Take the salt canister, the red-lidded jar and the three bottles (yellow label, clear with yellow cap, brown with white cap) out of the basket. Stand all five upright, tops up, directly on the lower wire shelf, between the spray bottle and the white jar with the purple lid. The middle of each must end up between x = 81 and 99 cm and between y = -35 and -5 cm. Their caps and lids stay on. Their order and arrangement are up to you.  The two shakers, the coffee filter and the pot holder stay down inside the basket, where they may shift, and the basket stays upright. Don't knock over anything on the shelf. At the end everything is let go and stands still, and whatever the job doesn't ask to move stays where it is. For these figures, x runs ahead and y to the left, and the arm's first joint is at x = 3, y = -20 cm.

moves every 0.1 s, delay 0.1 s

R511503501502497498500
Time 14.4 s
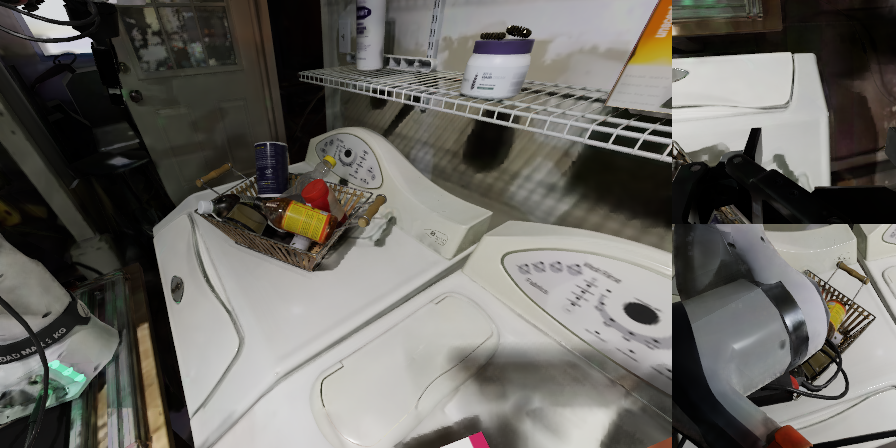C537 R382530401475596508451480585089e335474295

R522506501505494497500
R535509502509489493500
R545512501512485491500
R550513500513483488500
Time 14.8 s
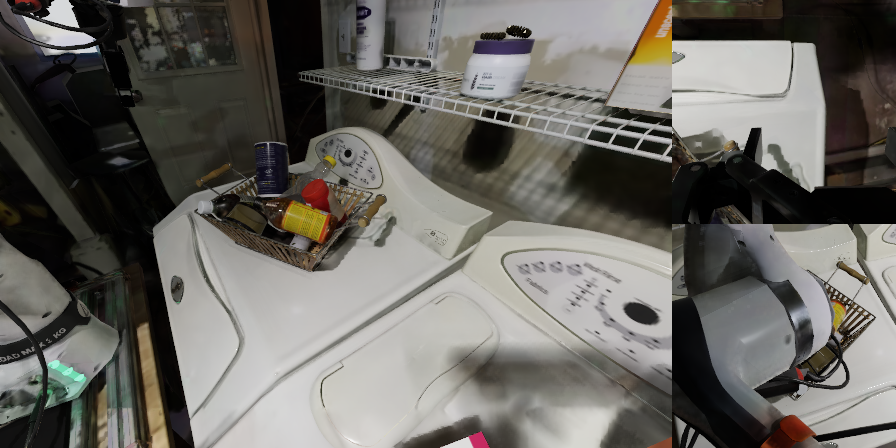C537 R389531402478597514444476579089e335474295

R551514499513481487500
R536510498509486489500
R535510499509486489500
R538510500509485487500
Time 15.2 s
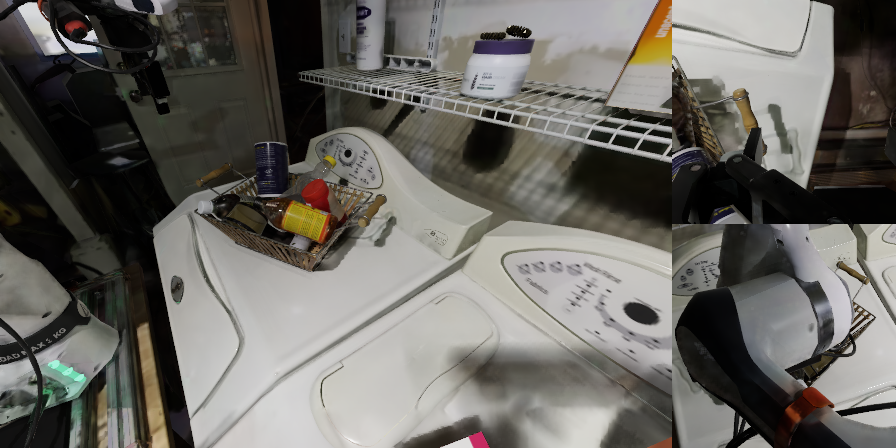C537 R401535403484596522430473567089e337474294

R532508500508487489500
R536510499508487488500
R540511500508485487500
R535509500507487489500
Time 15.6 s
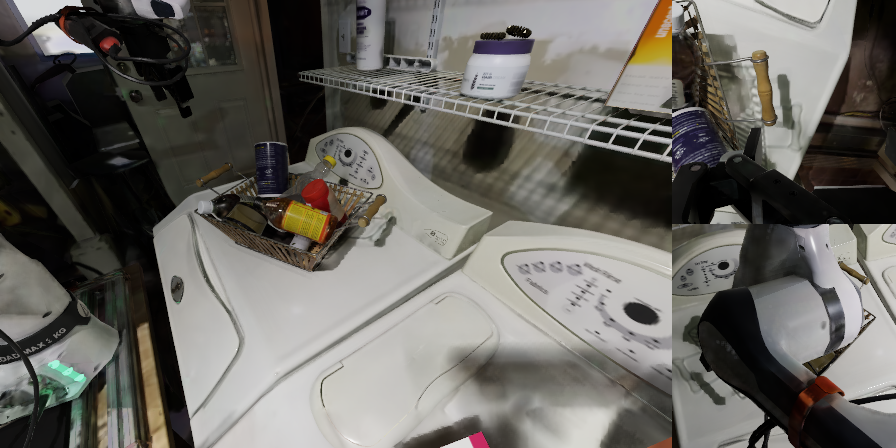C537 R412537403492595529420476555089e338474293

R538511500507486488500
R542511501507485486500
R535509500506488488500
R538511500506487487500
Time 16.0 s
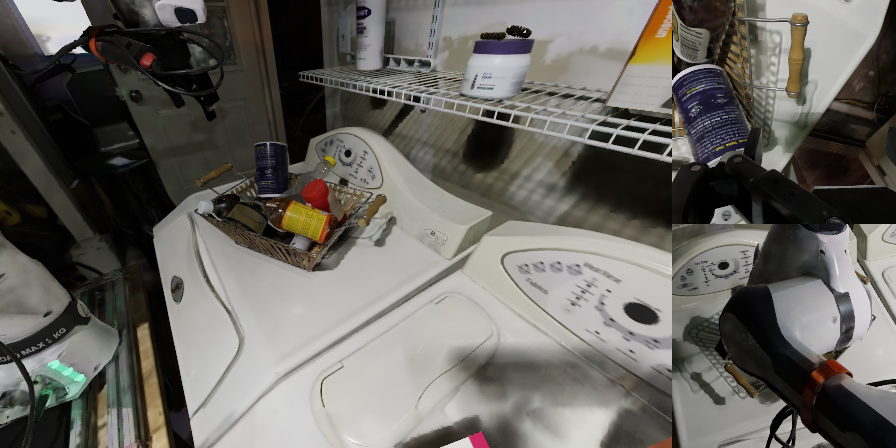C537 R423540404498593536411481543089e341473293

R541511501507485485500
R535509501505488487500
R535510501505488487500
R534509501504488486500
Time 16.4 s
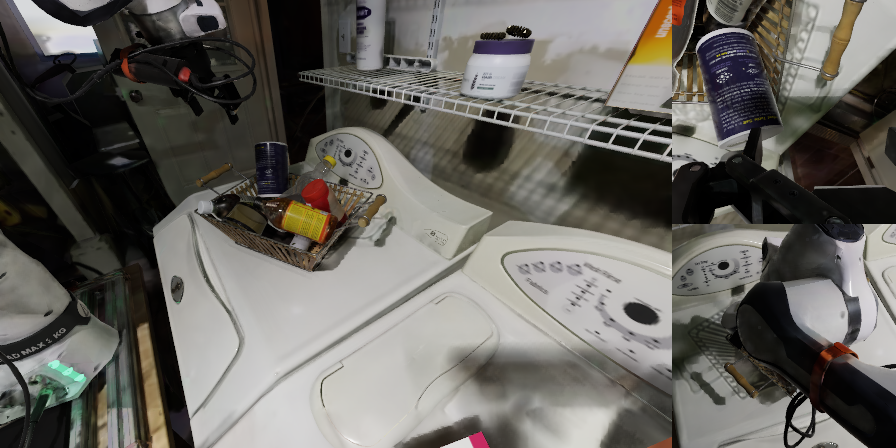C537 R433543404504591542406489531089e345472294

R533508501504488486500
R525506500503491490500
R522505500502492491500
R519504501502493491500
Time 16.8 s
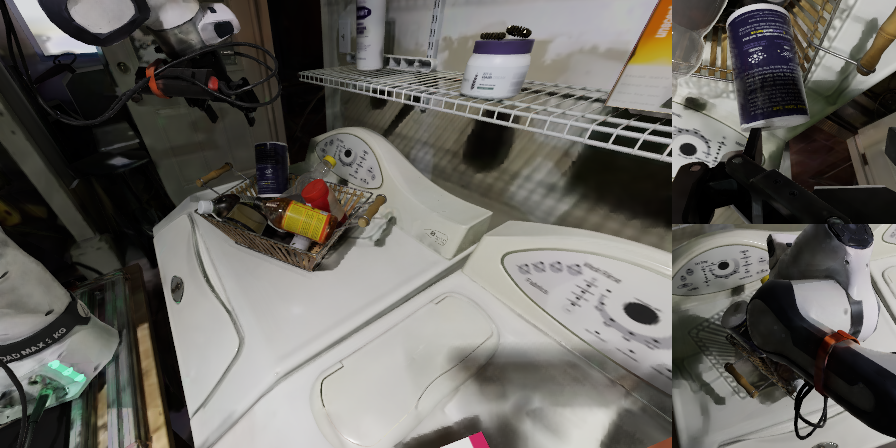C537 R440545404508588546403497523089e348471294

R518503501502493491500
R516503501502494492500
R515503500502495493500
R514503500502495494500
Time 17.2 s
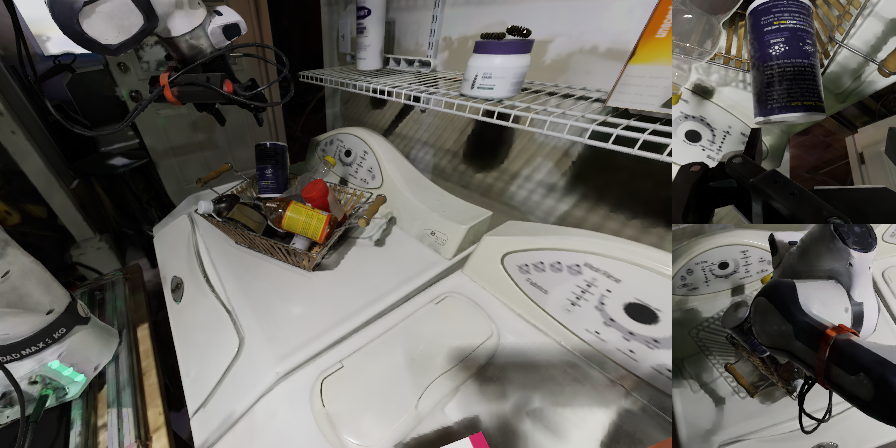C537 R444546405511587548402503518089e350470295

R513502500502495494500
R513502501502495494500
R510501501502496495500
R507501501501497496500
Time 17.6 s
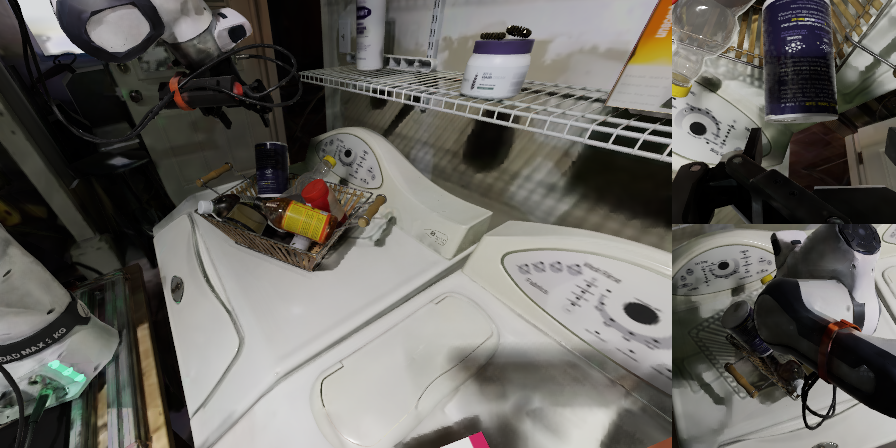C537 R448547405513586550401507514089e352470295

R505500501501498497500
R504499501
R504499501
R503499500
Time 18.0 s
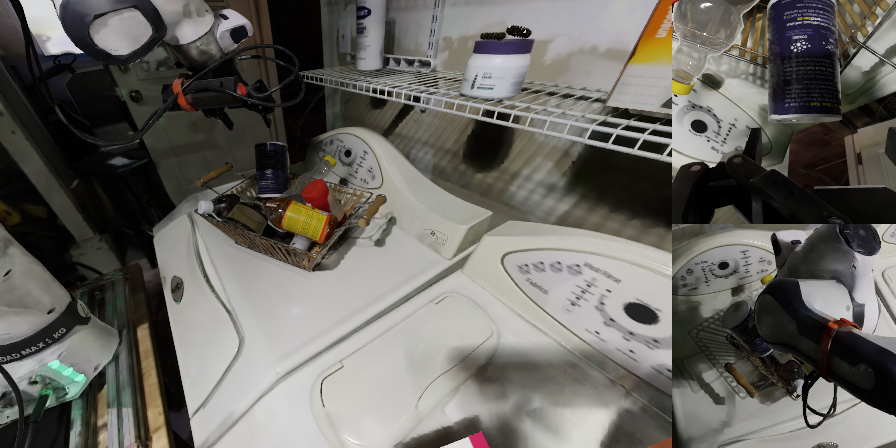C537 R448547405514585550401508513089e353470295

R502500500
hold
hold
hold
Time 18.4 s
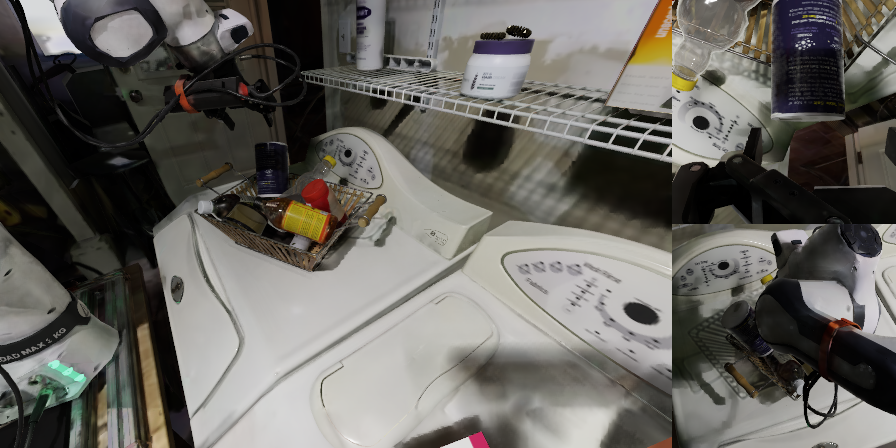C537 R449547405514585551401509512089e353470295

hold
hold
R502512507
R503526514500501500500
R504533518
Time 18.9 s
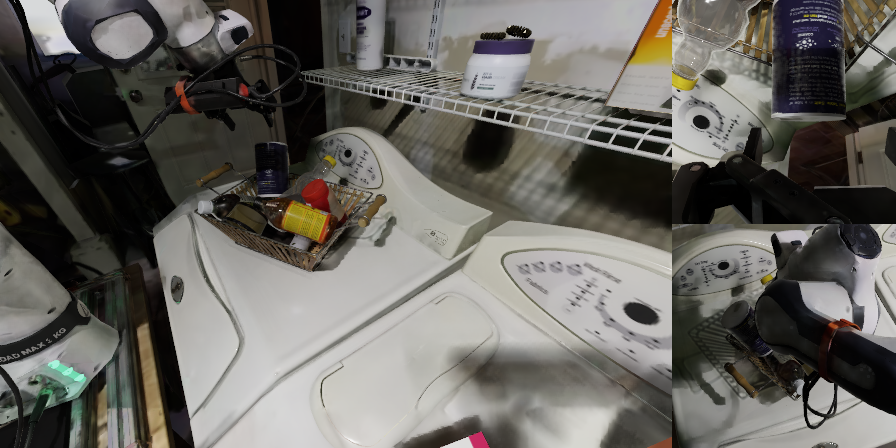C537 R449548406515585551401510512089e354469295

R506540522
R508542524
R509541524
R510542526
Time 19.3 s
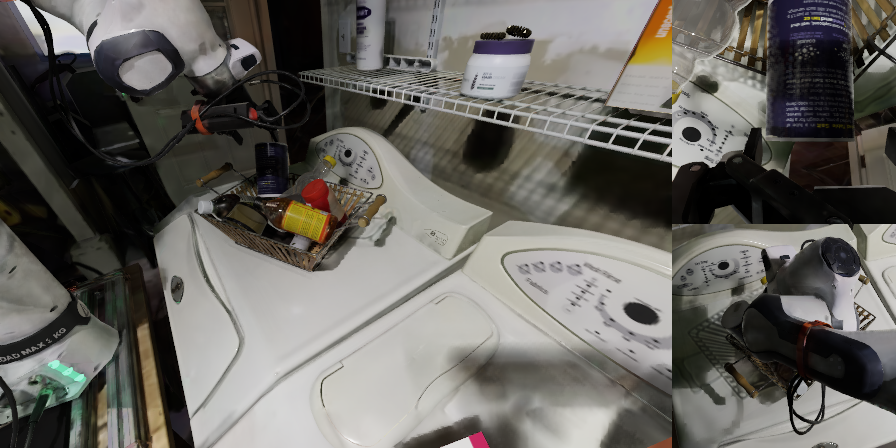C537 R450561412515585551401510512089e361467303

R510542527
R510535524
R511527522
R510517518
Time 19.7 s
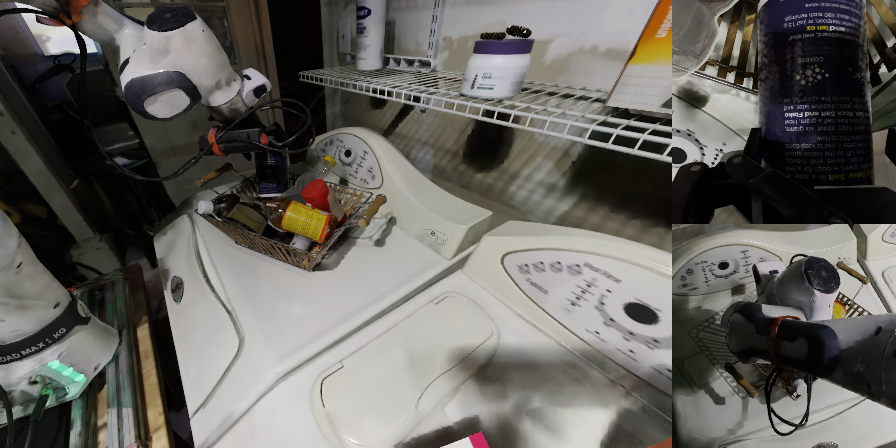C537 R451573417515585551401510513089e369466312

R509509514
R507503511
R506499508
R505497507501501501460
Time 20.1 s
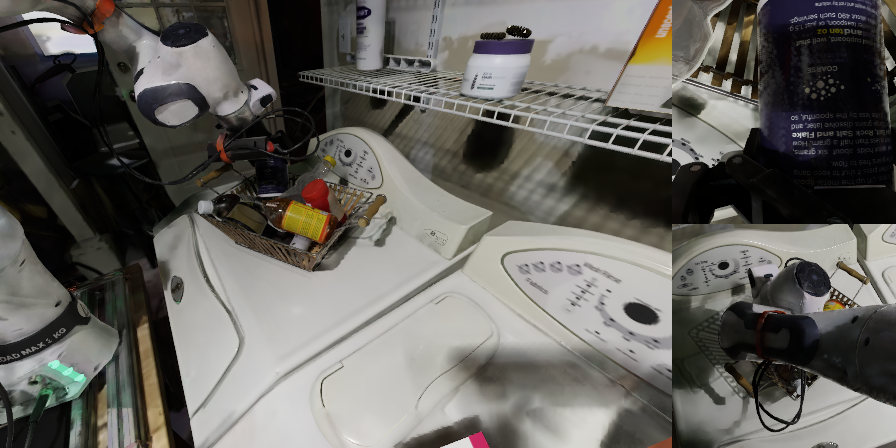C537 R452576419515585550401510512089e371466317

R504497507501501501460
R504497507501501501460
R503497506501501501460
R503497506500500500460
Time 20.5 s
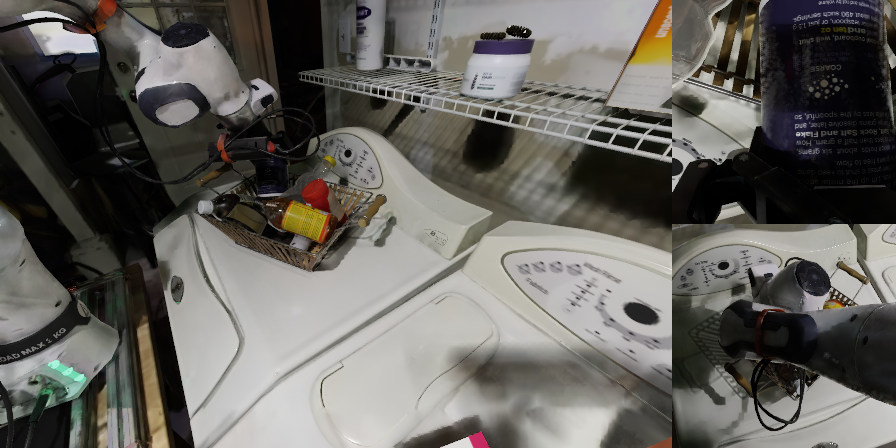C537 R453576419515585550401510513083e372466317

R503497506500500500460
R503497506
R503497506
R503497506
R503497506
R503489505
R502482505
R505465505501503499490
R507449506503505498490
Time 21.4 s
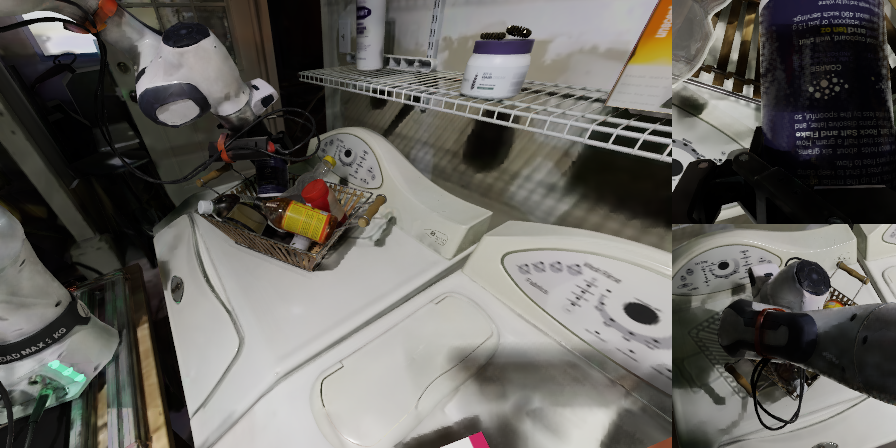C537 R453576419515585550401509513083e371466317

R515431507506510497490
R520422504509513496490
R528420501510516496490
R534421500510517496490
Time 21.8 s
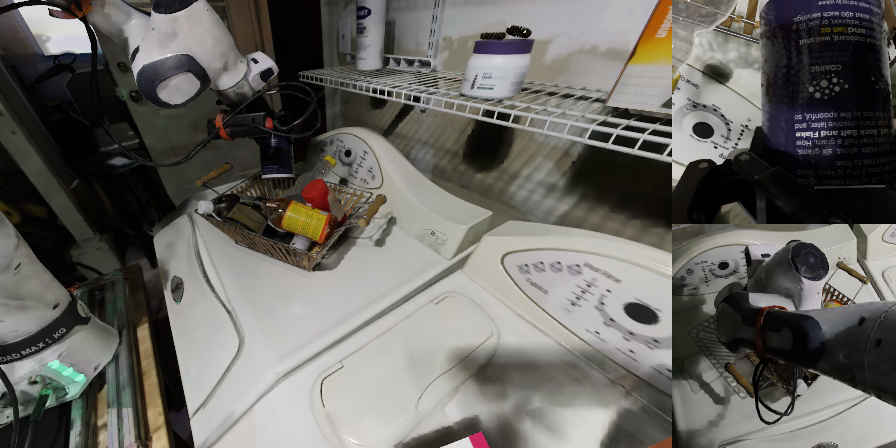C537 R460558423524581554404512525083e368466314

R541424502510517496490
R545427505510517495490
R549430507511517495490
R553432510511517495490
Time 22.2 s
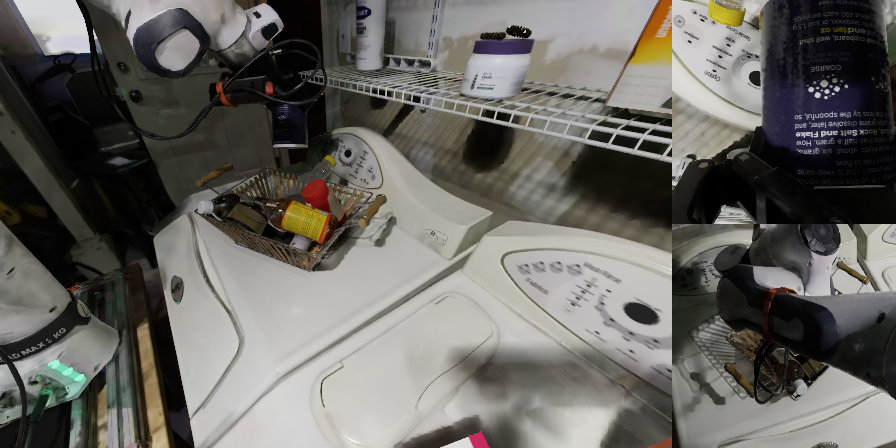C537 R472538424536573558410512542083e366466313

R556434513512517495490
R559436515512517495490
R558436516512517494490
R557436516513517494490
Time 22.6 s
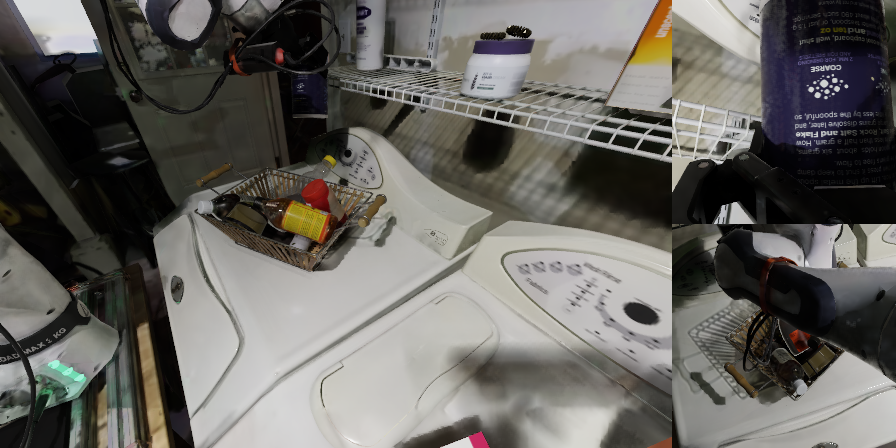C537 R487521427548564560418509557083e368466318

R550438515514516494490
R544440514514515494490
R530445510514514494490
R518449506514514495490
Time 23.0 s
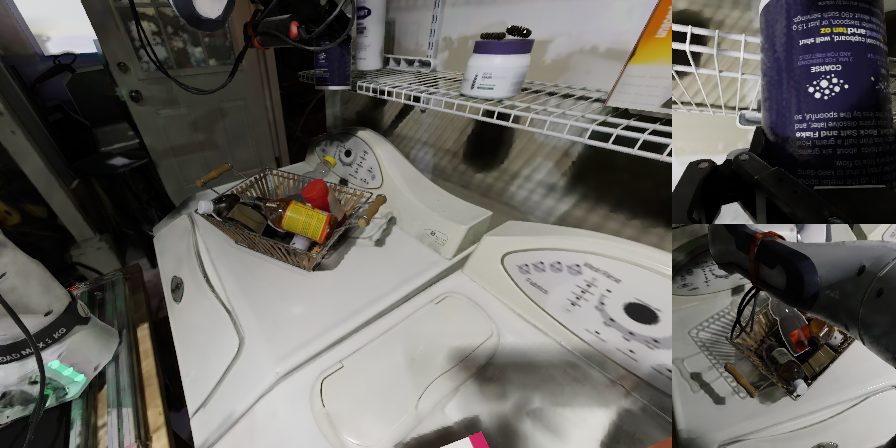C537 R500507431560554559428504569083e372466323

R508462504510510496490
R503473502507506497490
R502480500504503498490
R502483499503502498490
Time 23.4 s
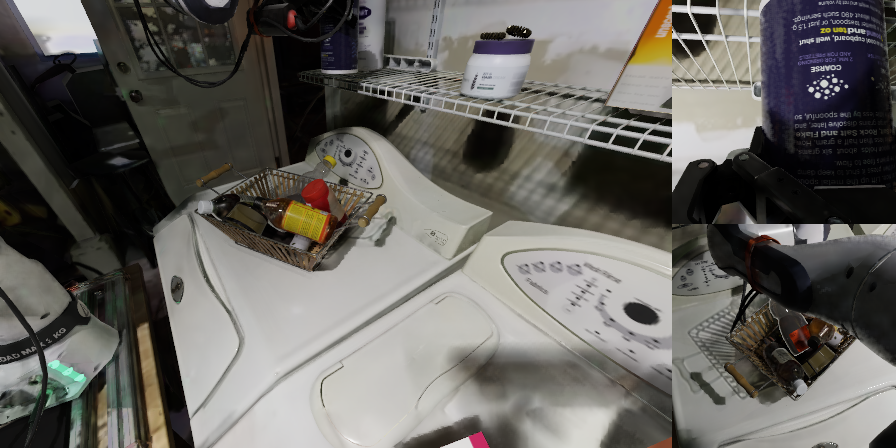C537 R502501432564549559433500574083e373466324

R502484499502502498490
R502484499502502498490
R501486499
R500491499
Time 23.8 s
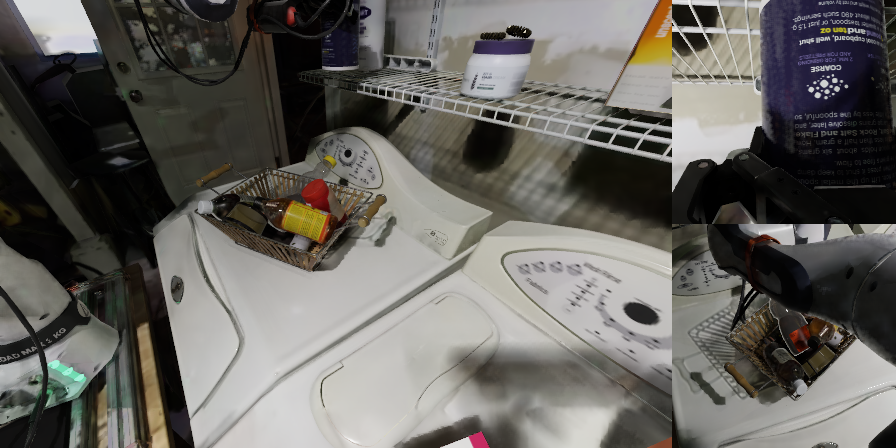C537 R502499432566548559434500575083e373466325

R499495499
R498498499
R498500499
R498500499
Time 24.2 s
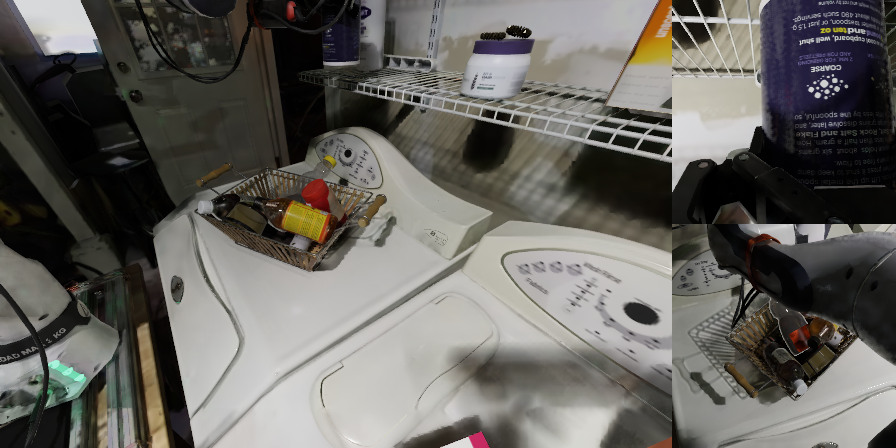C537 R503497432566547558434500575083e373466325

R498500498
R498500498
R498501498
R498502498
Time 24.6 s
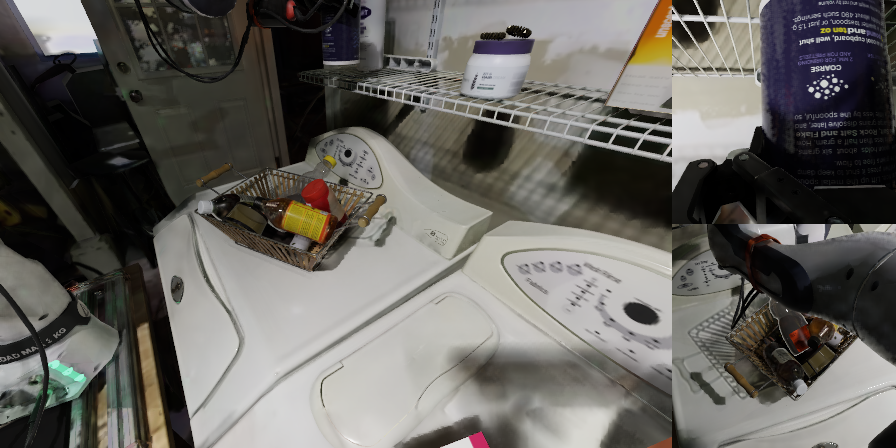C537 R502497432566546559434500575083e373466325

R498502499
R498503499
R510504508
R522504517
R530505523
R540505531
R547505537
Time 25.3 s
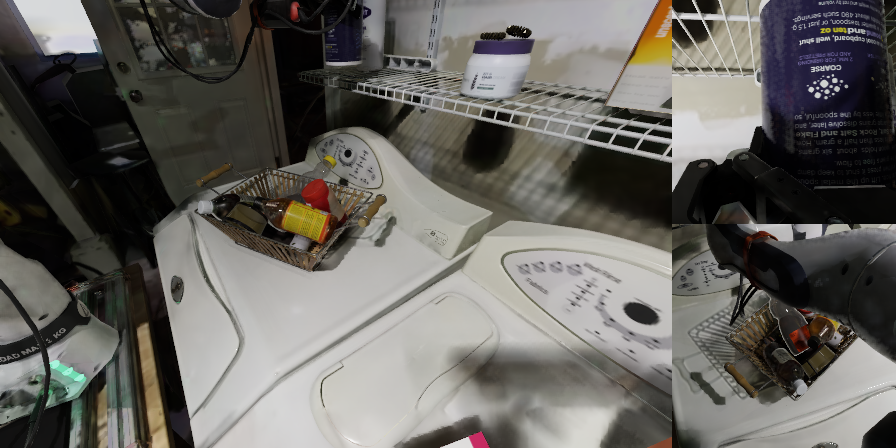C537 R506498435566547558434500575083e376467328

R551505540
R553506541
R553506542
R553506542501499500490
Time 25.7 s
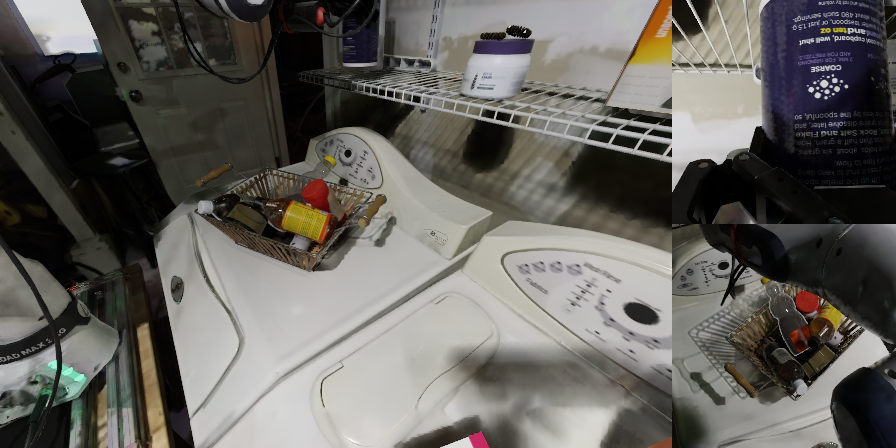C537 R517500443567547558434500575083e386471336

R552506542
R550507542
R546507540
R534505532
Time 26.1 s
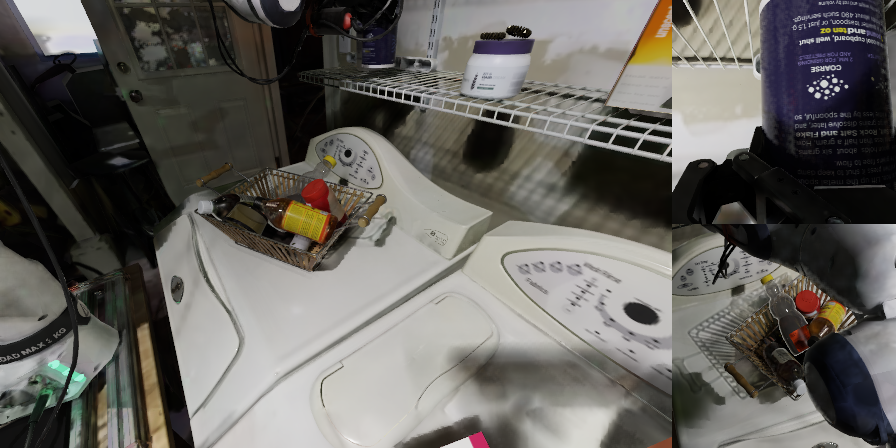C537 R529502451567547558435500576083e396477344

R529505529
R525506526
R523506525
R521507524
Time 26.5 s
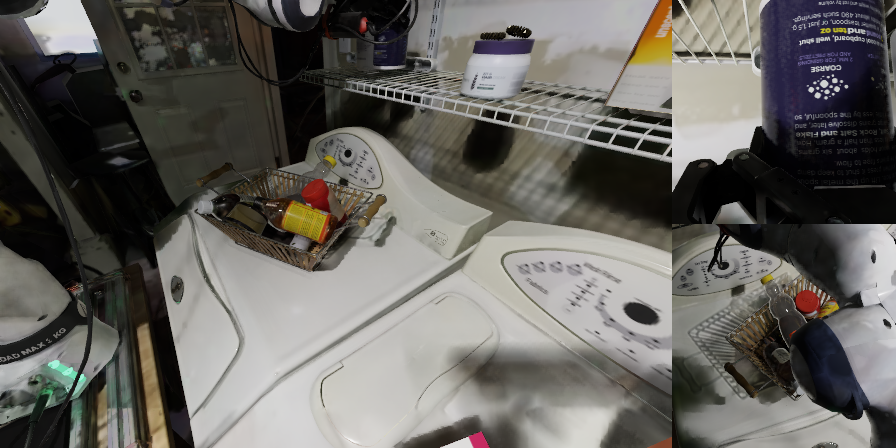C537 R535503456567546558435500576083e402482349

R517506521
R512508517
R508510515
R505512513
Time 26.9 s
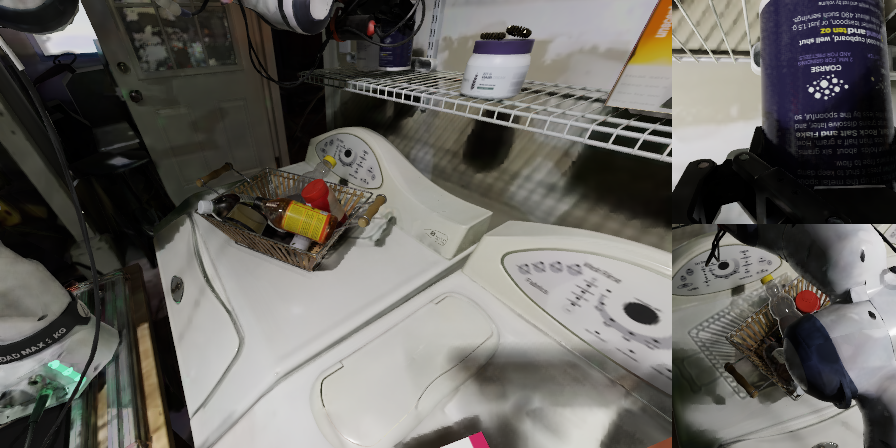C537 R539505458567546558435500576083e406486352

R504512512
R503511511
R503511511
R503509510
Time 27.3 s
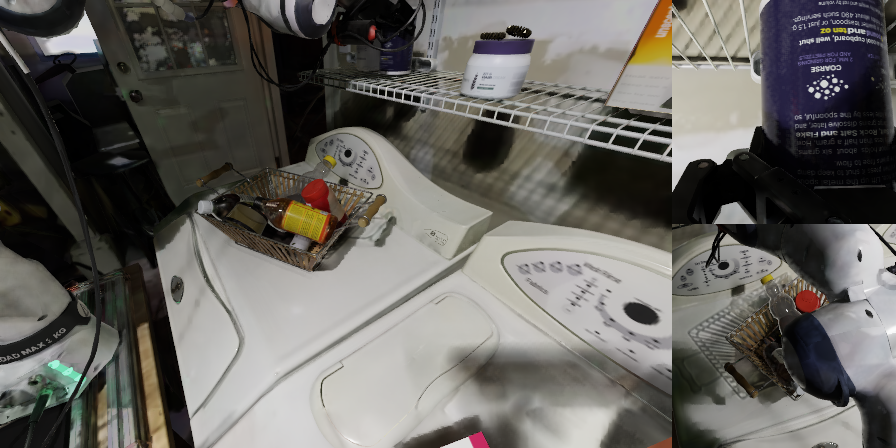C537 R539507459567547558435500576083e407487352

R502507510
R502505510
R502504510
R502504510
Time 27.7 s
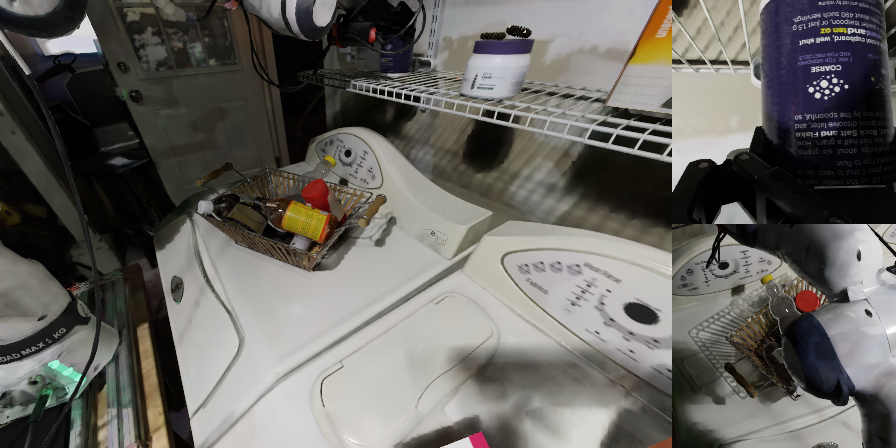C537 R539508459567547558435499576083e407487353

R502504510
R502504510
R502504508
R502504506
R501504504
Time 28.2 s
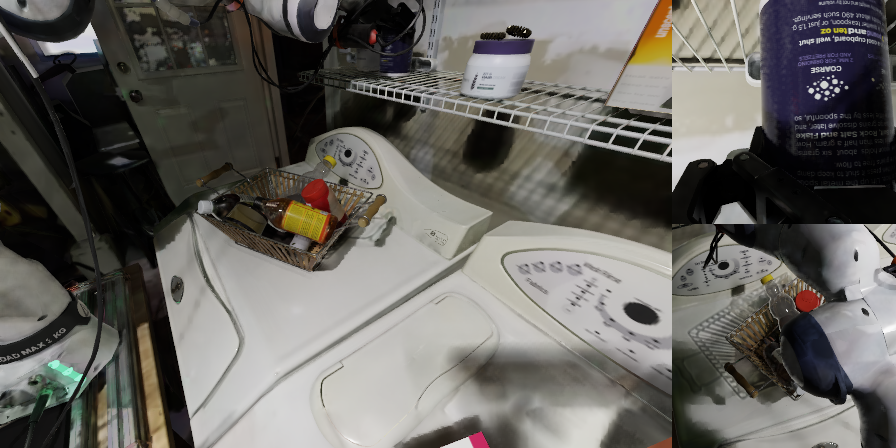C537 R540508461566546559434499575083e408488353

R500504502
R499504501
R498504500
R498504500
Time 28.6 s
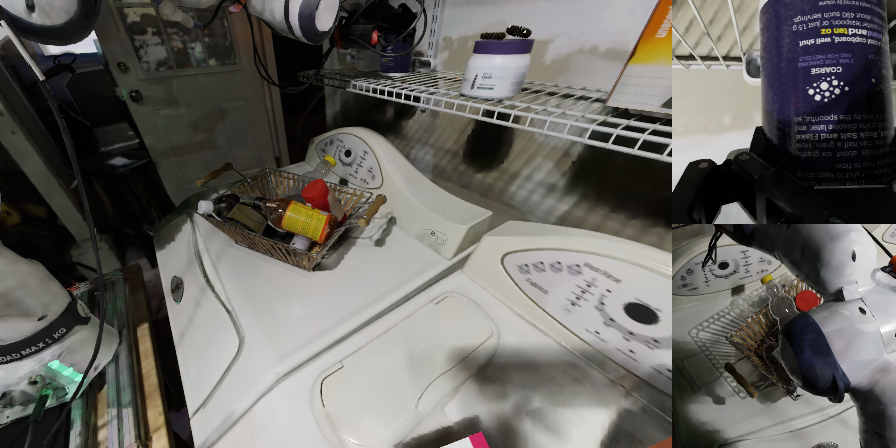C537 R540508461566545559434499575083e408489354

R498504500
R498504500
R498504500
R498504500
R498503500
R498504500
R498503500
R499503500
R499503500
R499503499
R499503499
R499502500500500500514
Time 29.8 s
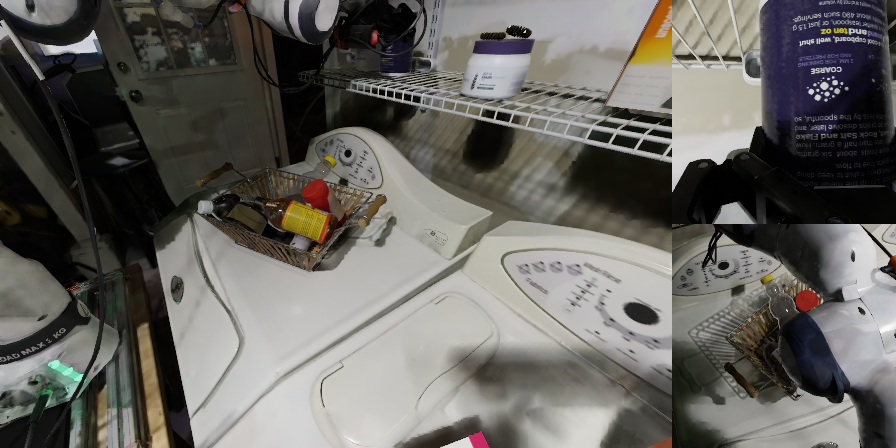C537 R540508461566545559434499575083e408489354

R499500500500500500506
R494498495500500500506
R489494490
R480486479
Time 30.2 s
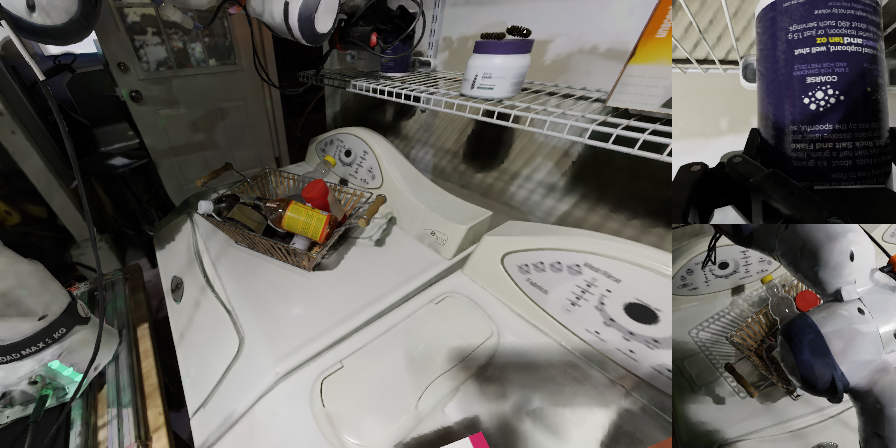C537 R539509462566546559433499575089e407488353

R471479469
R471478470
R465480463497498498500
R462485459493496497500
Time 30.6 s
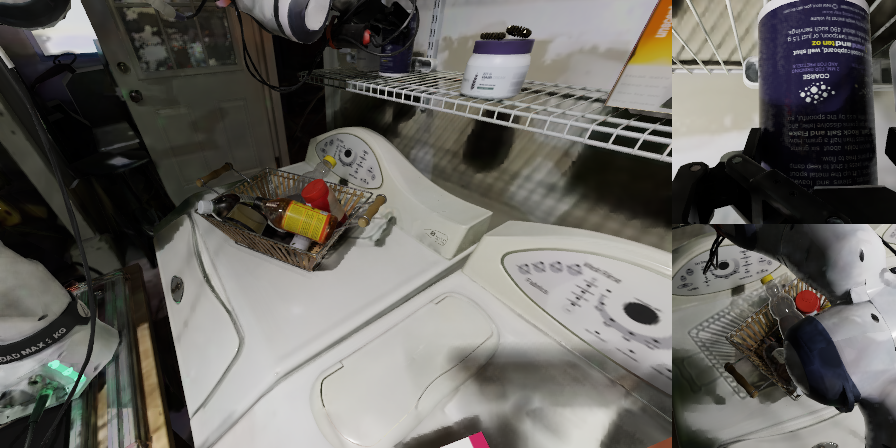C537 R535507458566546559434499575089e403484350

R469489464494496497500
R469494460489494496500
R467498457485491494500
R473498464487492495500
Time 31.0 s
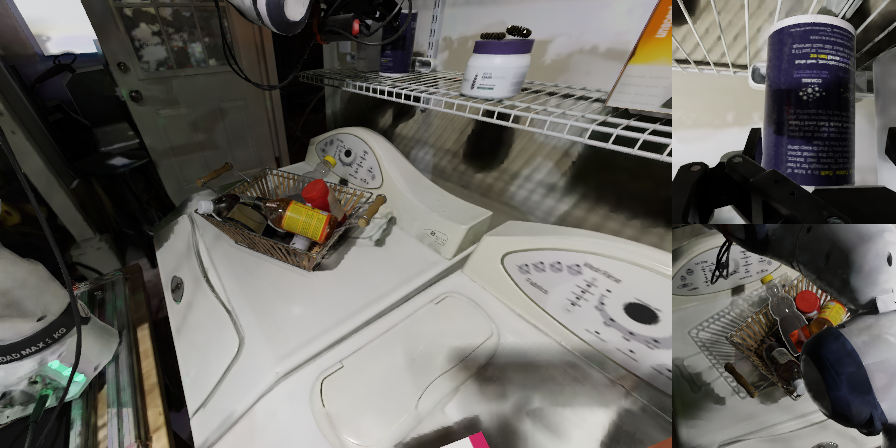C537 R527506449564549559429508570089e396476343

R471501461485490495486
R468503458483489494486
R473502464486491495489
R471504461485490495500
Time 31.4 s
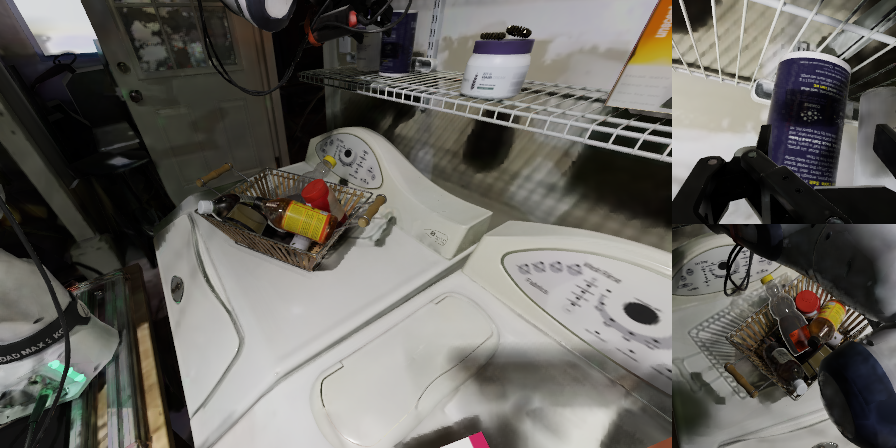C537 R521508442561554558424520562075e390473338

R469506459483488495500
R474504465486490495500
R473505462485489495500
R471507460484487494500
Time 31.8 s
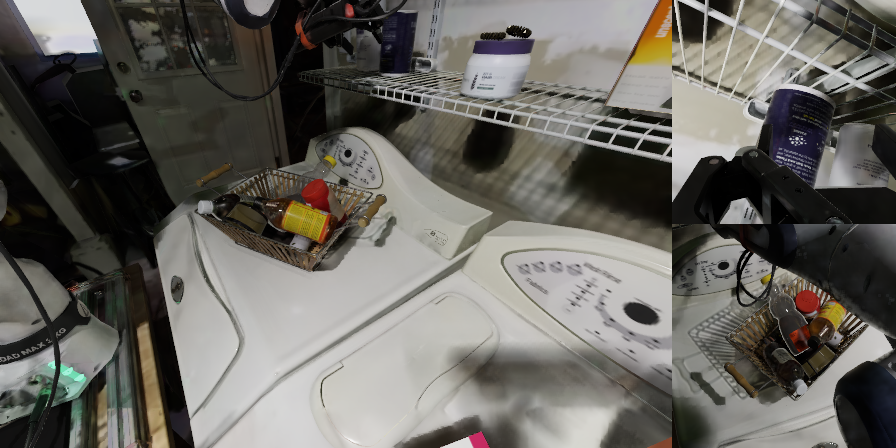C537 R514513433557560556419532549075e383469332

R476505465486489495500
R475506461486489495500
R473508459485487495500
R477506463487489495500
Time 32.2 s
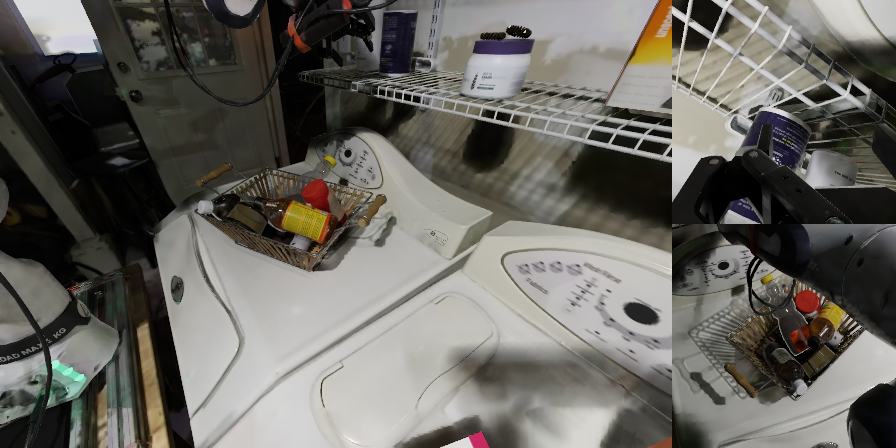C537 R508518425553566554415541533075e377467328

R476507461487488495500
R474510459485486494500
R478507465488489495500
R476508464488488495500
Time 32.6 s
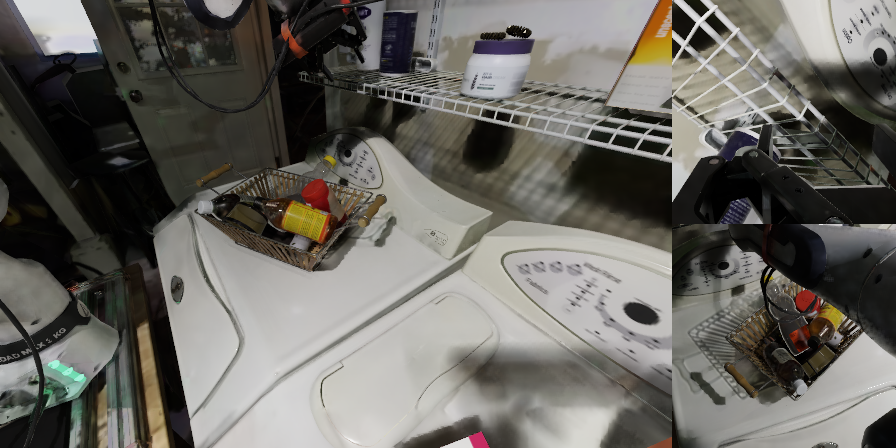C537 R503522418549570551414547518075e373466325

R474510463487486495500
R478507468489487496500
R476509465488486496500
R475511464488485495500
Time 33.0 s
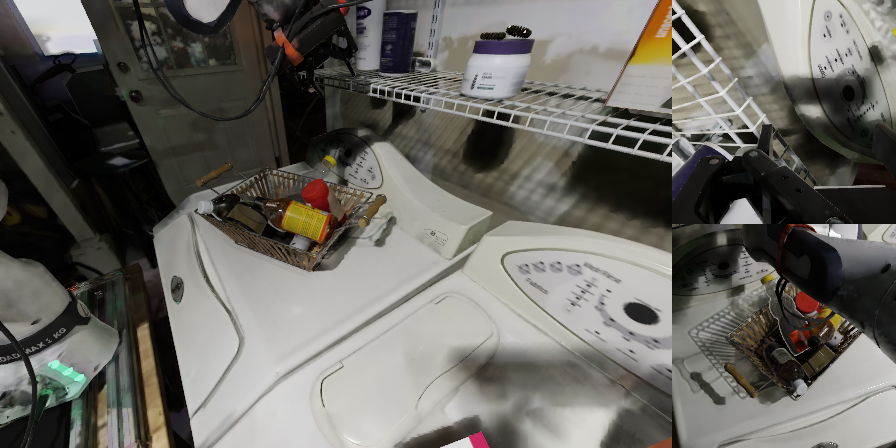C537 R497529408545576548414551499075e367466321

R478508469490487496500
R477510467489486495500
R475512466488484495500
R479509470490486496500
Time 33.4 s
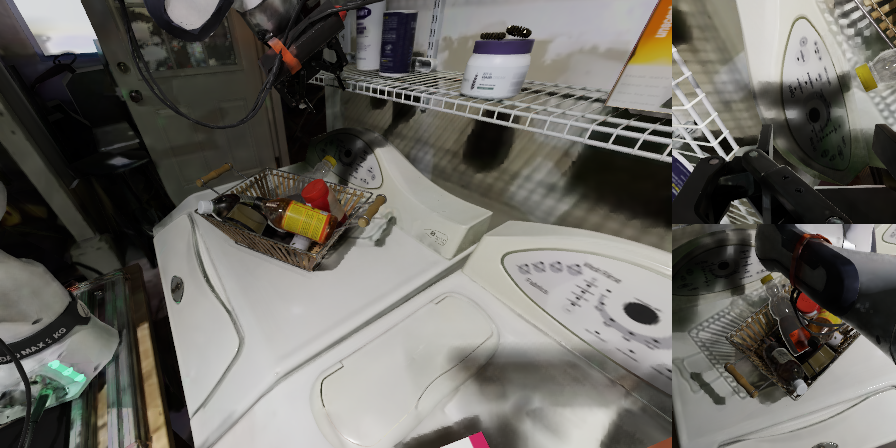C537 R492534402540579546417552483075e364466317

R478511467489485496500
R477513465488484495500
R481509469490486495500
R480511466489485495500
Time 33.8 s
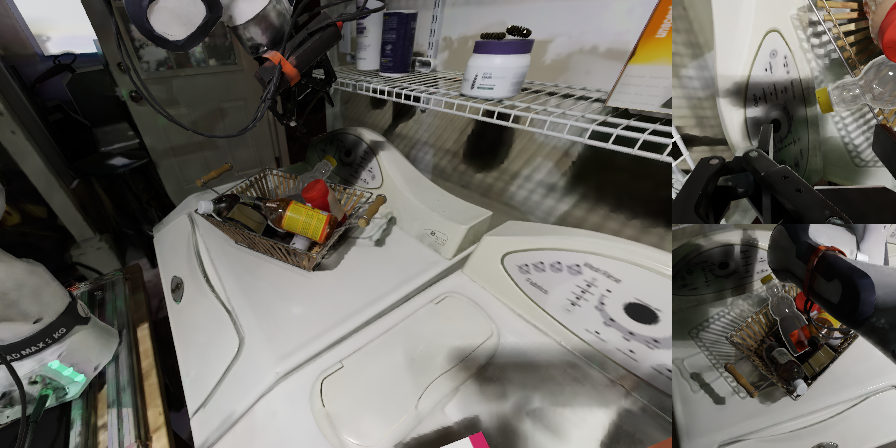C537 R485542394534583543422551463075e360466314

R478514464488483495500
R481510468489486495500
R480512467489485495500
R479514466489482495500
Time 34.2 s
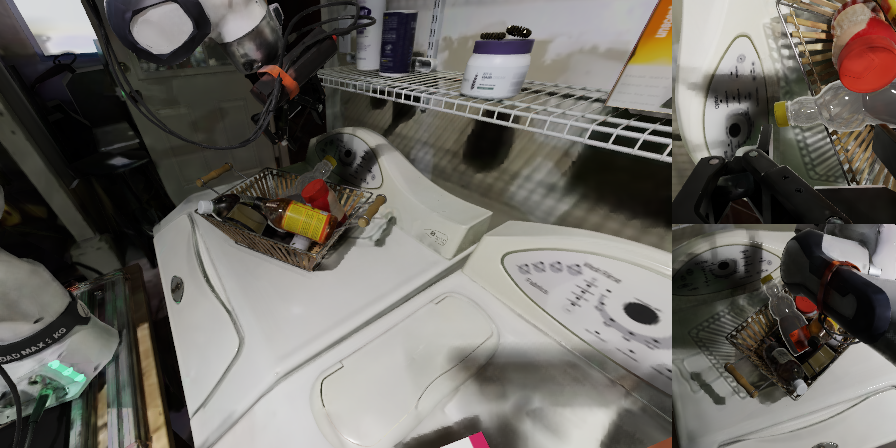C537 R481548387530586541429549449075e357466311

R482510470490485496500
R482512467490484496500
R481515466489482496500
R484510471491485496500
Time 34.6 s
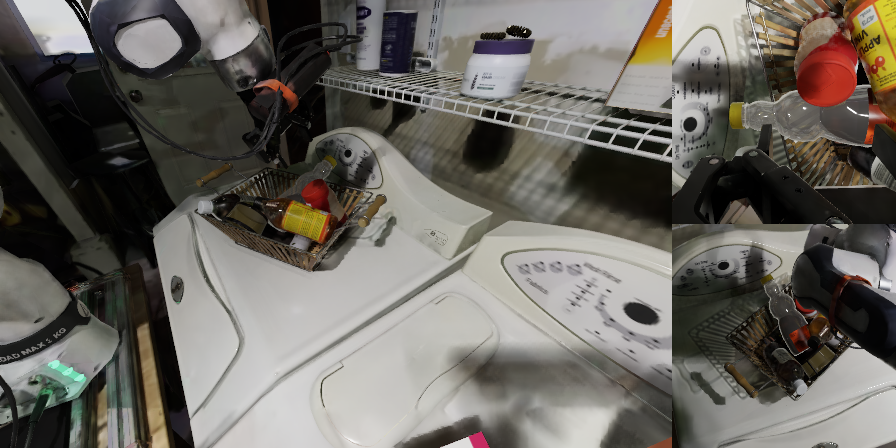C537 R475555380525589537440544434075e355467308

R484511471492485497500
R484509472492485497500
R485509472492485497500
R490504477494489496500
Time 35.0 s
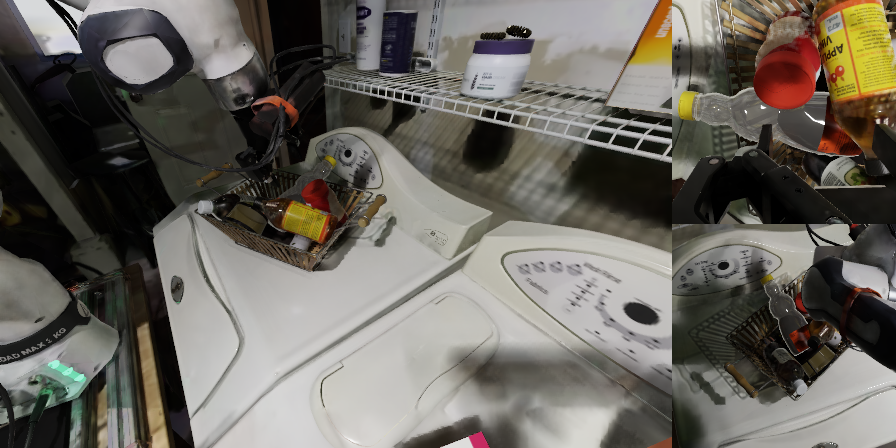C537 R470561374520592534451539422075e354467305

R491501480495490496500
R493500482495491497500
R493499482495491497500
R495498483496493497500
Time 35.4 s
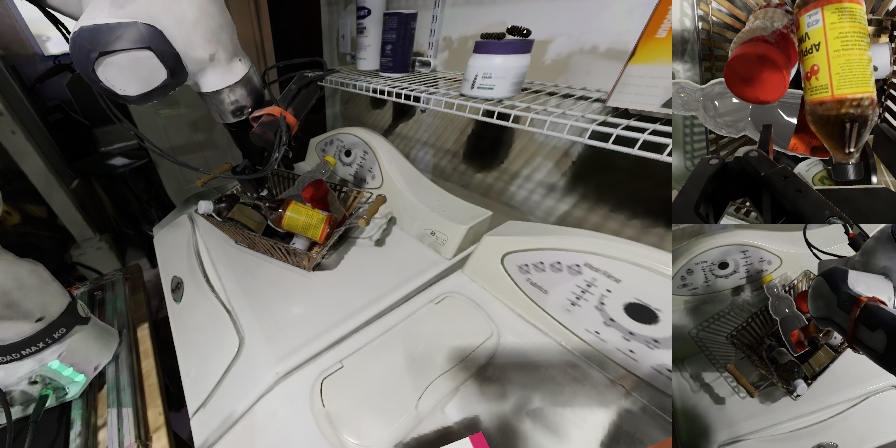C537 R467565370517593532460536416075e353468304

R496497484496494497500
R496497484497494497500
R496496485497494497500
R496496485497494497500
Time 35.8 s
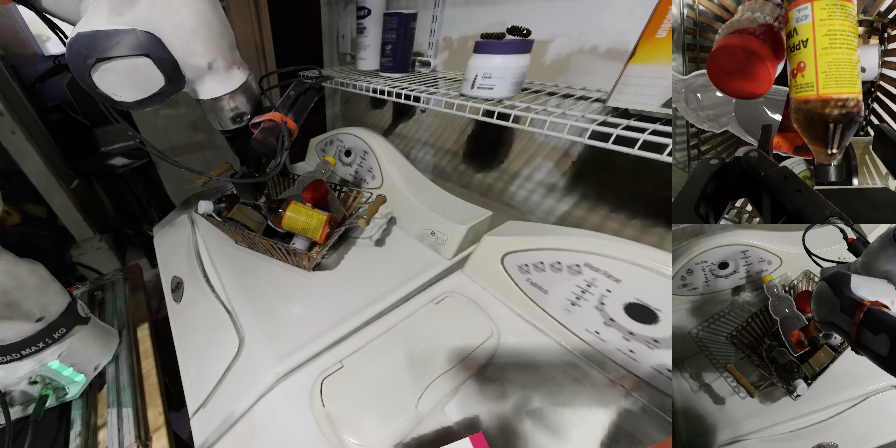C537 R466568368516594531466534413075e352468303

R498495487497496497500
R499493488497497497500
R500491490498498497500
R501490491498499497500
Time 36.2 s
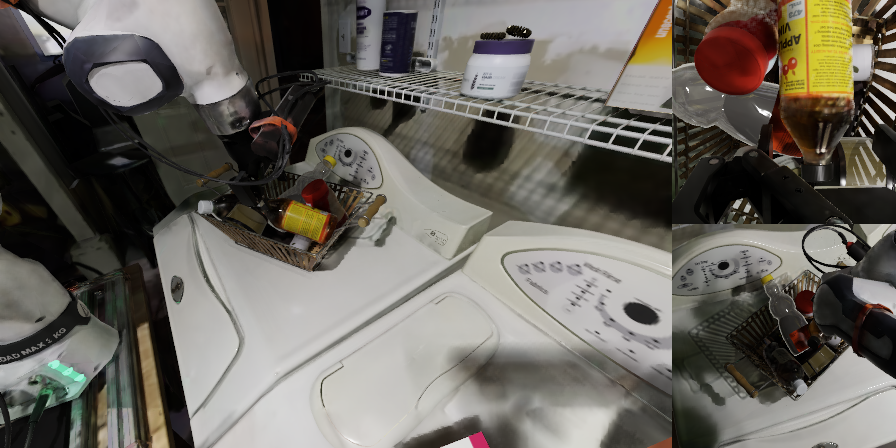C537 R465569366515594530469533411075e352468302

R502490491
R502490491
R501491492
R500493494
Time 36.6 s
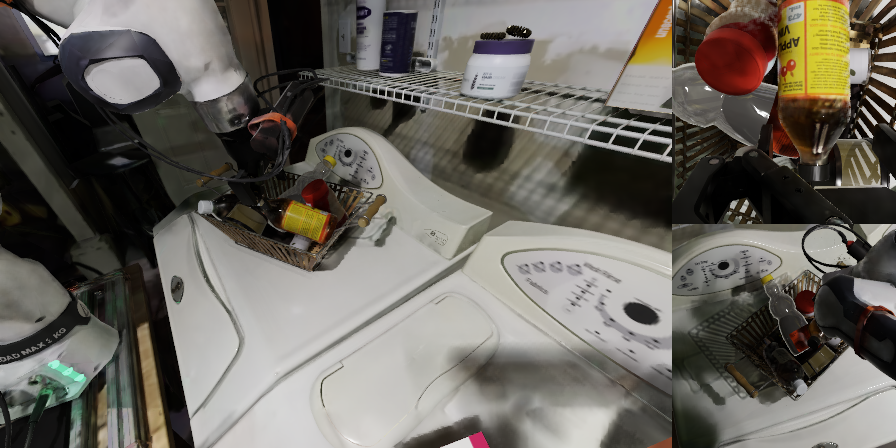C537 R465568365516594529471532410075e351468302

R500497496
R500500497
R501502498
R501502499
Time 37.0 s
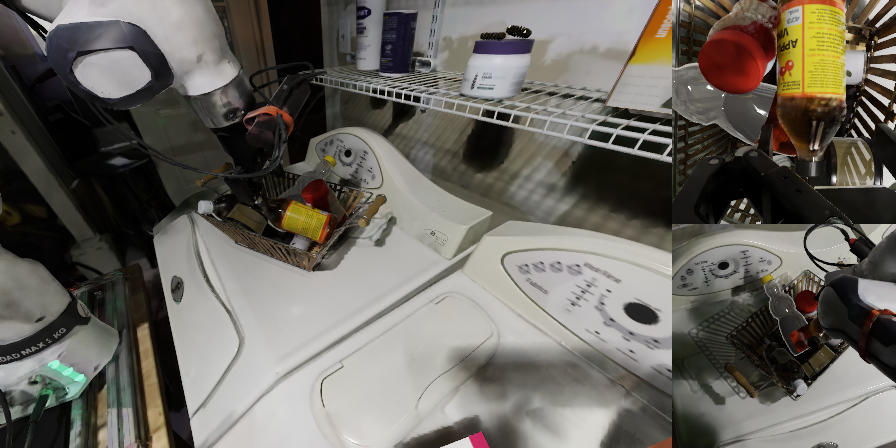C537 R465566364517594529471533410075e350469300

R501501500
hold
hold
hold
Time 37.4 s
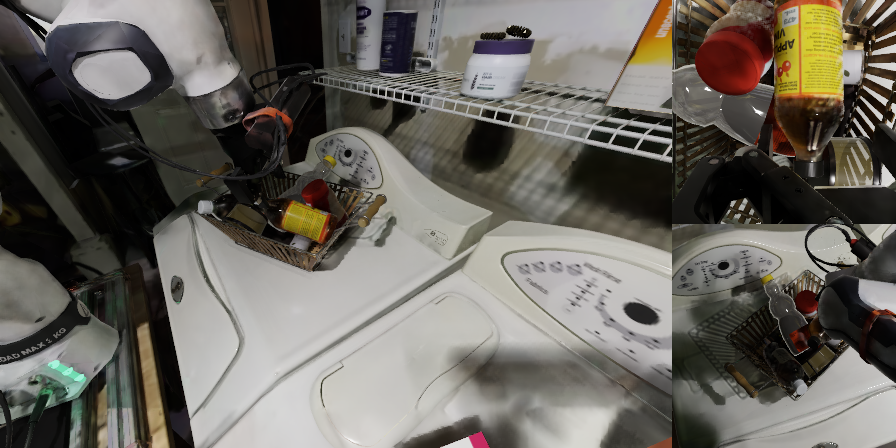C537 R465566364517594529470533410075e349469300

hold
hold
hold
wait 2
R502501500
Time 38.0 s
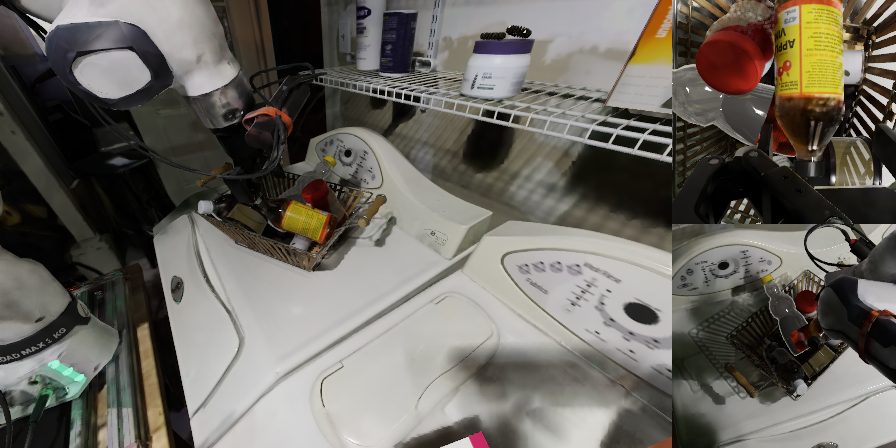C537 R465566364517594528470532410075e349469300

R502501500
hold
hold
hold
R502499501
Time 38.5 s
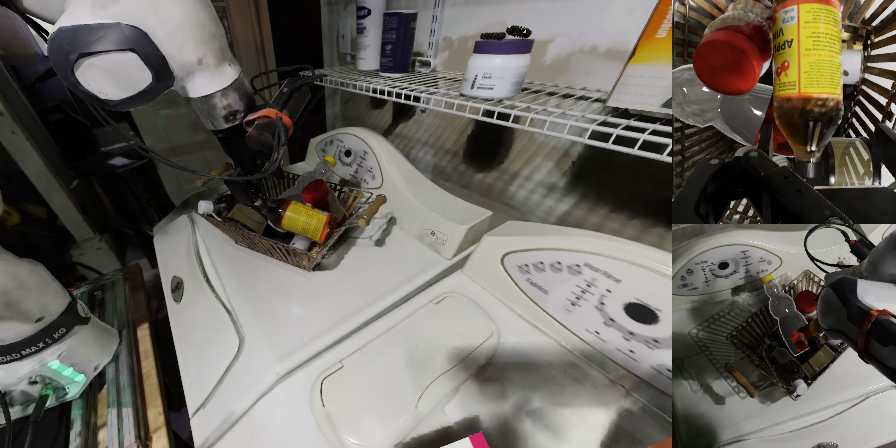C537 R465567364517595528470532410075e350468301

R502499501
R505511505
R508523509
R509534512
R508539515
R505536515
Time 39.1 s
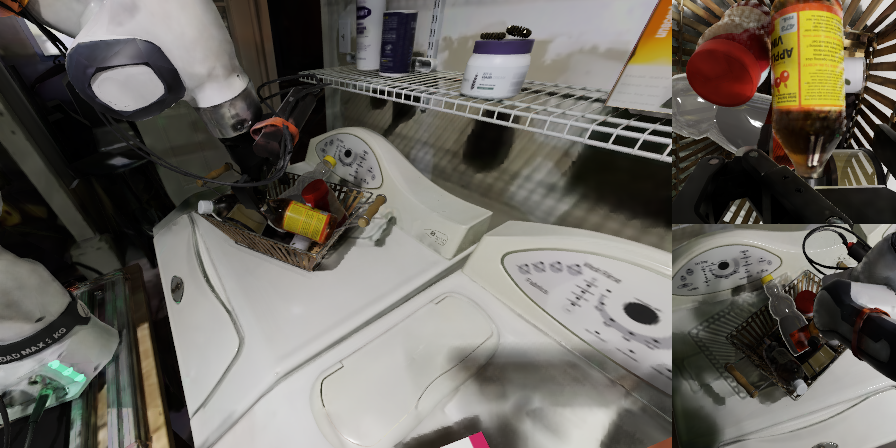C537 R467573365517595526470530410075e355467304

R504530514503498501500
R503524511503498501500
R502519509503498500500
R502514508503499500500e516500499
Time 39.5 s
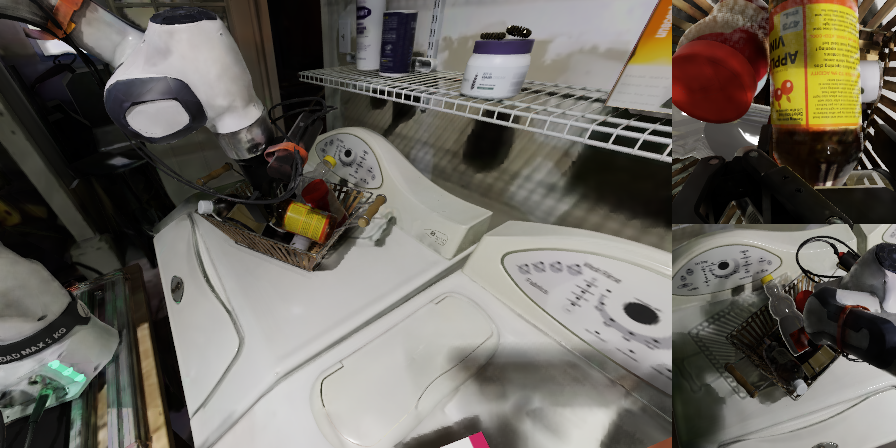C537 R468581368516595526470530409075e362466308

R501510507503499499500e512501496
R501508507503499499500
R501508506
R500510505
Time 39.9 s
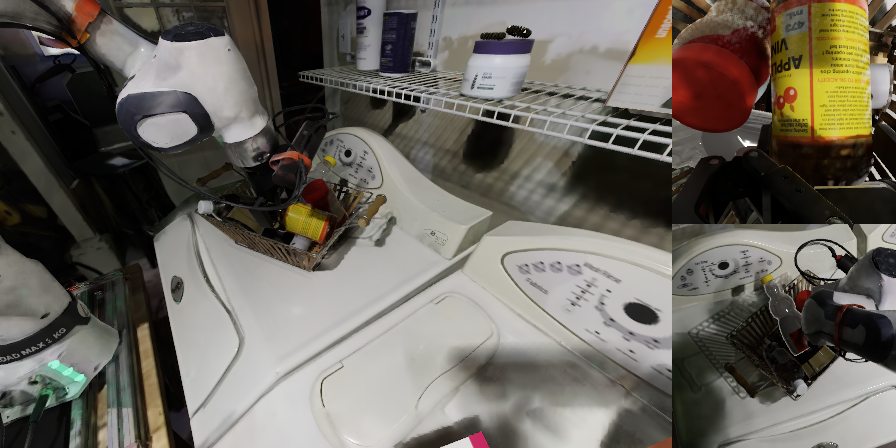C537 R469584369516595527470530410075e366466309

R499509505
R499508504
R499506504
R498504504
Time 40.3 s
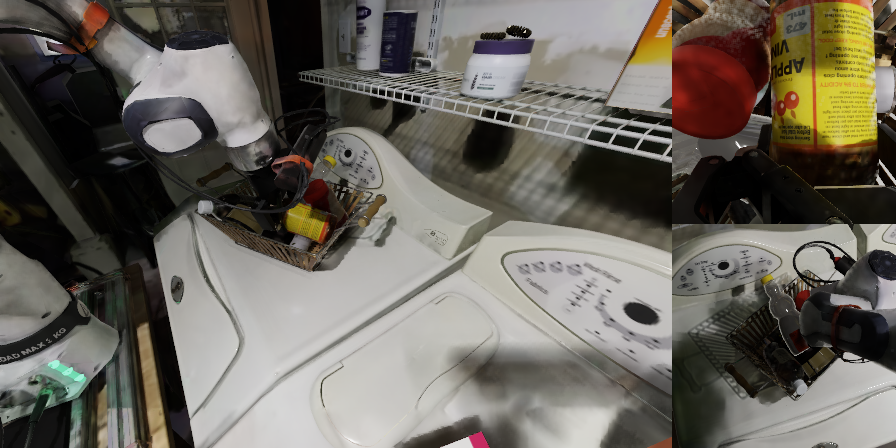C537 R470586370516595526470530409075e367466310

R498503504503499500500e504501493
R498502504503499500500e504501493
R498501503503499500500
R499500503
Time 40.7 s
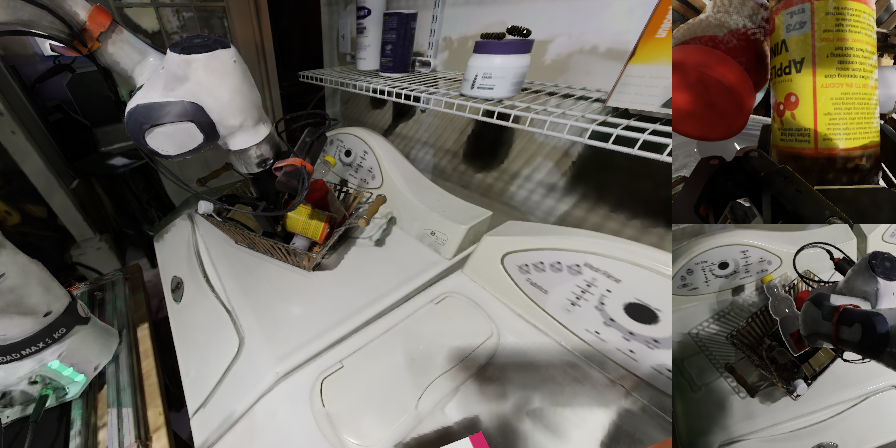C537 R470587370516595527470530410075e368466309

R498500502
R498500502
R497500501
R497500501
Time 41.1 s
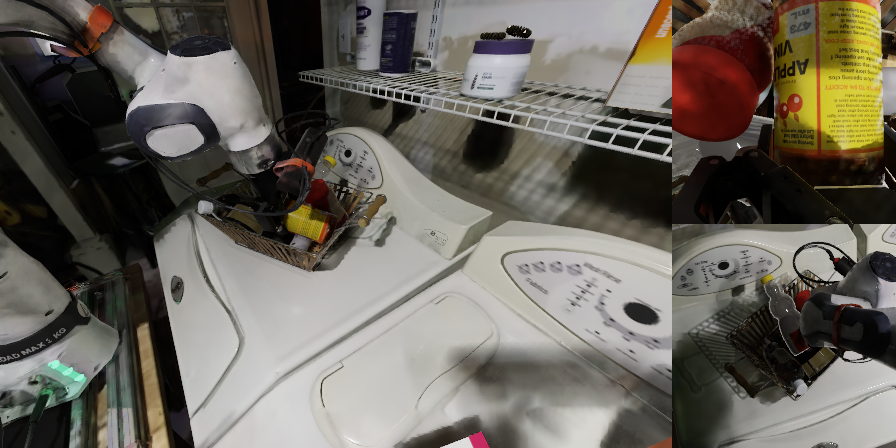C537 R470587370516595528471532410075e369466309

R497500500
R498499500
R498498500
R499498500
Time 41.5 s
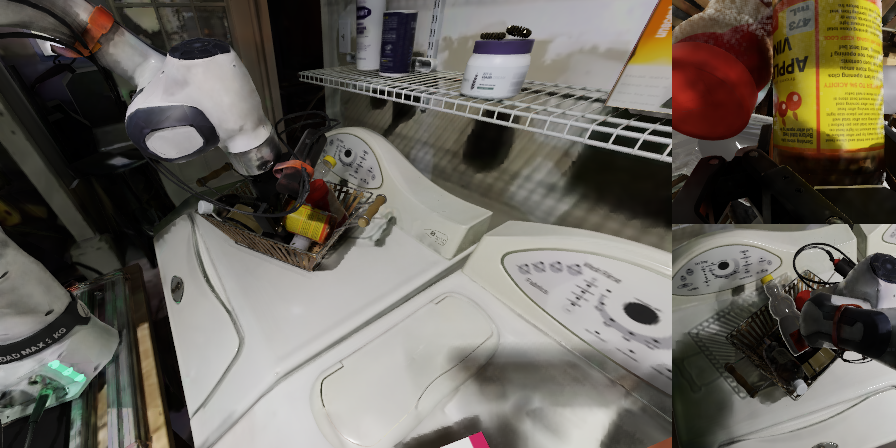C537 R469587370516595528471532410075e369466309

R499498500
hold
hold
hold
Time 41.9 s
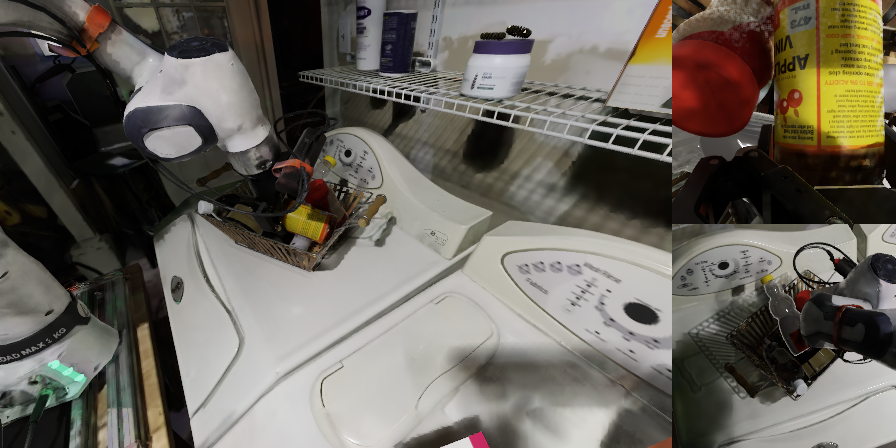C537 R469587371516594529471532410075e368466308

hold
hold
R500501500500500500460
R500501500500500500460
R500500500500500500460
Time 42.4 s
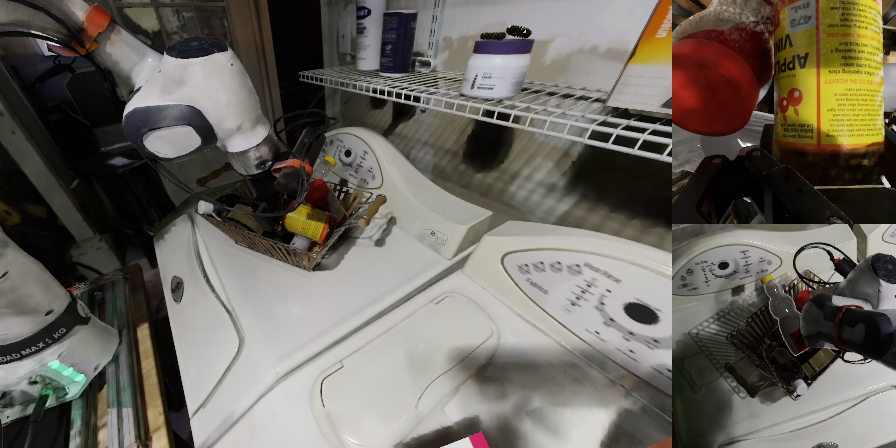C537 R469587371516594529471533410069e368466308

R500500500500500500460
R500500500500500500460
R500500500500500500460
hold
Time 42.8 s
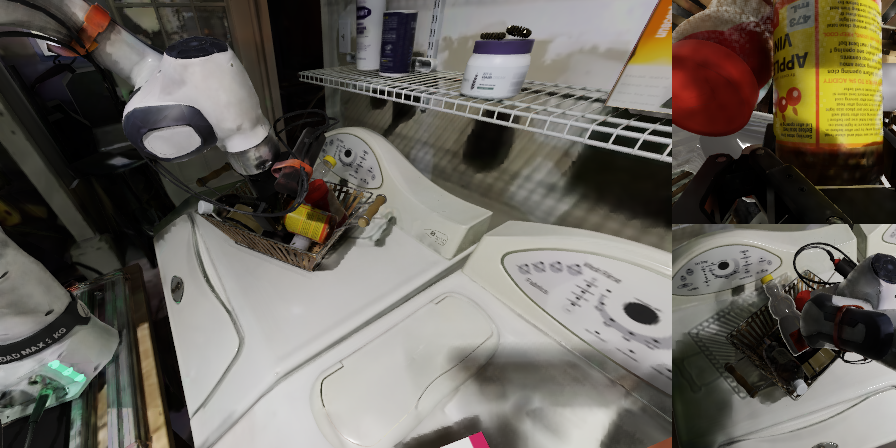C537 R469587370516594529471533410068e367466307

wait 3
R499493498
R498486495
R498474491501504500490
R498463487502508499490
R500453488505515499490
R501447490507520498490
R505447496509523498490
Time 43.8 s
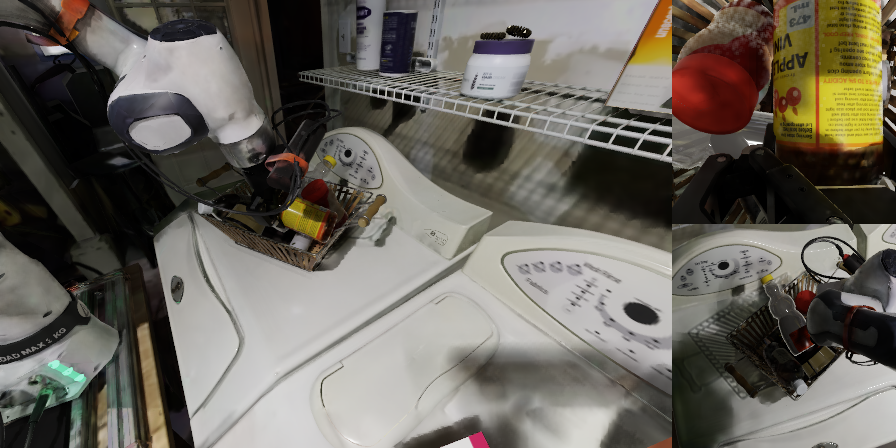C537 R469579368519593532460537416068e362467304

R508448500509525498490
R512451505510525499490
R516453508510526499490
R522454512512526499490
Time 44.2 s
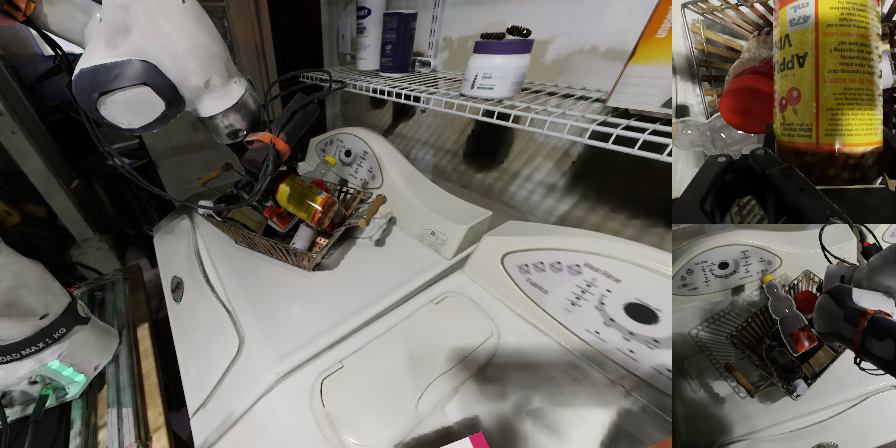C537 R471568368526590535444544430068e355468300

R528453515513526499490
R533452518514526499490
R535452520514526499490
R537452522514526500490
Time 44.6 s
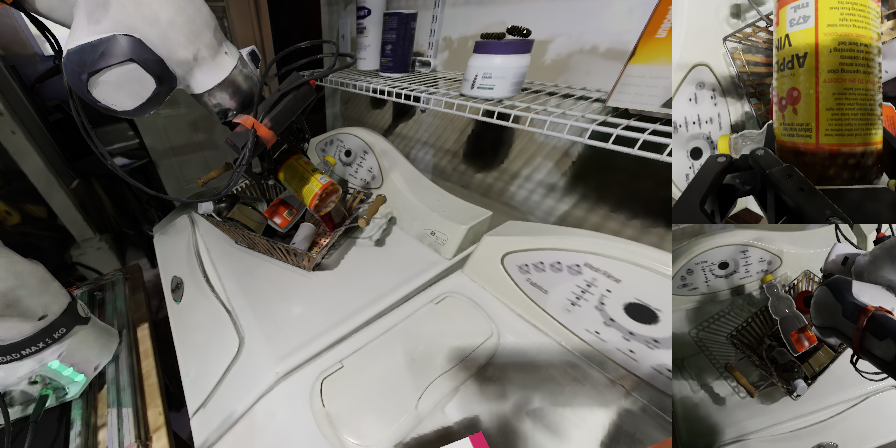C537 R477557372536584540428552455068e352468301

R539454523515525500490
R542456525515525501490
R544457526516524501490
R545458527516524501490
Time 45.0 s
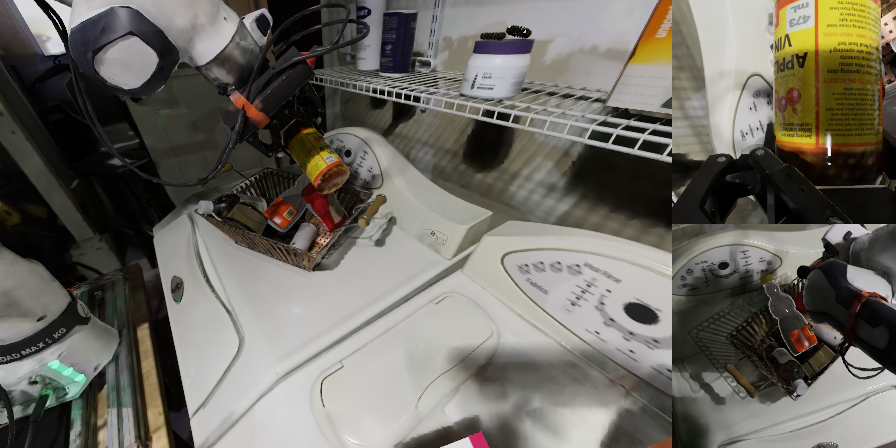C537 R483547377544579543420556478068e353468303

R545458528517524502490
R545458529518523502490
R546457529518522502490
R546457530519522502490
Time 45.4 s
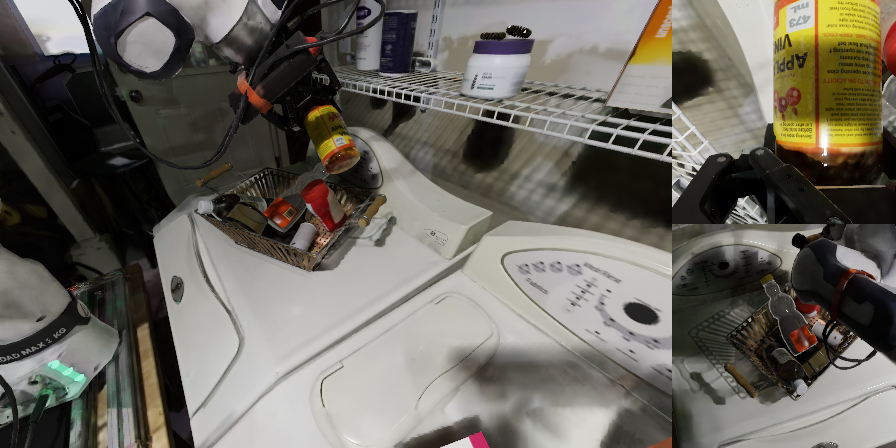C537 R492537383552573546417555507068e357467308

R546457530519521502490
R546457531520521502490
R546457531521520502490
R545457532522519502490
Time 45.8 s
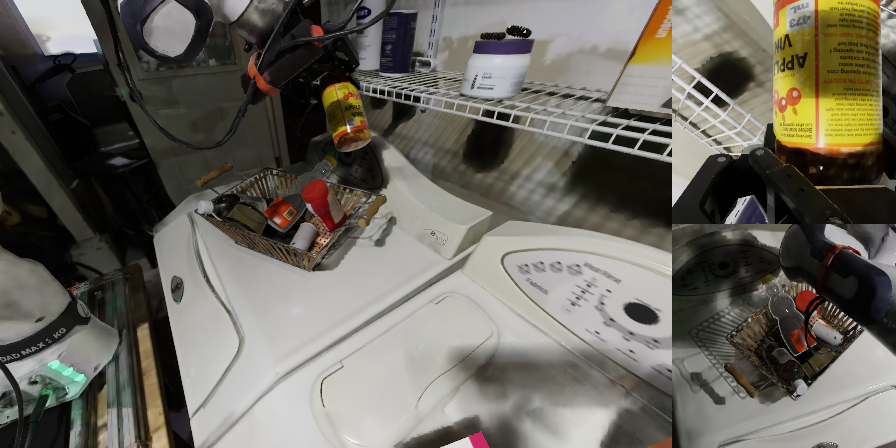C537 R501527389559565547419548534068e362466313

R544458532522519502490
R543458531523518502490
R542457531523517503490
R540457530524516503490
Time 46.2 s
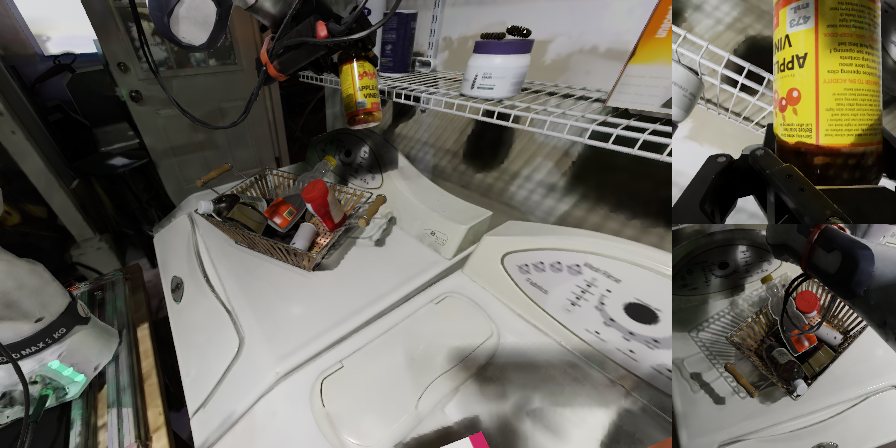C537 R511517396567556549427534560068e368466318

R539456529524516503490
R536456526525516502490
R532456525525515502490
R525456520523513502490
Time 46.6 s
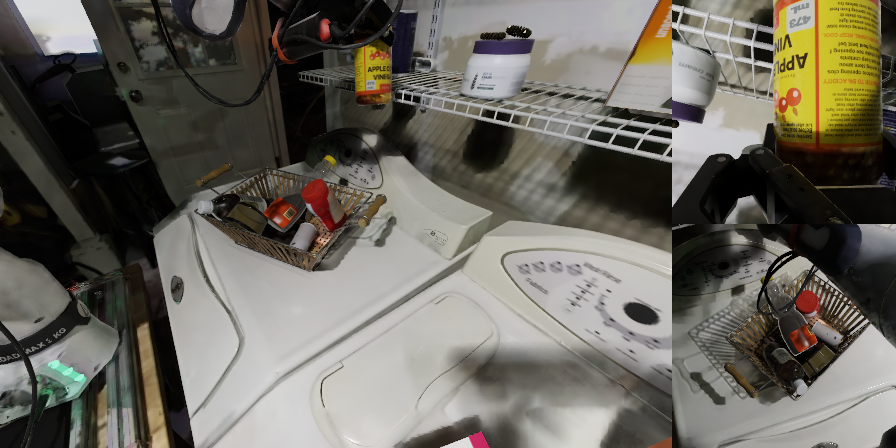C537 R518508400572548550436518575068e372466322

R519455517521511502490
R515464513515507501490
R512474511509504500490
R511482510505502499490
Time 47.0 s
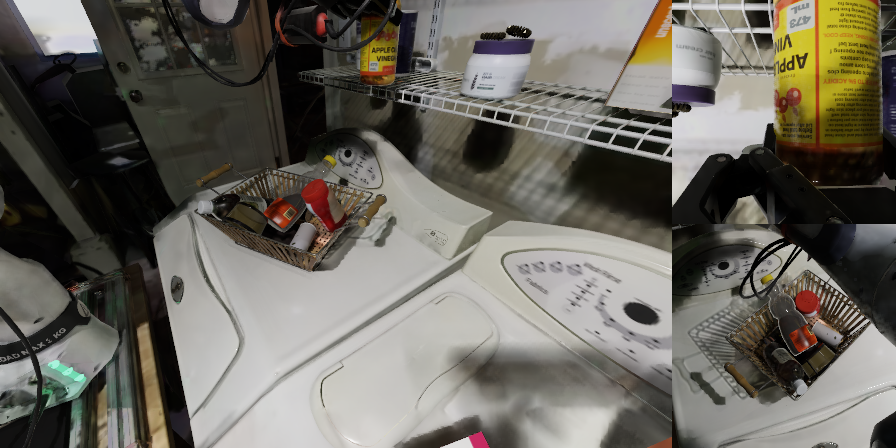C537 R521500402576542551443503582068e373466323

R510486510504501499490
R509487511503501499490
R509487511503501499490
R508489510
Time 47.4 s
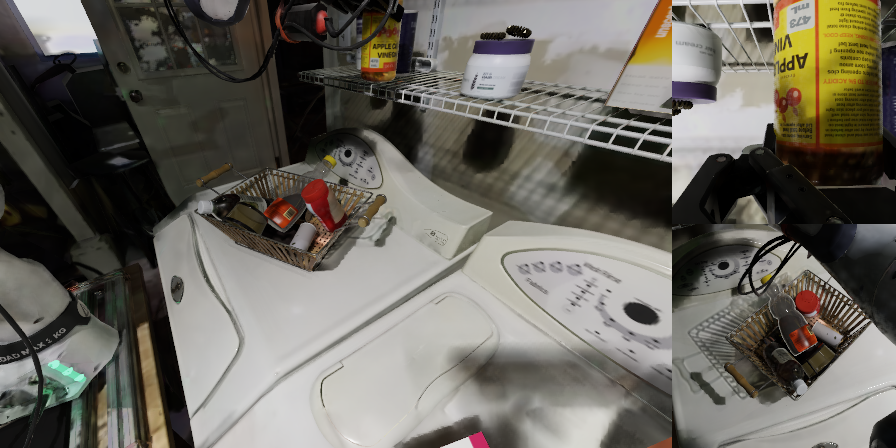C537 R522498403576540551444500583068e374466324

R507492507
R505496503
R503499500
hold
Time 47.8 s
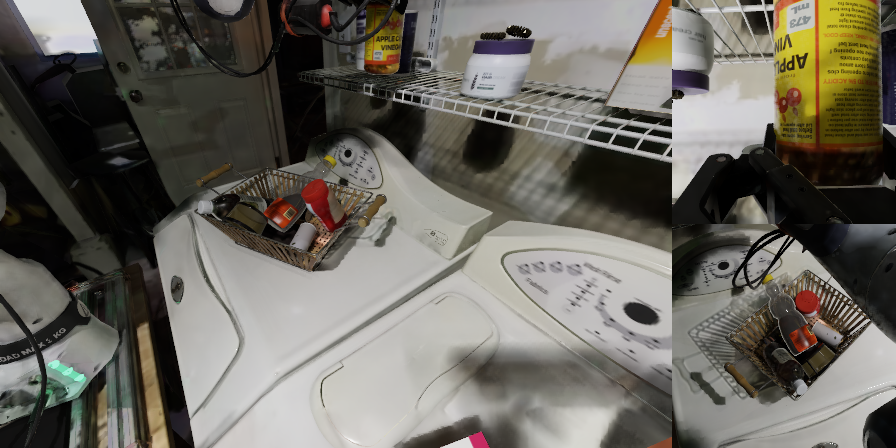C537 R524496405577539551445499583068e375467325

hold
R498500499
R498500500
R498500499
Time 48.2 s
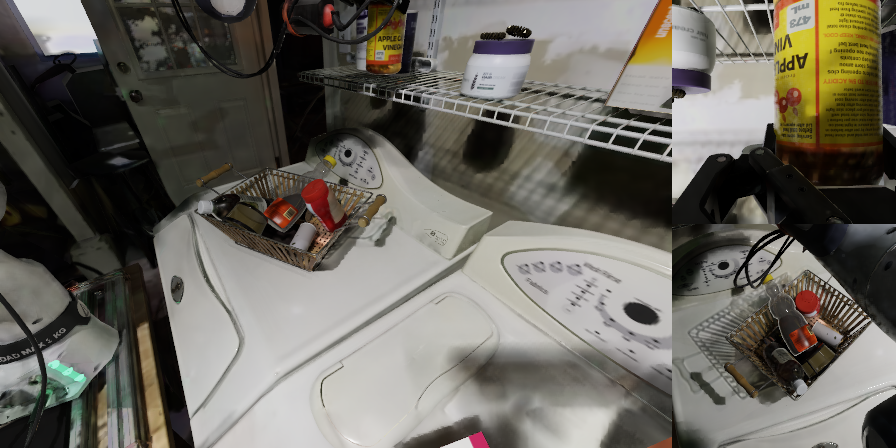C537 R524496405577539551445499583068e376467325

R510501507
R523502515
R531502520
R540504525499500500490
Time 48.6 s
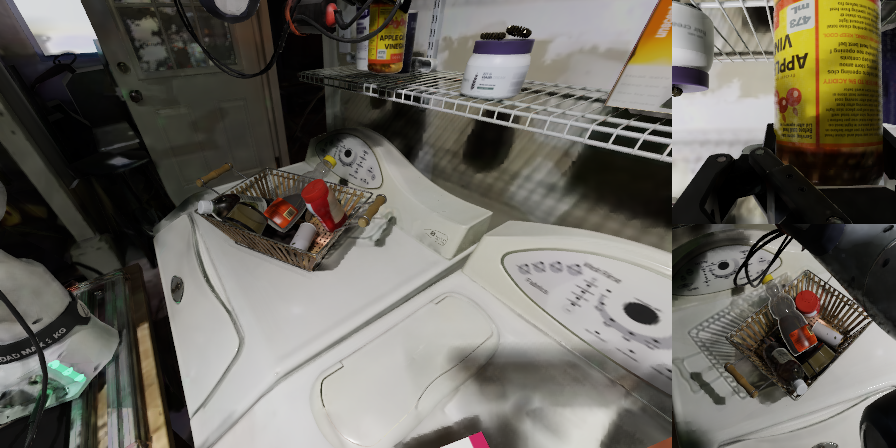C537 R526495407577539551445500583068e378467327

R545505528
R548505529
R549505530
R550504530499499500490
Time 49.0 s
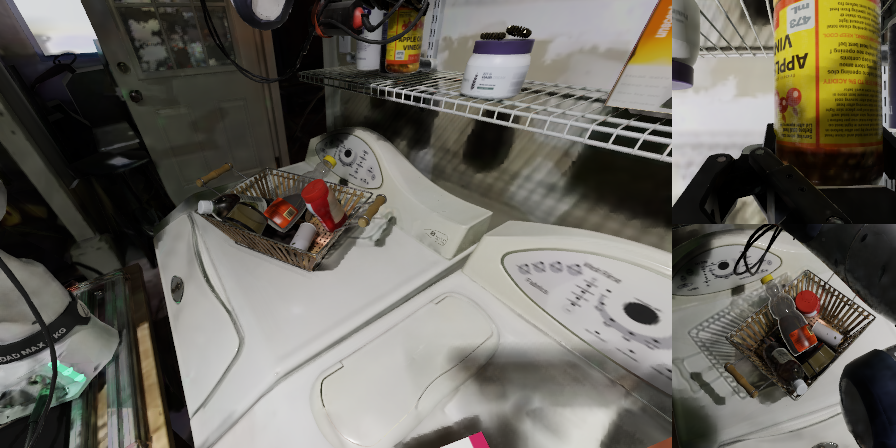C537 R536497414577539550445500584068e388471333

R549503531
R548503533
R546504534
R542504533499499499490
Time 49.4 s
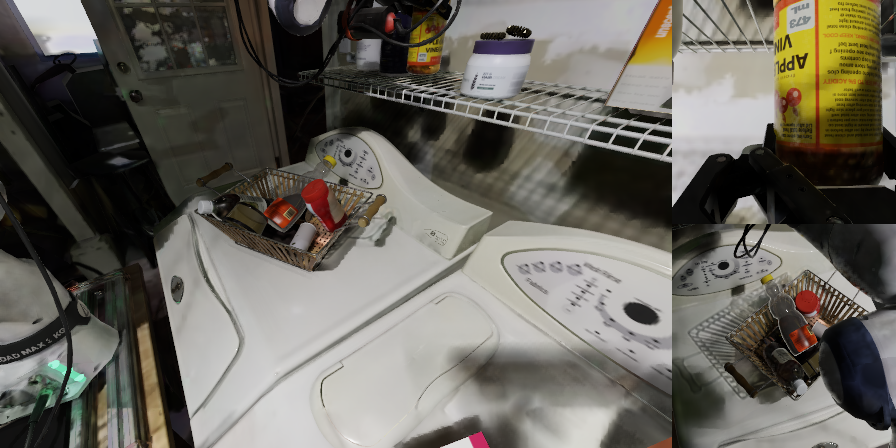C537 R549499420577539550445501584068e399477340

R530502525
R525502523
R521502520
R519502519
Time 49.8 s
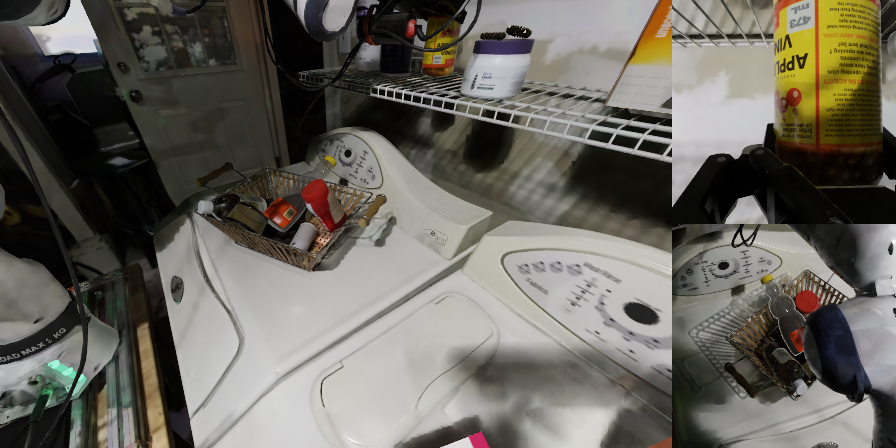C537 R559501427578538550446501584068e408485346

R517503517
R513502515
R508505512
R504506510
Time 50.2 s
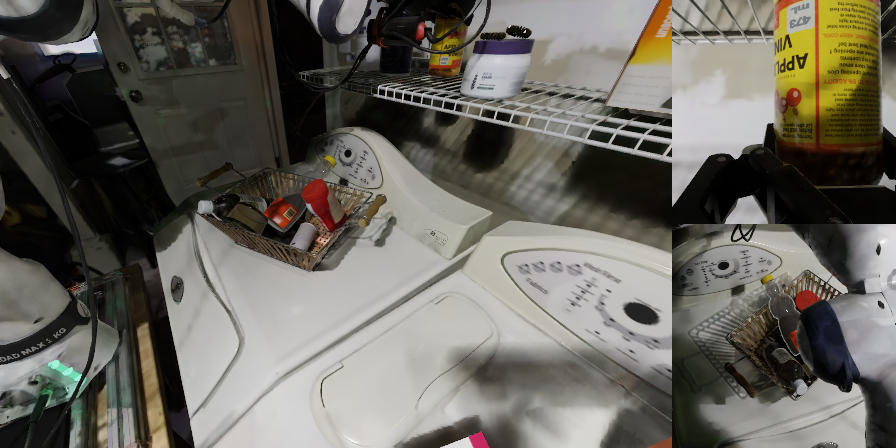C537 R563502429578538550446501584068e412489348

R501508508
R500508507
R499508507
R499508507
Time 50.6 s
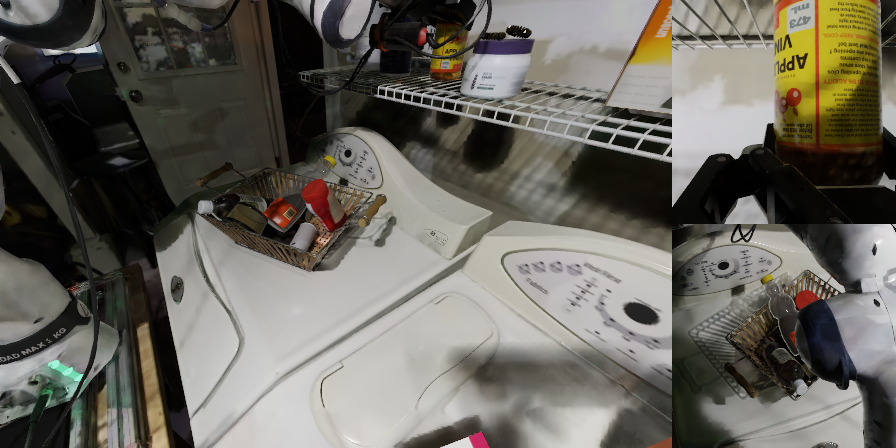C537 R564504430578538550445501584068e413490349

R499506506
R498504506
R498504506
R498504506
R498504506
R498504506
R498504506
R498504505
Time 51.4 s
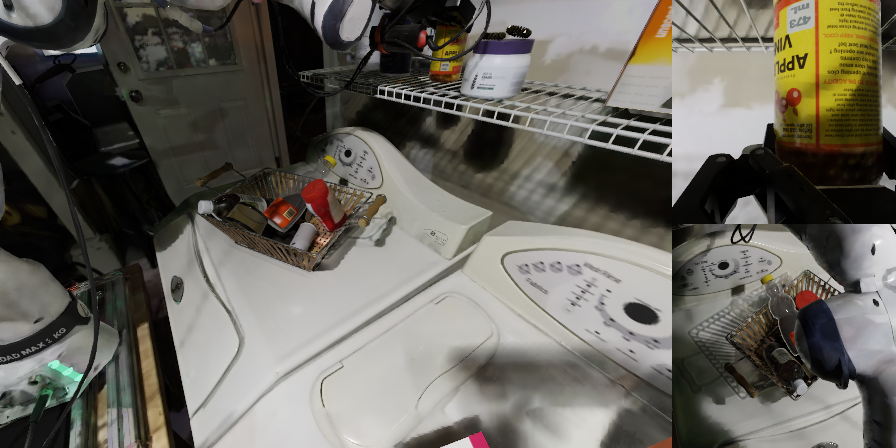C537 R564504430578538550445501584068e413490349

R499504504
R500504502
R501504501
R501504500
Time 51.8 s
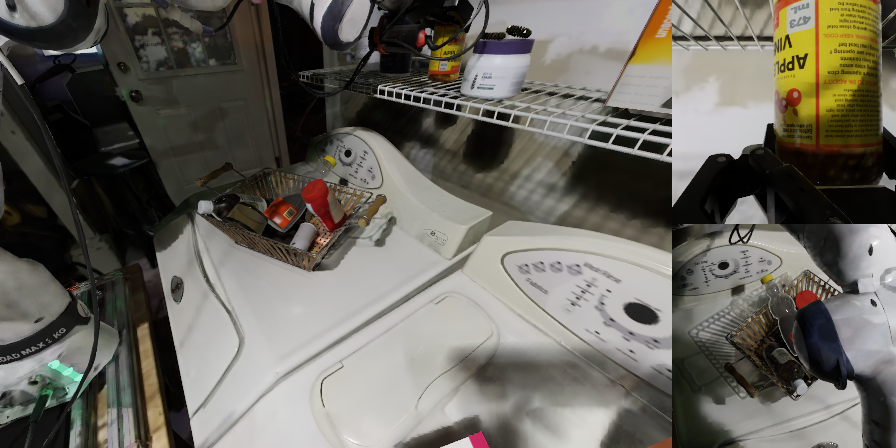C537 R563504431578538550445502583068e413490350

R501504500
R500504500
R500504500
R500504500
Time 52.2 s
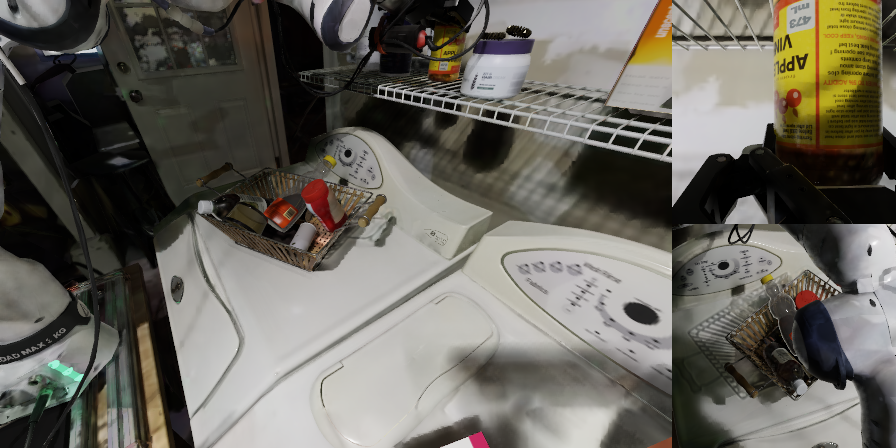C537 R563504431578538550445502583068e413491350

R500503500
R500503500
R500503500
R500503500
R500503500
R500503500
R500503500
R500503500
R500503500
R499502500499500500517
R499500500500500500517
R493497496500500500517
R488492491500500499512
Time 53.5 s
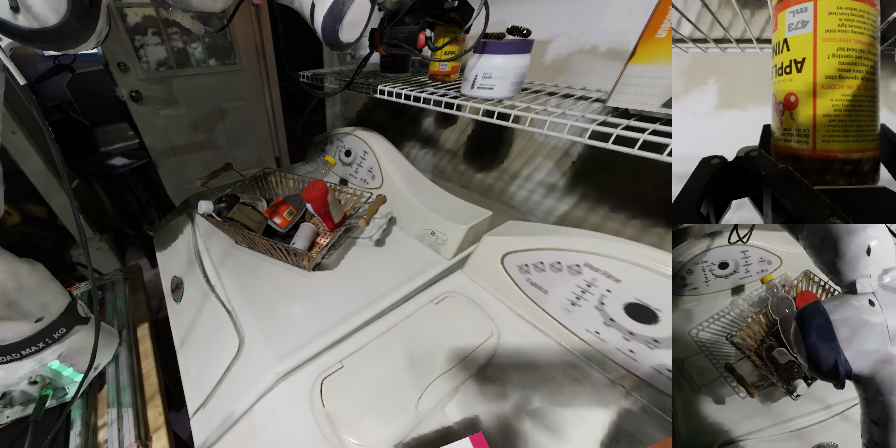C537 R563506432577539550445502583079e413491350

R475482483
R464476475
R462475475
R454479472498498499500
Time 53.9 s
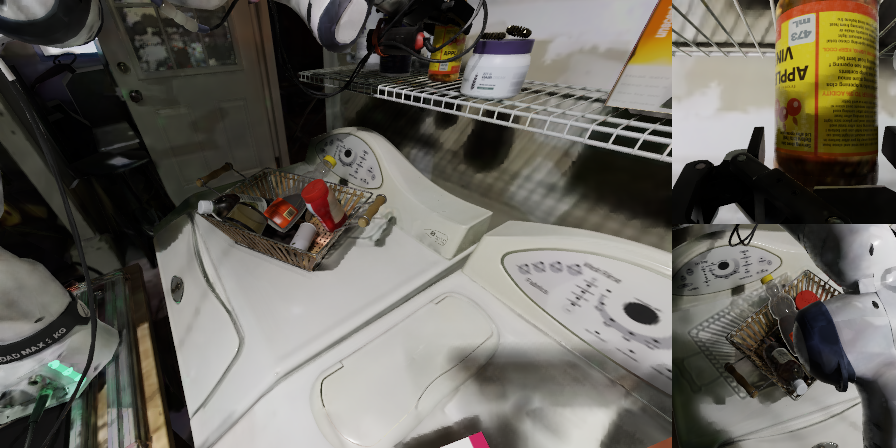C537 R561505429577539550445503583085e411488349

R449485469495495499500
R445494466490491499500
R442500463485488499500
R441507462482485500500
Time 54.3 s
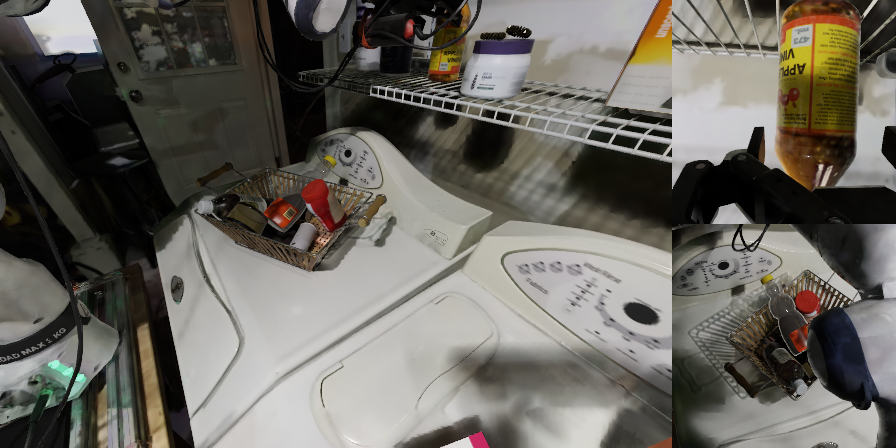C537 R551504422574543552439510578085e402479341

R440511463480483500500
R451506472486487499500
R453508473486487499500
R453513473486485498500
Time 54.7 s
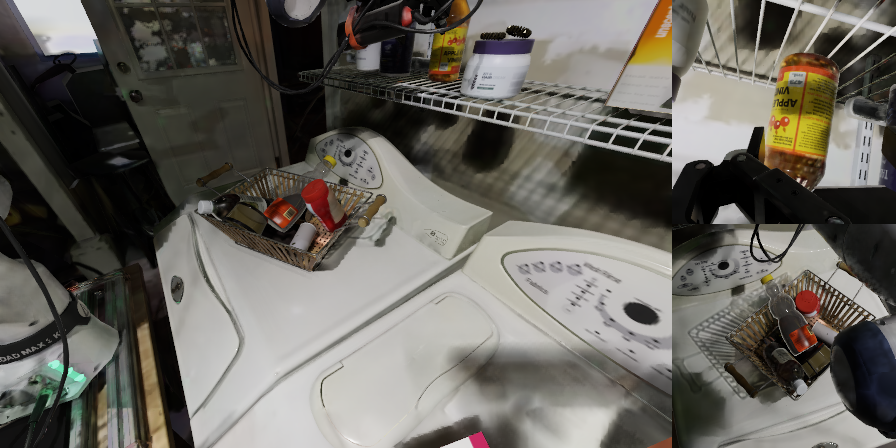C537 R541508415565553554428522566085e395473334

R461510477489488498500
R460511474488487498500
R458514473487485498500
R463510477489488498500
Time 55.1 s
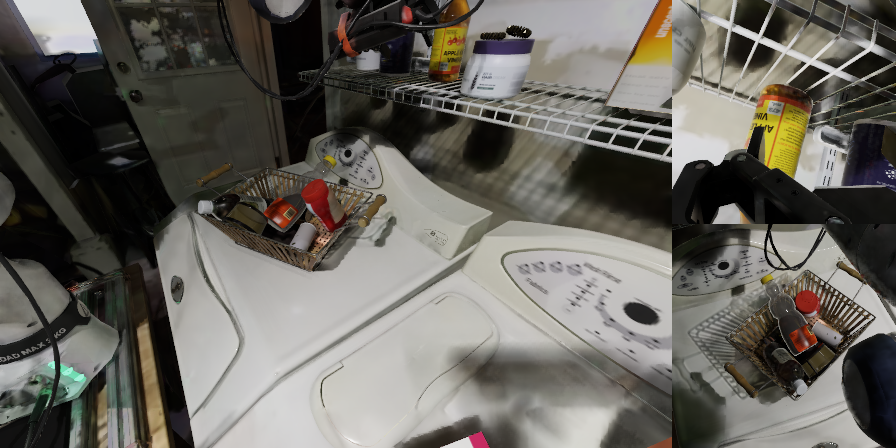C537 R533515410557560556419529551085e389471331

R462512474489487498500
R460516473488485497500
R465512476490488497500
R465515473490487497500
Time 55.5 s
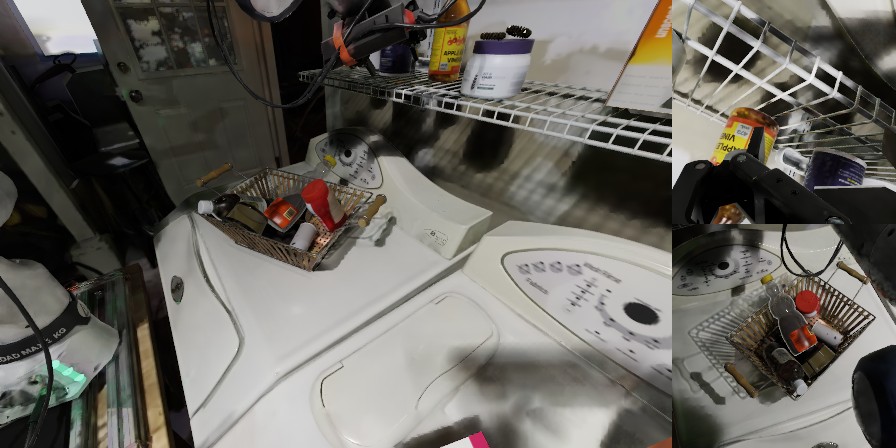C537 R526521405549566557413535534085e385469328

R463518472489485497500
R467513475491488498500
R467516473491486498500
R465519473491484497500
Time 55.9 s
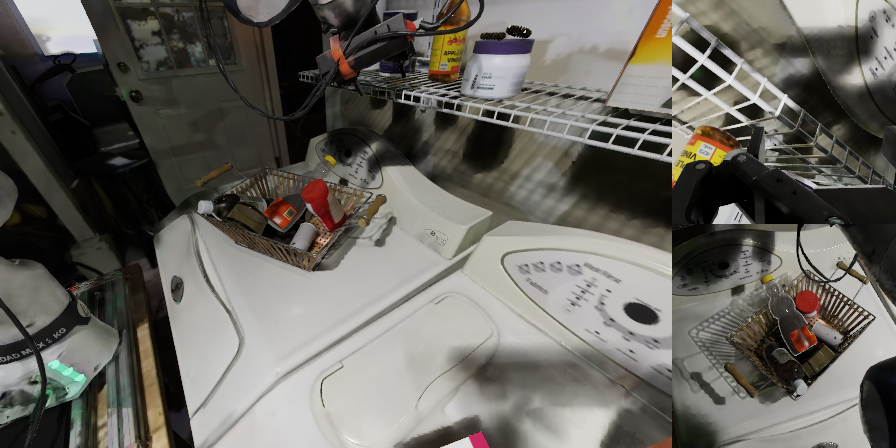C537 R519528400541571557409538517085e382468326

R469515476492487497500
R468518475492486497500
R466520475492484497500
R470516477493487497500
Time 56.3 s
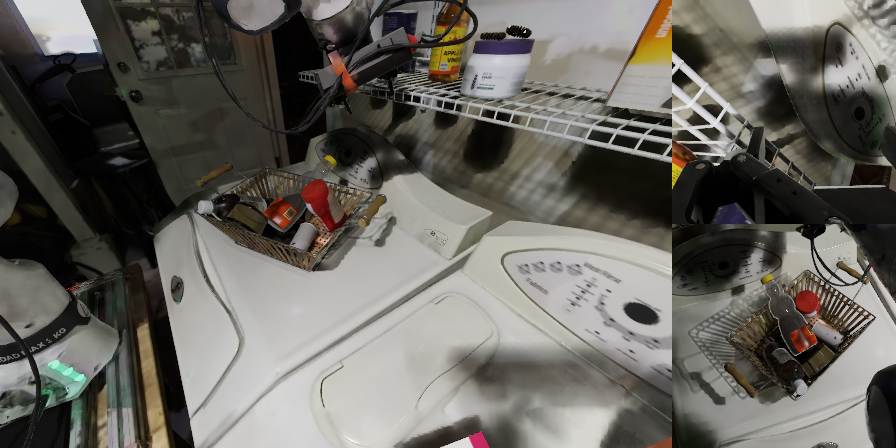C537 R514535396533575557408539501085e381468325

R470519475493486497500
R468522475492483497500
R472517478494486497500
R472520476494485497500
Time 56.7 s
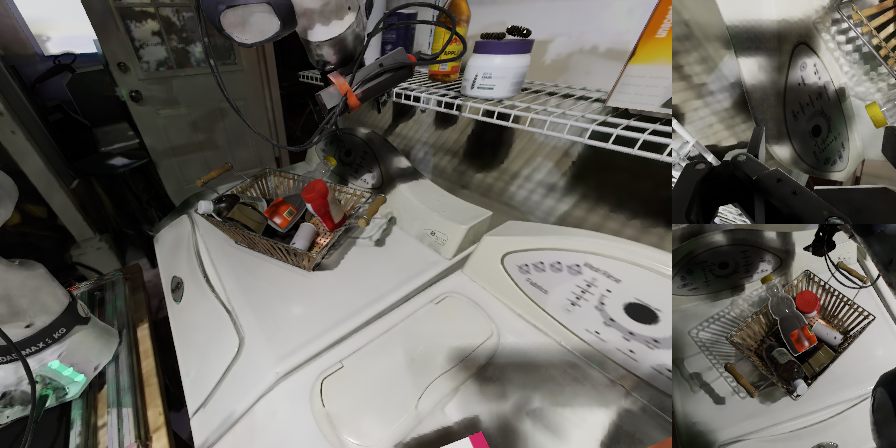C537 R507543391523579556410539482085e380467323

R470523475493483497500
R474518478494486498500
R473521476494485498500
R472524475493482497500
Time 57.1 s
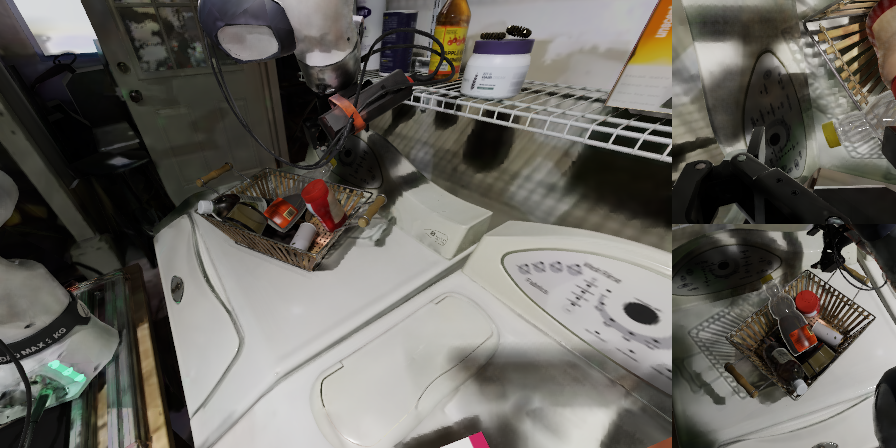C537 R501552387513582556415538464085e380467323

R476520477494485497500
R478522476494485497500
R479522477494485498500
R480523478493485498500
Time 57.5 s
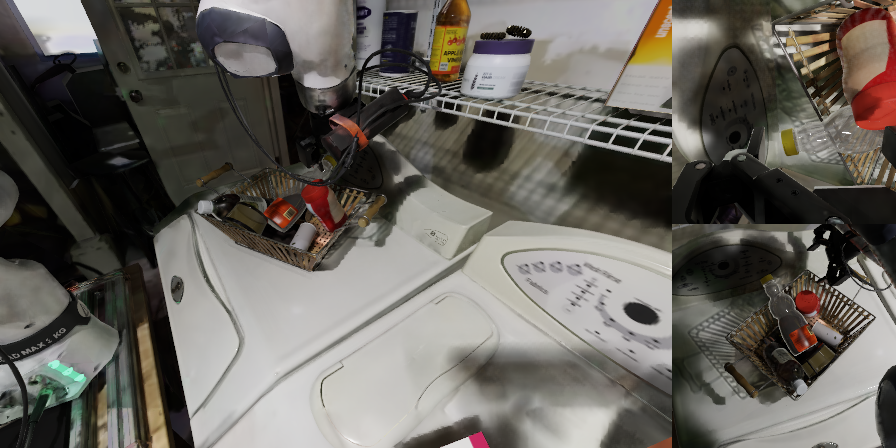C537 R494559383505584555423538448085e381467322

R486517481494489498500
R488515483495491498500
R489512483496492498500
R489511483496492498500
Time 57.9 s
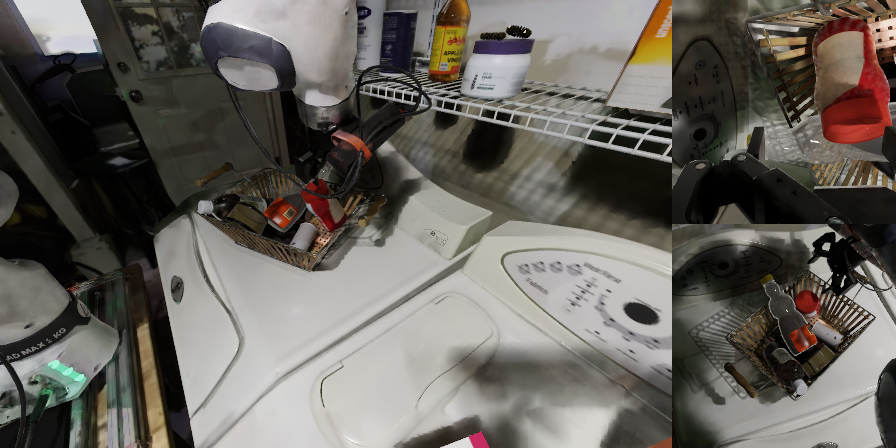C537 R491565381499585553430537439085e382468322

R490510483496493498500
R490509484496494499500
R491508485496495499500
R491508485496495499500
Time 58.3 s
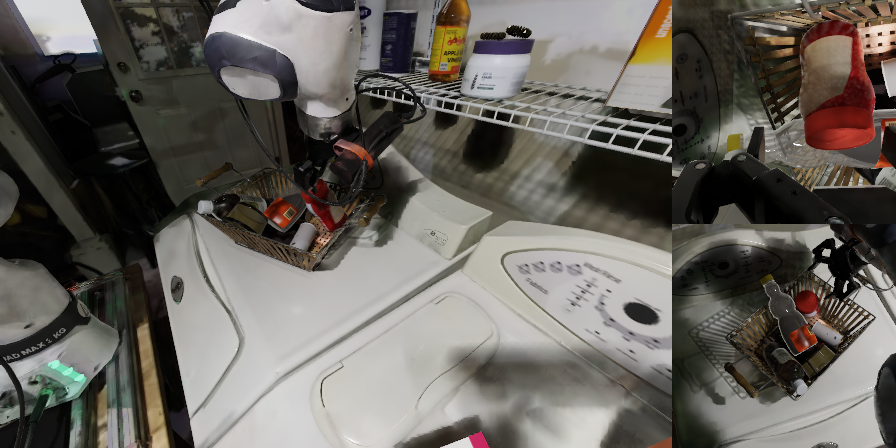C537 R489568379495585552434537434085e383468323

R491507485496495498500
R493505486496496498500
R494503487496498498500
R495501488496499499500
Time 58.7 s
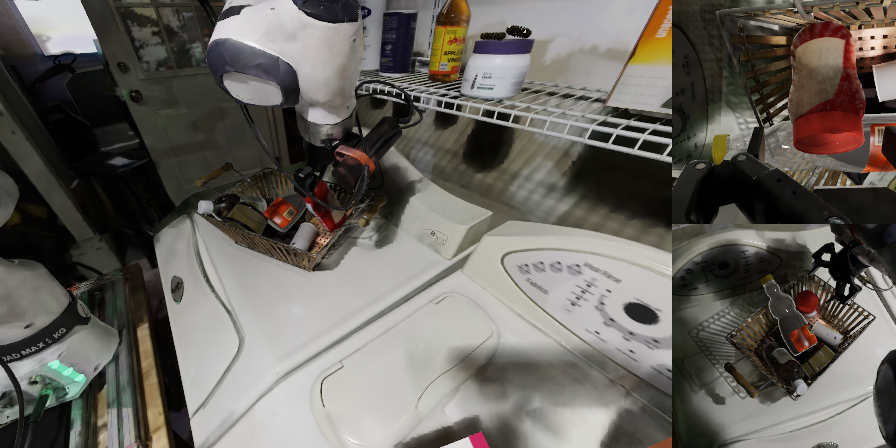C537 R488570379493586551437536431085e384468323

R495500488497500499500
R495499489497500499500
R496499489497500498500
R496498490497500499500
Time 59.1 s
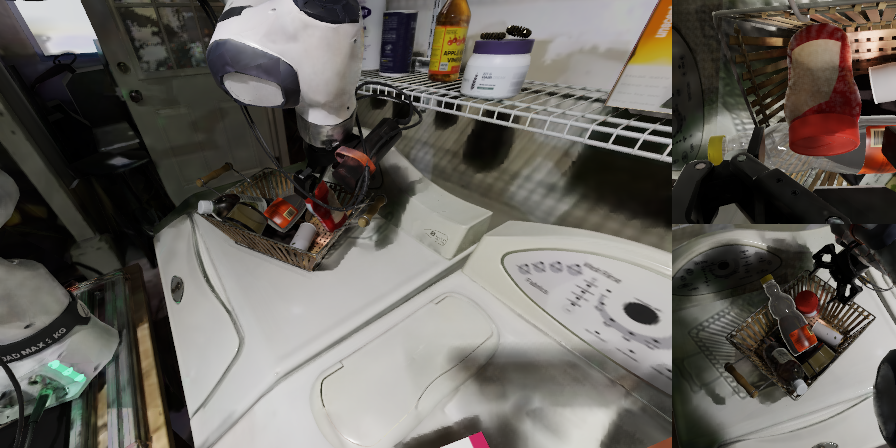C537 R488570377493586550438535430085e384468323

R495497494
R495496498
R496496500
R497498501
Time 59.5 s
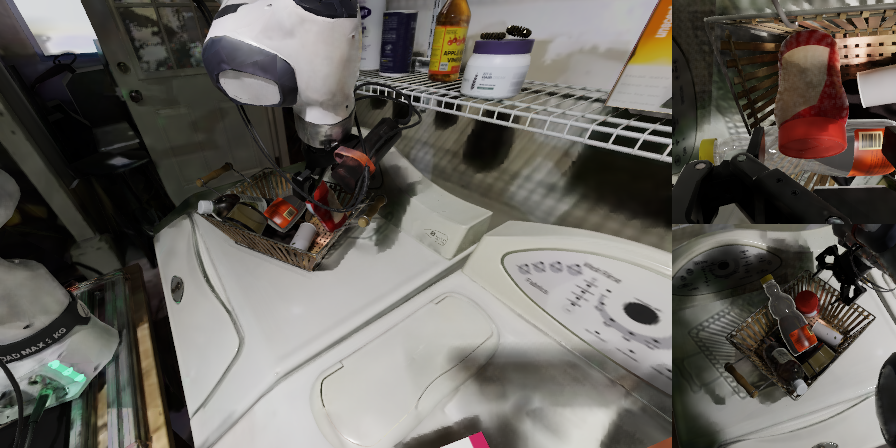C537 R488570375493587549439535429085e383468322

hold
hold
R502501500
R503501500
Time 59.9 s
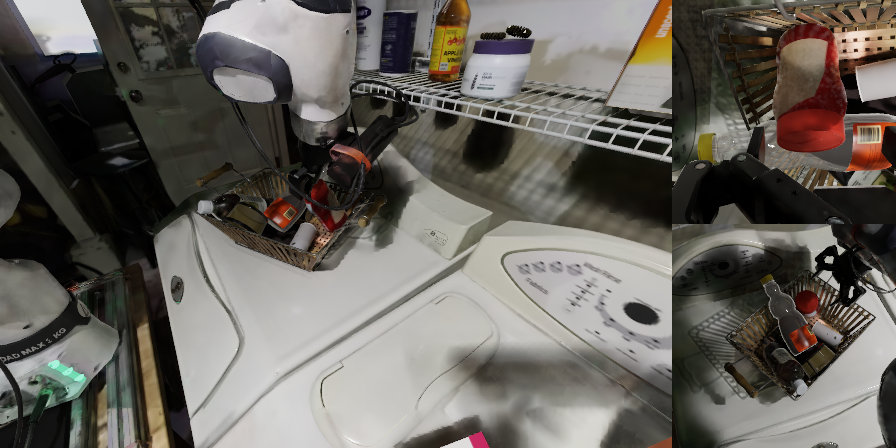C537 R486569376493587549438535429085e381468322

R503501500
R503501501
R503501501
R503501501
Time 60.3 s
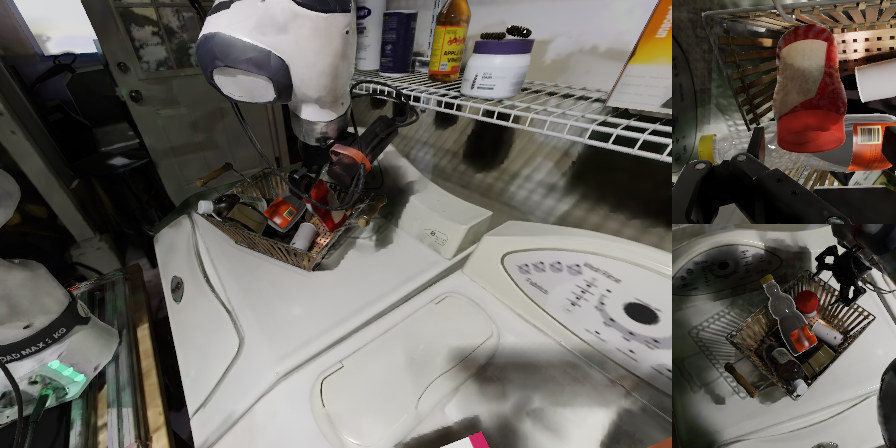C537 R487569375493587548438535429085e381468322

R502501501
R502501501
R502501501
R502501500
R501501500
R501501500
R501501500
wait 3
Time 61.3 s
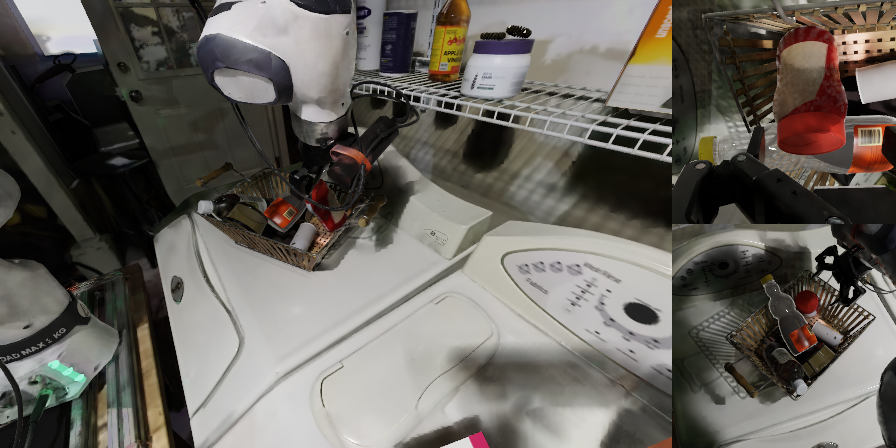C537 R487570375494587548438534430085e382468322

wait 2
R501511507
R500523513500501499500
R499534520
R496541525
R495540526
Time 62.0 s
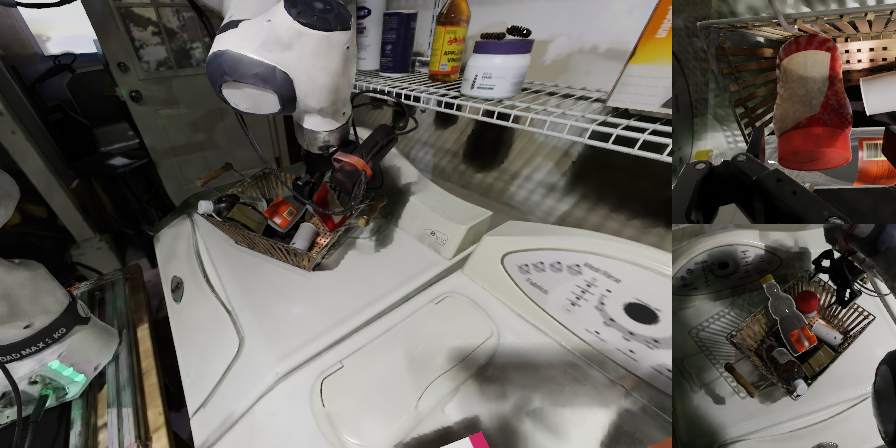C537 R488577379495588546438533429085e385469324

R495536523
R496527518503500500500
R496520514503500499500
R497512510503500499500
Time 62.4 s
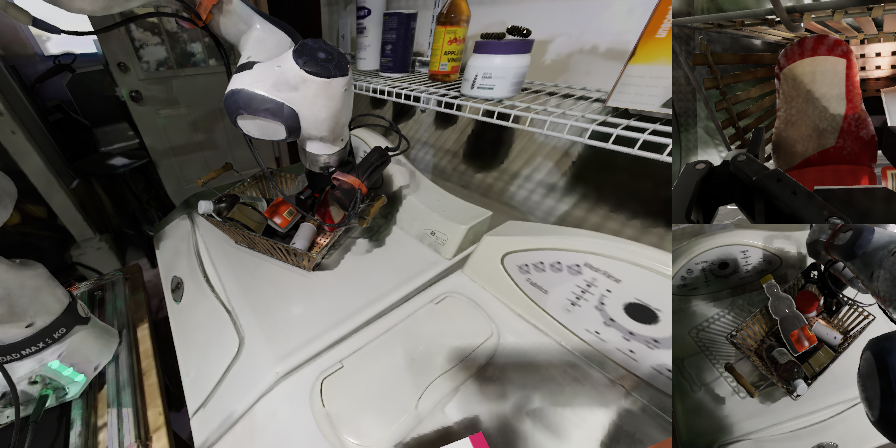C537 R487587384494589546437532429085e390470327

R497506507504500499500
R496502505504500499500
R497501504503500499500
R496501504503500499460
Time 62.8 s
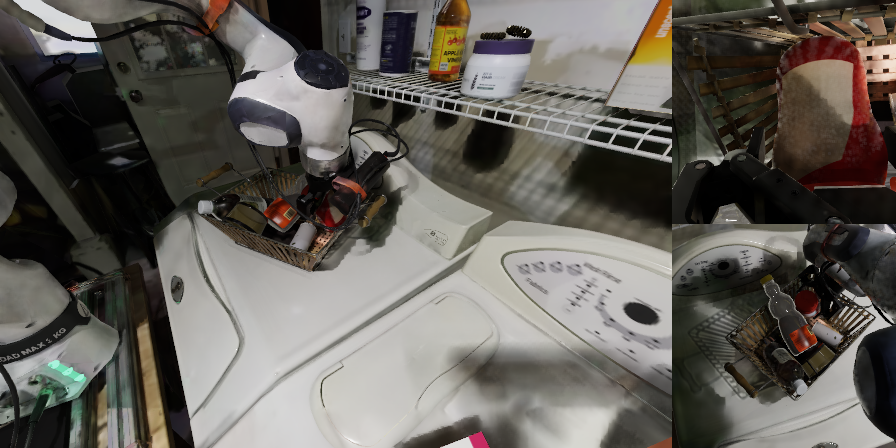C537 R487588385494588546437533429085e391471328

R496501503503500499460
R496501503503500499460
R496501503502500499460
R497501502501500499460
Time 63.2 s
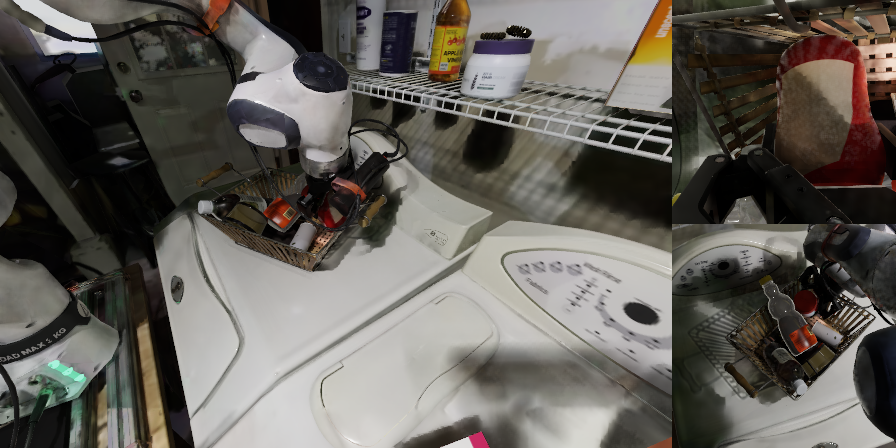C537 R487589386494588548437534430069e391471328

R497500501501500500460
R498500500500500500460
hold
hold
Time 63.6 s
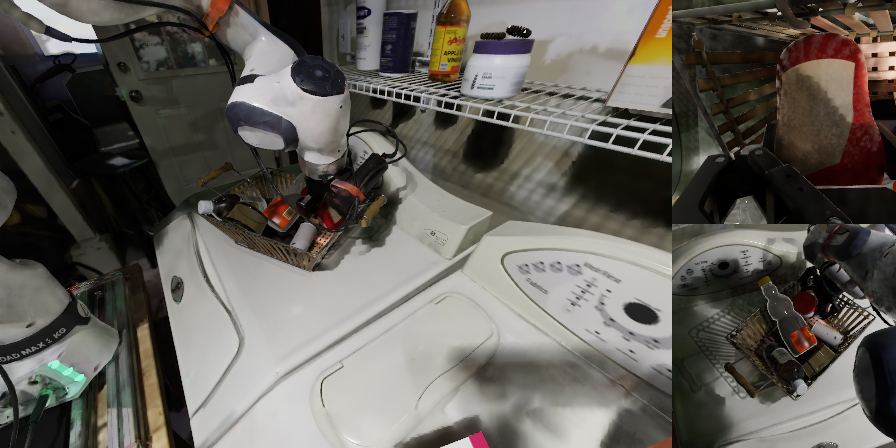C537 R487589386495587548437535430069e390471328

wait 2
R499491497
R499484495
R502470493500504501490
R504457491500508502490
R506447495500515504490
R506442499500520506490
R507441505500523507490
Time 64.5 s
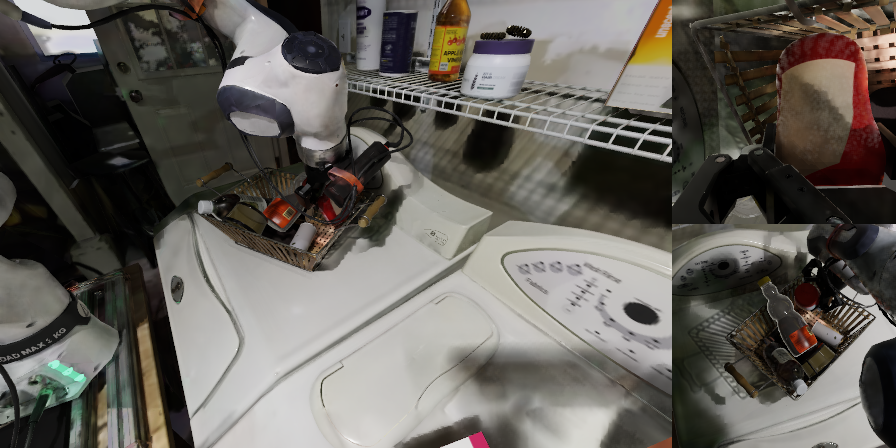C537 R489578385500586550429535440069e386469326

R509442509500524508490
R512443513500525508490
R516444515501526507490
R519445517501526507490
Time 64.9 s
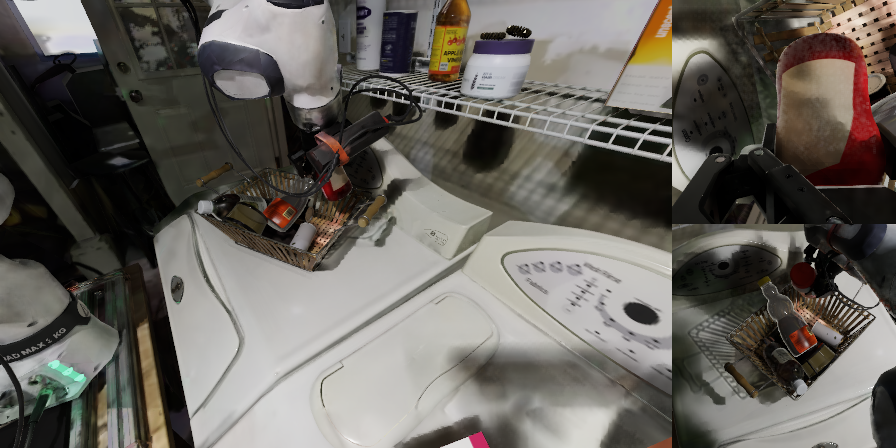C537 R491563390507585552414531460069e379467323

R521446519501527507490
R524446521502527506490
R525446522502527506490
R526447523503527506490
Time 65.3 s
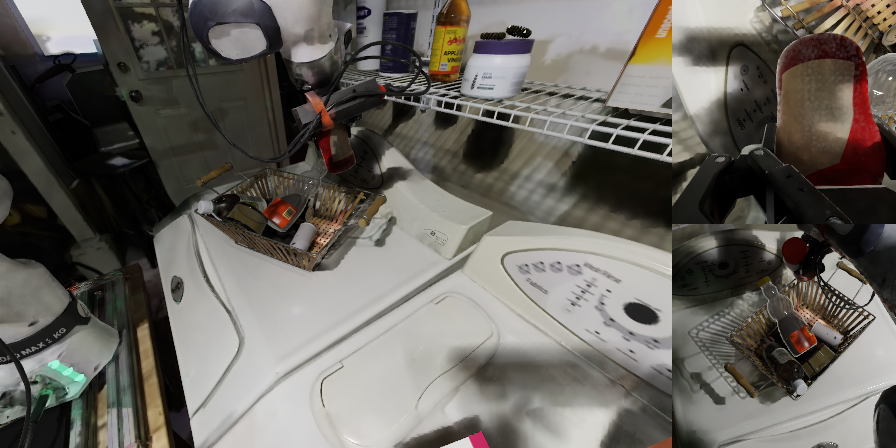C537 R495549396515584552404526486069e377467323

R527447523503527506490
R527448523504527506490
R528448524505527506490
R529449524505527506490
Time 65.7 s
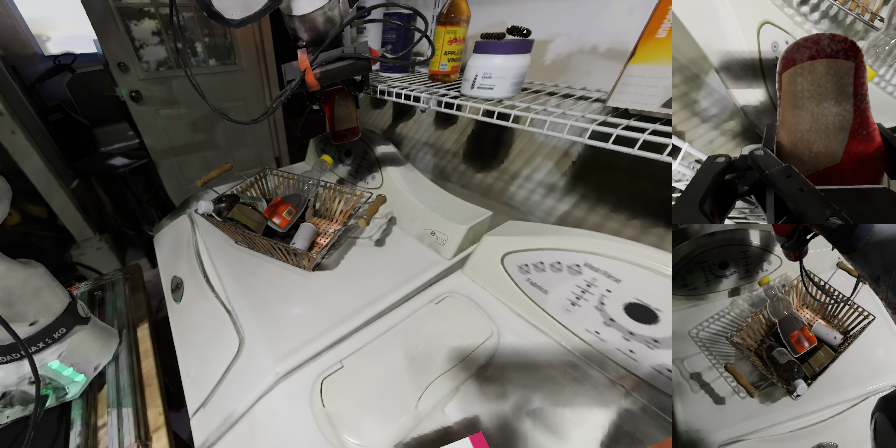C537 R499536402522583552402520509069e376467323

R530451524506527506490
R532453523506527506490
R533455523507527506490
R533458522507527505490
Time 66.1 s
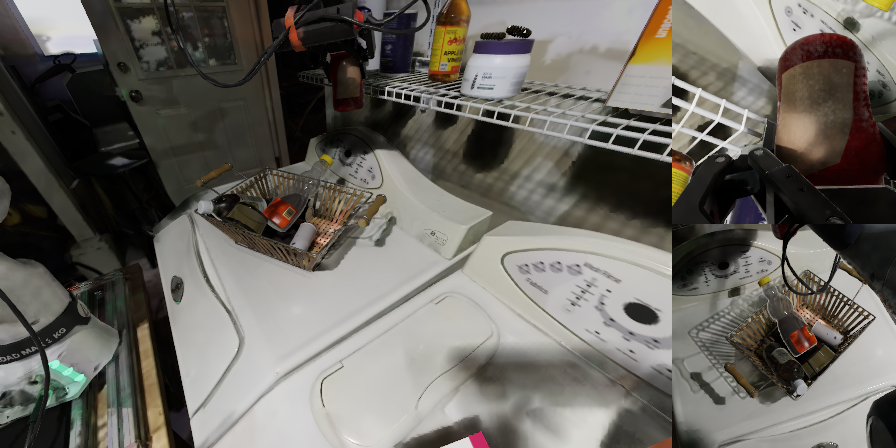C537 R504521410531580552408511538069e377467325

R533459520508527505490
R528461515507524505490
R522462509507521504490
R518472504504514502490
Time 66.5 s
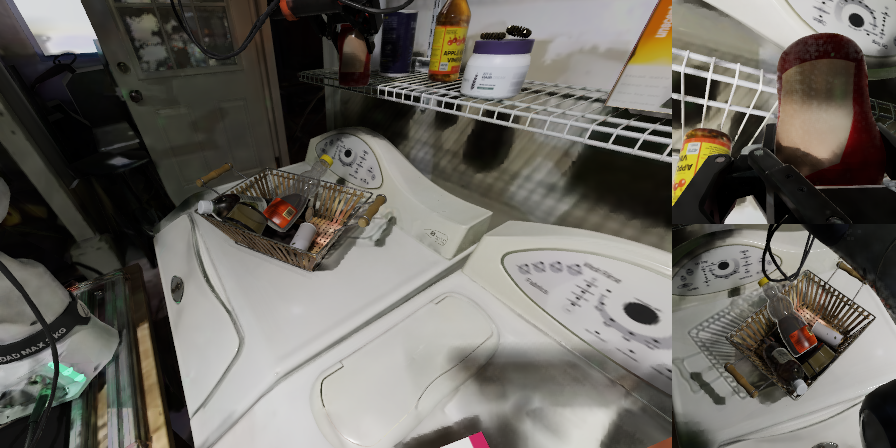C537 R508511414538577551418502557069e378467326

R516482501501509501490
R514490500500506500490
R513494500499504500490
R512495500498503500490
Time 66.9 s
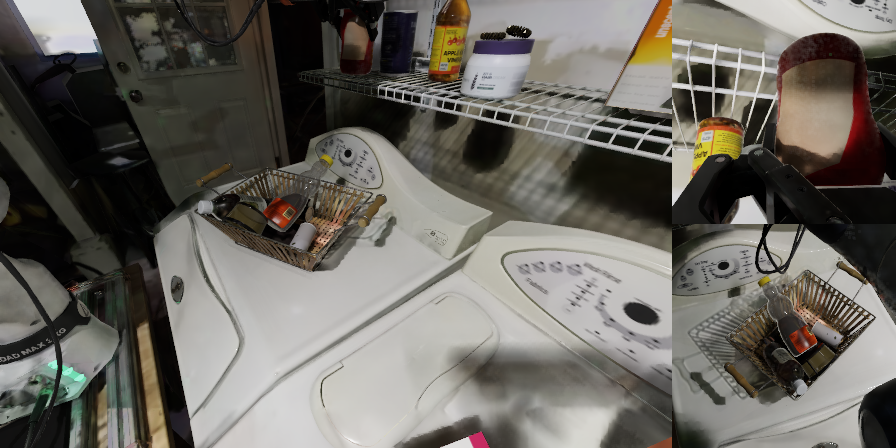C537 R510507415540576551422498563069e379467326

R512495500498503500490
R511495500
R508497500
R504499500
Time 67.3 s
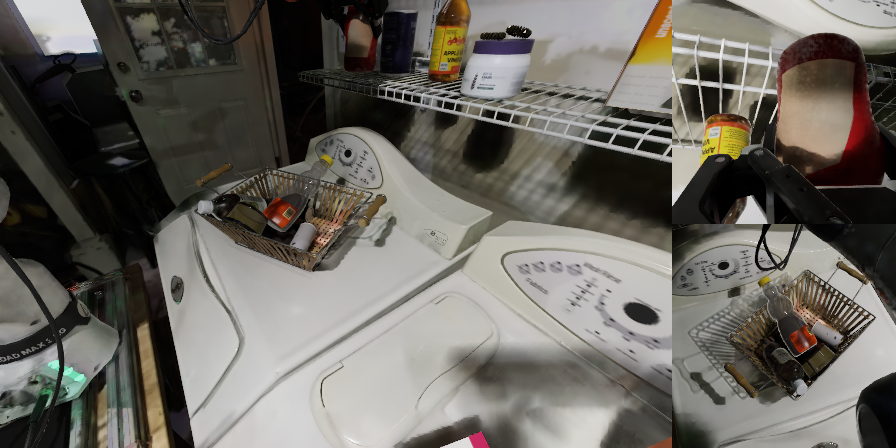C537 R512506415542576549424500565069e380468327

hold
R499500498
R498500498
R498500498
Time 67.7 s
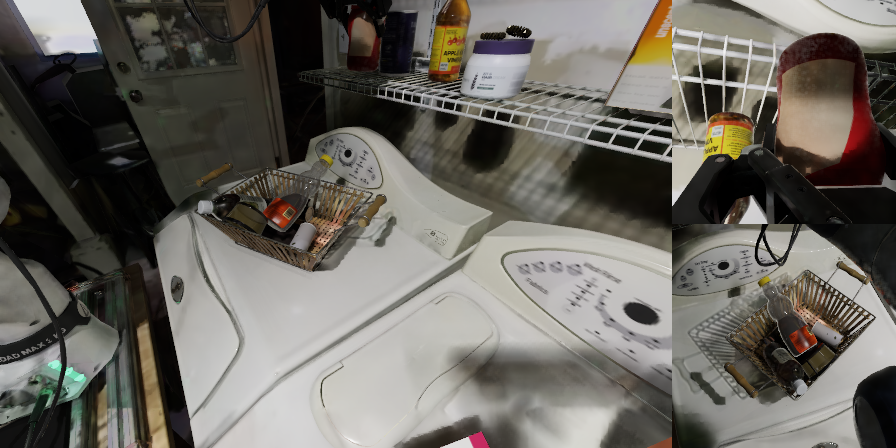C537 R513506415542577549424500565069e381468328

R498500499
R498500499
R498500499
R498500499
R498500499
R498500499
R498500499
R498500499
R498500499
R498500499
R498500499
R498500499
R498501499
R498501499
R499501499
R499501500
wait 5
R511502510
R523503519499500499490
R526503521
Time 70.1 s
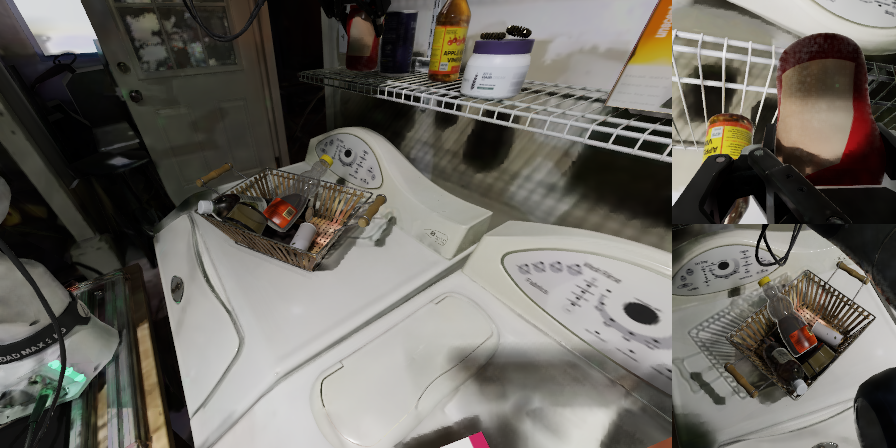C537 R513506415541577549424500565069e382468328

R536504529
R543505535499501499490
R543505535
R545506538499501499490
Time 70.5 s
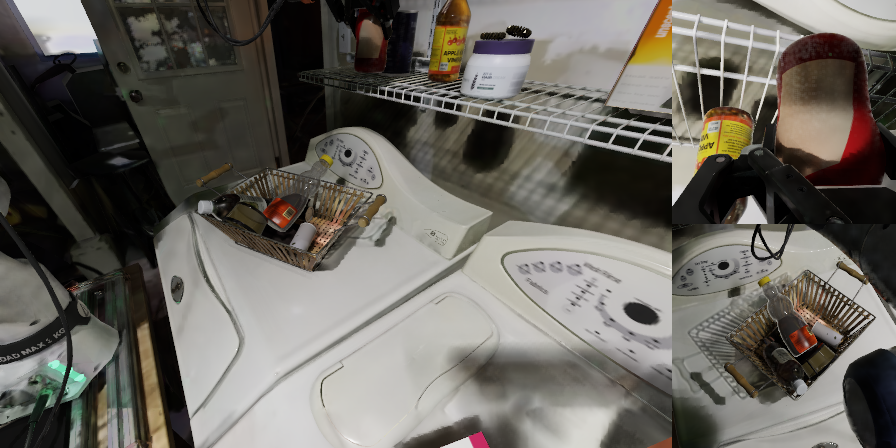C537 R520508421542577547423502564069e389471333

R545507537
R542506534499501499490
R538506530
R533506527
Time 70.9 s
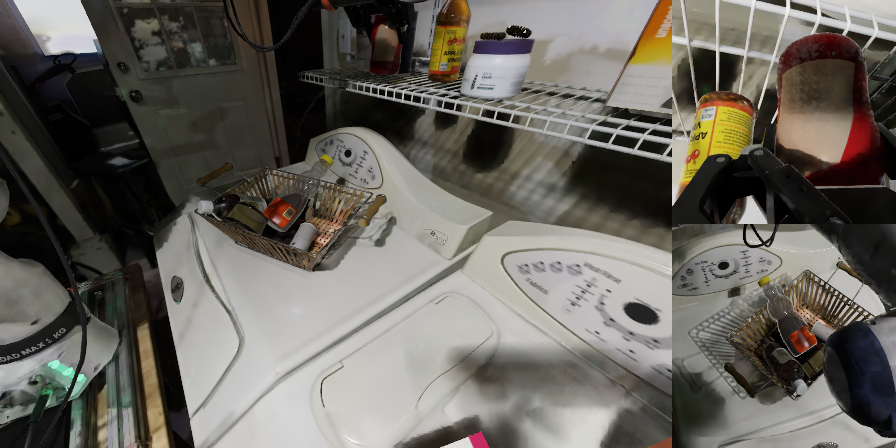C537 R528510429542578547423504564069e398476338

R529506524499502499490
R525505521
R520503516
R516505512
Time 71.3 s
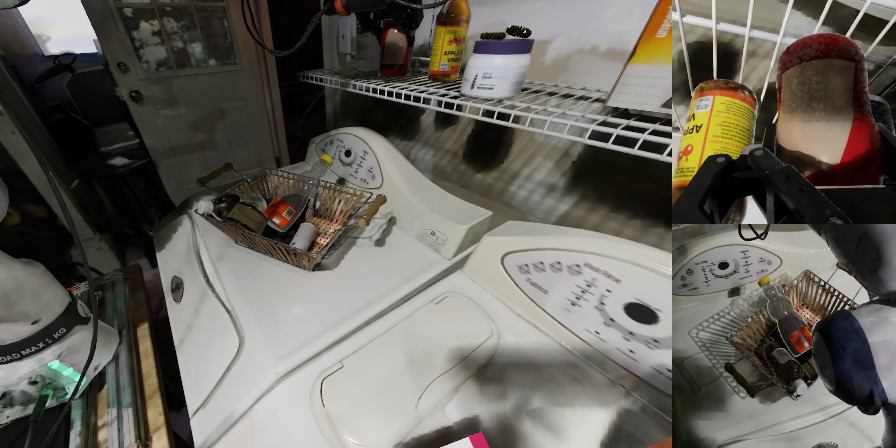C537 R533512433543578546423504564069e403480342

R512506509
R510509508
R509509508
R509509507
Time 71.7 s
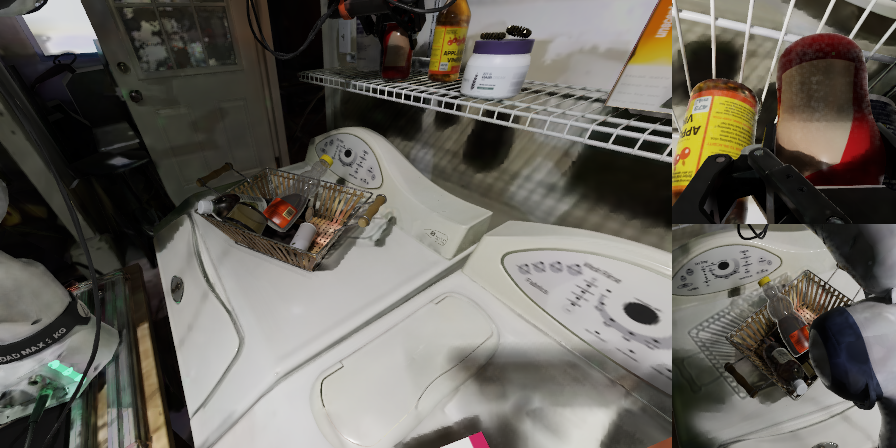C537 R534514434543578546423504564069e405481343

R509510507
R508508507
R508508507
R508508507
R508508507
R508508507
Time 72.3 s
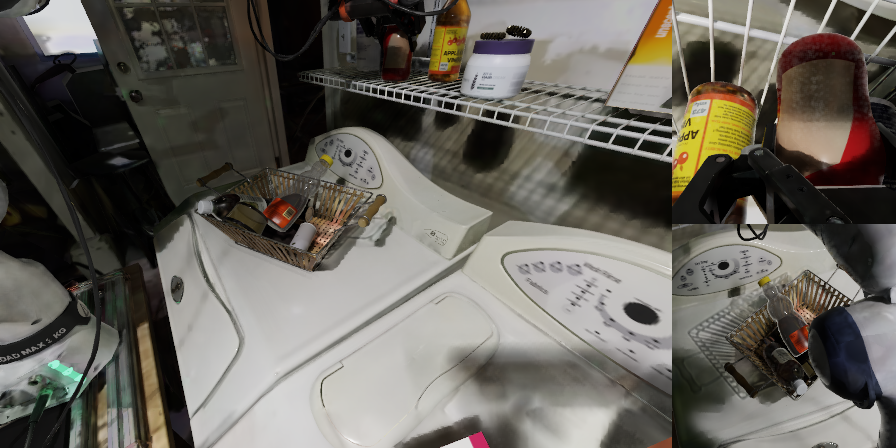C537 R535514434543578546423504564069e405482343

R508508506
R507508505
R505508503
R504508502
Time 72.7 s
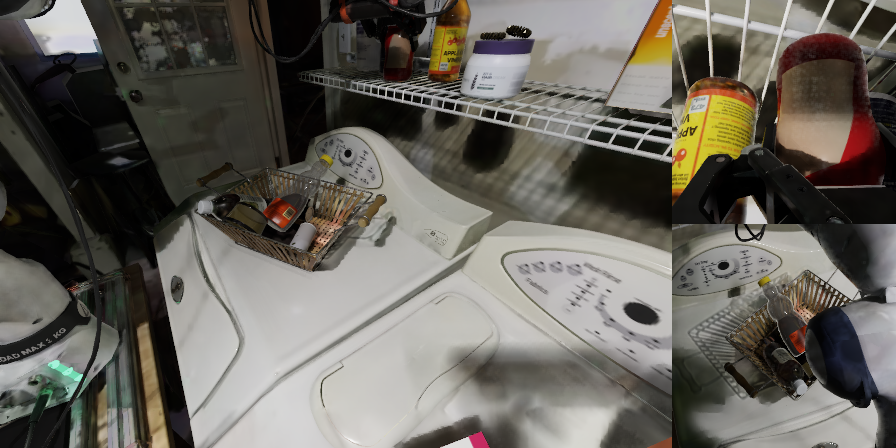C537 R536514435544577546424505565069e406482344

R503508501
R502508500
R502508500
R501508500
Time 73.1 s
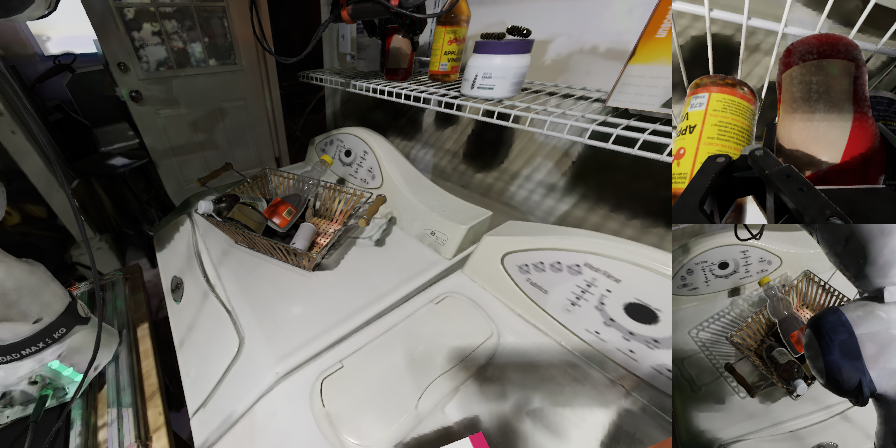C537 R536514435545577546424505565069e406483345

R501507500
R500504499499500500517
R499500500500500500517
R494498494500500500517
R489494489500500500511
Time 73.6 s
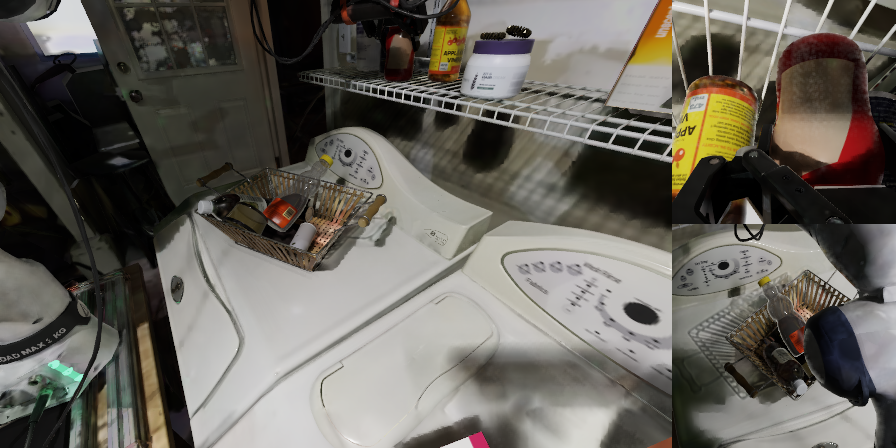C537 R536515436545577546424505565084e406482344

R479488479
R468483470
R467483470
R458491466498499502500
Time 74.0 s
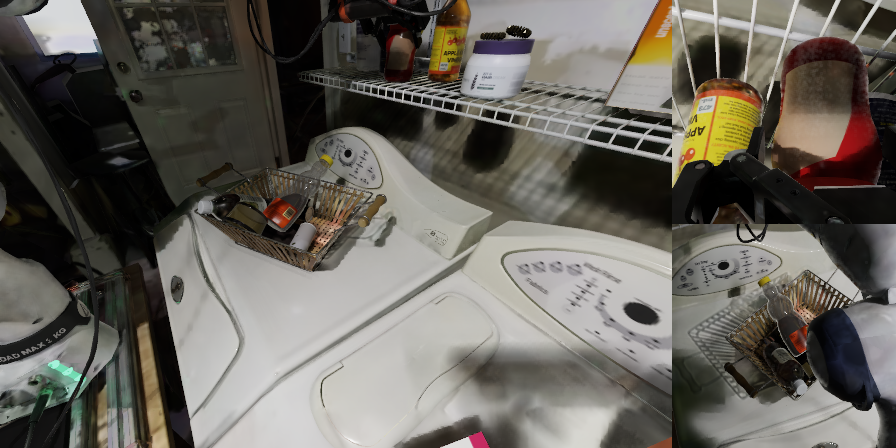C537 R535513433546577545425505566085e404481343

R453501465497498504500
R457506470497498504500
R455514470494498507500
R453520470492497509500
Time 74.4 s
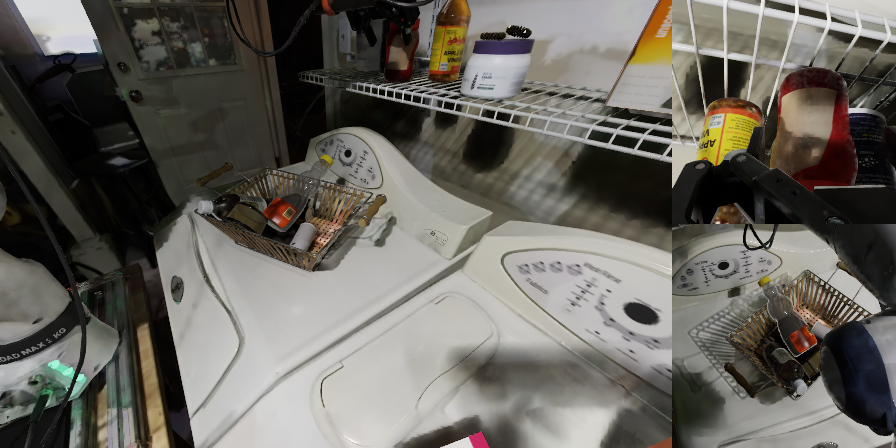C537 R527512426544579544426505567085e396475338

R454521471491497509500
R454524471490498510500
R452526471490498510500
R452527472490499510500
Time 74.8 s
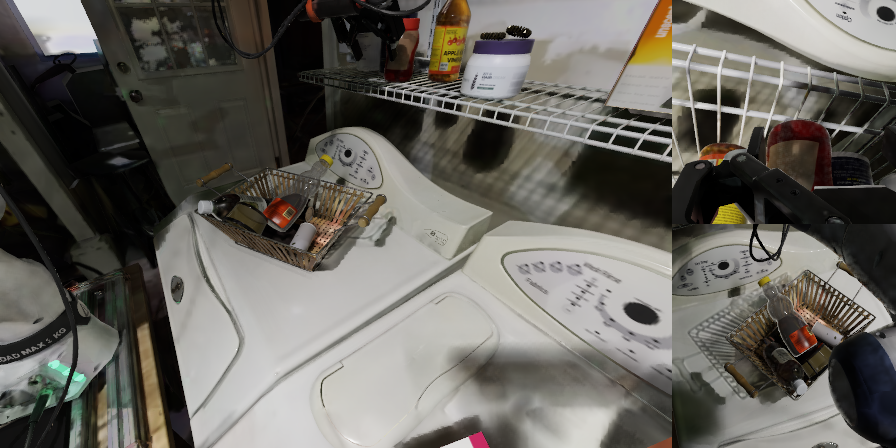C537 R517520419535586537424504565085e391472335

R452529472491499511500
R452530472491499511500
R452531472491499511500
R461521477493500508500
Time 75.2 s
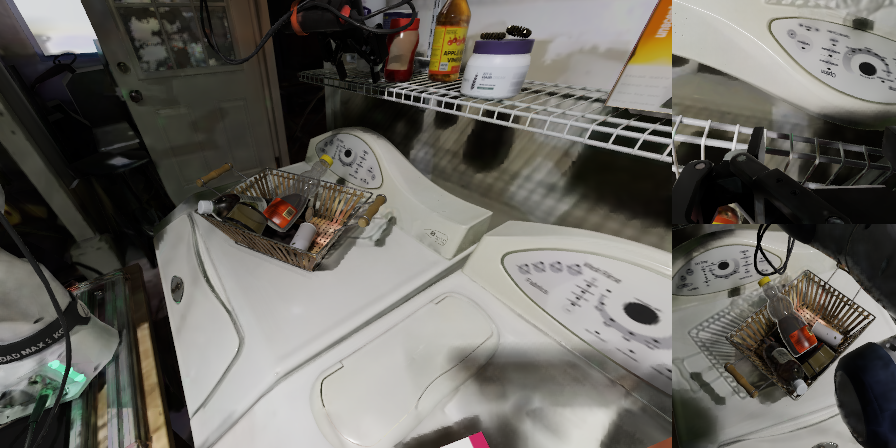C537 R508530414526592529423502564085e388471333

R460521478493500507500
R459523478492500508500
R455528476491499509500
R462521479493499508500
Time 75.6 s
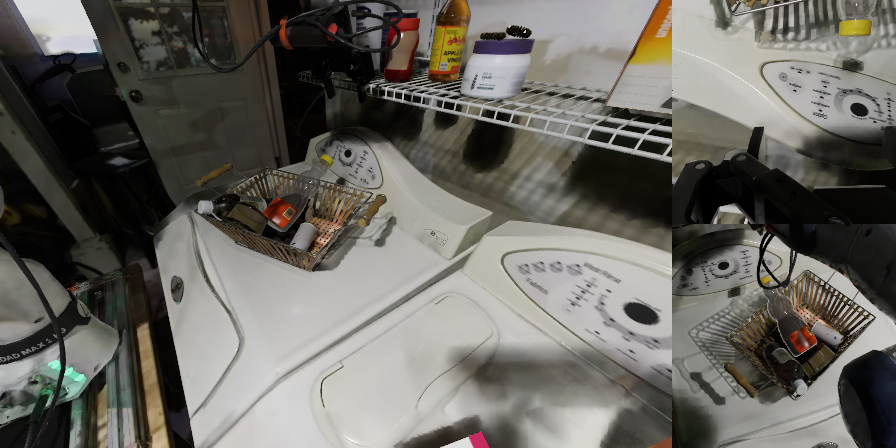C537 R501539410520596522423501564085e386470332

R461522479494499508500
R460524478493500508500
R457528476492500509500
R462521479493500507500
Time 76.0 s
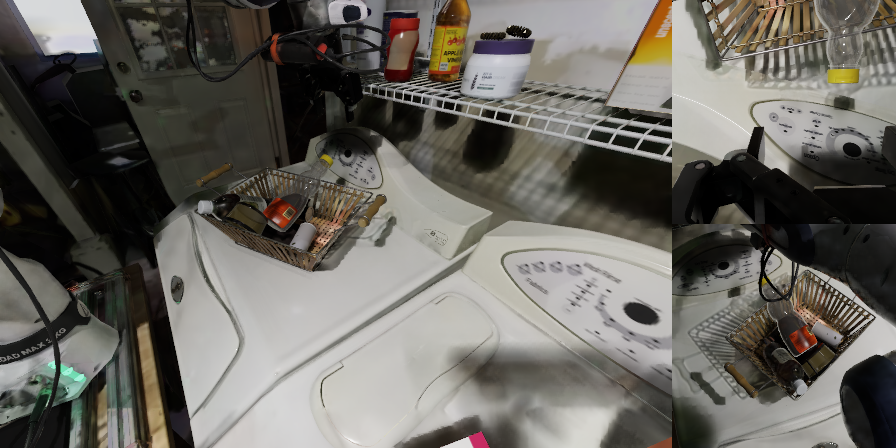C537 R494548406512598515423500564085e385469331

R461522479493499507500
R460524478493499508500
R458525478492499509500
R464520480493500507500
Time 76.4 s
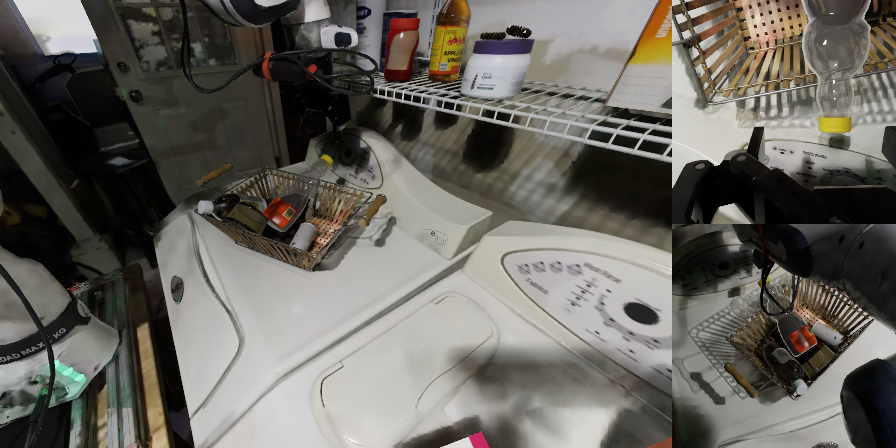C537 R486557402505599509423498564085e384469331

R467516482494500506500
R470513484495500506500
R471511485495500506500
R473509486496500505500
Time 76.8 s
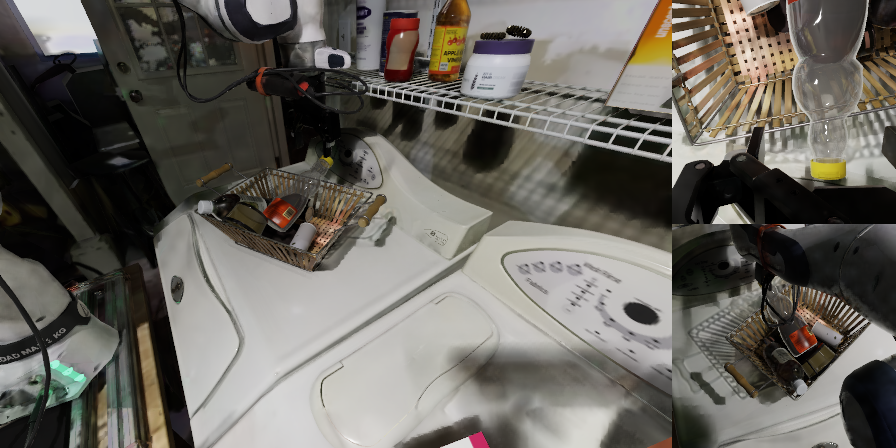C537 R481563400500600504423498564085e384469331

R476506487496499504500
R478504489497499504500
R480503489497499503500
R480503490497500503500
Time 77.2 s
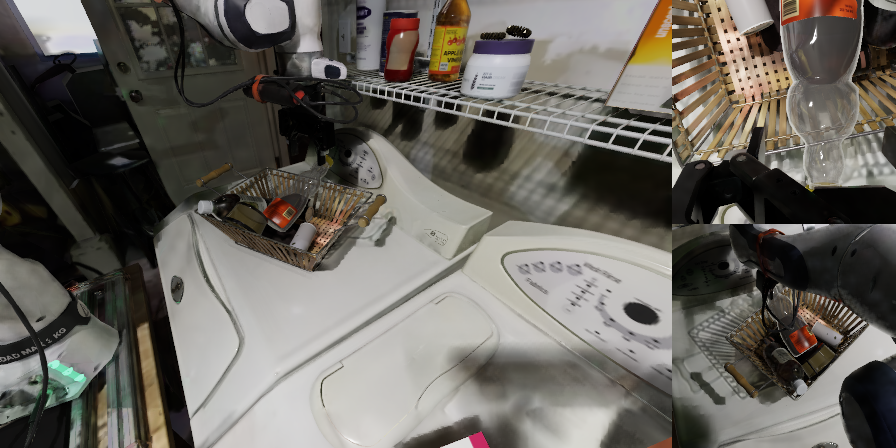C537 R478566398497600501423497564085e384469332

R481503490497500503500
R481502490497500503500
R483500491498500503500
R485498492498499502500
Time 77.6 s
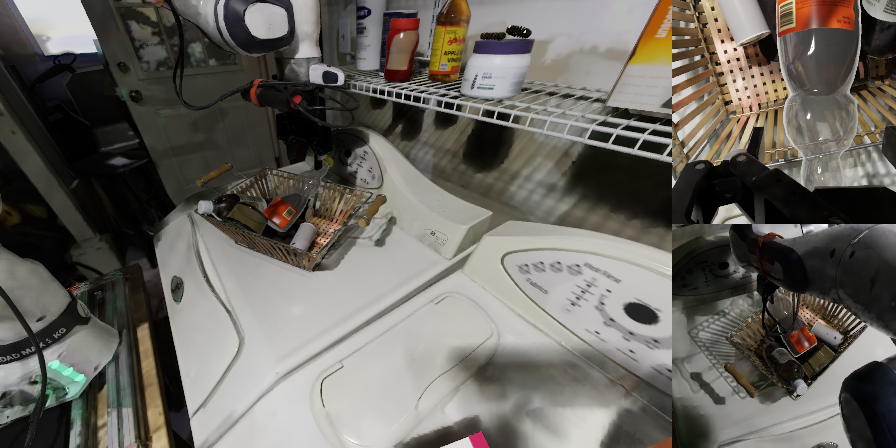C537 R476569397495600499423497564085e384469332

R486497493
R487496493
R487496494
R487496494
R488495494
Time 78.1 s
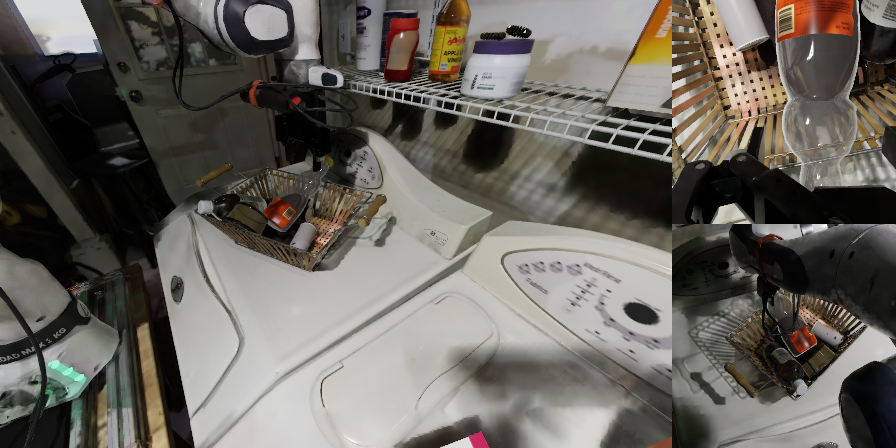C537 R475569396494600498423497564085e383469331

R491495496
R494496497
R497498498
hold
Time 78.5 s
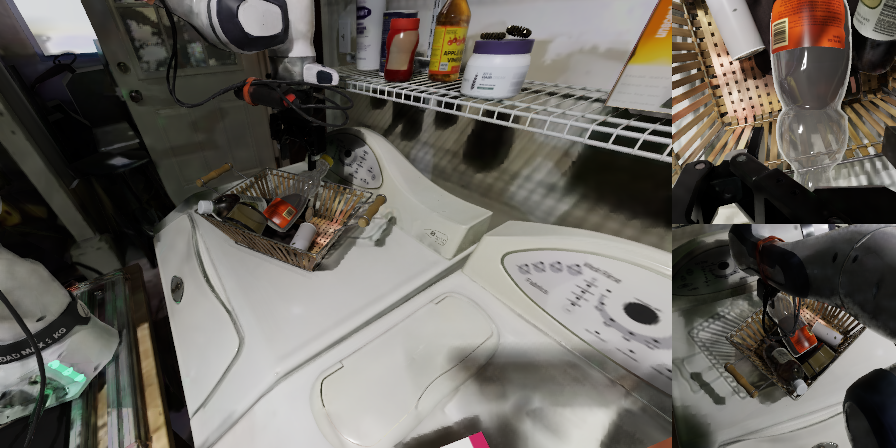C537 R472568395494600498423497563085e382469330

hold
R502501500
R503501500
R503501501
R503501501
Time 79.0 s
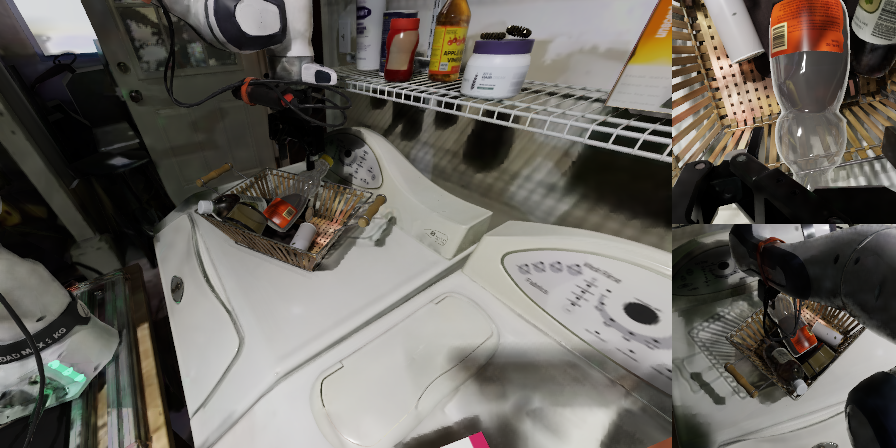C537 R472568395494600498423497563085e381468330

R502501501
R502501502
R502501502
R502501502
R502501501
R502501501
R502501501
R502501502
R502500502
R502500502
R502499502
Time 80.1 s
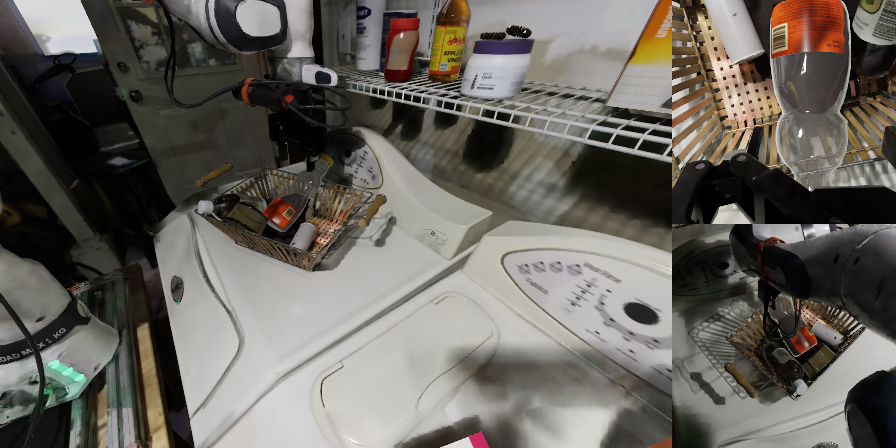C537 R472568395494600497423497563085e382468330

R502499502
R502499501
hold
hold
hold
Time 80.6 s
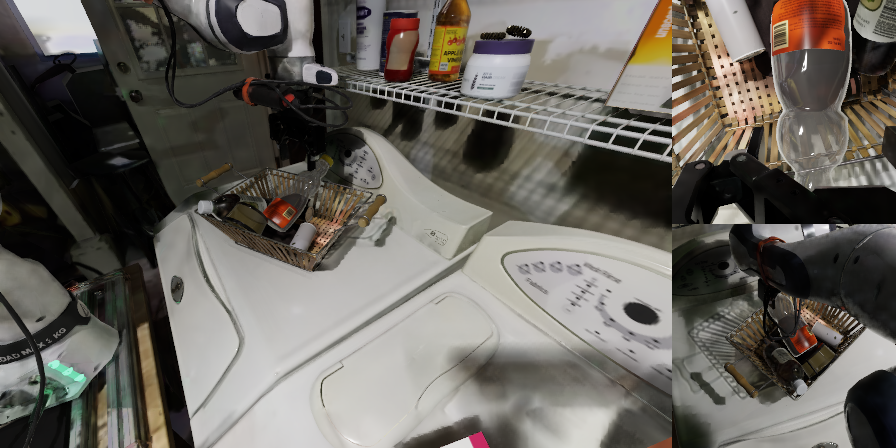C537 R473568395494600498423497563085e382469330

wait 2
R499513500
R498526500
R497540499
R494548498
R492547497
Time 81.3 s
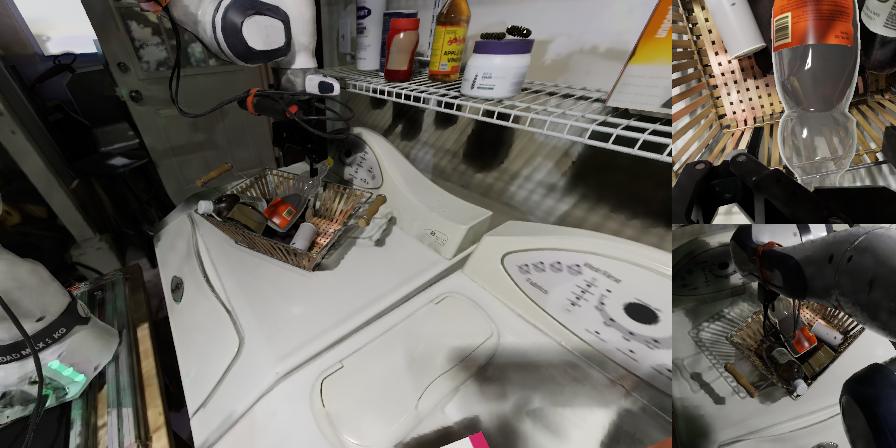C537 R474576396494600498423497563085e384470332

R492541496
R492530497
R492522497
R493514497
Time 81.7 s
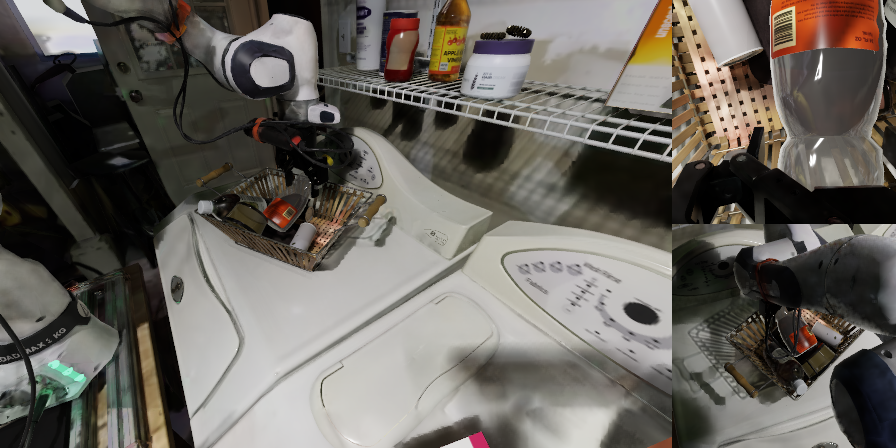C537 R473586395494600497423497563085e388471335

R493509497
R493505497
R493503497
R493502497501500500460
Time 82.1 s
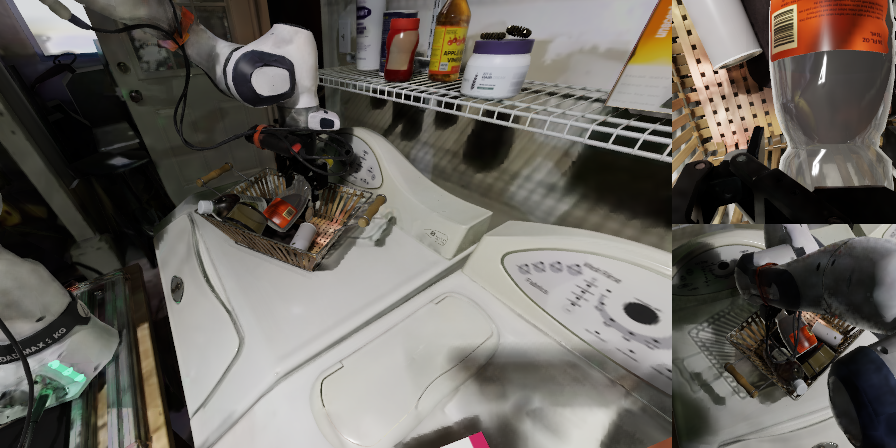C537 R473589395494600497423497563085e388471335

R493501498501500500460
R494501498501500501460
R494499498501500501460
R495498498501500501460
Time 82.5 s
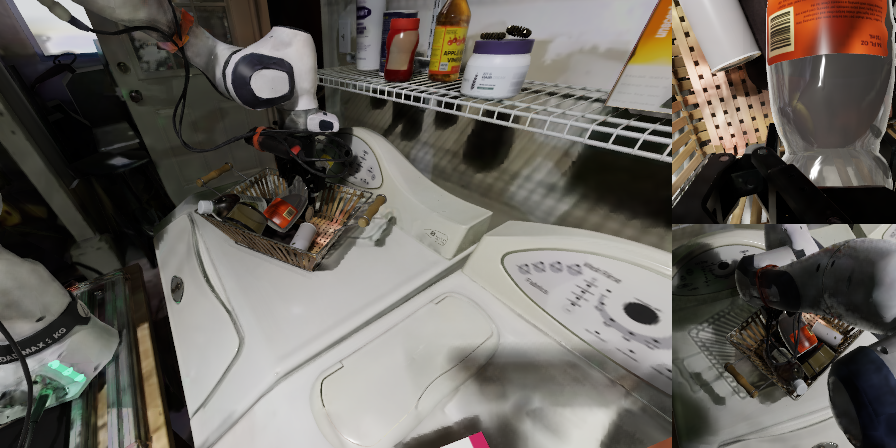C537 R473590395494600497423497563065e388471335

R495498498501500501460
R495498499501500501460
R497498500
R498498501
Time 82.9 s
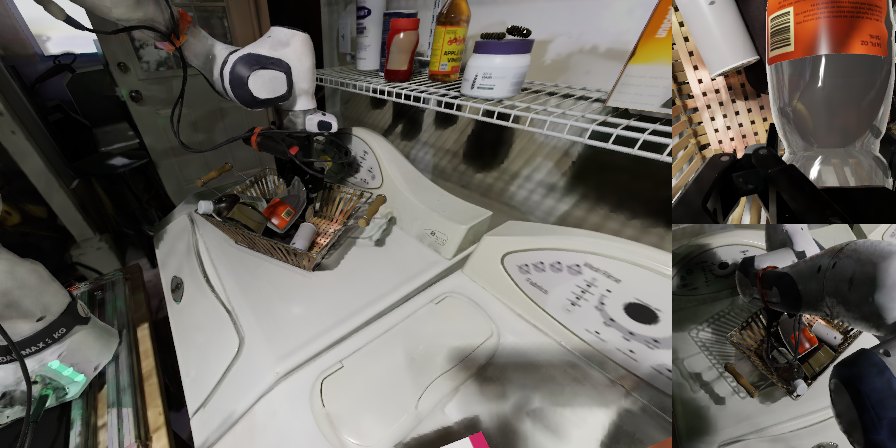C537 R472590394494600497423497564065e388471335

R500498501
R501498502
R501491502
R502483502
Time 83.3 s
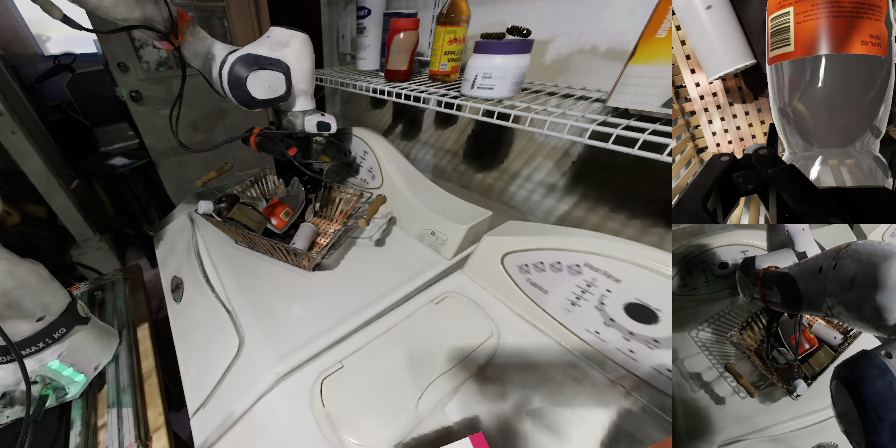C537 R471590394493600498423496564065e387471334

R506468505502500497490
R511455508504501494490
R516443516508502490490
R519435522511503487490
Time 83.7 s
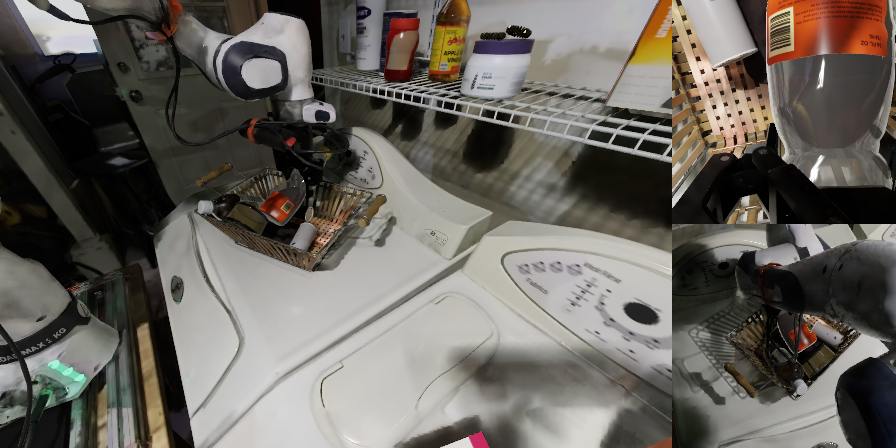C537 R473581397498600503423497563065e383469331

R522431530514504484490
R524430534515505483490
R524431537515506482490
R524432539515506483490
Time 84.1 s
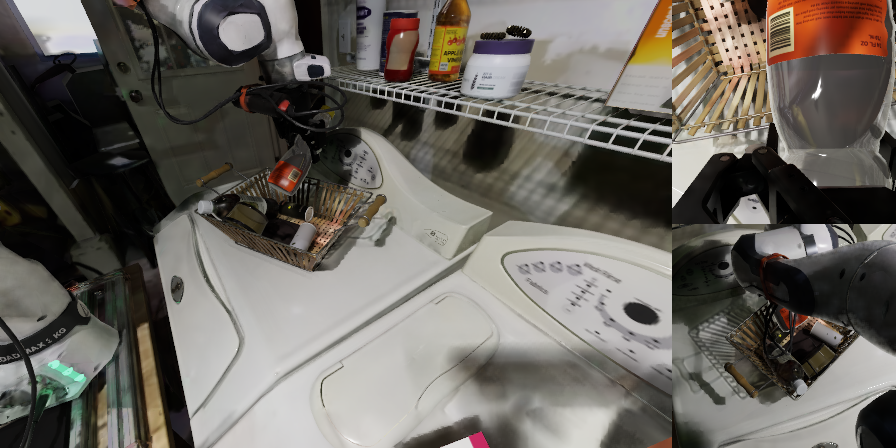C537 R479561406515597518424500565065e376467326

R524432541516506483490
R525432543516505483490
R526431545516505483490
R526430546516505483490
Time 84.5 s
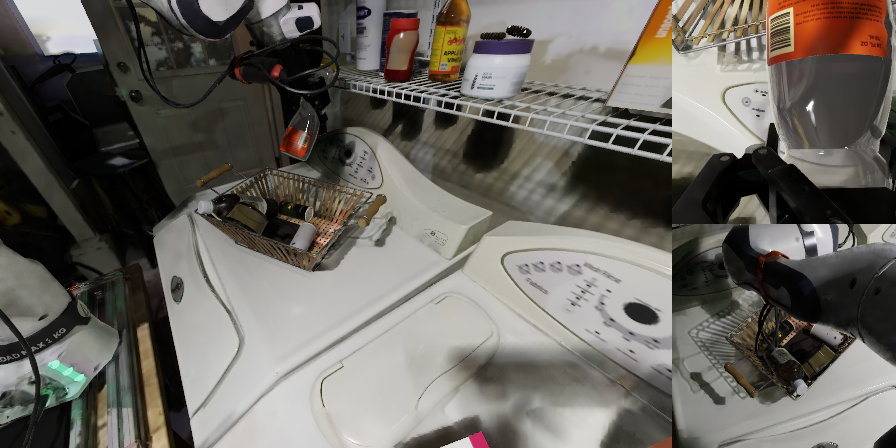C537 R485541417533589533427502568065e372466323

R526430546517505483490
R526430545516505483490
R525431543516504483490
R525431541516504483490
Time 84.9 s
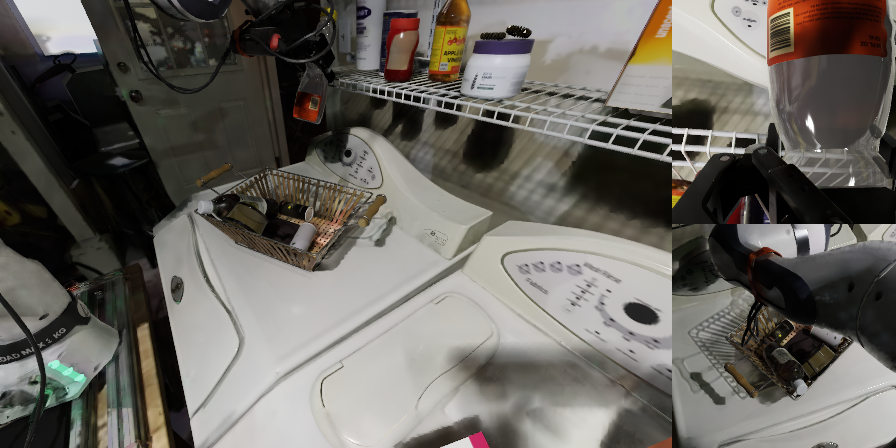C537 R490521428548574546430501571065e370466323

R524435537516504483490
R523440534516504483490
R519449526515503484490
R516457520513503486490
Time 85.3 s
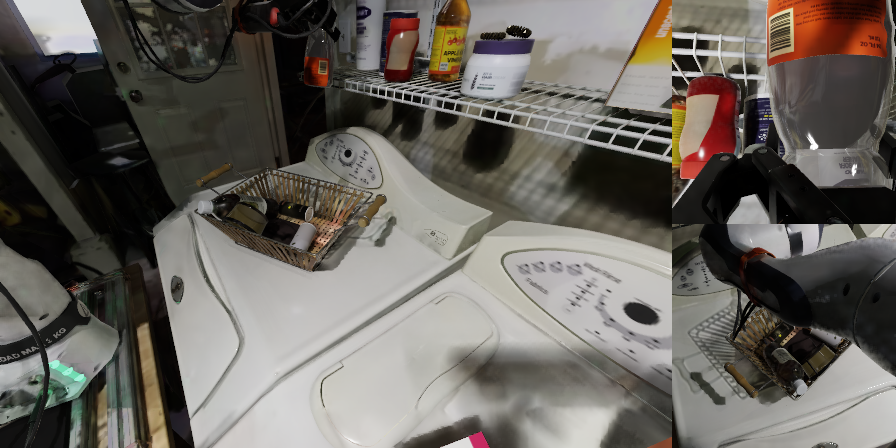C537 R493505435560558555432500573065e370466323

R514473514509502490490
R511485510504502494490
R510494508502501497490
R508497508
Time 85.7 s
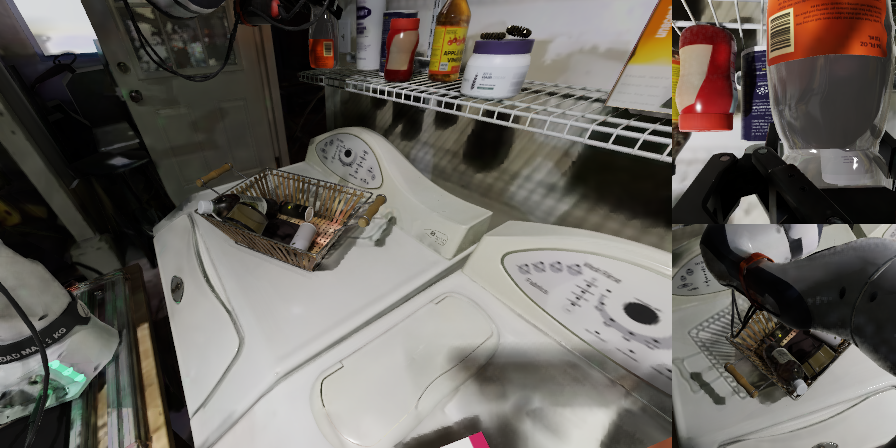C537 R495497437565548559433499575065e370466324

R508498508
R508498508
R508499507
R507498506
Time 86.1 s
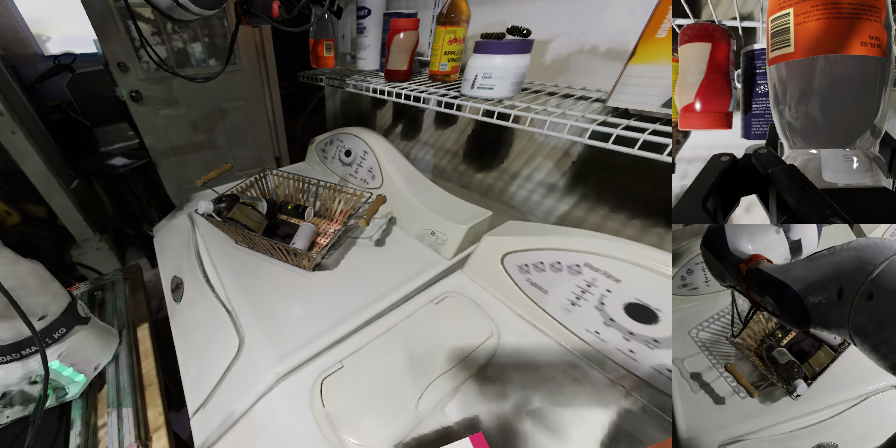C537 R496497438566547559434499575065e371466325

R506496505
R504496503
R502496502
hold
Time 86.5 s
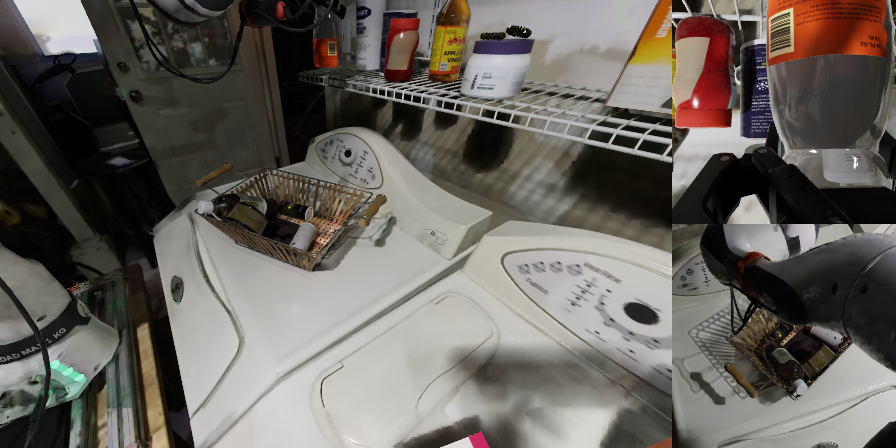C537 R497496440566546559434500575065e372466326

hold
R498501499
R498502498
R499502498
R511503507
R524504515500500499490
R533505521
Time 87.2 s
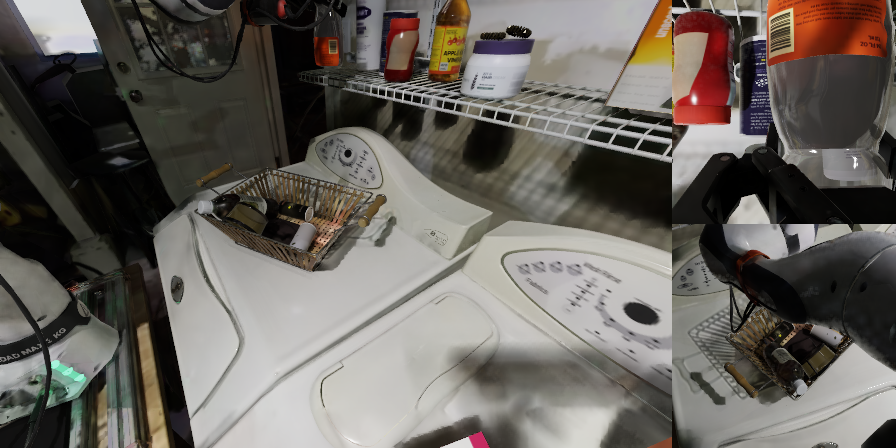C537 R499496441566546559434500575065e375467328

R541506526500500498490
R545506529
R545505530501500497490
R534502523501500497490
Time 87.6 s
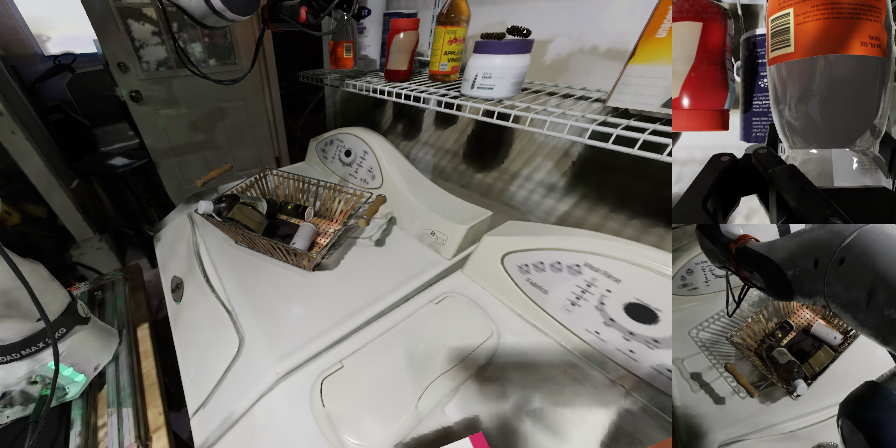C537 R508498446567546559434500575065e382469333

R530502520501500497490
R525500518501500497490
R523500516502500497490
R520500515502500497490
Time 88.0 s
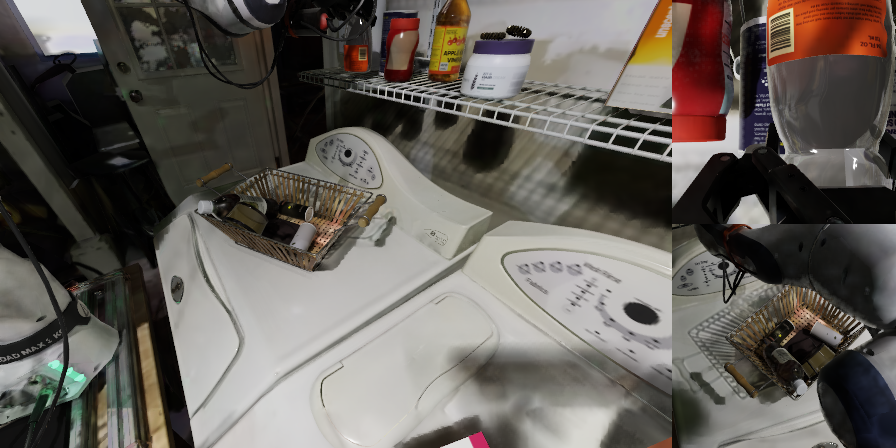C537 R517501452568545559434501575065e390473339

R516500513501499497490
R511502510
R507503508
R504505505
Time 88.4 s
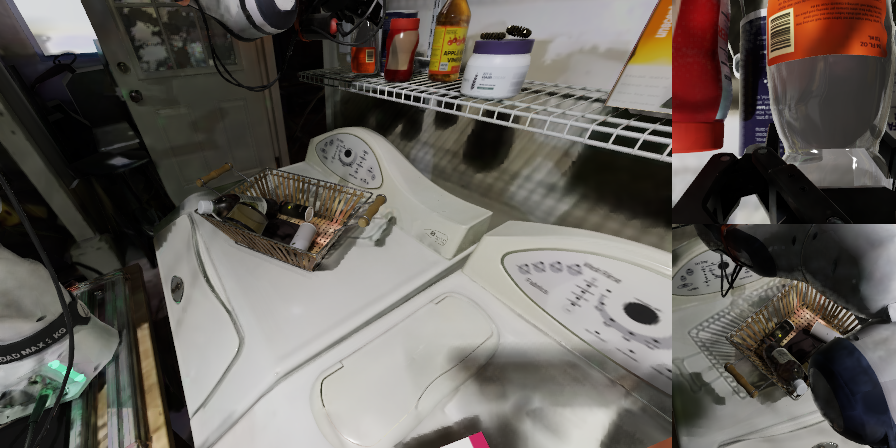C537 R520502454568544559434501575065e393475341

R502505504
R501505503
R501505502
R500504502
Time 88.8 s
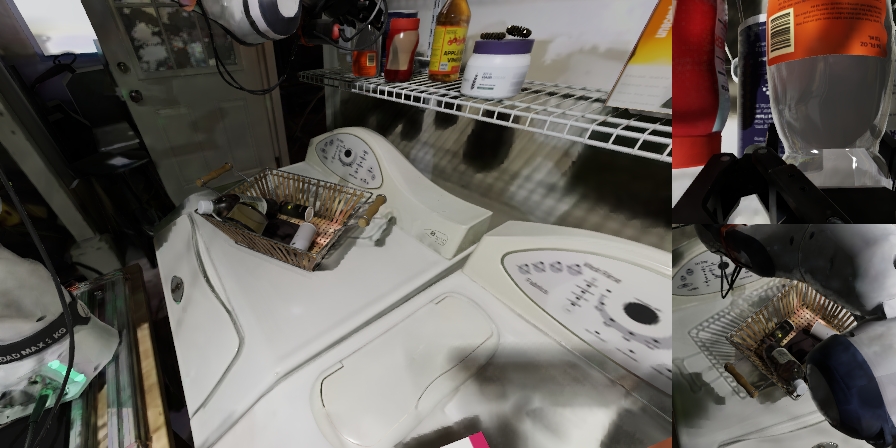C537 R521504455568544559434500575065e394475342

R499502502
R499502501
R498502501
R498502501
R498502501
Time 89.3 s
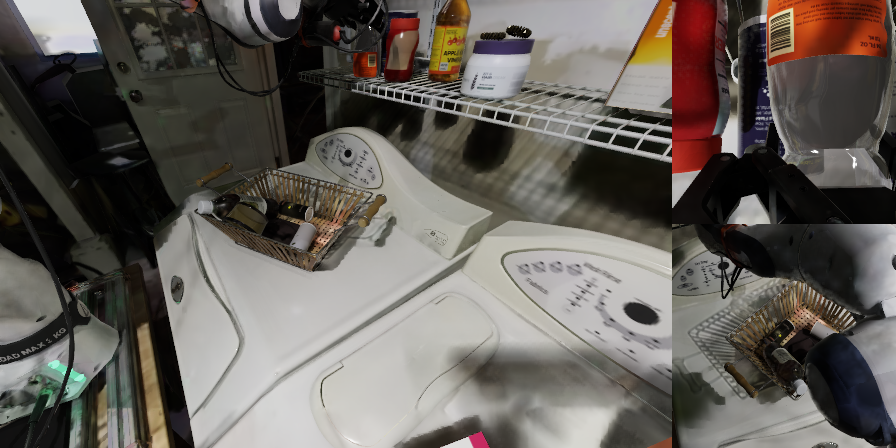C537 R521504455568543559434500575065e395476343

R498502501
R498502501
R498502500
R498502499
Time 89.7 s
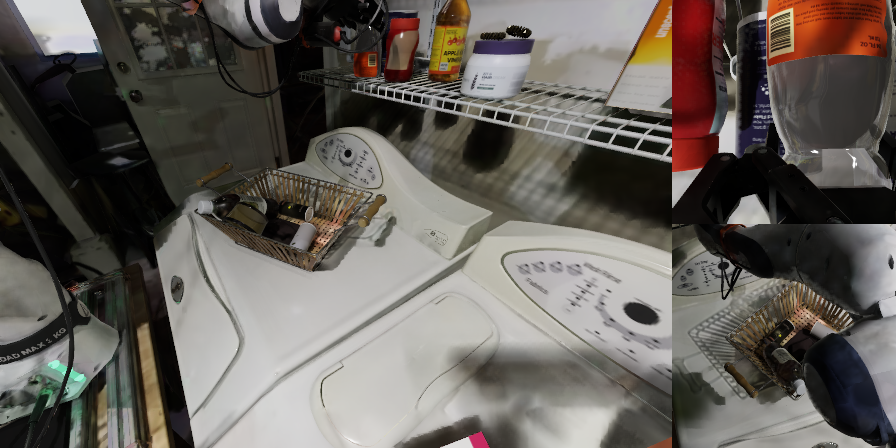C537 R521504455568542560434501575065e395476343

R498502499
R499502498
R499502498
R499502498
R499502498
R499502498
R499502498
R499502498
R499502498
R499502498
R499502498
R499502498
R499502499
R499502499
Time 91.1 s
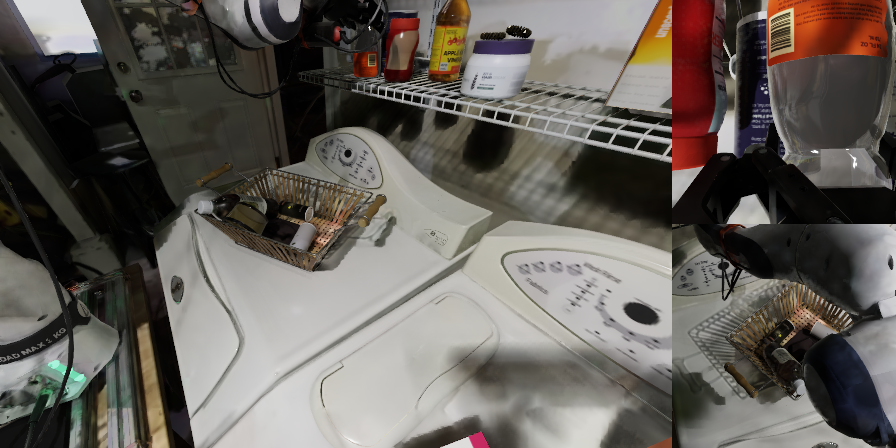C537 R521504455568542560434502575065e394476343

R500502499
R500502500
R500502500
R500502500
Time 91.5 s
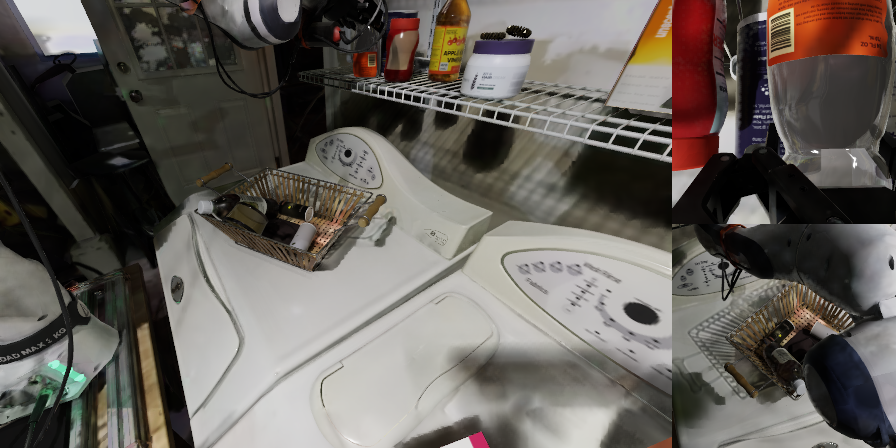C537 R521504455568542560434502575065e394476343

R500501500500500500517
R500501499500500500517
R494498495500500500517
R489494491500500500511
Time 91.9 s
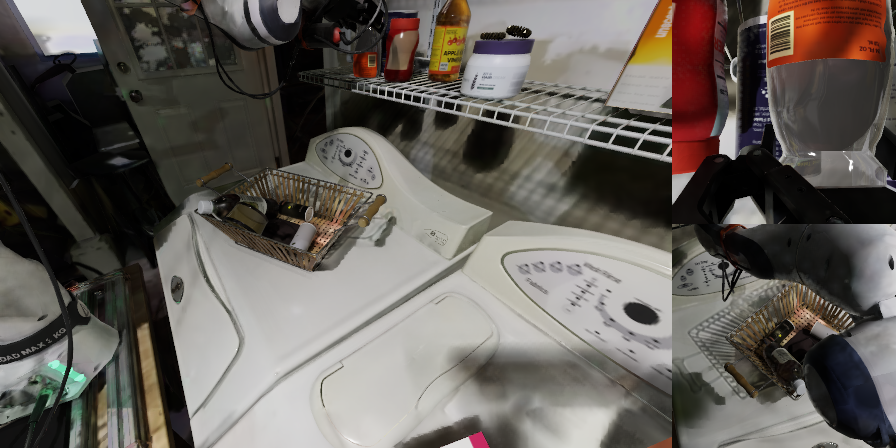C537 R521505455568543559434502575076e394475342

R479483483
R471476475
R473477477
R470484474502499503500
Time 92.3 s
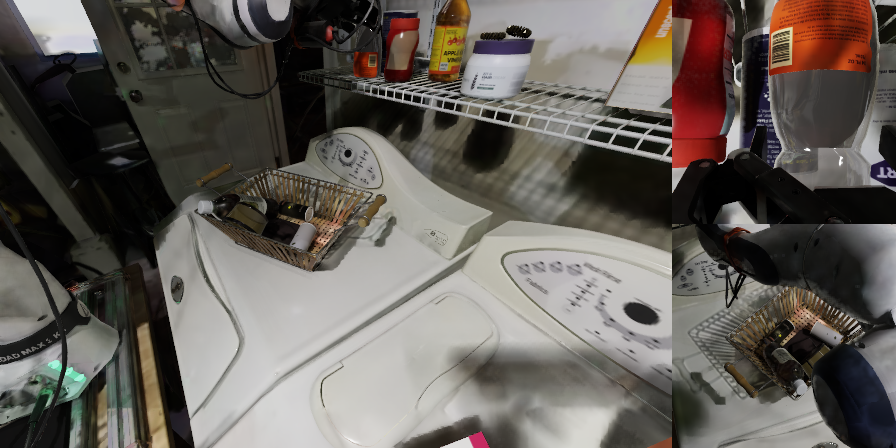C537 R516504450568543559433503575082e390473339

R467492472502498507500
R465502470501495513500
R462508469500493518500
R462511470499491521490
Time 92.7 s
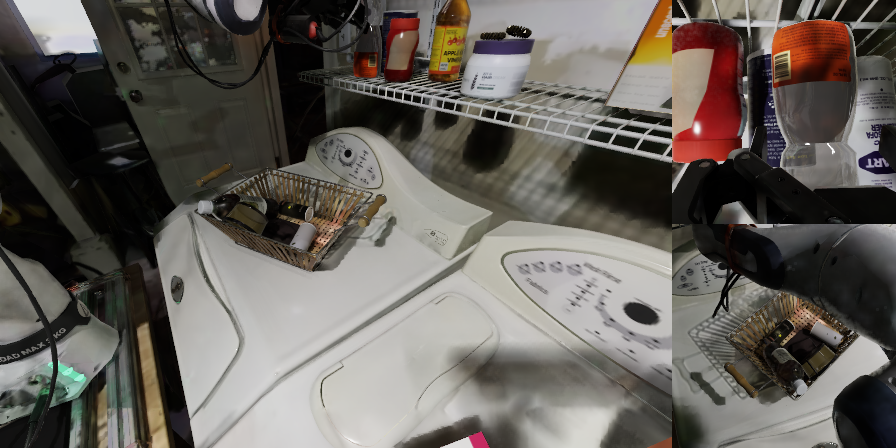C537 R507506441560551562431494572082e380468332

R463513470499491522490
R475506478500494515492
R479509479500495515500
R479514479499496517500
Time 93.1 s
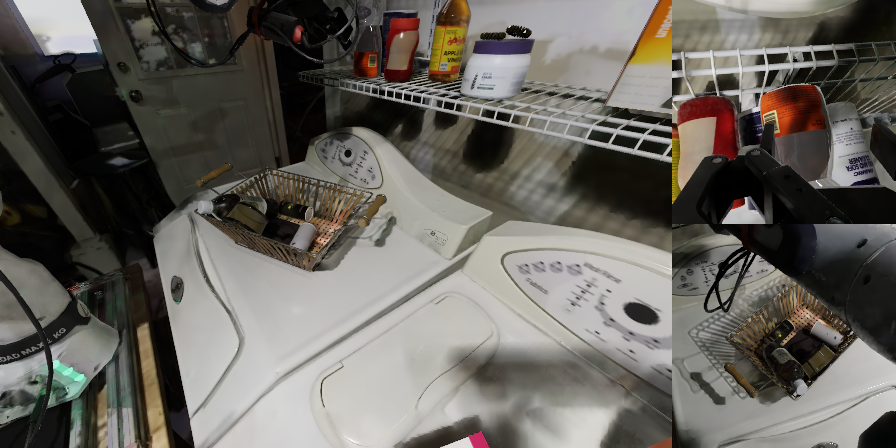C537 R497511433545562565428482567072e373467326

R485511484499497514500
R485513481499497515500
R483515480499496517500
R487512483499497515500
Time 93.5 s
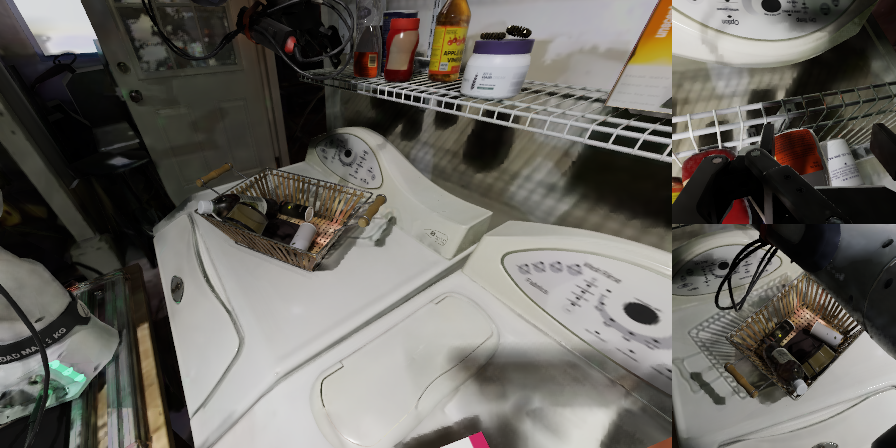C537 R490520427528571565429470564072e371466323

R487513481498497515500
R486516480498497517500
R488513483498498514500
R489516481498498515500
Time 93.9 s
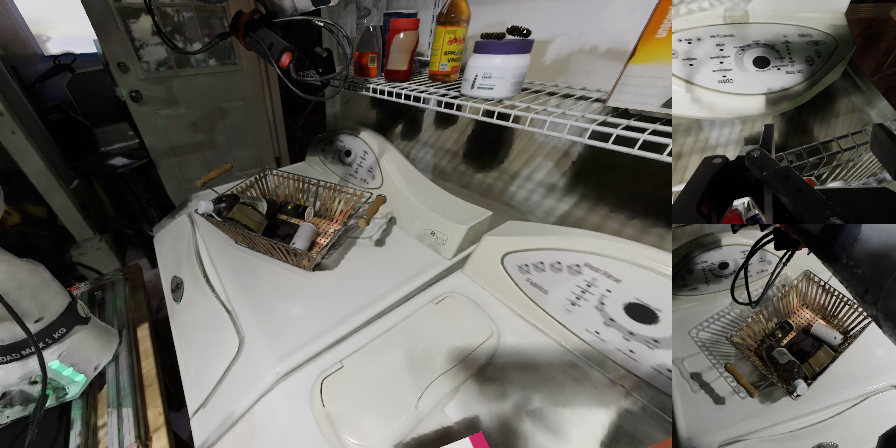C537 R484526421514576563432461562072e371466322

R488519481497498517500
R491516484497498515500
R493519483496499515500
R494523483495499517500
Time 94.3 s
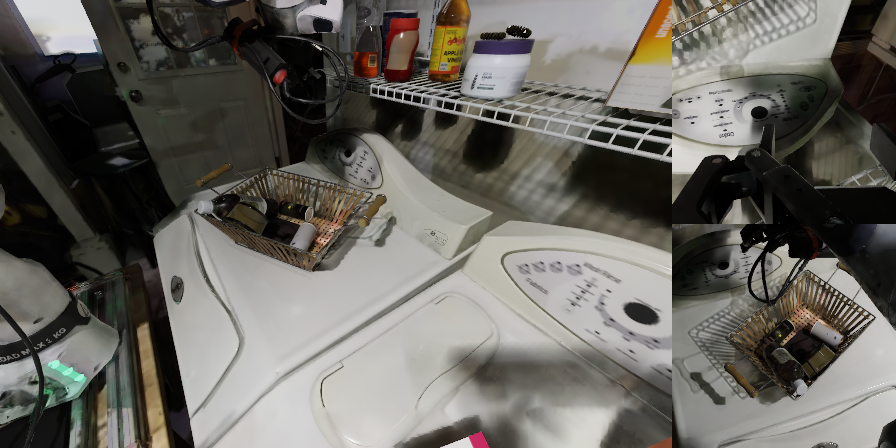C537 R476535414496580560437451560072e373466322

R497521486495499515500
R498524485494499516500
R497526484493499517500
R501521486493500514500
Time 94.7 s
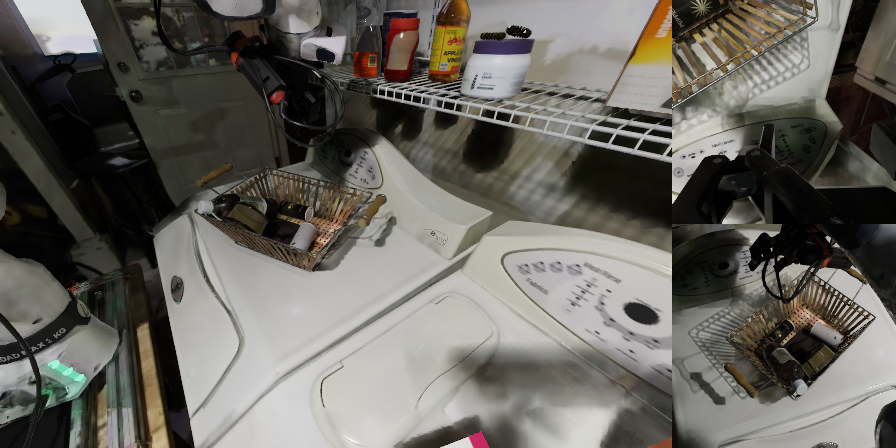C537 R471543409482580557442445560072e375466322

R502524485491500515500
R501526483490499516500
R504523485490499514500
R505526483488499515500
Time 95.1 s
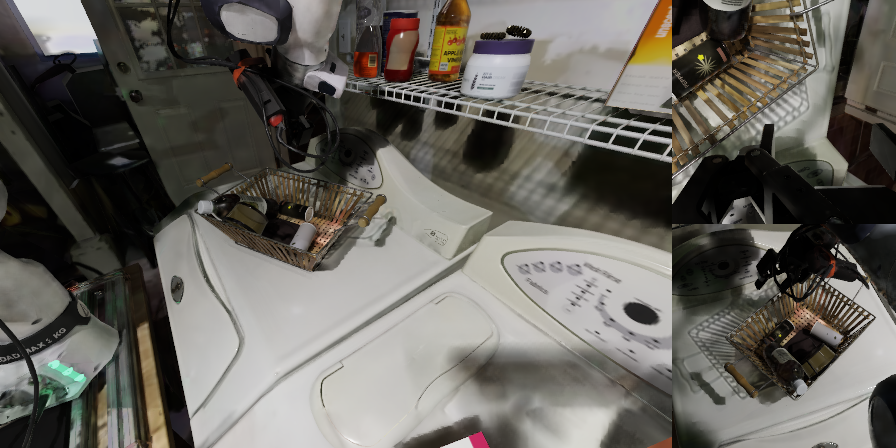C537 R464553404464578552451437560072e381468325

R504529480486498516500
R506526482486498513500
R507529481485498514500
R505531480484498515500
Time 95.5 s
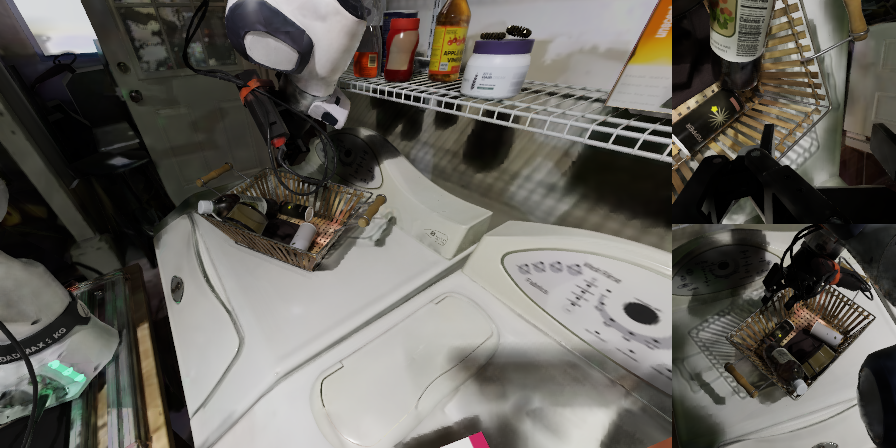C537 R459560399452575545457435563072e387469328

R507527482485498513500
R508528481485498513500
R508527481484498512500
R509526482484497511500
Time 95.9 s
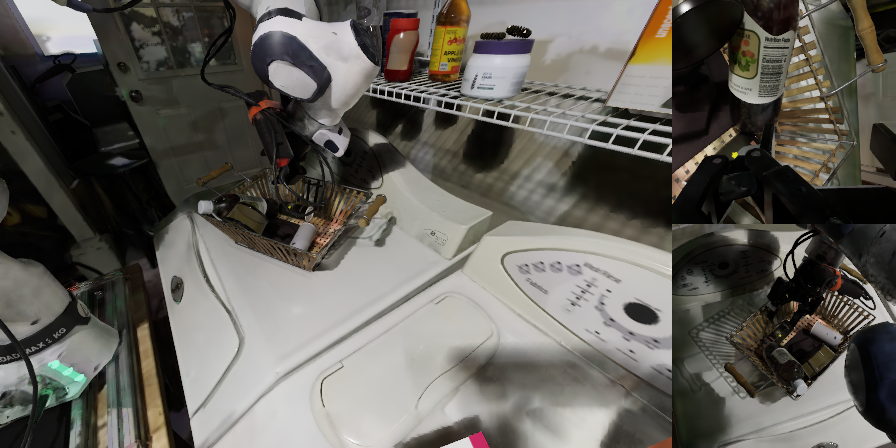C537 R454569394439570537464434566072e394472331

R512519486486498508500
R514517488487498506500
R515514488487499505500
R515513488488499505500
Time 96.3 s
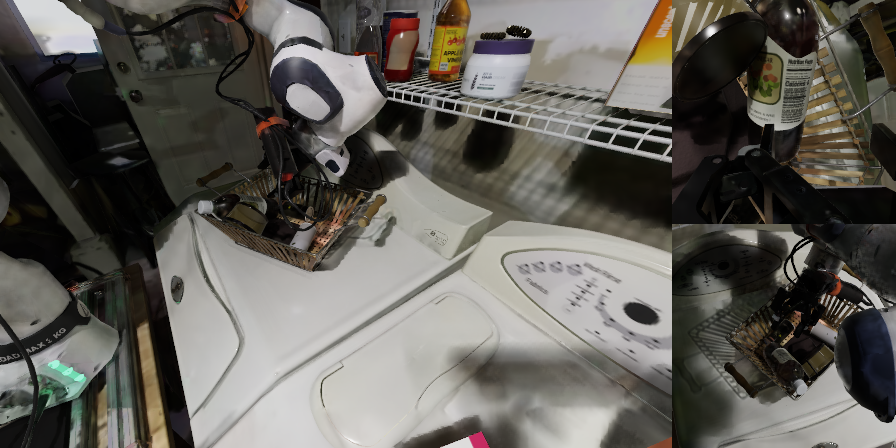C537 R451576391430565529469435570072e400476335

R515512488488499504500
R515511489489499503500
R516510490489499503500
R516509490489499502500
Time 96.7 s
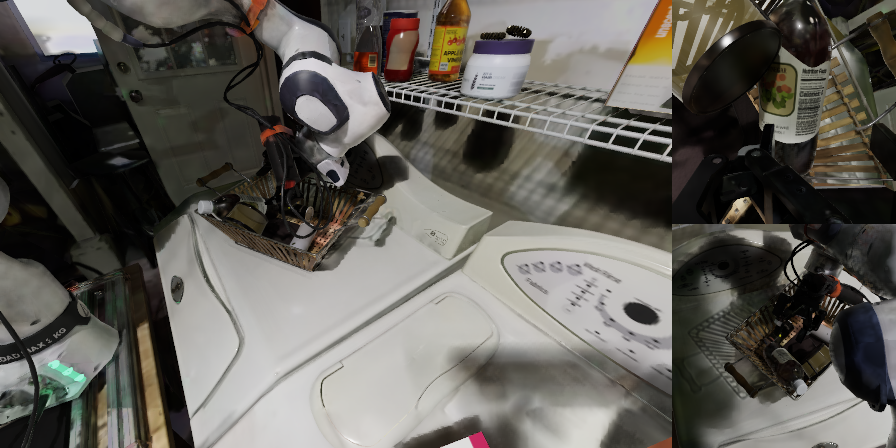C537 R450579389426562526471436571072e403478336

R516509490489499502500
R517508491489499501500
R517506493490500500500
R518504494491500499500e514509502
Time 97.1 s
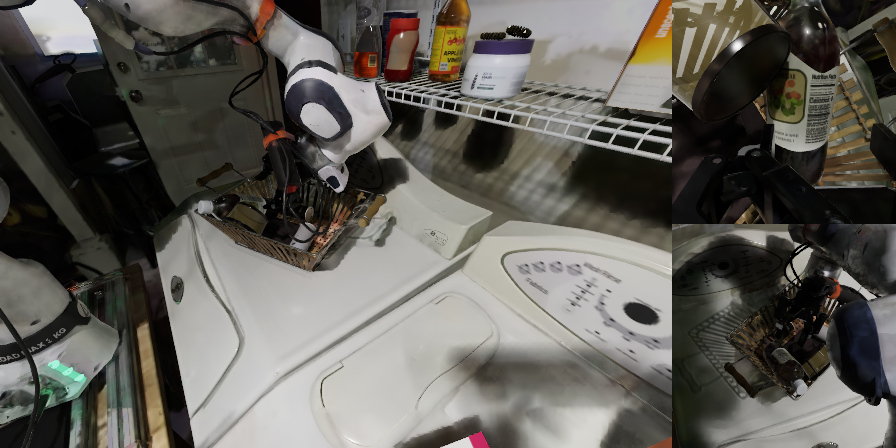C537 R449581388424561523472437572072e405479337

R519503494491500499500e512508501
R519502495491501499500
R519502495492501499500
R517501498494501498500
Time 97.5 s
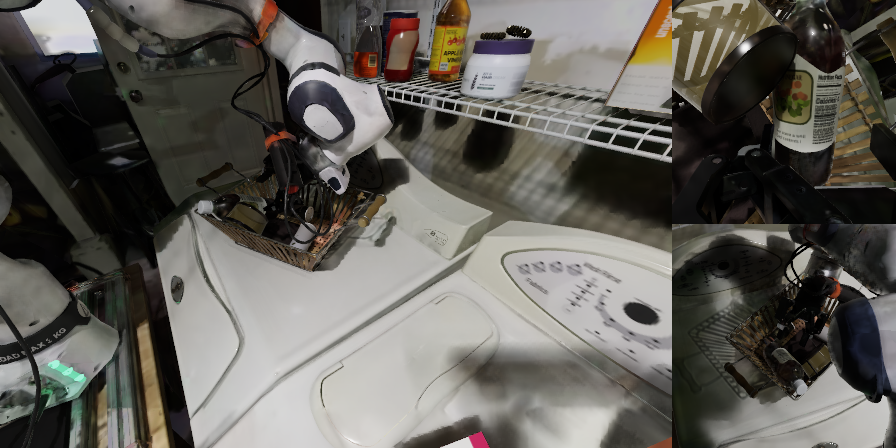C537 R450581387424561521472439574072e406480337

R514500501496500498500
R509498502
R505497502
R502498501
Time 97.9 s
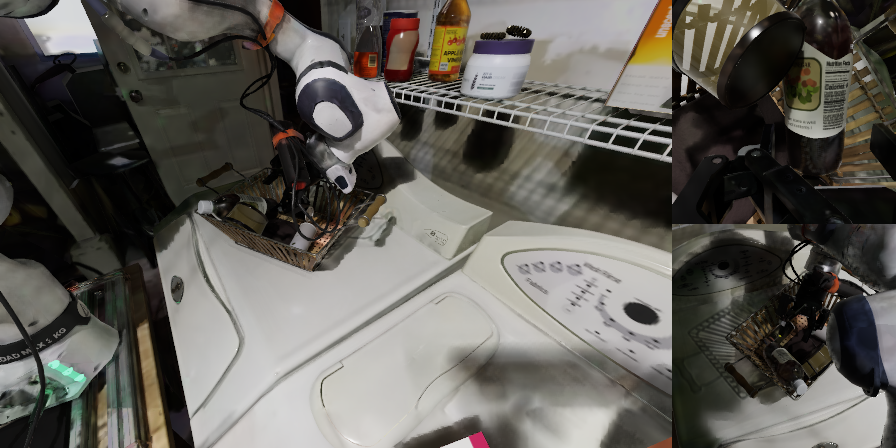C537 R454582387424563519472443577072e408482338

hold
hold
R498500499
R498500499
R498500500
R498500500
R498500500
R498500500
R498500499
R498500499
R498500499
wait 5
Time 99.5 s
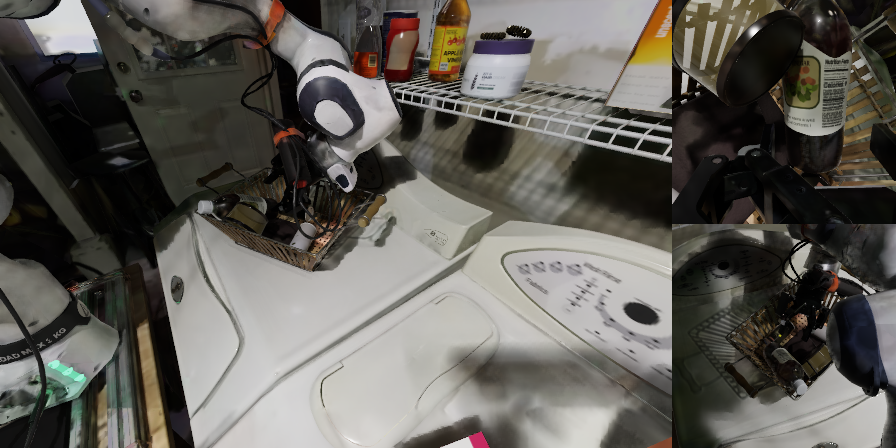C537 R454582387424563518472443577072e408482338

hold
R490507503
R479515506
R472522510
R471524512
R474521512
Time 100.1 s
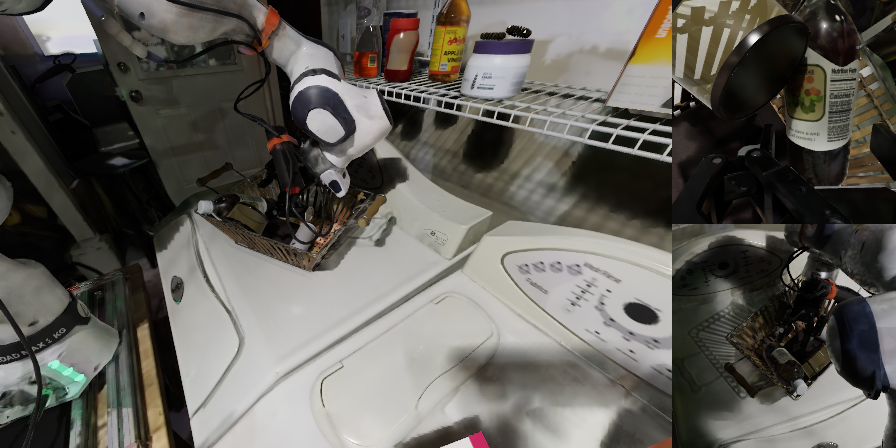C537 R449586387423562517471443577072e407481338

R479517511
R483513511502503498500
R487511510502503498500
R490509510502503498500
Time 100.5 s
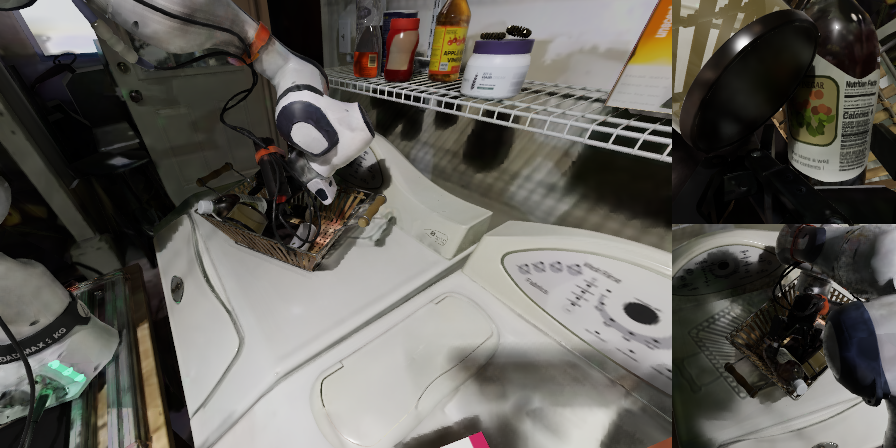C537 R441591388423562516470444577072e405480338

R493506510502503499500
R493506509502503499500
R493506509502503499500
R493507509502503499500
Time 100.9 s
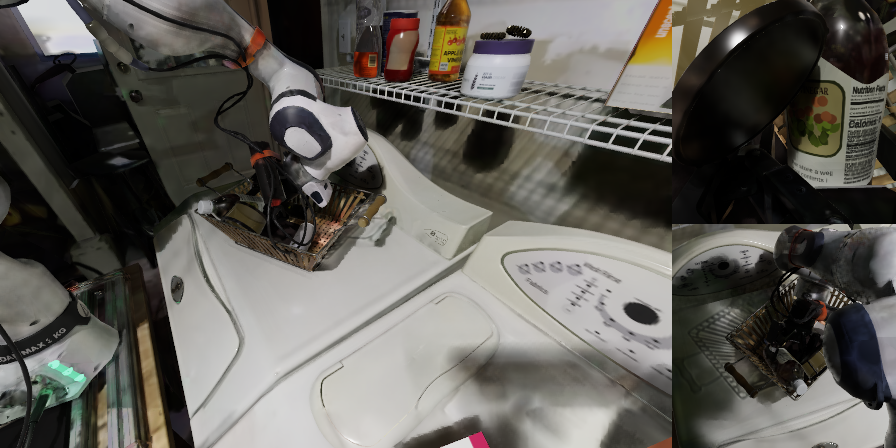C537 R440593389424563516470443577072e404479338

R494506509
R495505508
R496505508
R498503508
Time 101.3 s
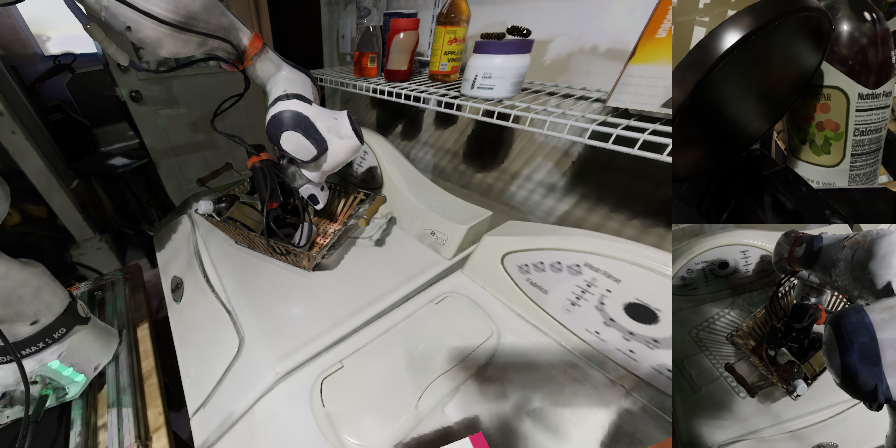C537 R438594389424562517470443577072e403479338

R499503508
R500502508
R501502508
R501502508
R501502508
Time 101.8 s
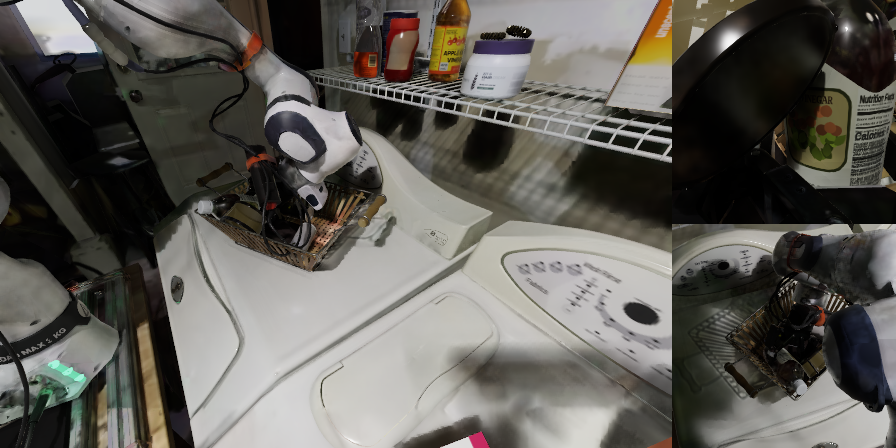C537 R437594390424562517471443577072e403479338

R501501506
R501500504
R501499502
hold
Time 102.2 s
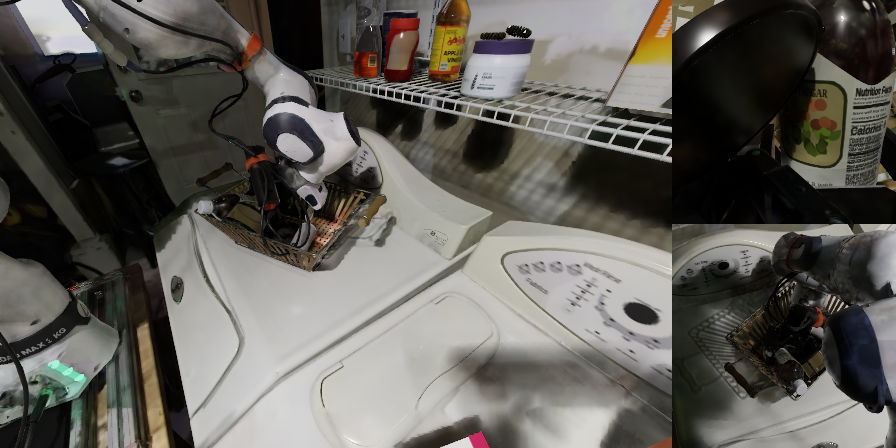C537 R437595391425563519471442577072e403479338

hold
hold
hold
hold
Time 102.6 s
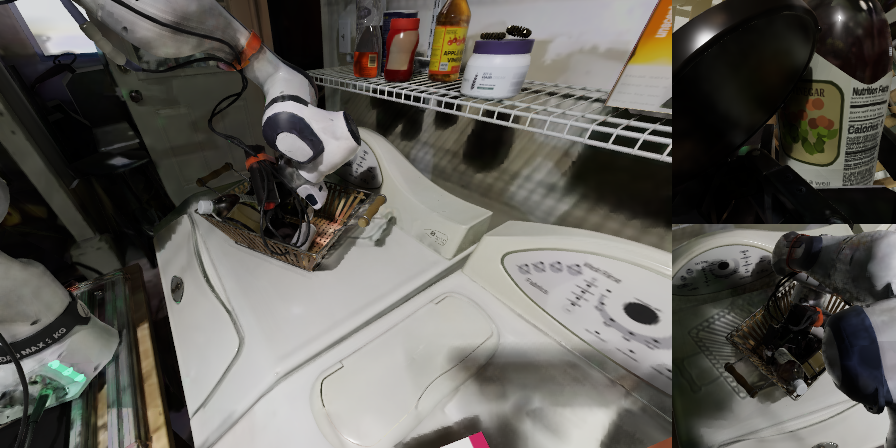C537 R437595391425563519472442577072e403478338

hold
hold
R500500500499500500460
R500500500499500500460
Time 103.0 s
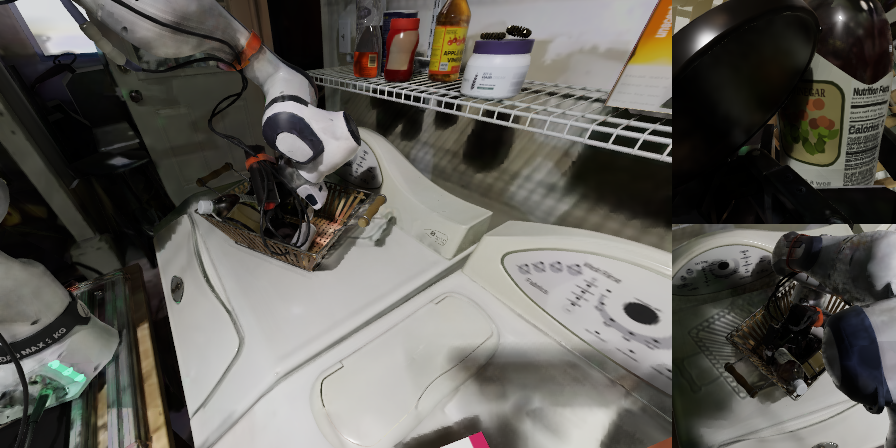C537 R437595391425563519471442577070e403478338

R500500500499500500460
R500501500499500500460
R500501500499500500460
R500501500499500500460
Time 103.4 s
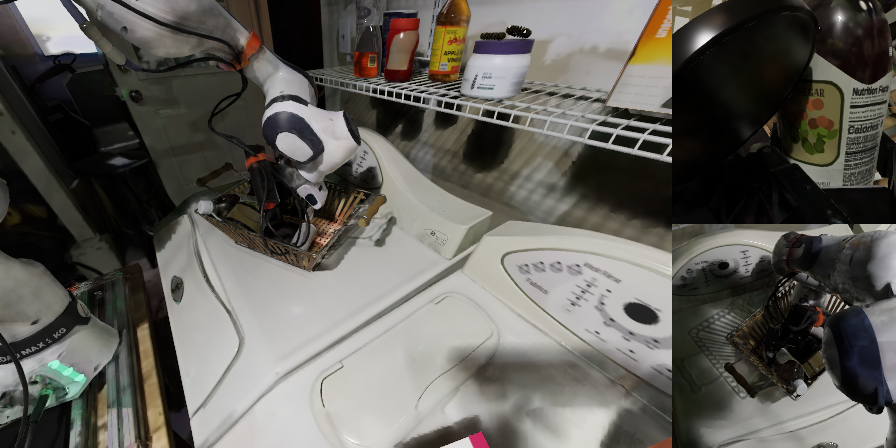C537 R437595391425563519471442577061e403478338

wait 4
R501493500
R501486499
R503474505499504500490
R505462511500508500490
R511452513500515500490
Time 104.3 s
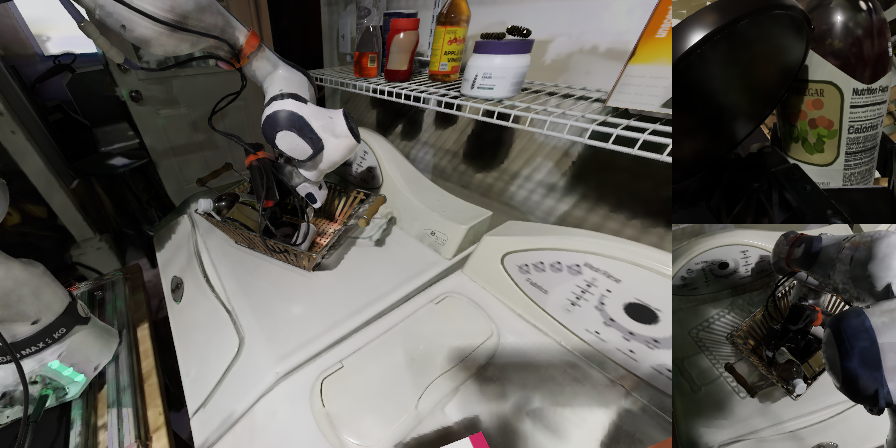C537 R438593392426564520473444579061e401477337

R516445513501521500490
R521444509502525501490
R523446506502527502490
R525450502503528503490
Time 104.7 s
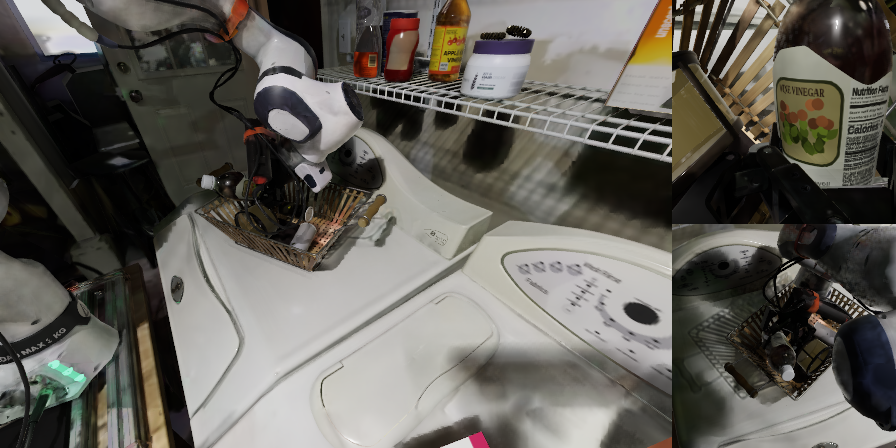C537 R444580397433565535491446583061e396474333

R527453501503529503490
R530455500504529504490
R532456500504529505490
R534456499505529505490
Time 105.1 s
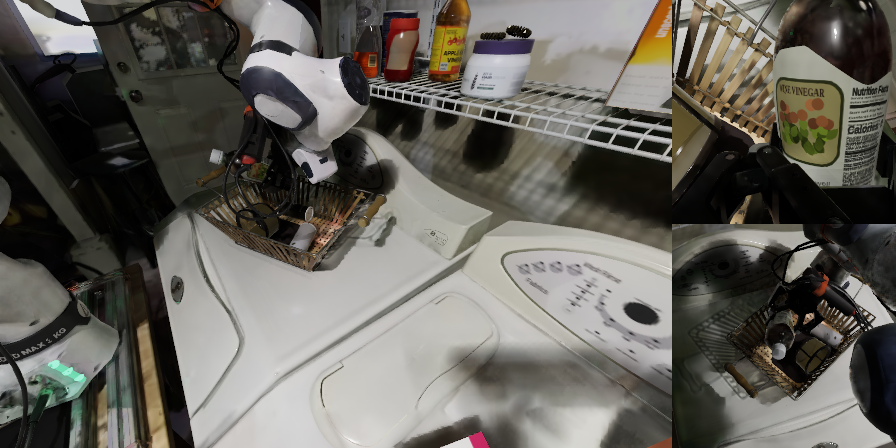C537 R454570397444563554517445582061e391471328

R536457499506528506490
R537457499506528506490
R538457499507527507490
R540457499508527508490
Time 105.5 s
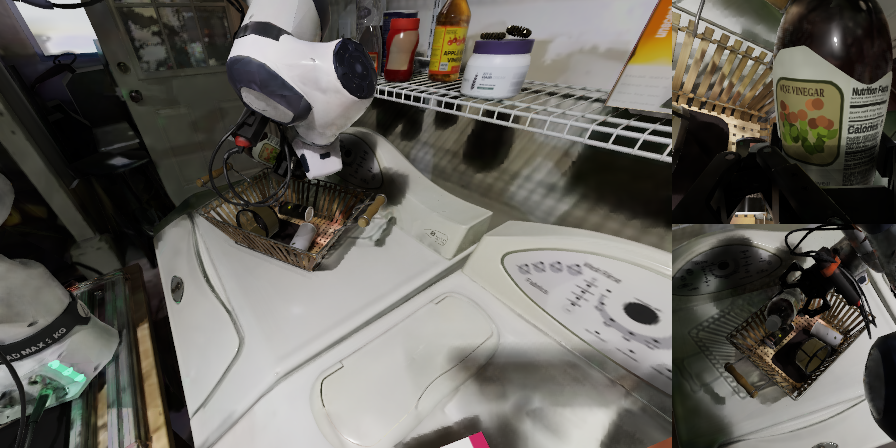C537 R465560397458558570542444571061e388470325

R541456498508527508490
R542456498509526509490
R542456498510526509490
R543456498511525509490
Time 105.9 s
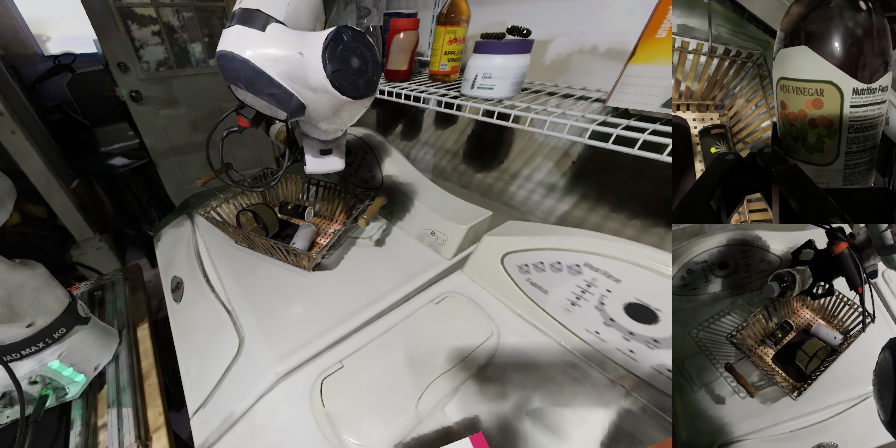C537 R477551396475550583565445553061e387469323

R545456498511525510490
R545456498512524510490
R546455498513524510490
R548454499514523510490
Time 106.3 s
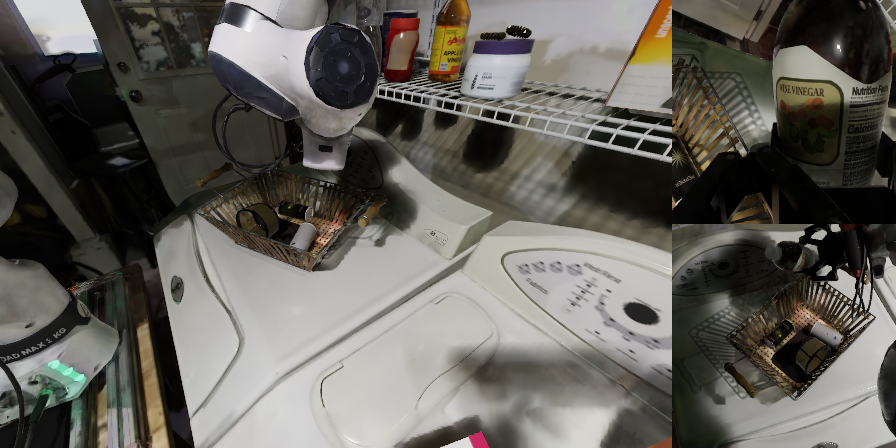C537 R490543396492540591581449529061e386469322

R548453498514522510490
R549453499515521510490
R550452499516521510490
R550453499517521510490
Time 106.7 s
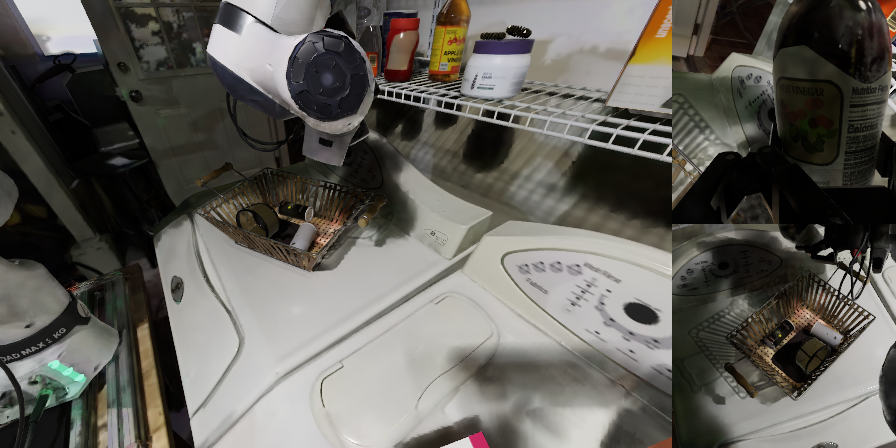C537 R501535396508529595590456506061e386469321

R551454499518520510490
R550455501518519510490
R549455503519518510490
R547456505519517510490
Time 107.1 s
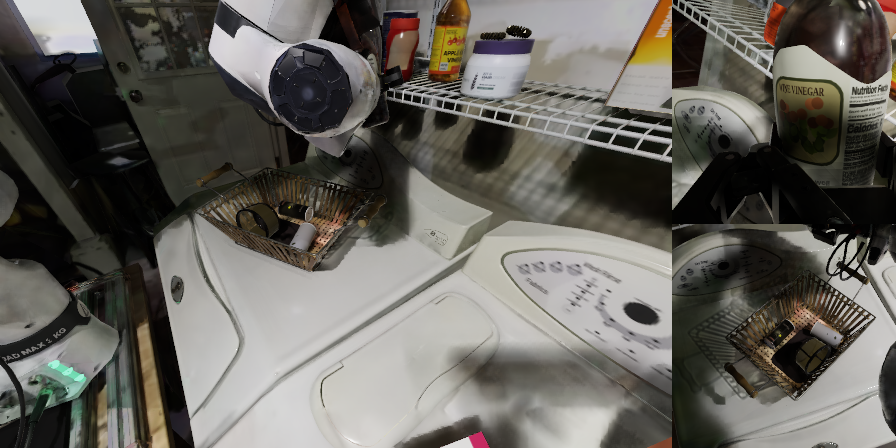C537 R515524394529514595592470476061e386469322

R546456506520517510490
R542456506521516509490
R538455505521516509490
R529454504519513507490
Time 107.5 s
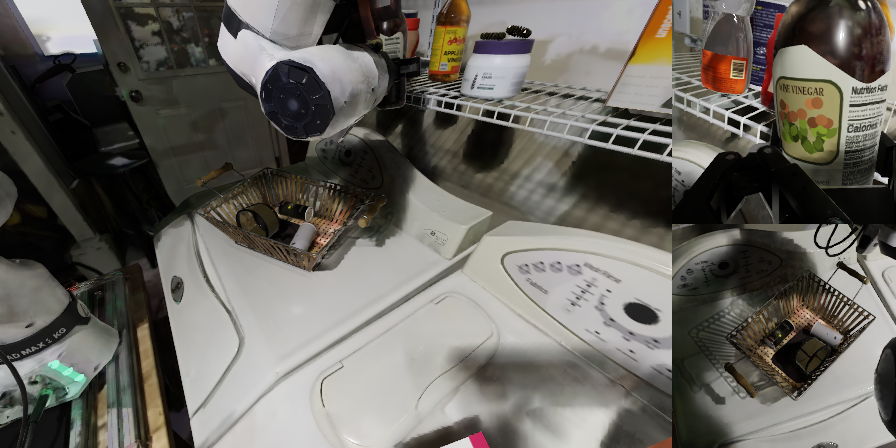C537 R525515395545500589589488455061e387469323

R520453503517511506490
R514460502512507502490
R509467501508504500490
R506473500505502498490
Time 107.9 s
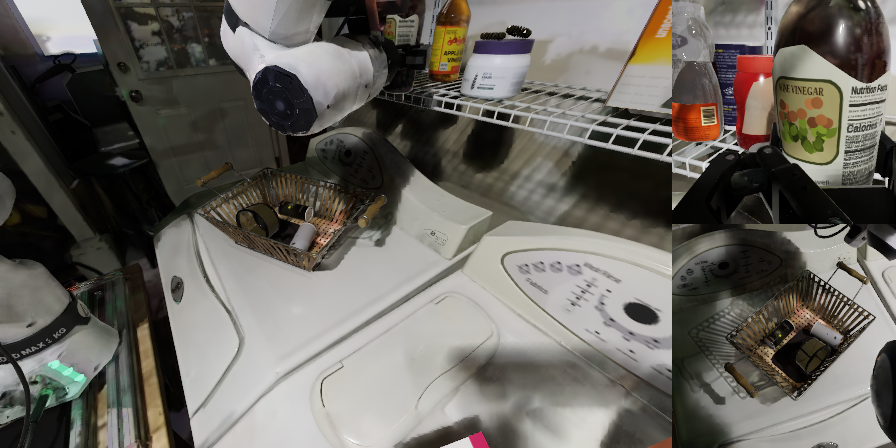C537 R528509396552494585585499448061e386469324

R506477500504502498490
R506478500503501497490
R506479500503501497490
R505481500502501497490
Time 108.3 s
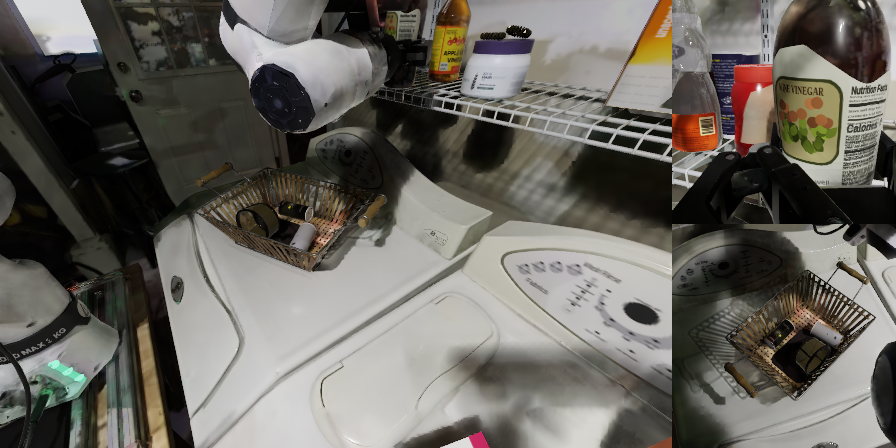C537 R529507396553492584585501447061e386469323

R504487500
R502494499
R502499499
R501502499
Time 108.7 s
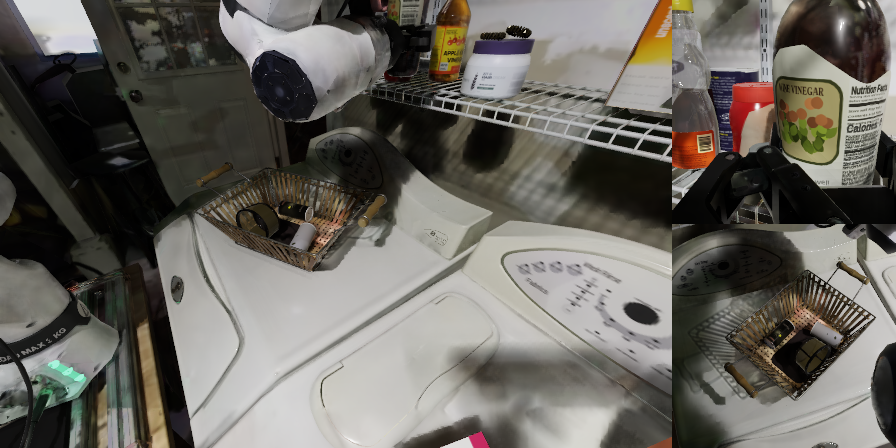C537 R530503396554489584584500446061e386469323

R501502499
R500502500
R500502500
R500502501
R510504512
R520506522
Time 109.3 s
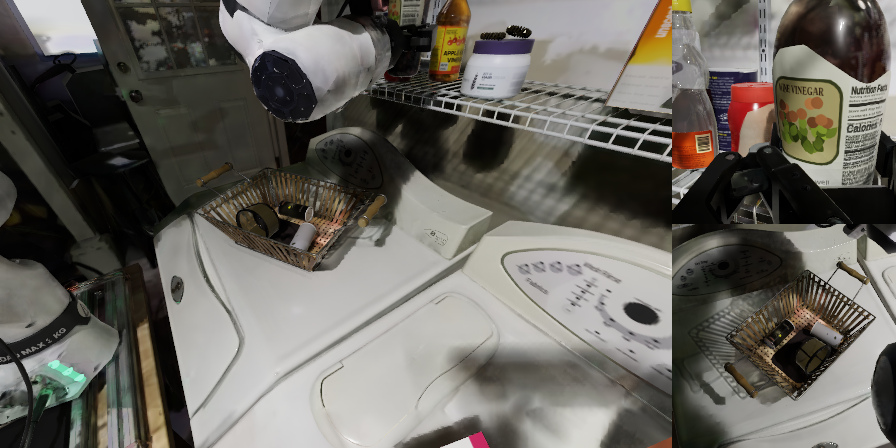C537 R530503396554489584584500446061e387469324

R523506525
R530509531
R533511533
R533510533
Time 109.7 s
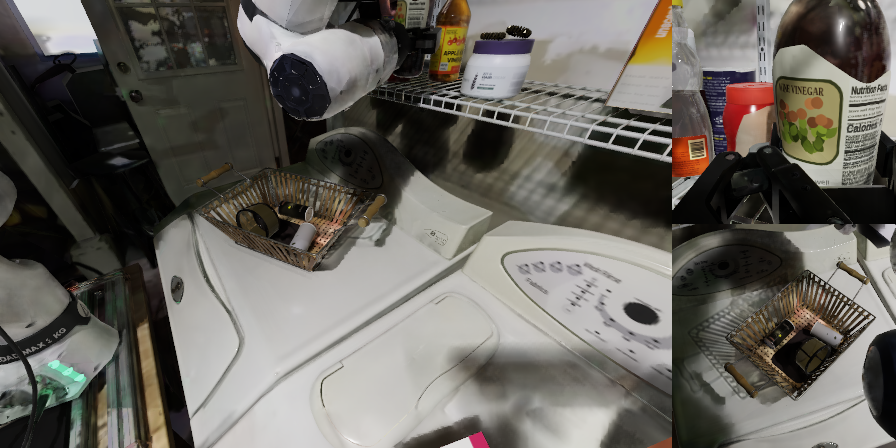C537 R535504403554489584584501446061e392471327

R531511531498500498490
R528510527498500497490
R524509522498500497490
R521507518
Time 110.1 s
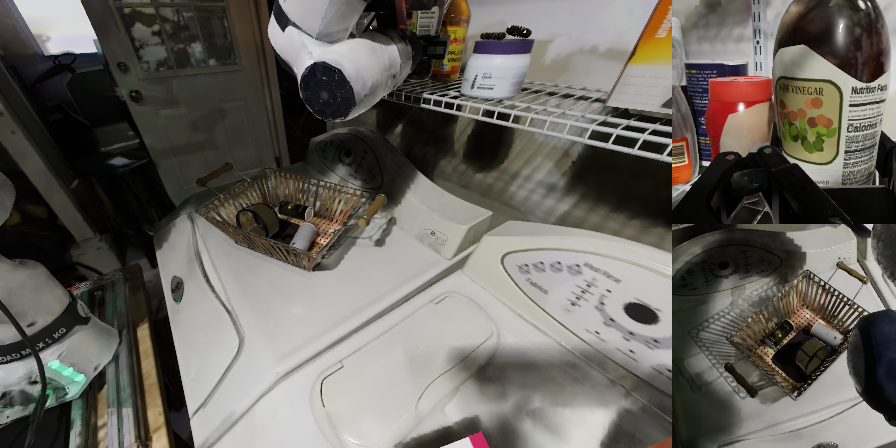C537 R541507410553489584584501446061e398474331

R516505514
R512506510
R508508508
R506510506
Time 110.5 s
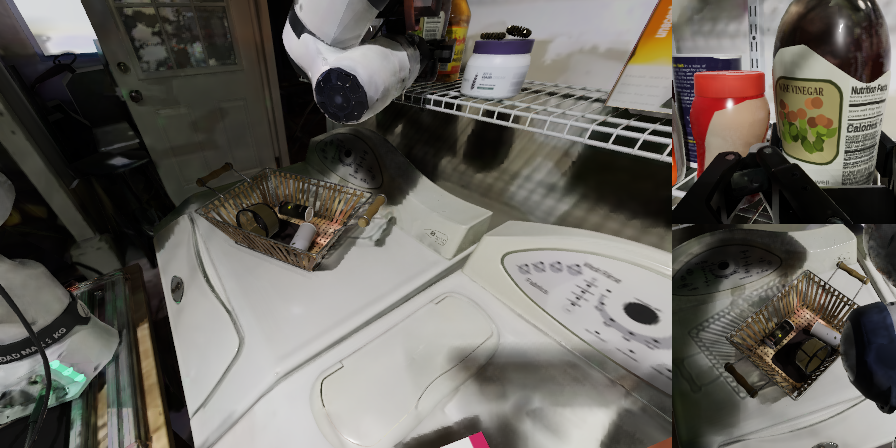C537 R544509413553489584584500446061e402476333

R504510506
R503510505
R503509505
R502507505
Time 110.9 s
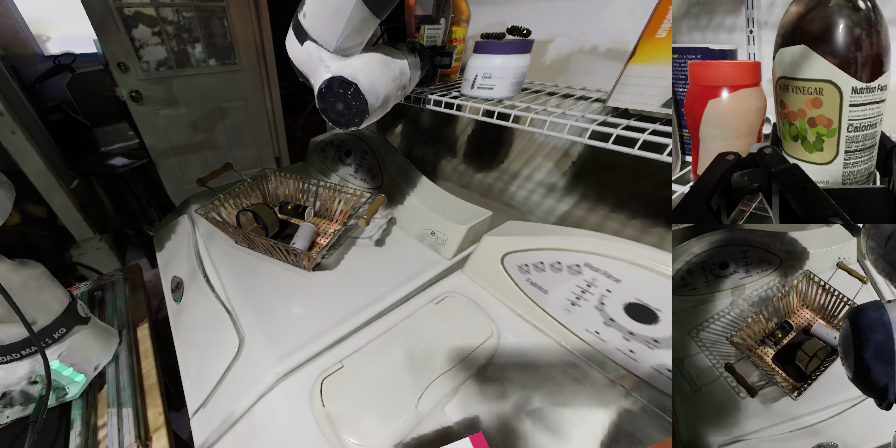C537 R545511413554490584584500446061e403477333

R501505505
R501505505
R501505505
R501505505
R501505505
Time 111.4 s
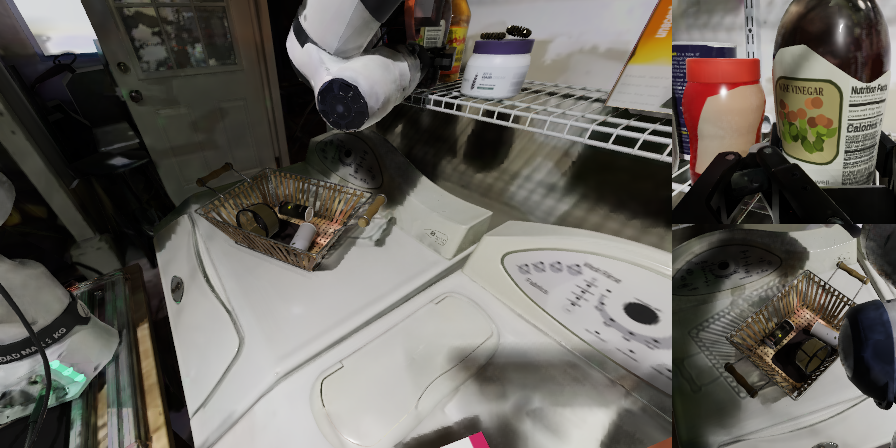C537 R545511413554489583584500445061e403477333

R501505505
R501505504
R501505503
R501505501
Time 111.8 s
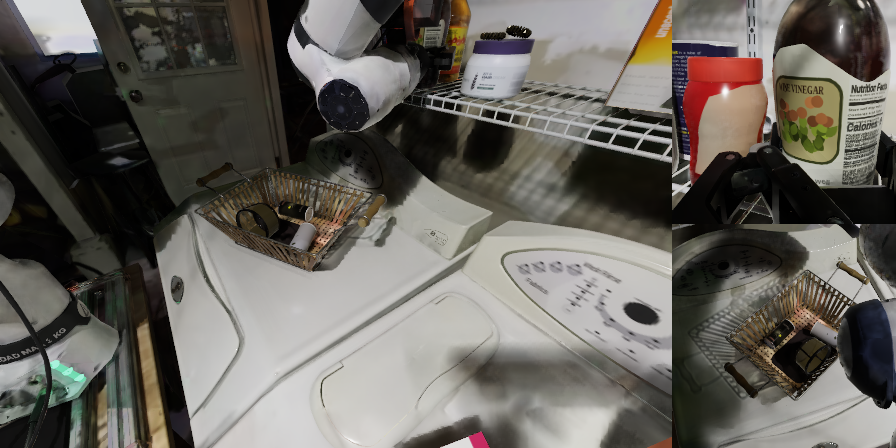C537 R546512414554489584584498446060e403478334

R500505500
R500505499
R500505499
R500504499
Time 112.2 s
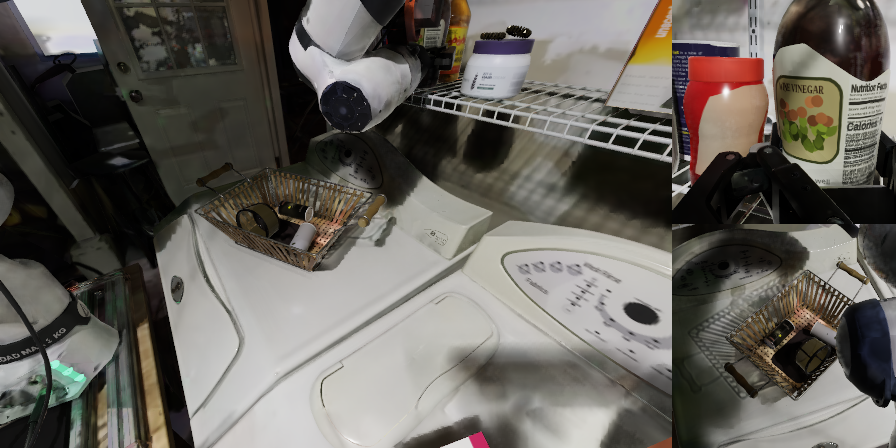C537 R546512414553488584584498446060e404478334

R500504499
R500504499
R500504499
R500504499
R500504499
R500502499500500500517
R500501499500500500517
R496498493500500500517
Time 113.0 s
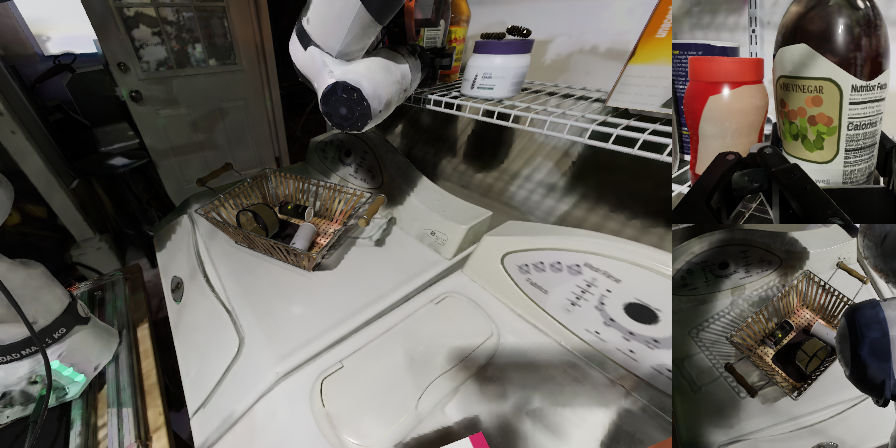C537 R546512414553489584584498446063e404478334

R492494488500500500512
R482484477
R473477468
R471476470
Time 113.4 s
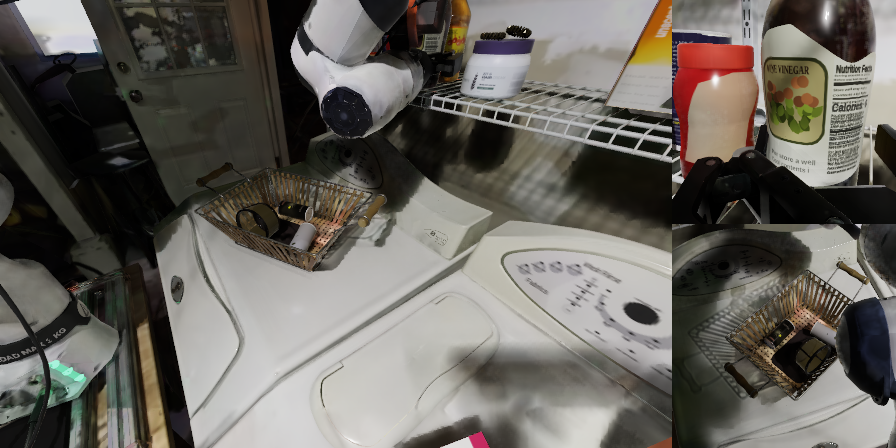C537 R546513410555489583583498445077e403477333

R464467464
R460460460
R461455463501497501500
R462454469502497501500
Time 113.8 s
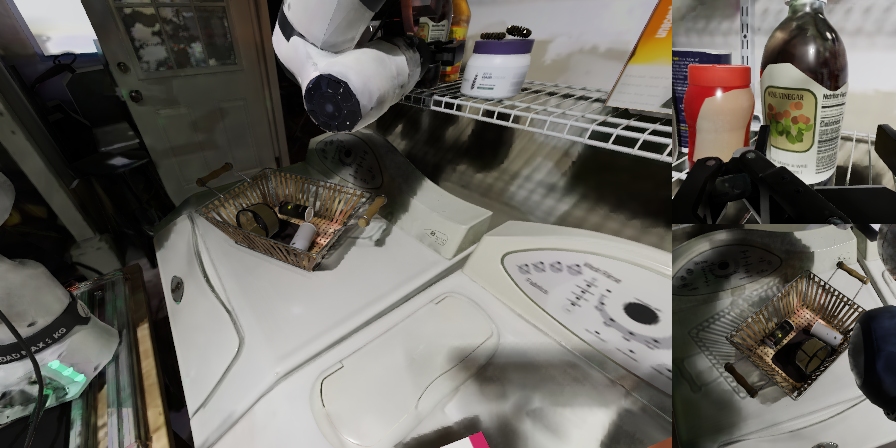C537 R542506400555489583583496444077e397473329

R468465481502497502500
R474478491501497502500
R479489496501497502500
R483494498500497502500
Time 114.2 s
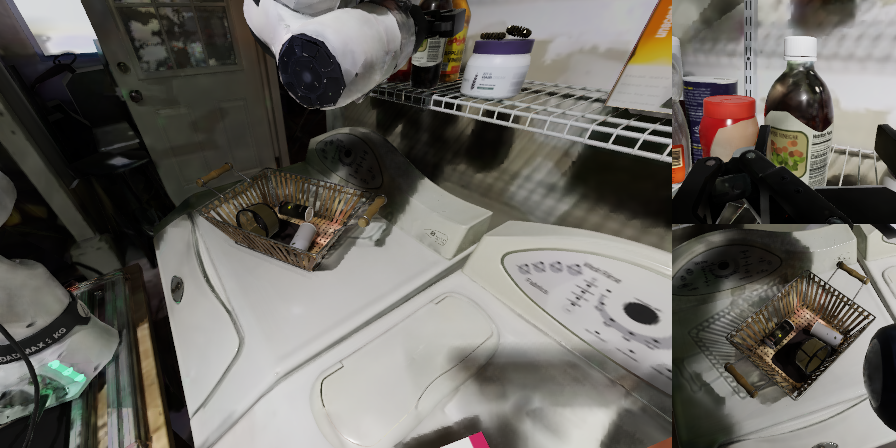C537 R538499396555488583583496444077e391471325

R485494498501497502500
R485492498501497502500
R486491498
R489492498
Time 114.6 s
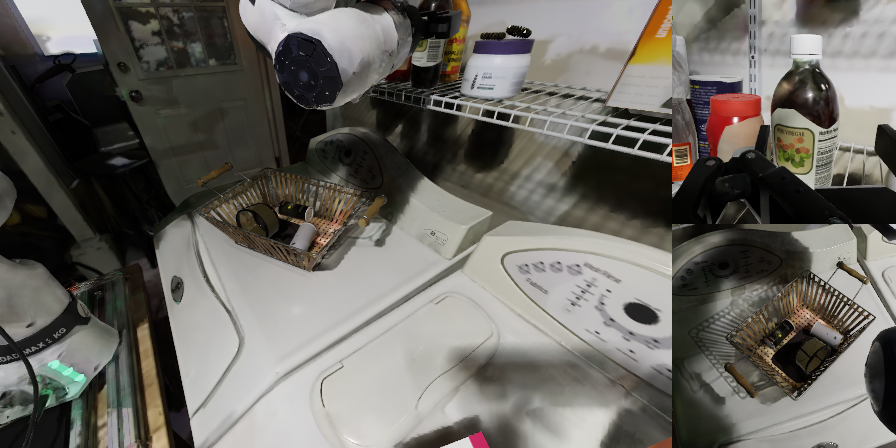C537 R536499396554489583584497446077e390470325

R493495499
R497499500
hold
R502503501
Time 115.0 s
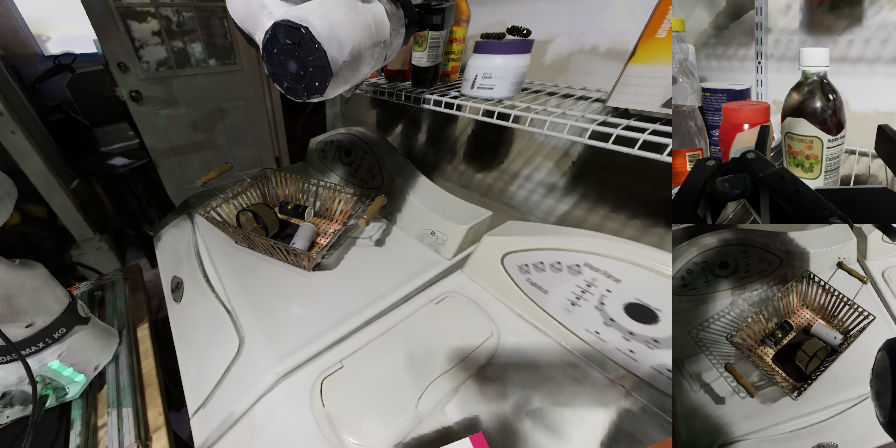C537 R533497395553488584584498447077e387469324

R503502501
R503501500
R504500500
R504500500
R503500501
R503500501
R503500501
R503500501
R503500501
R503500501
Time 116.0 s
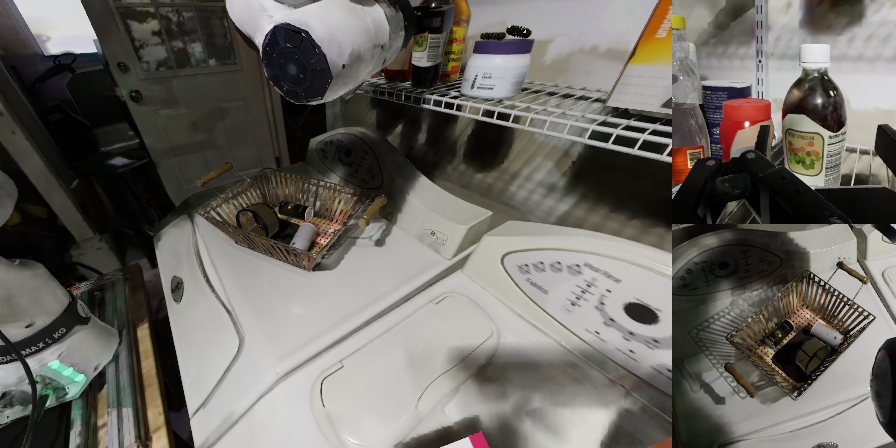C537 R533497395553489584585499447077e387469324

R503499501
R503499501
R502499500
hold
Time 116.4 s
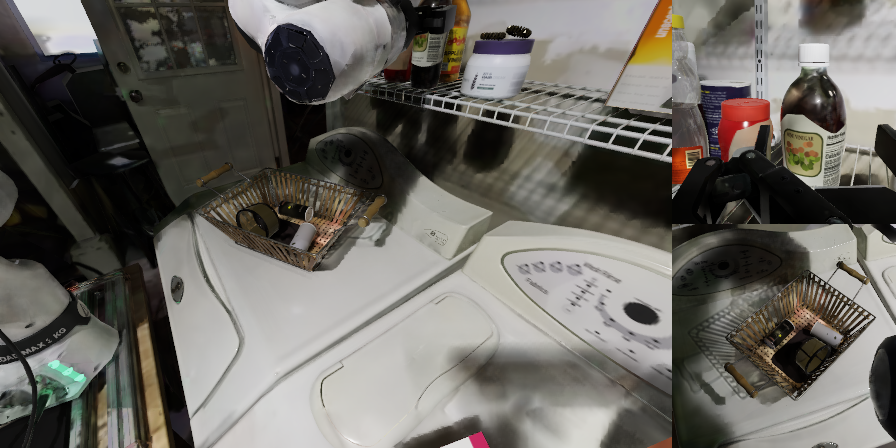C537 R534497396553488584585498447077e388469324

hold
hold
hold
hold
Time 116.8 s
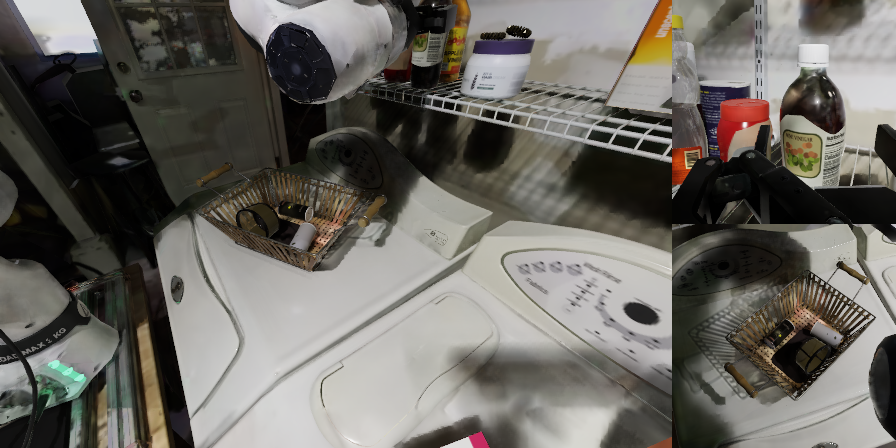C537 R534497396553488584585498447077e388469324

hold
hold
hold
hold
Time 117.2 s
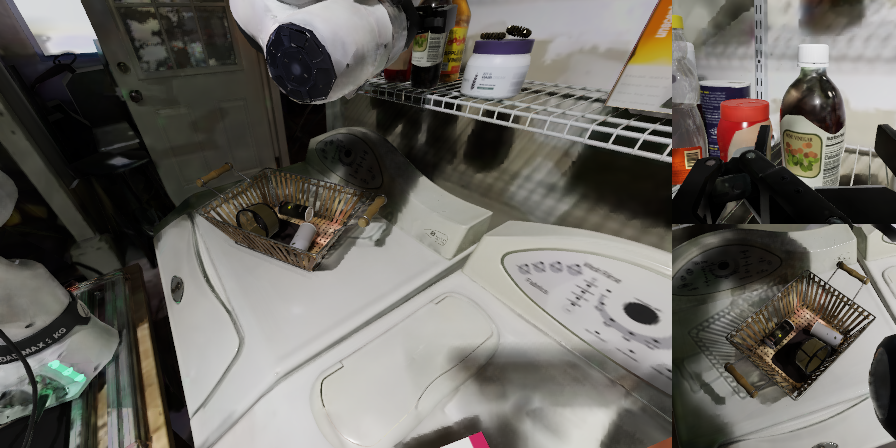C537 R534497396553488584585498447077e388469324

hold
hold
hold
hold
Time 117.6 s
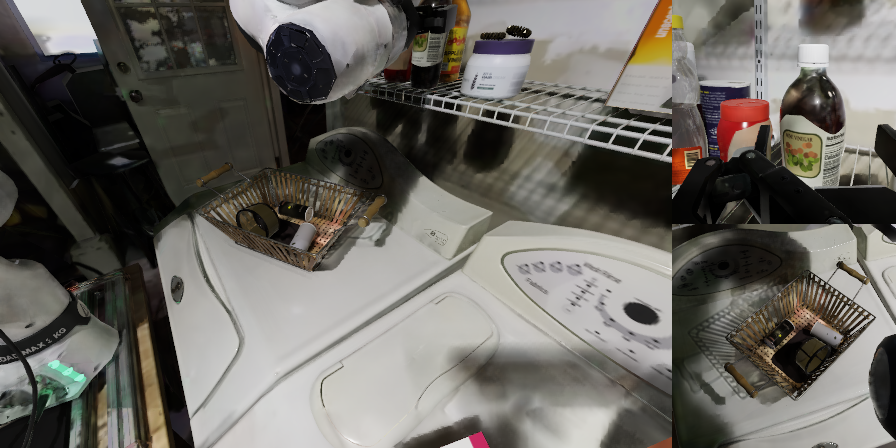C537 R534497396553488584585498447077e388469324

done
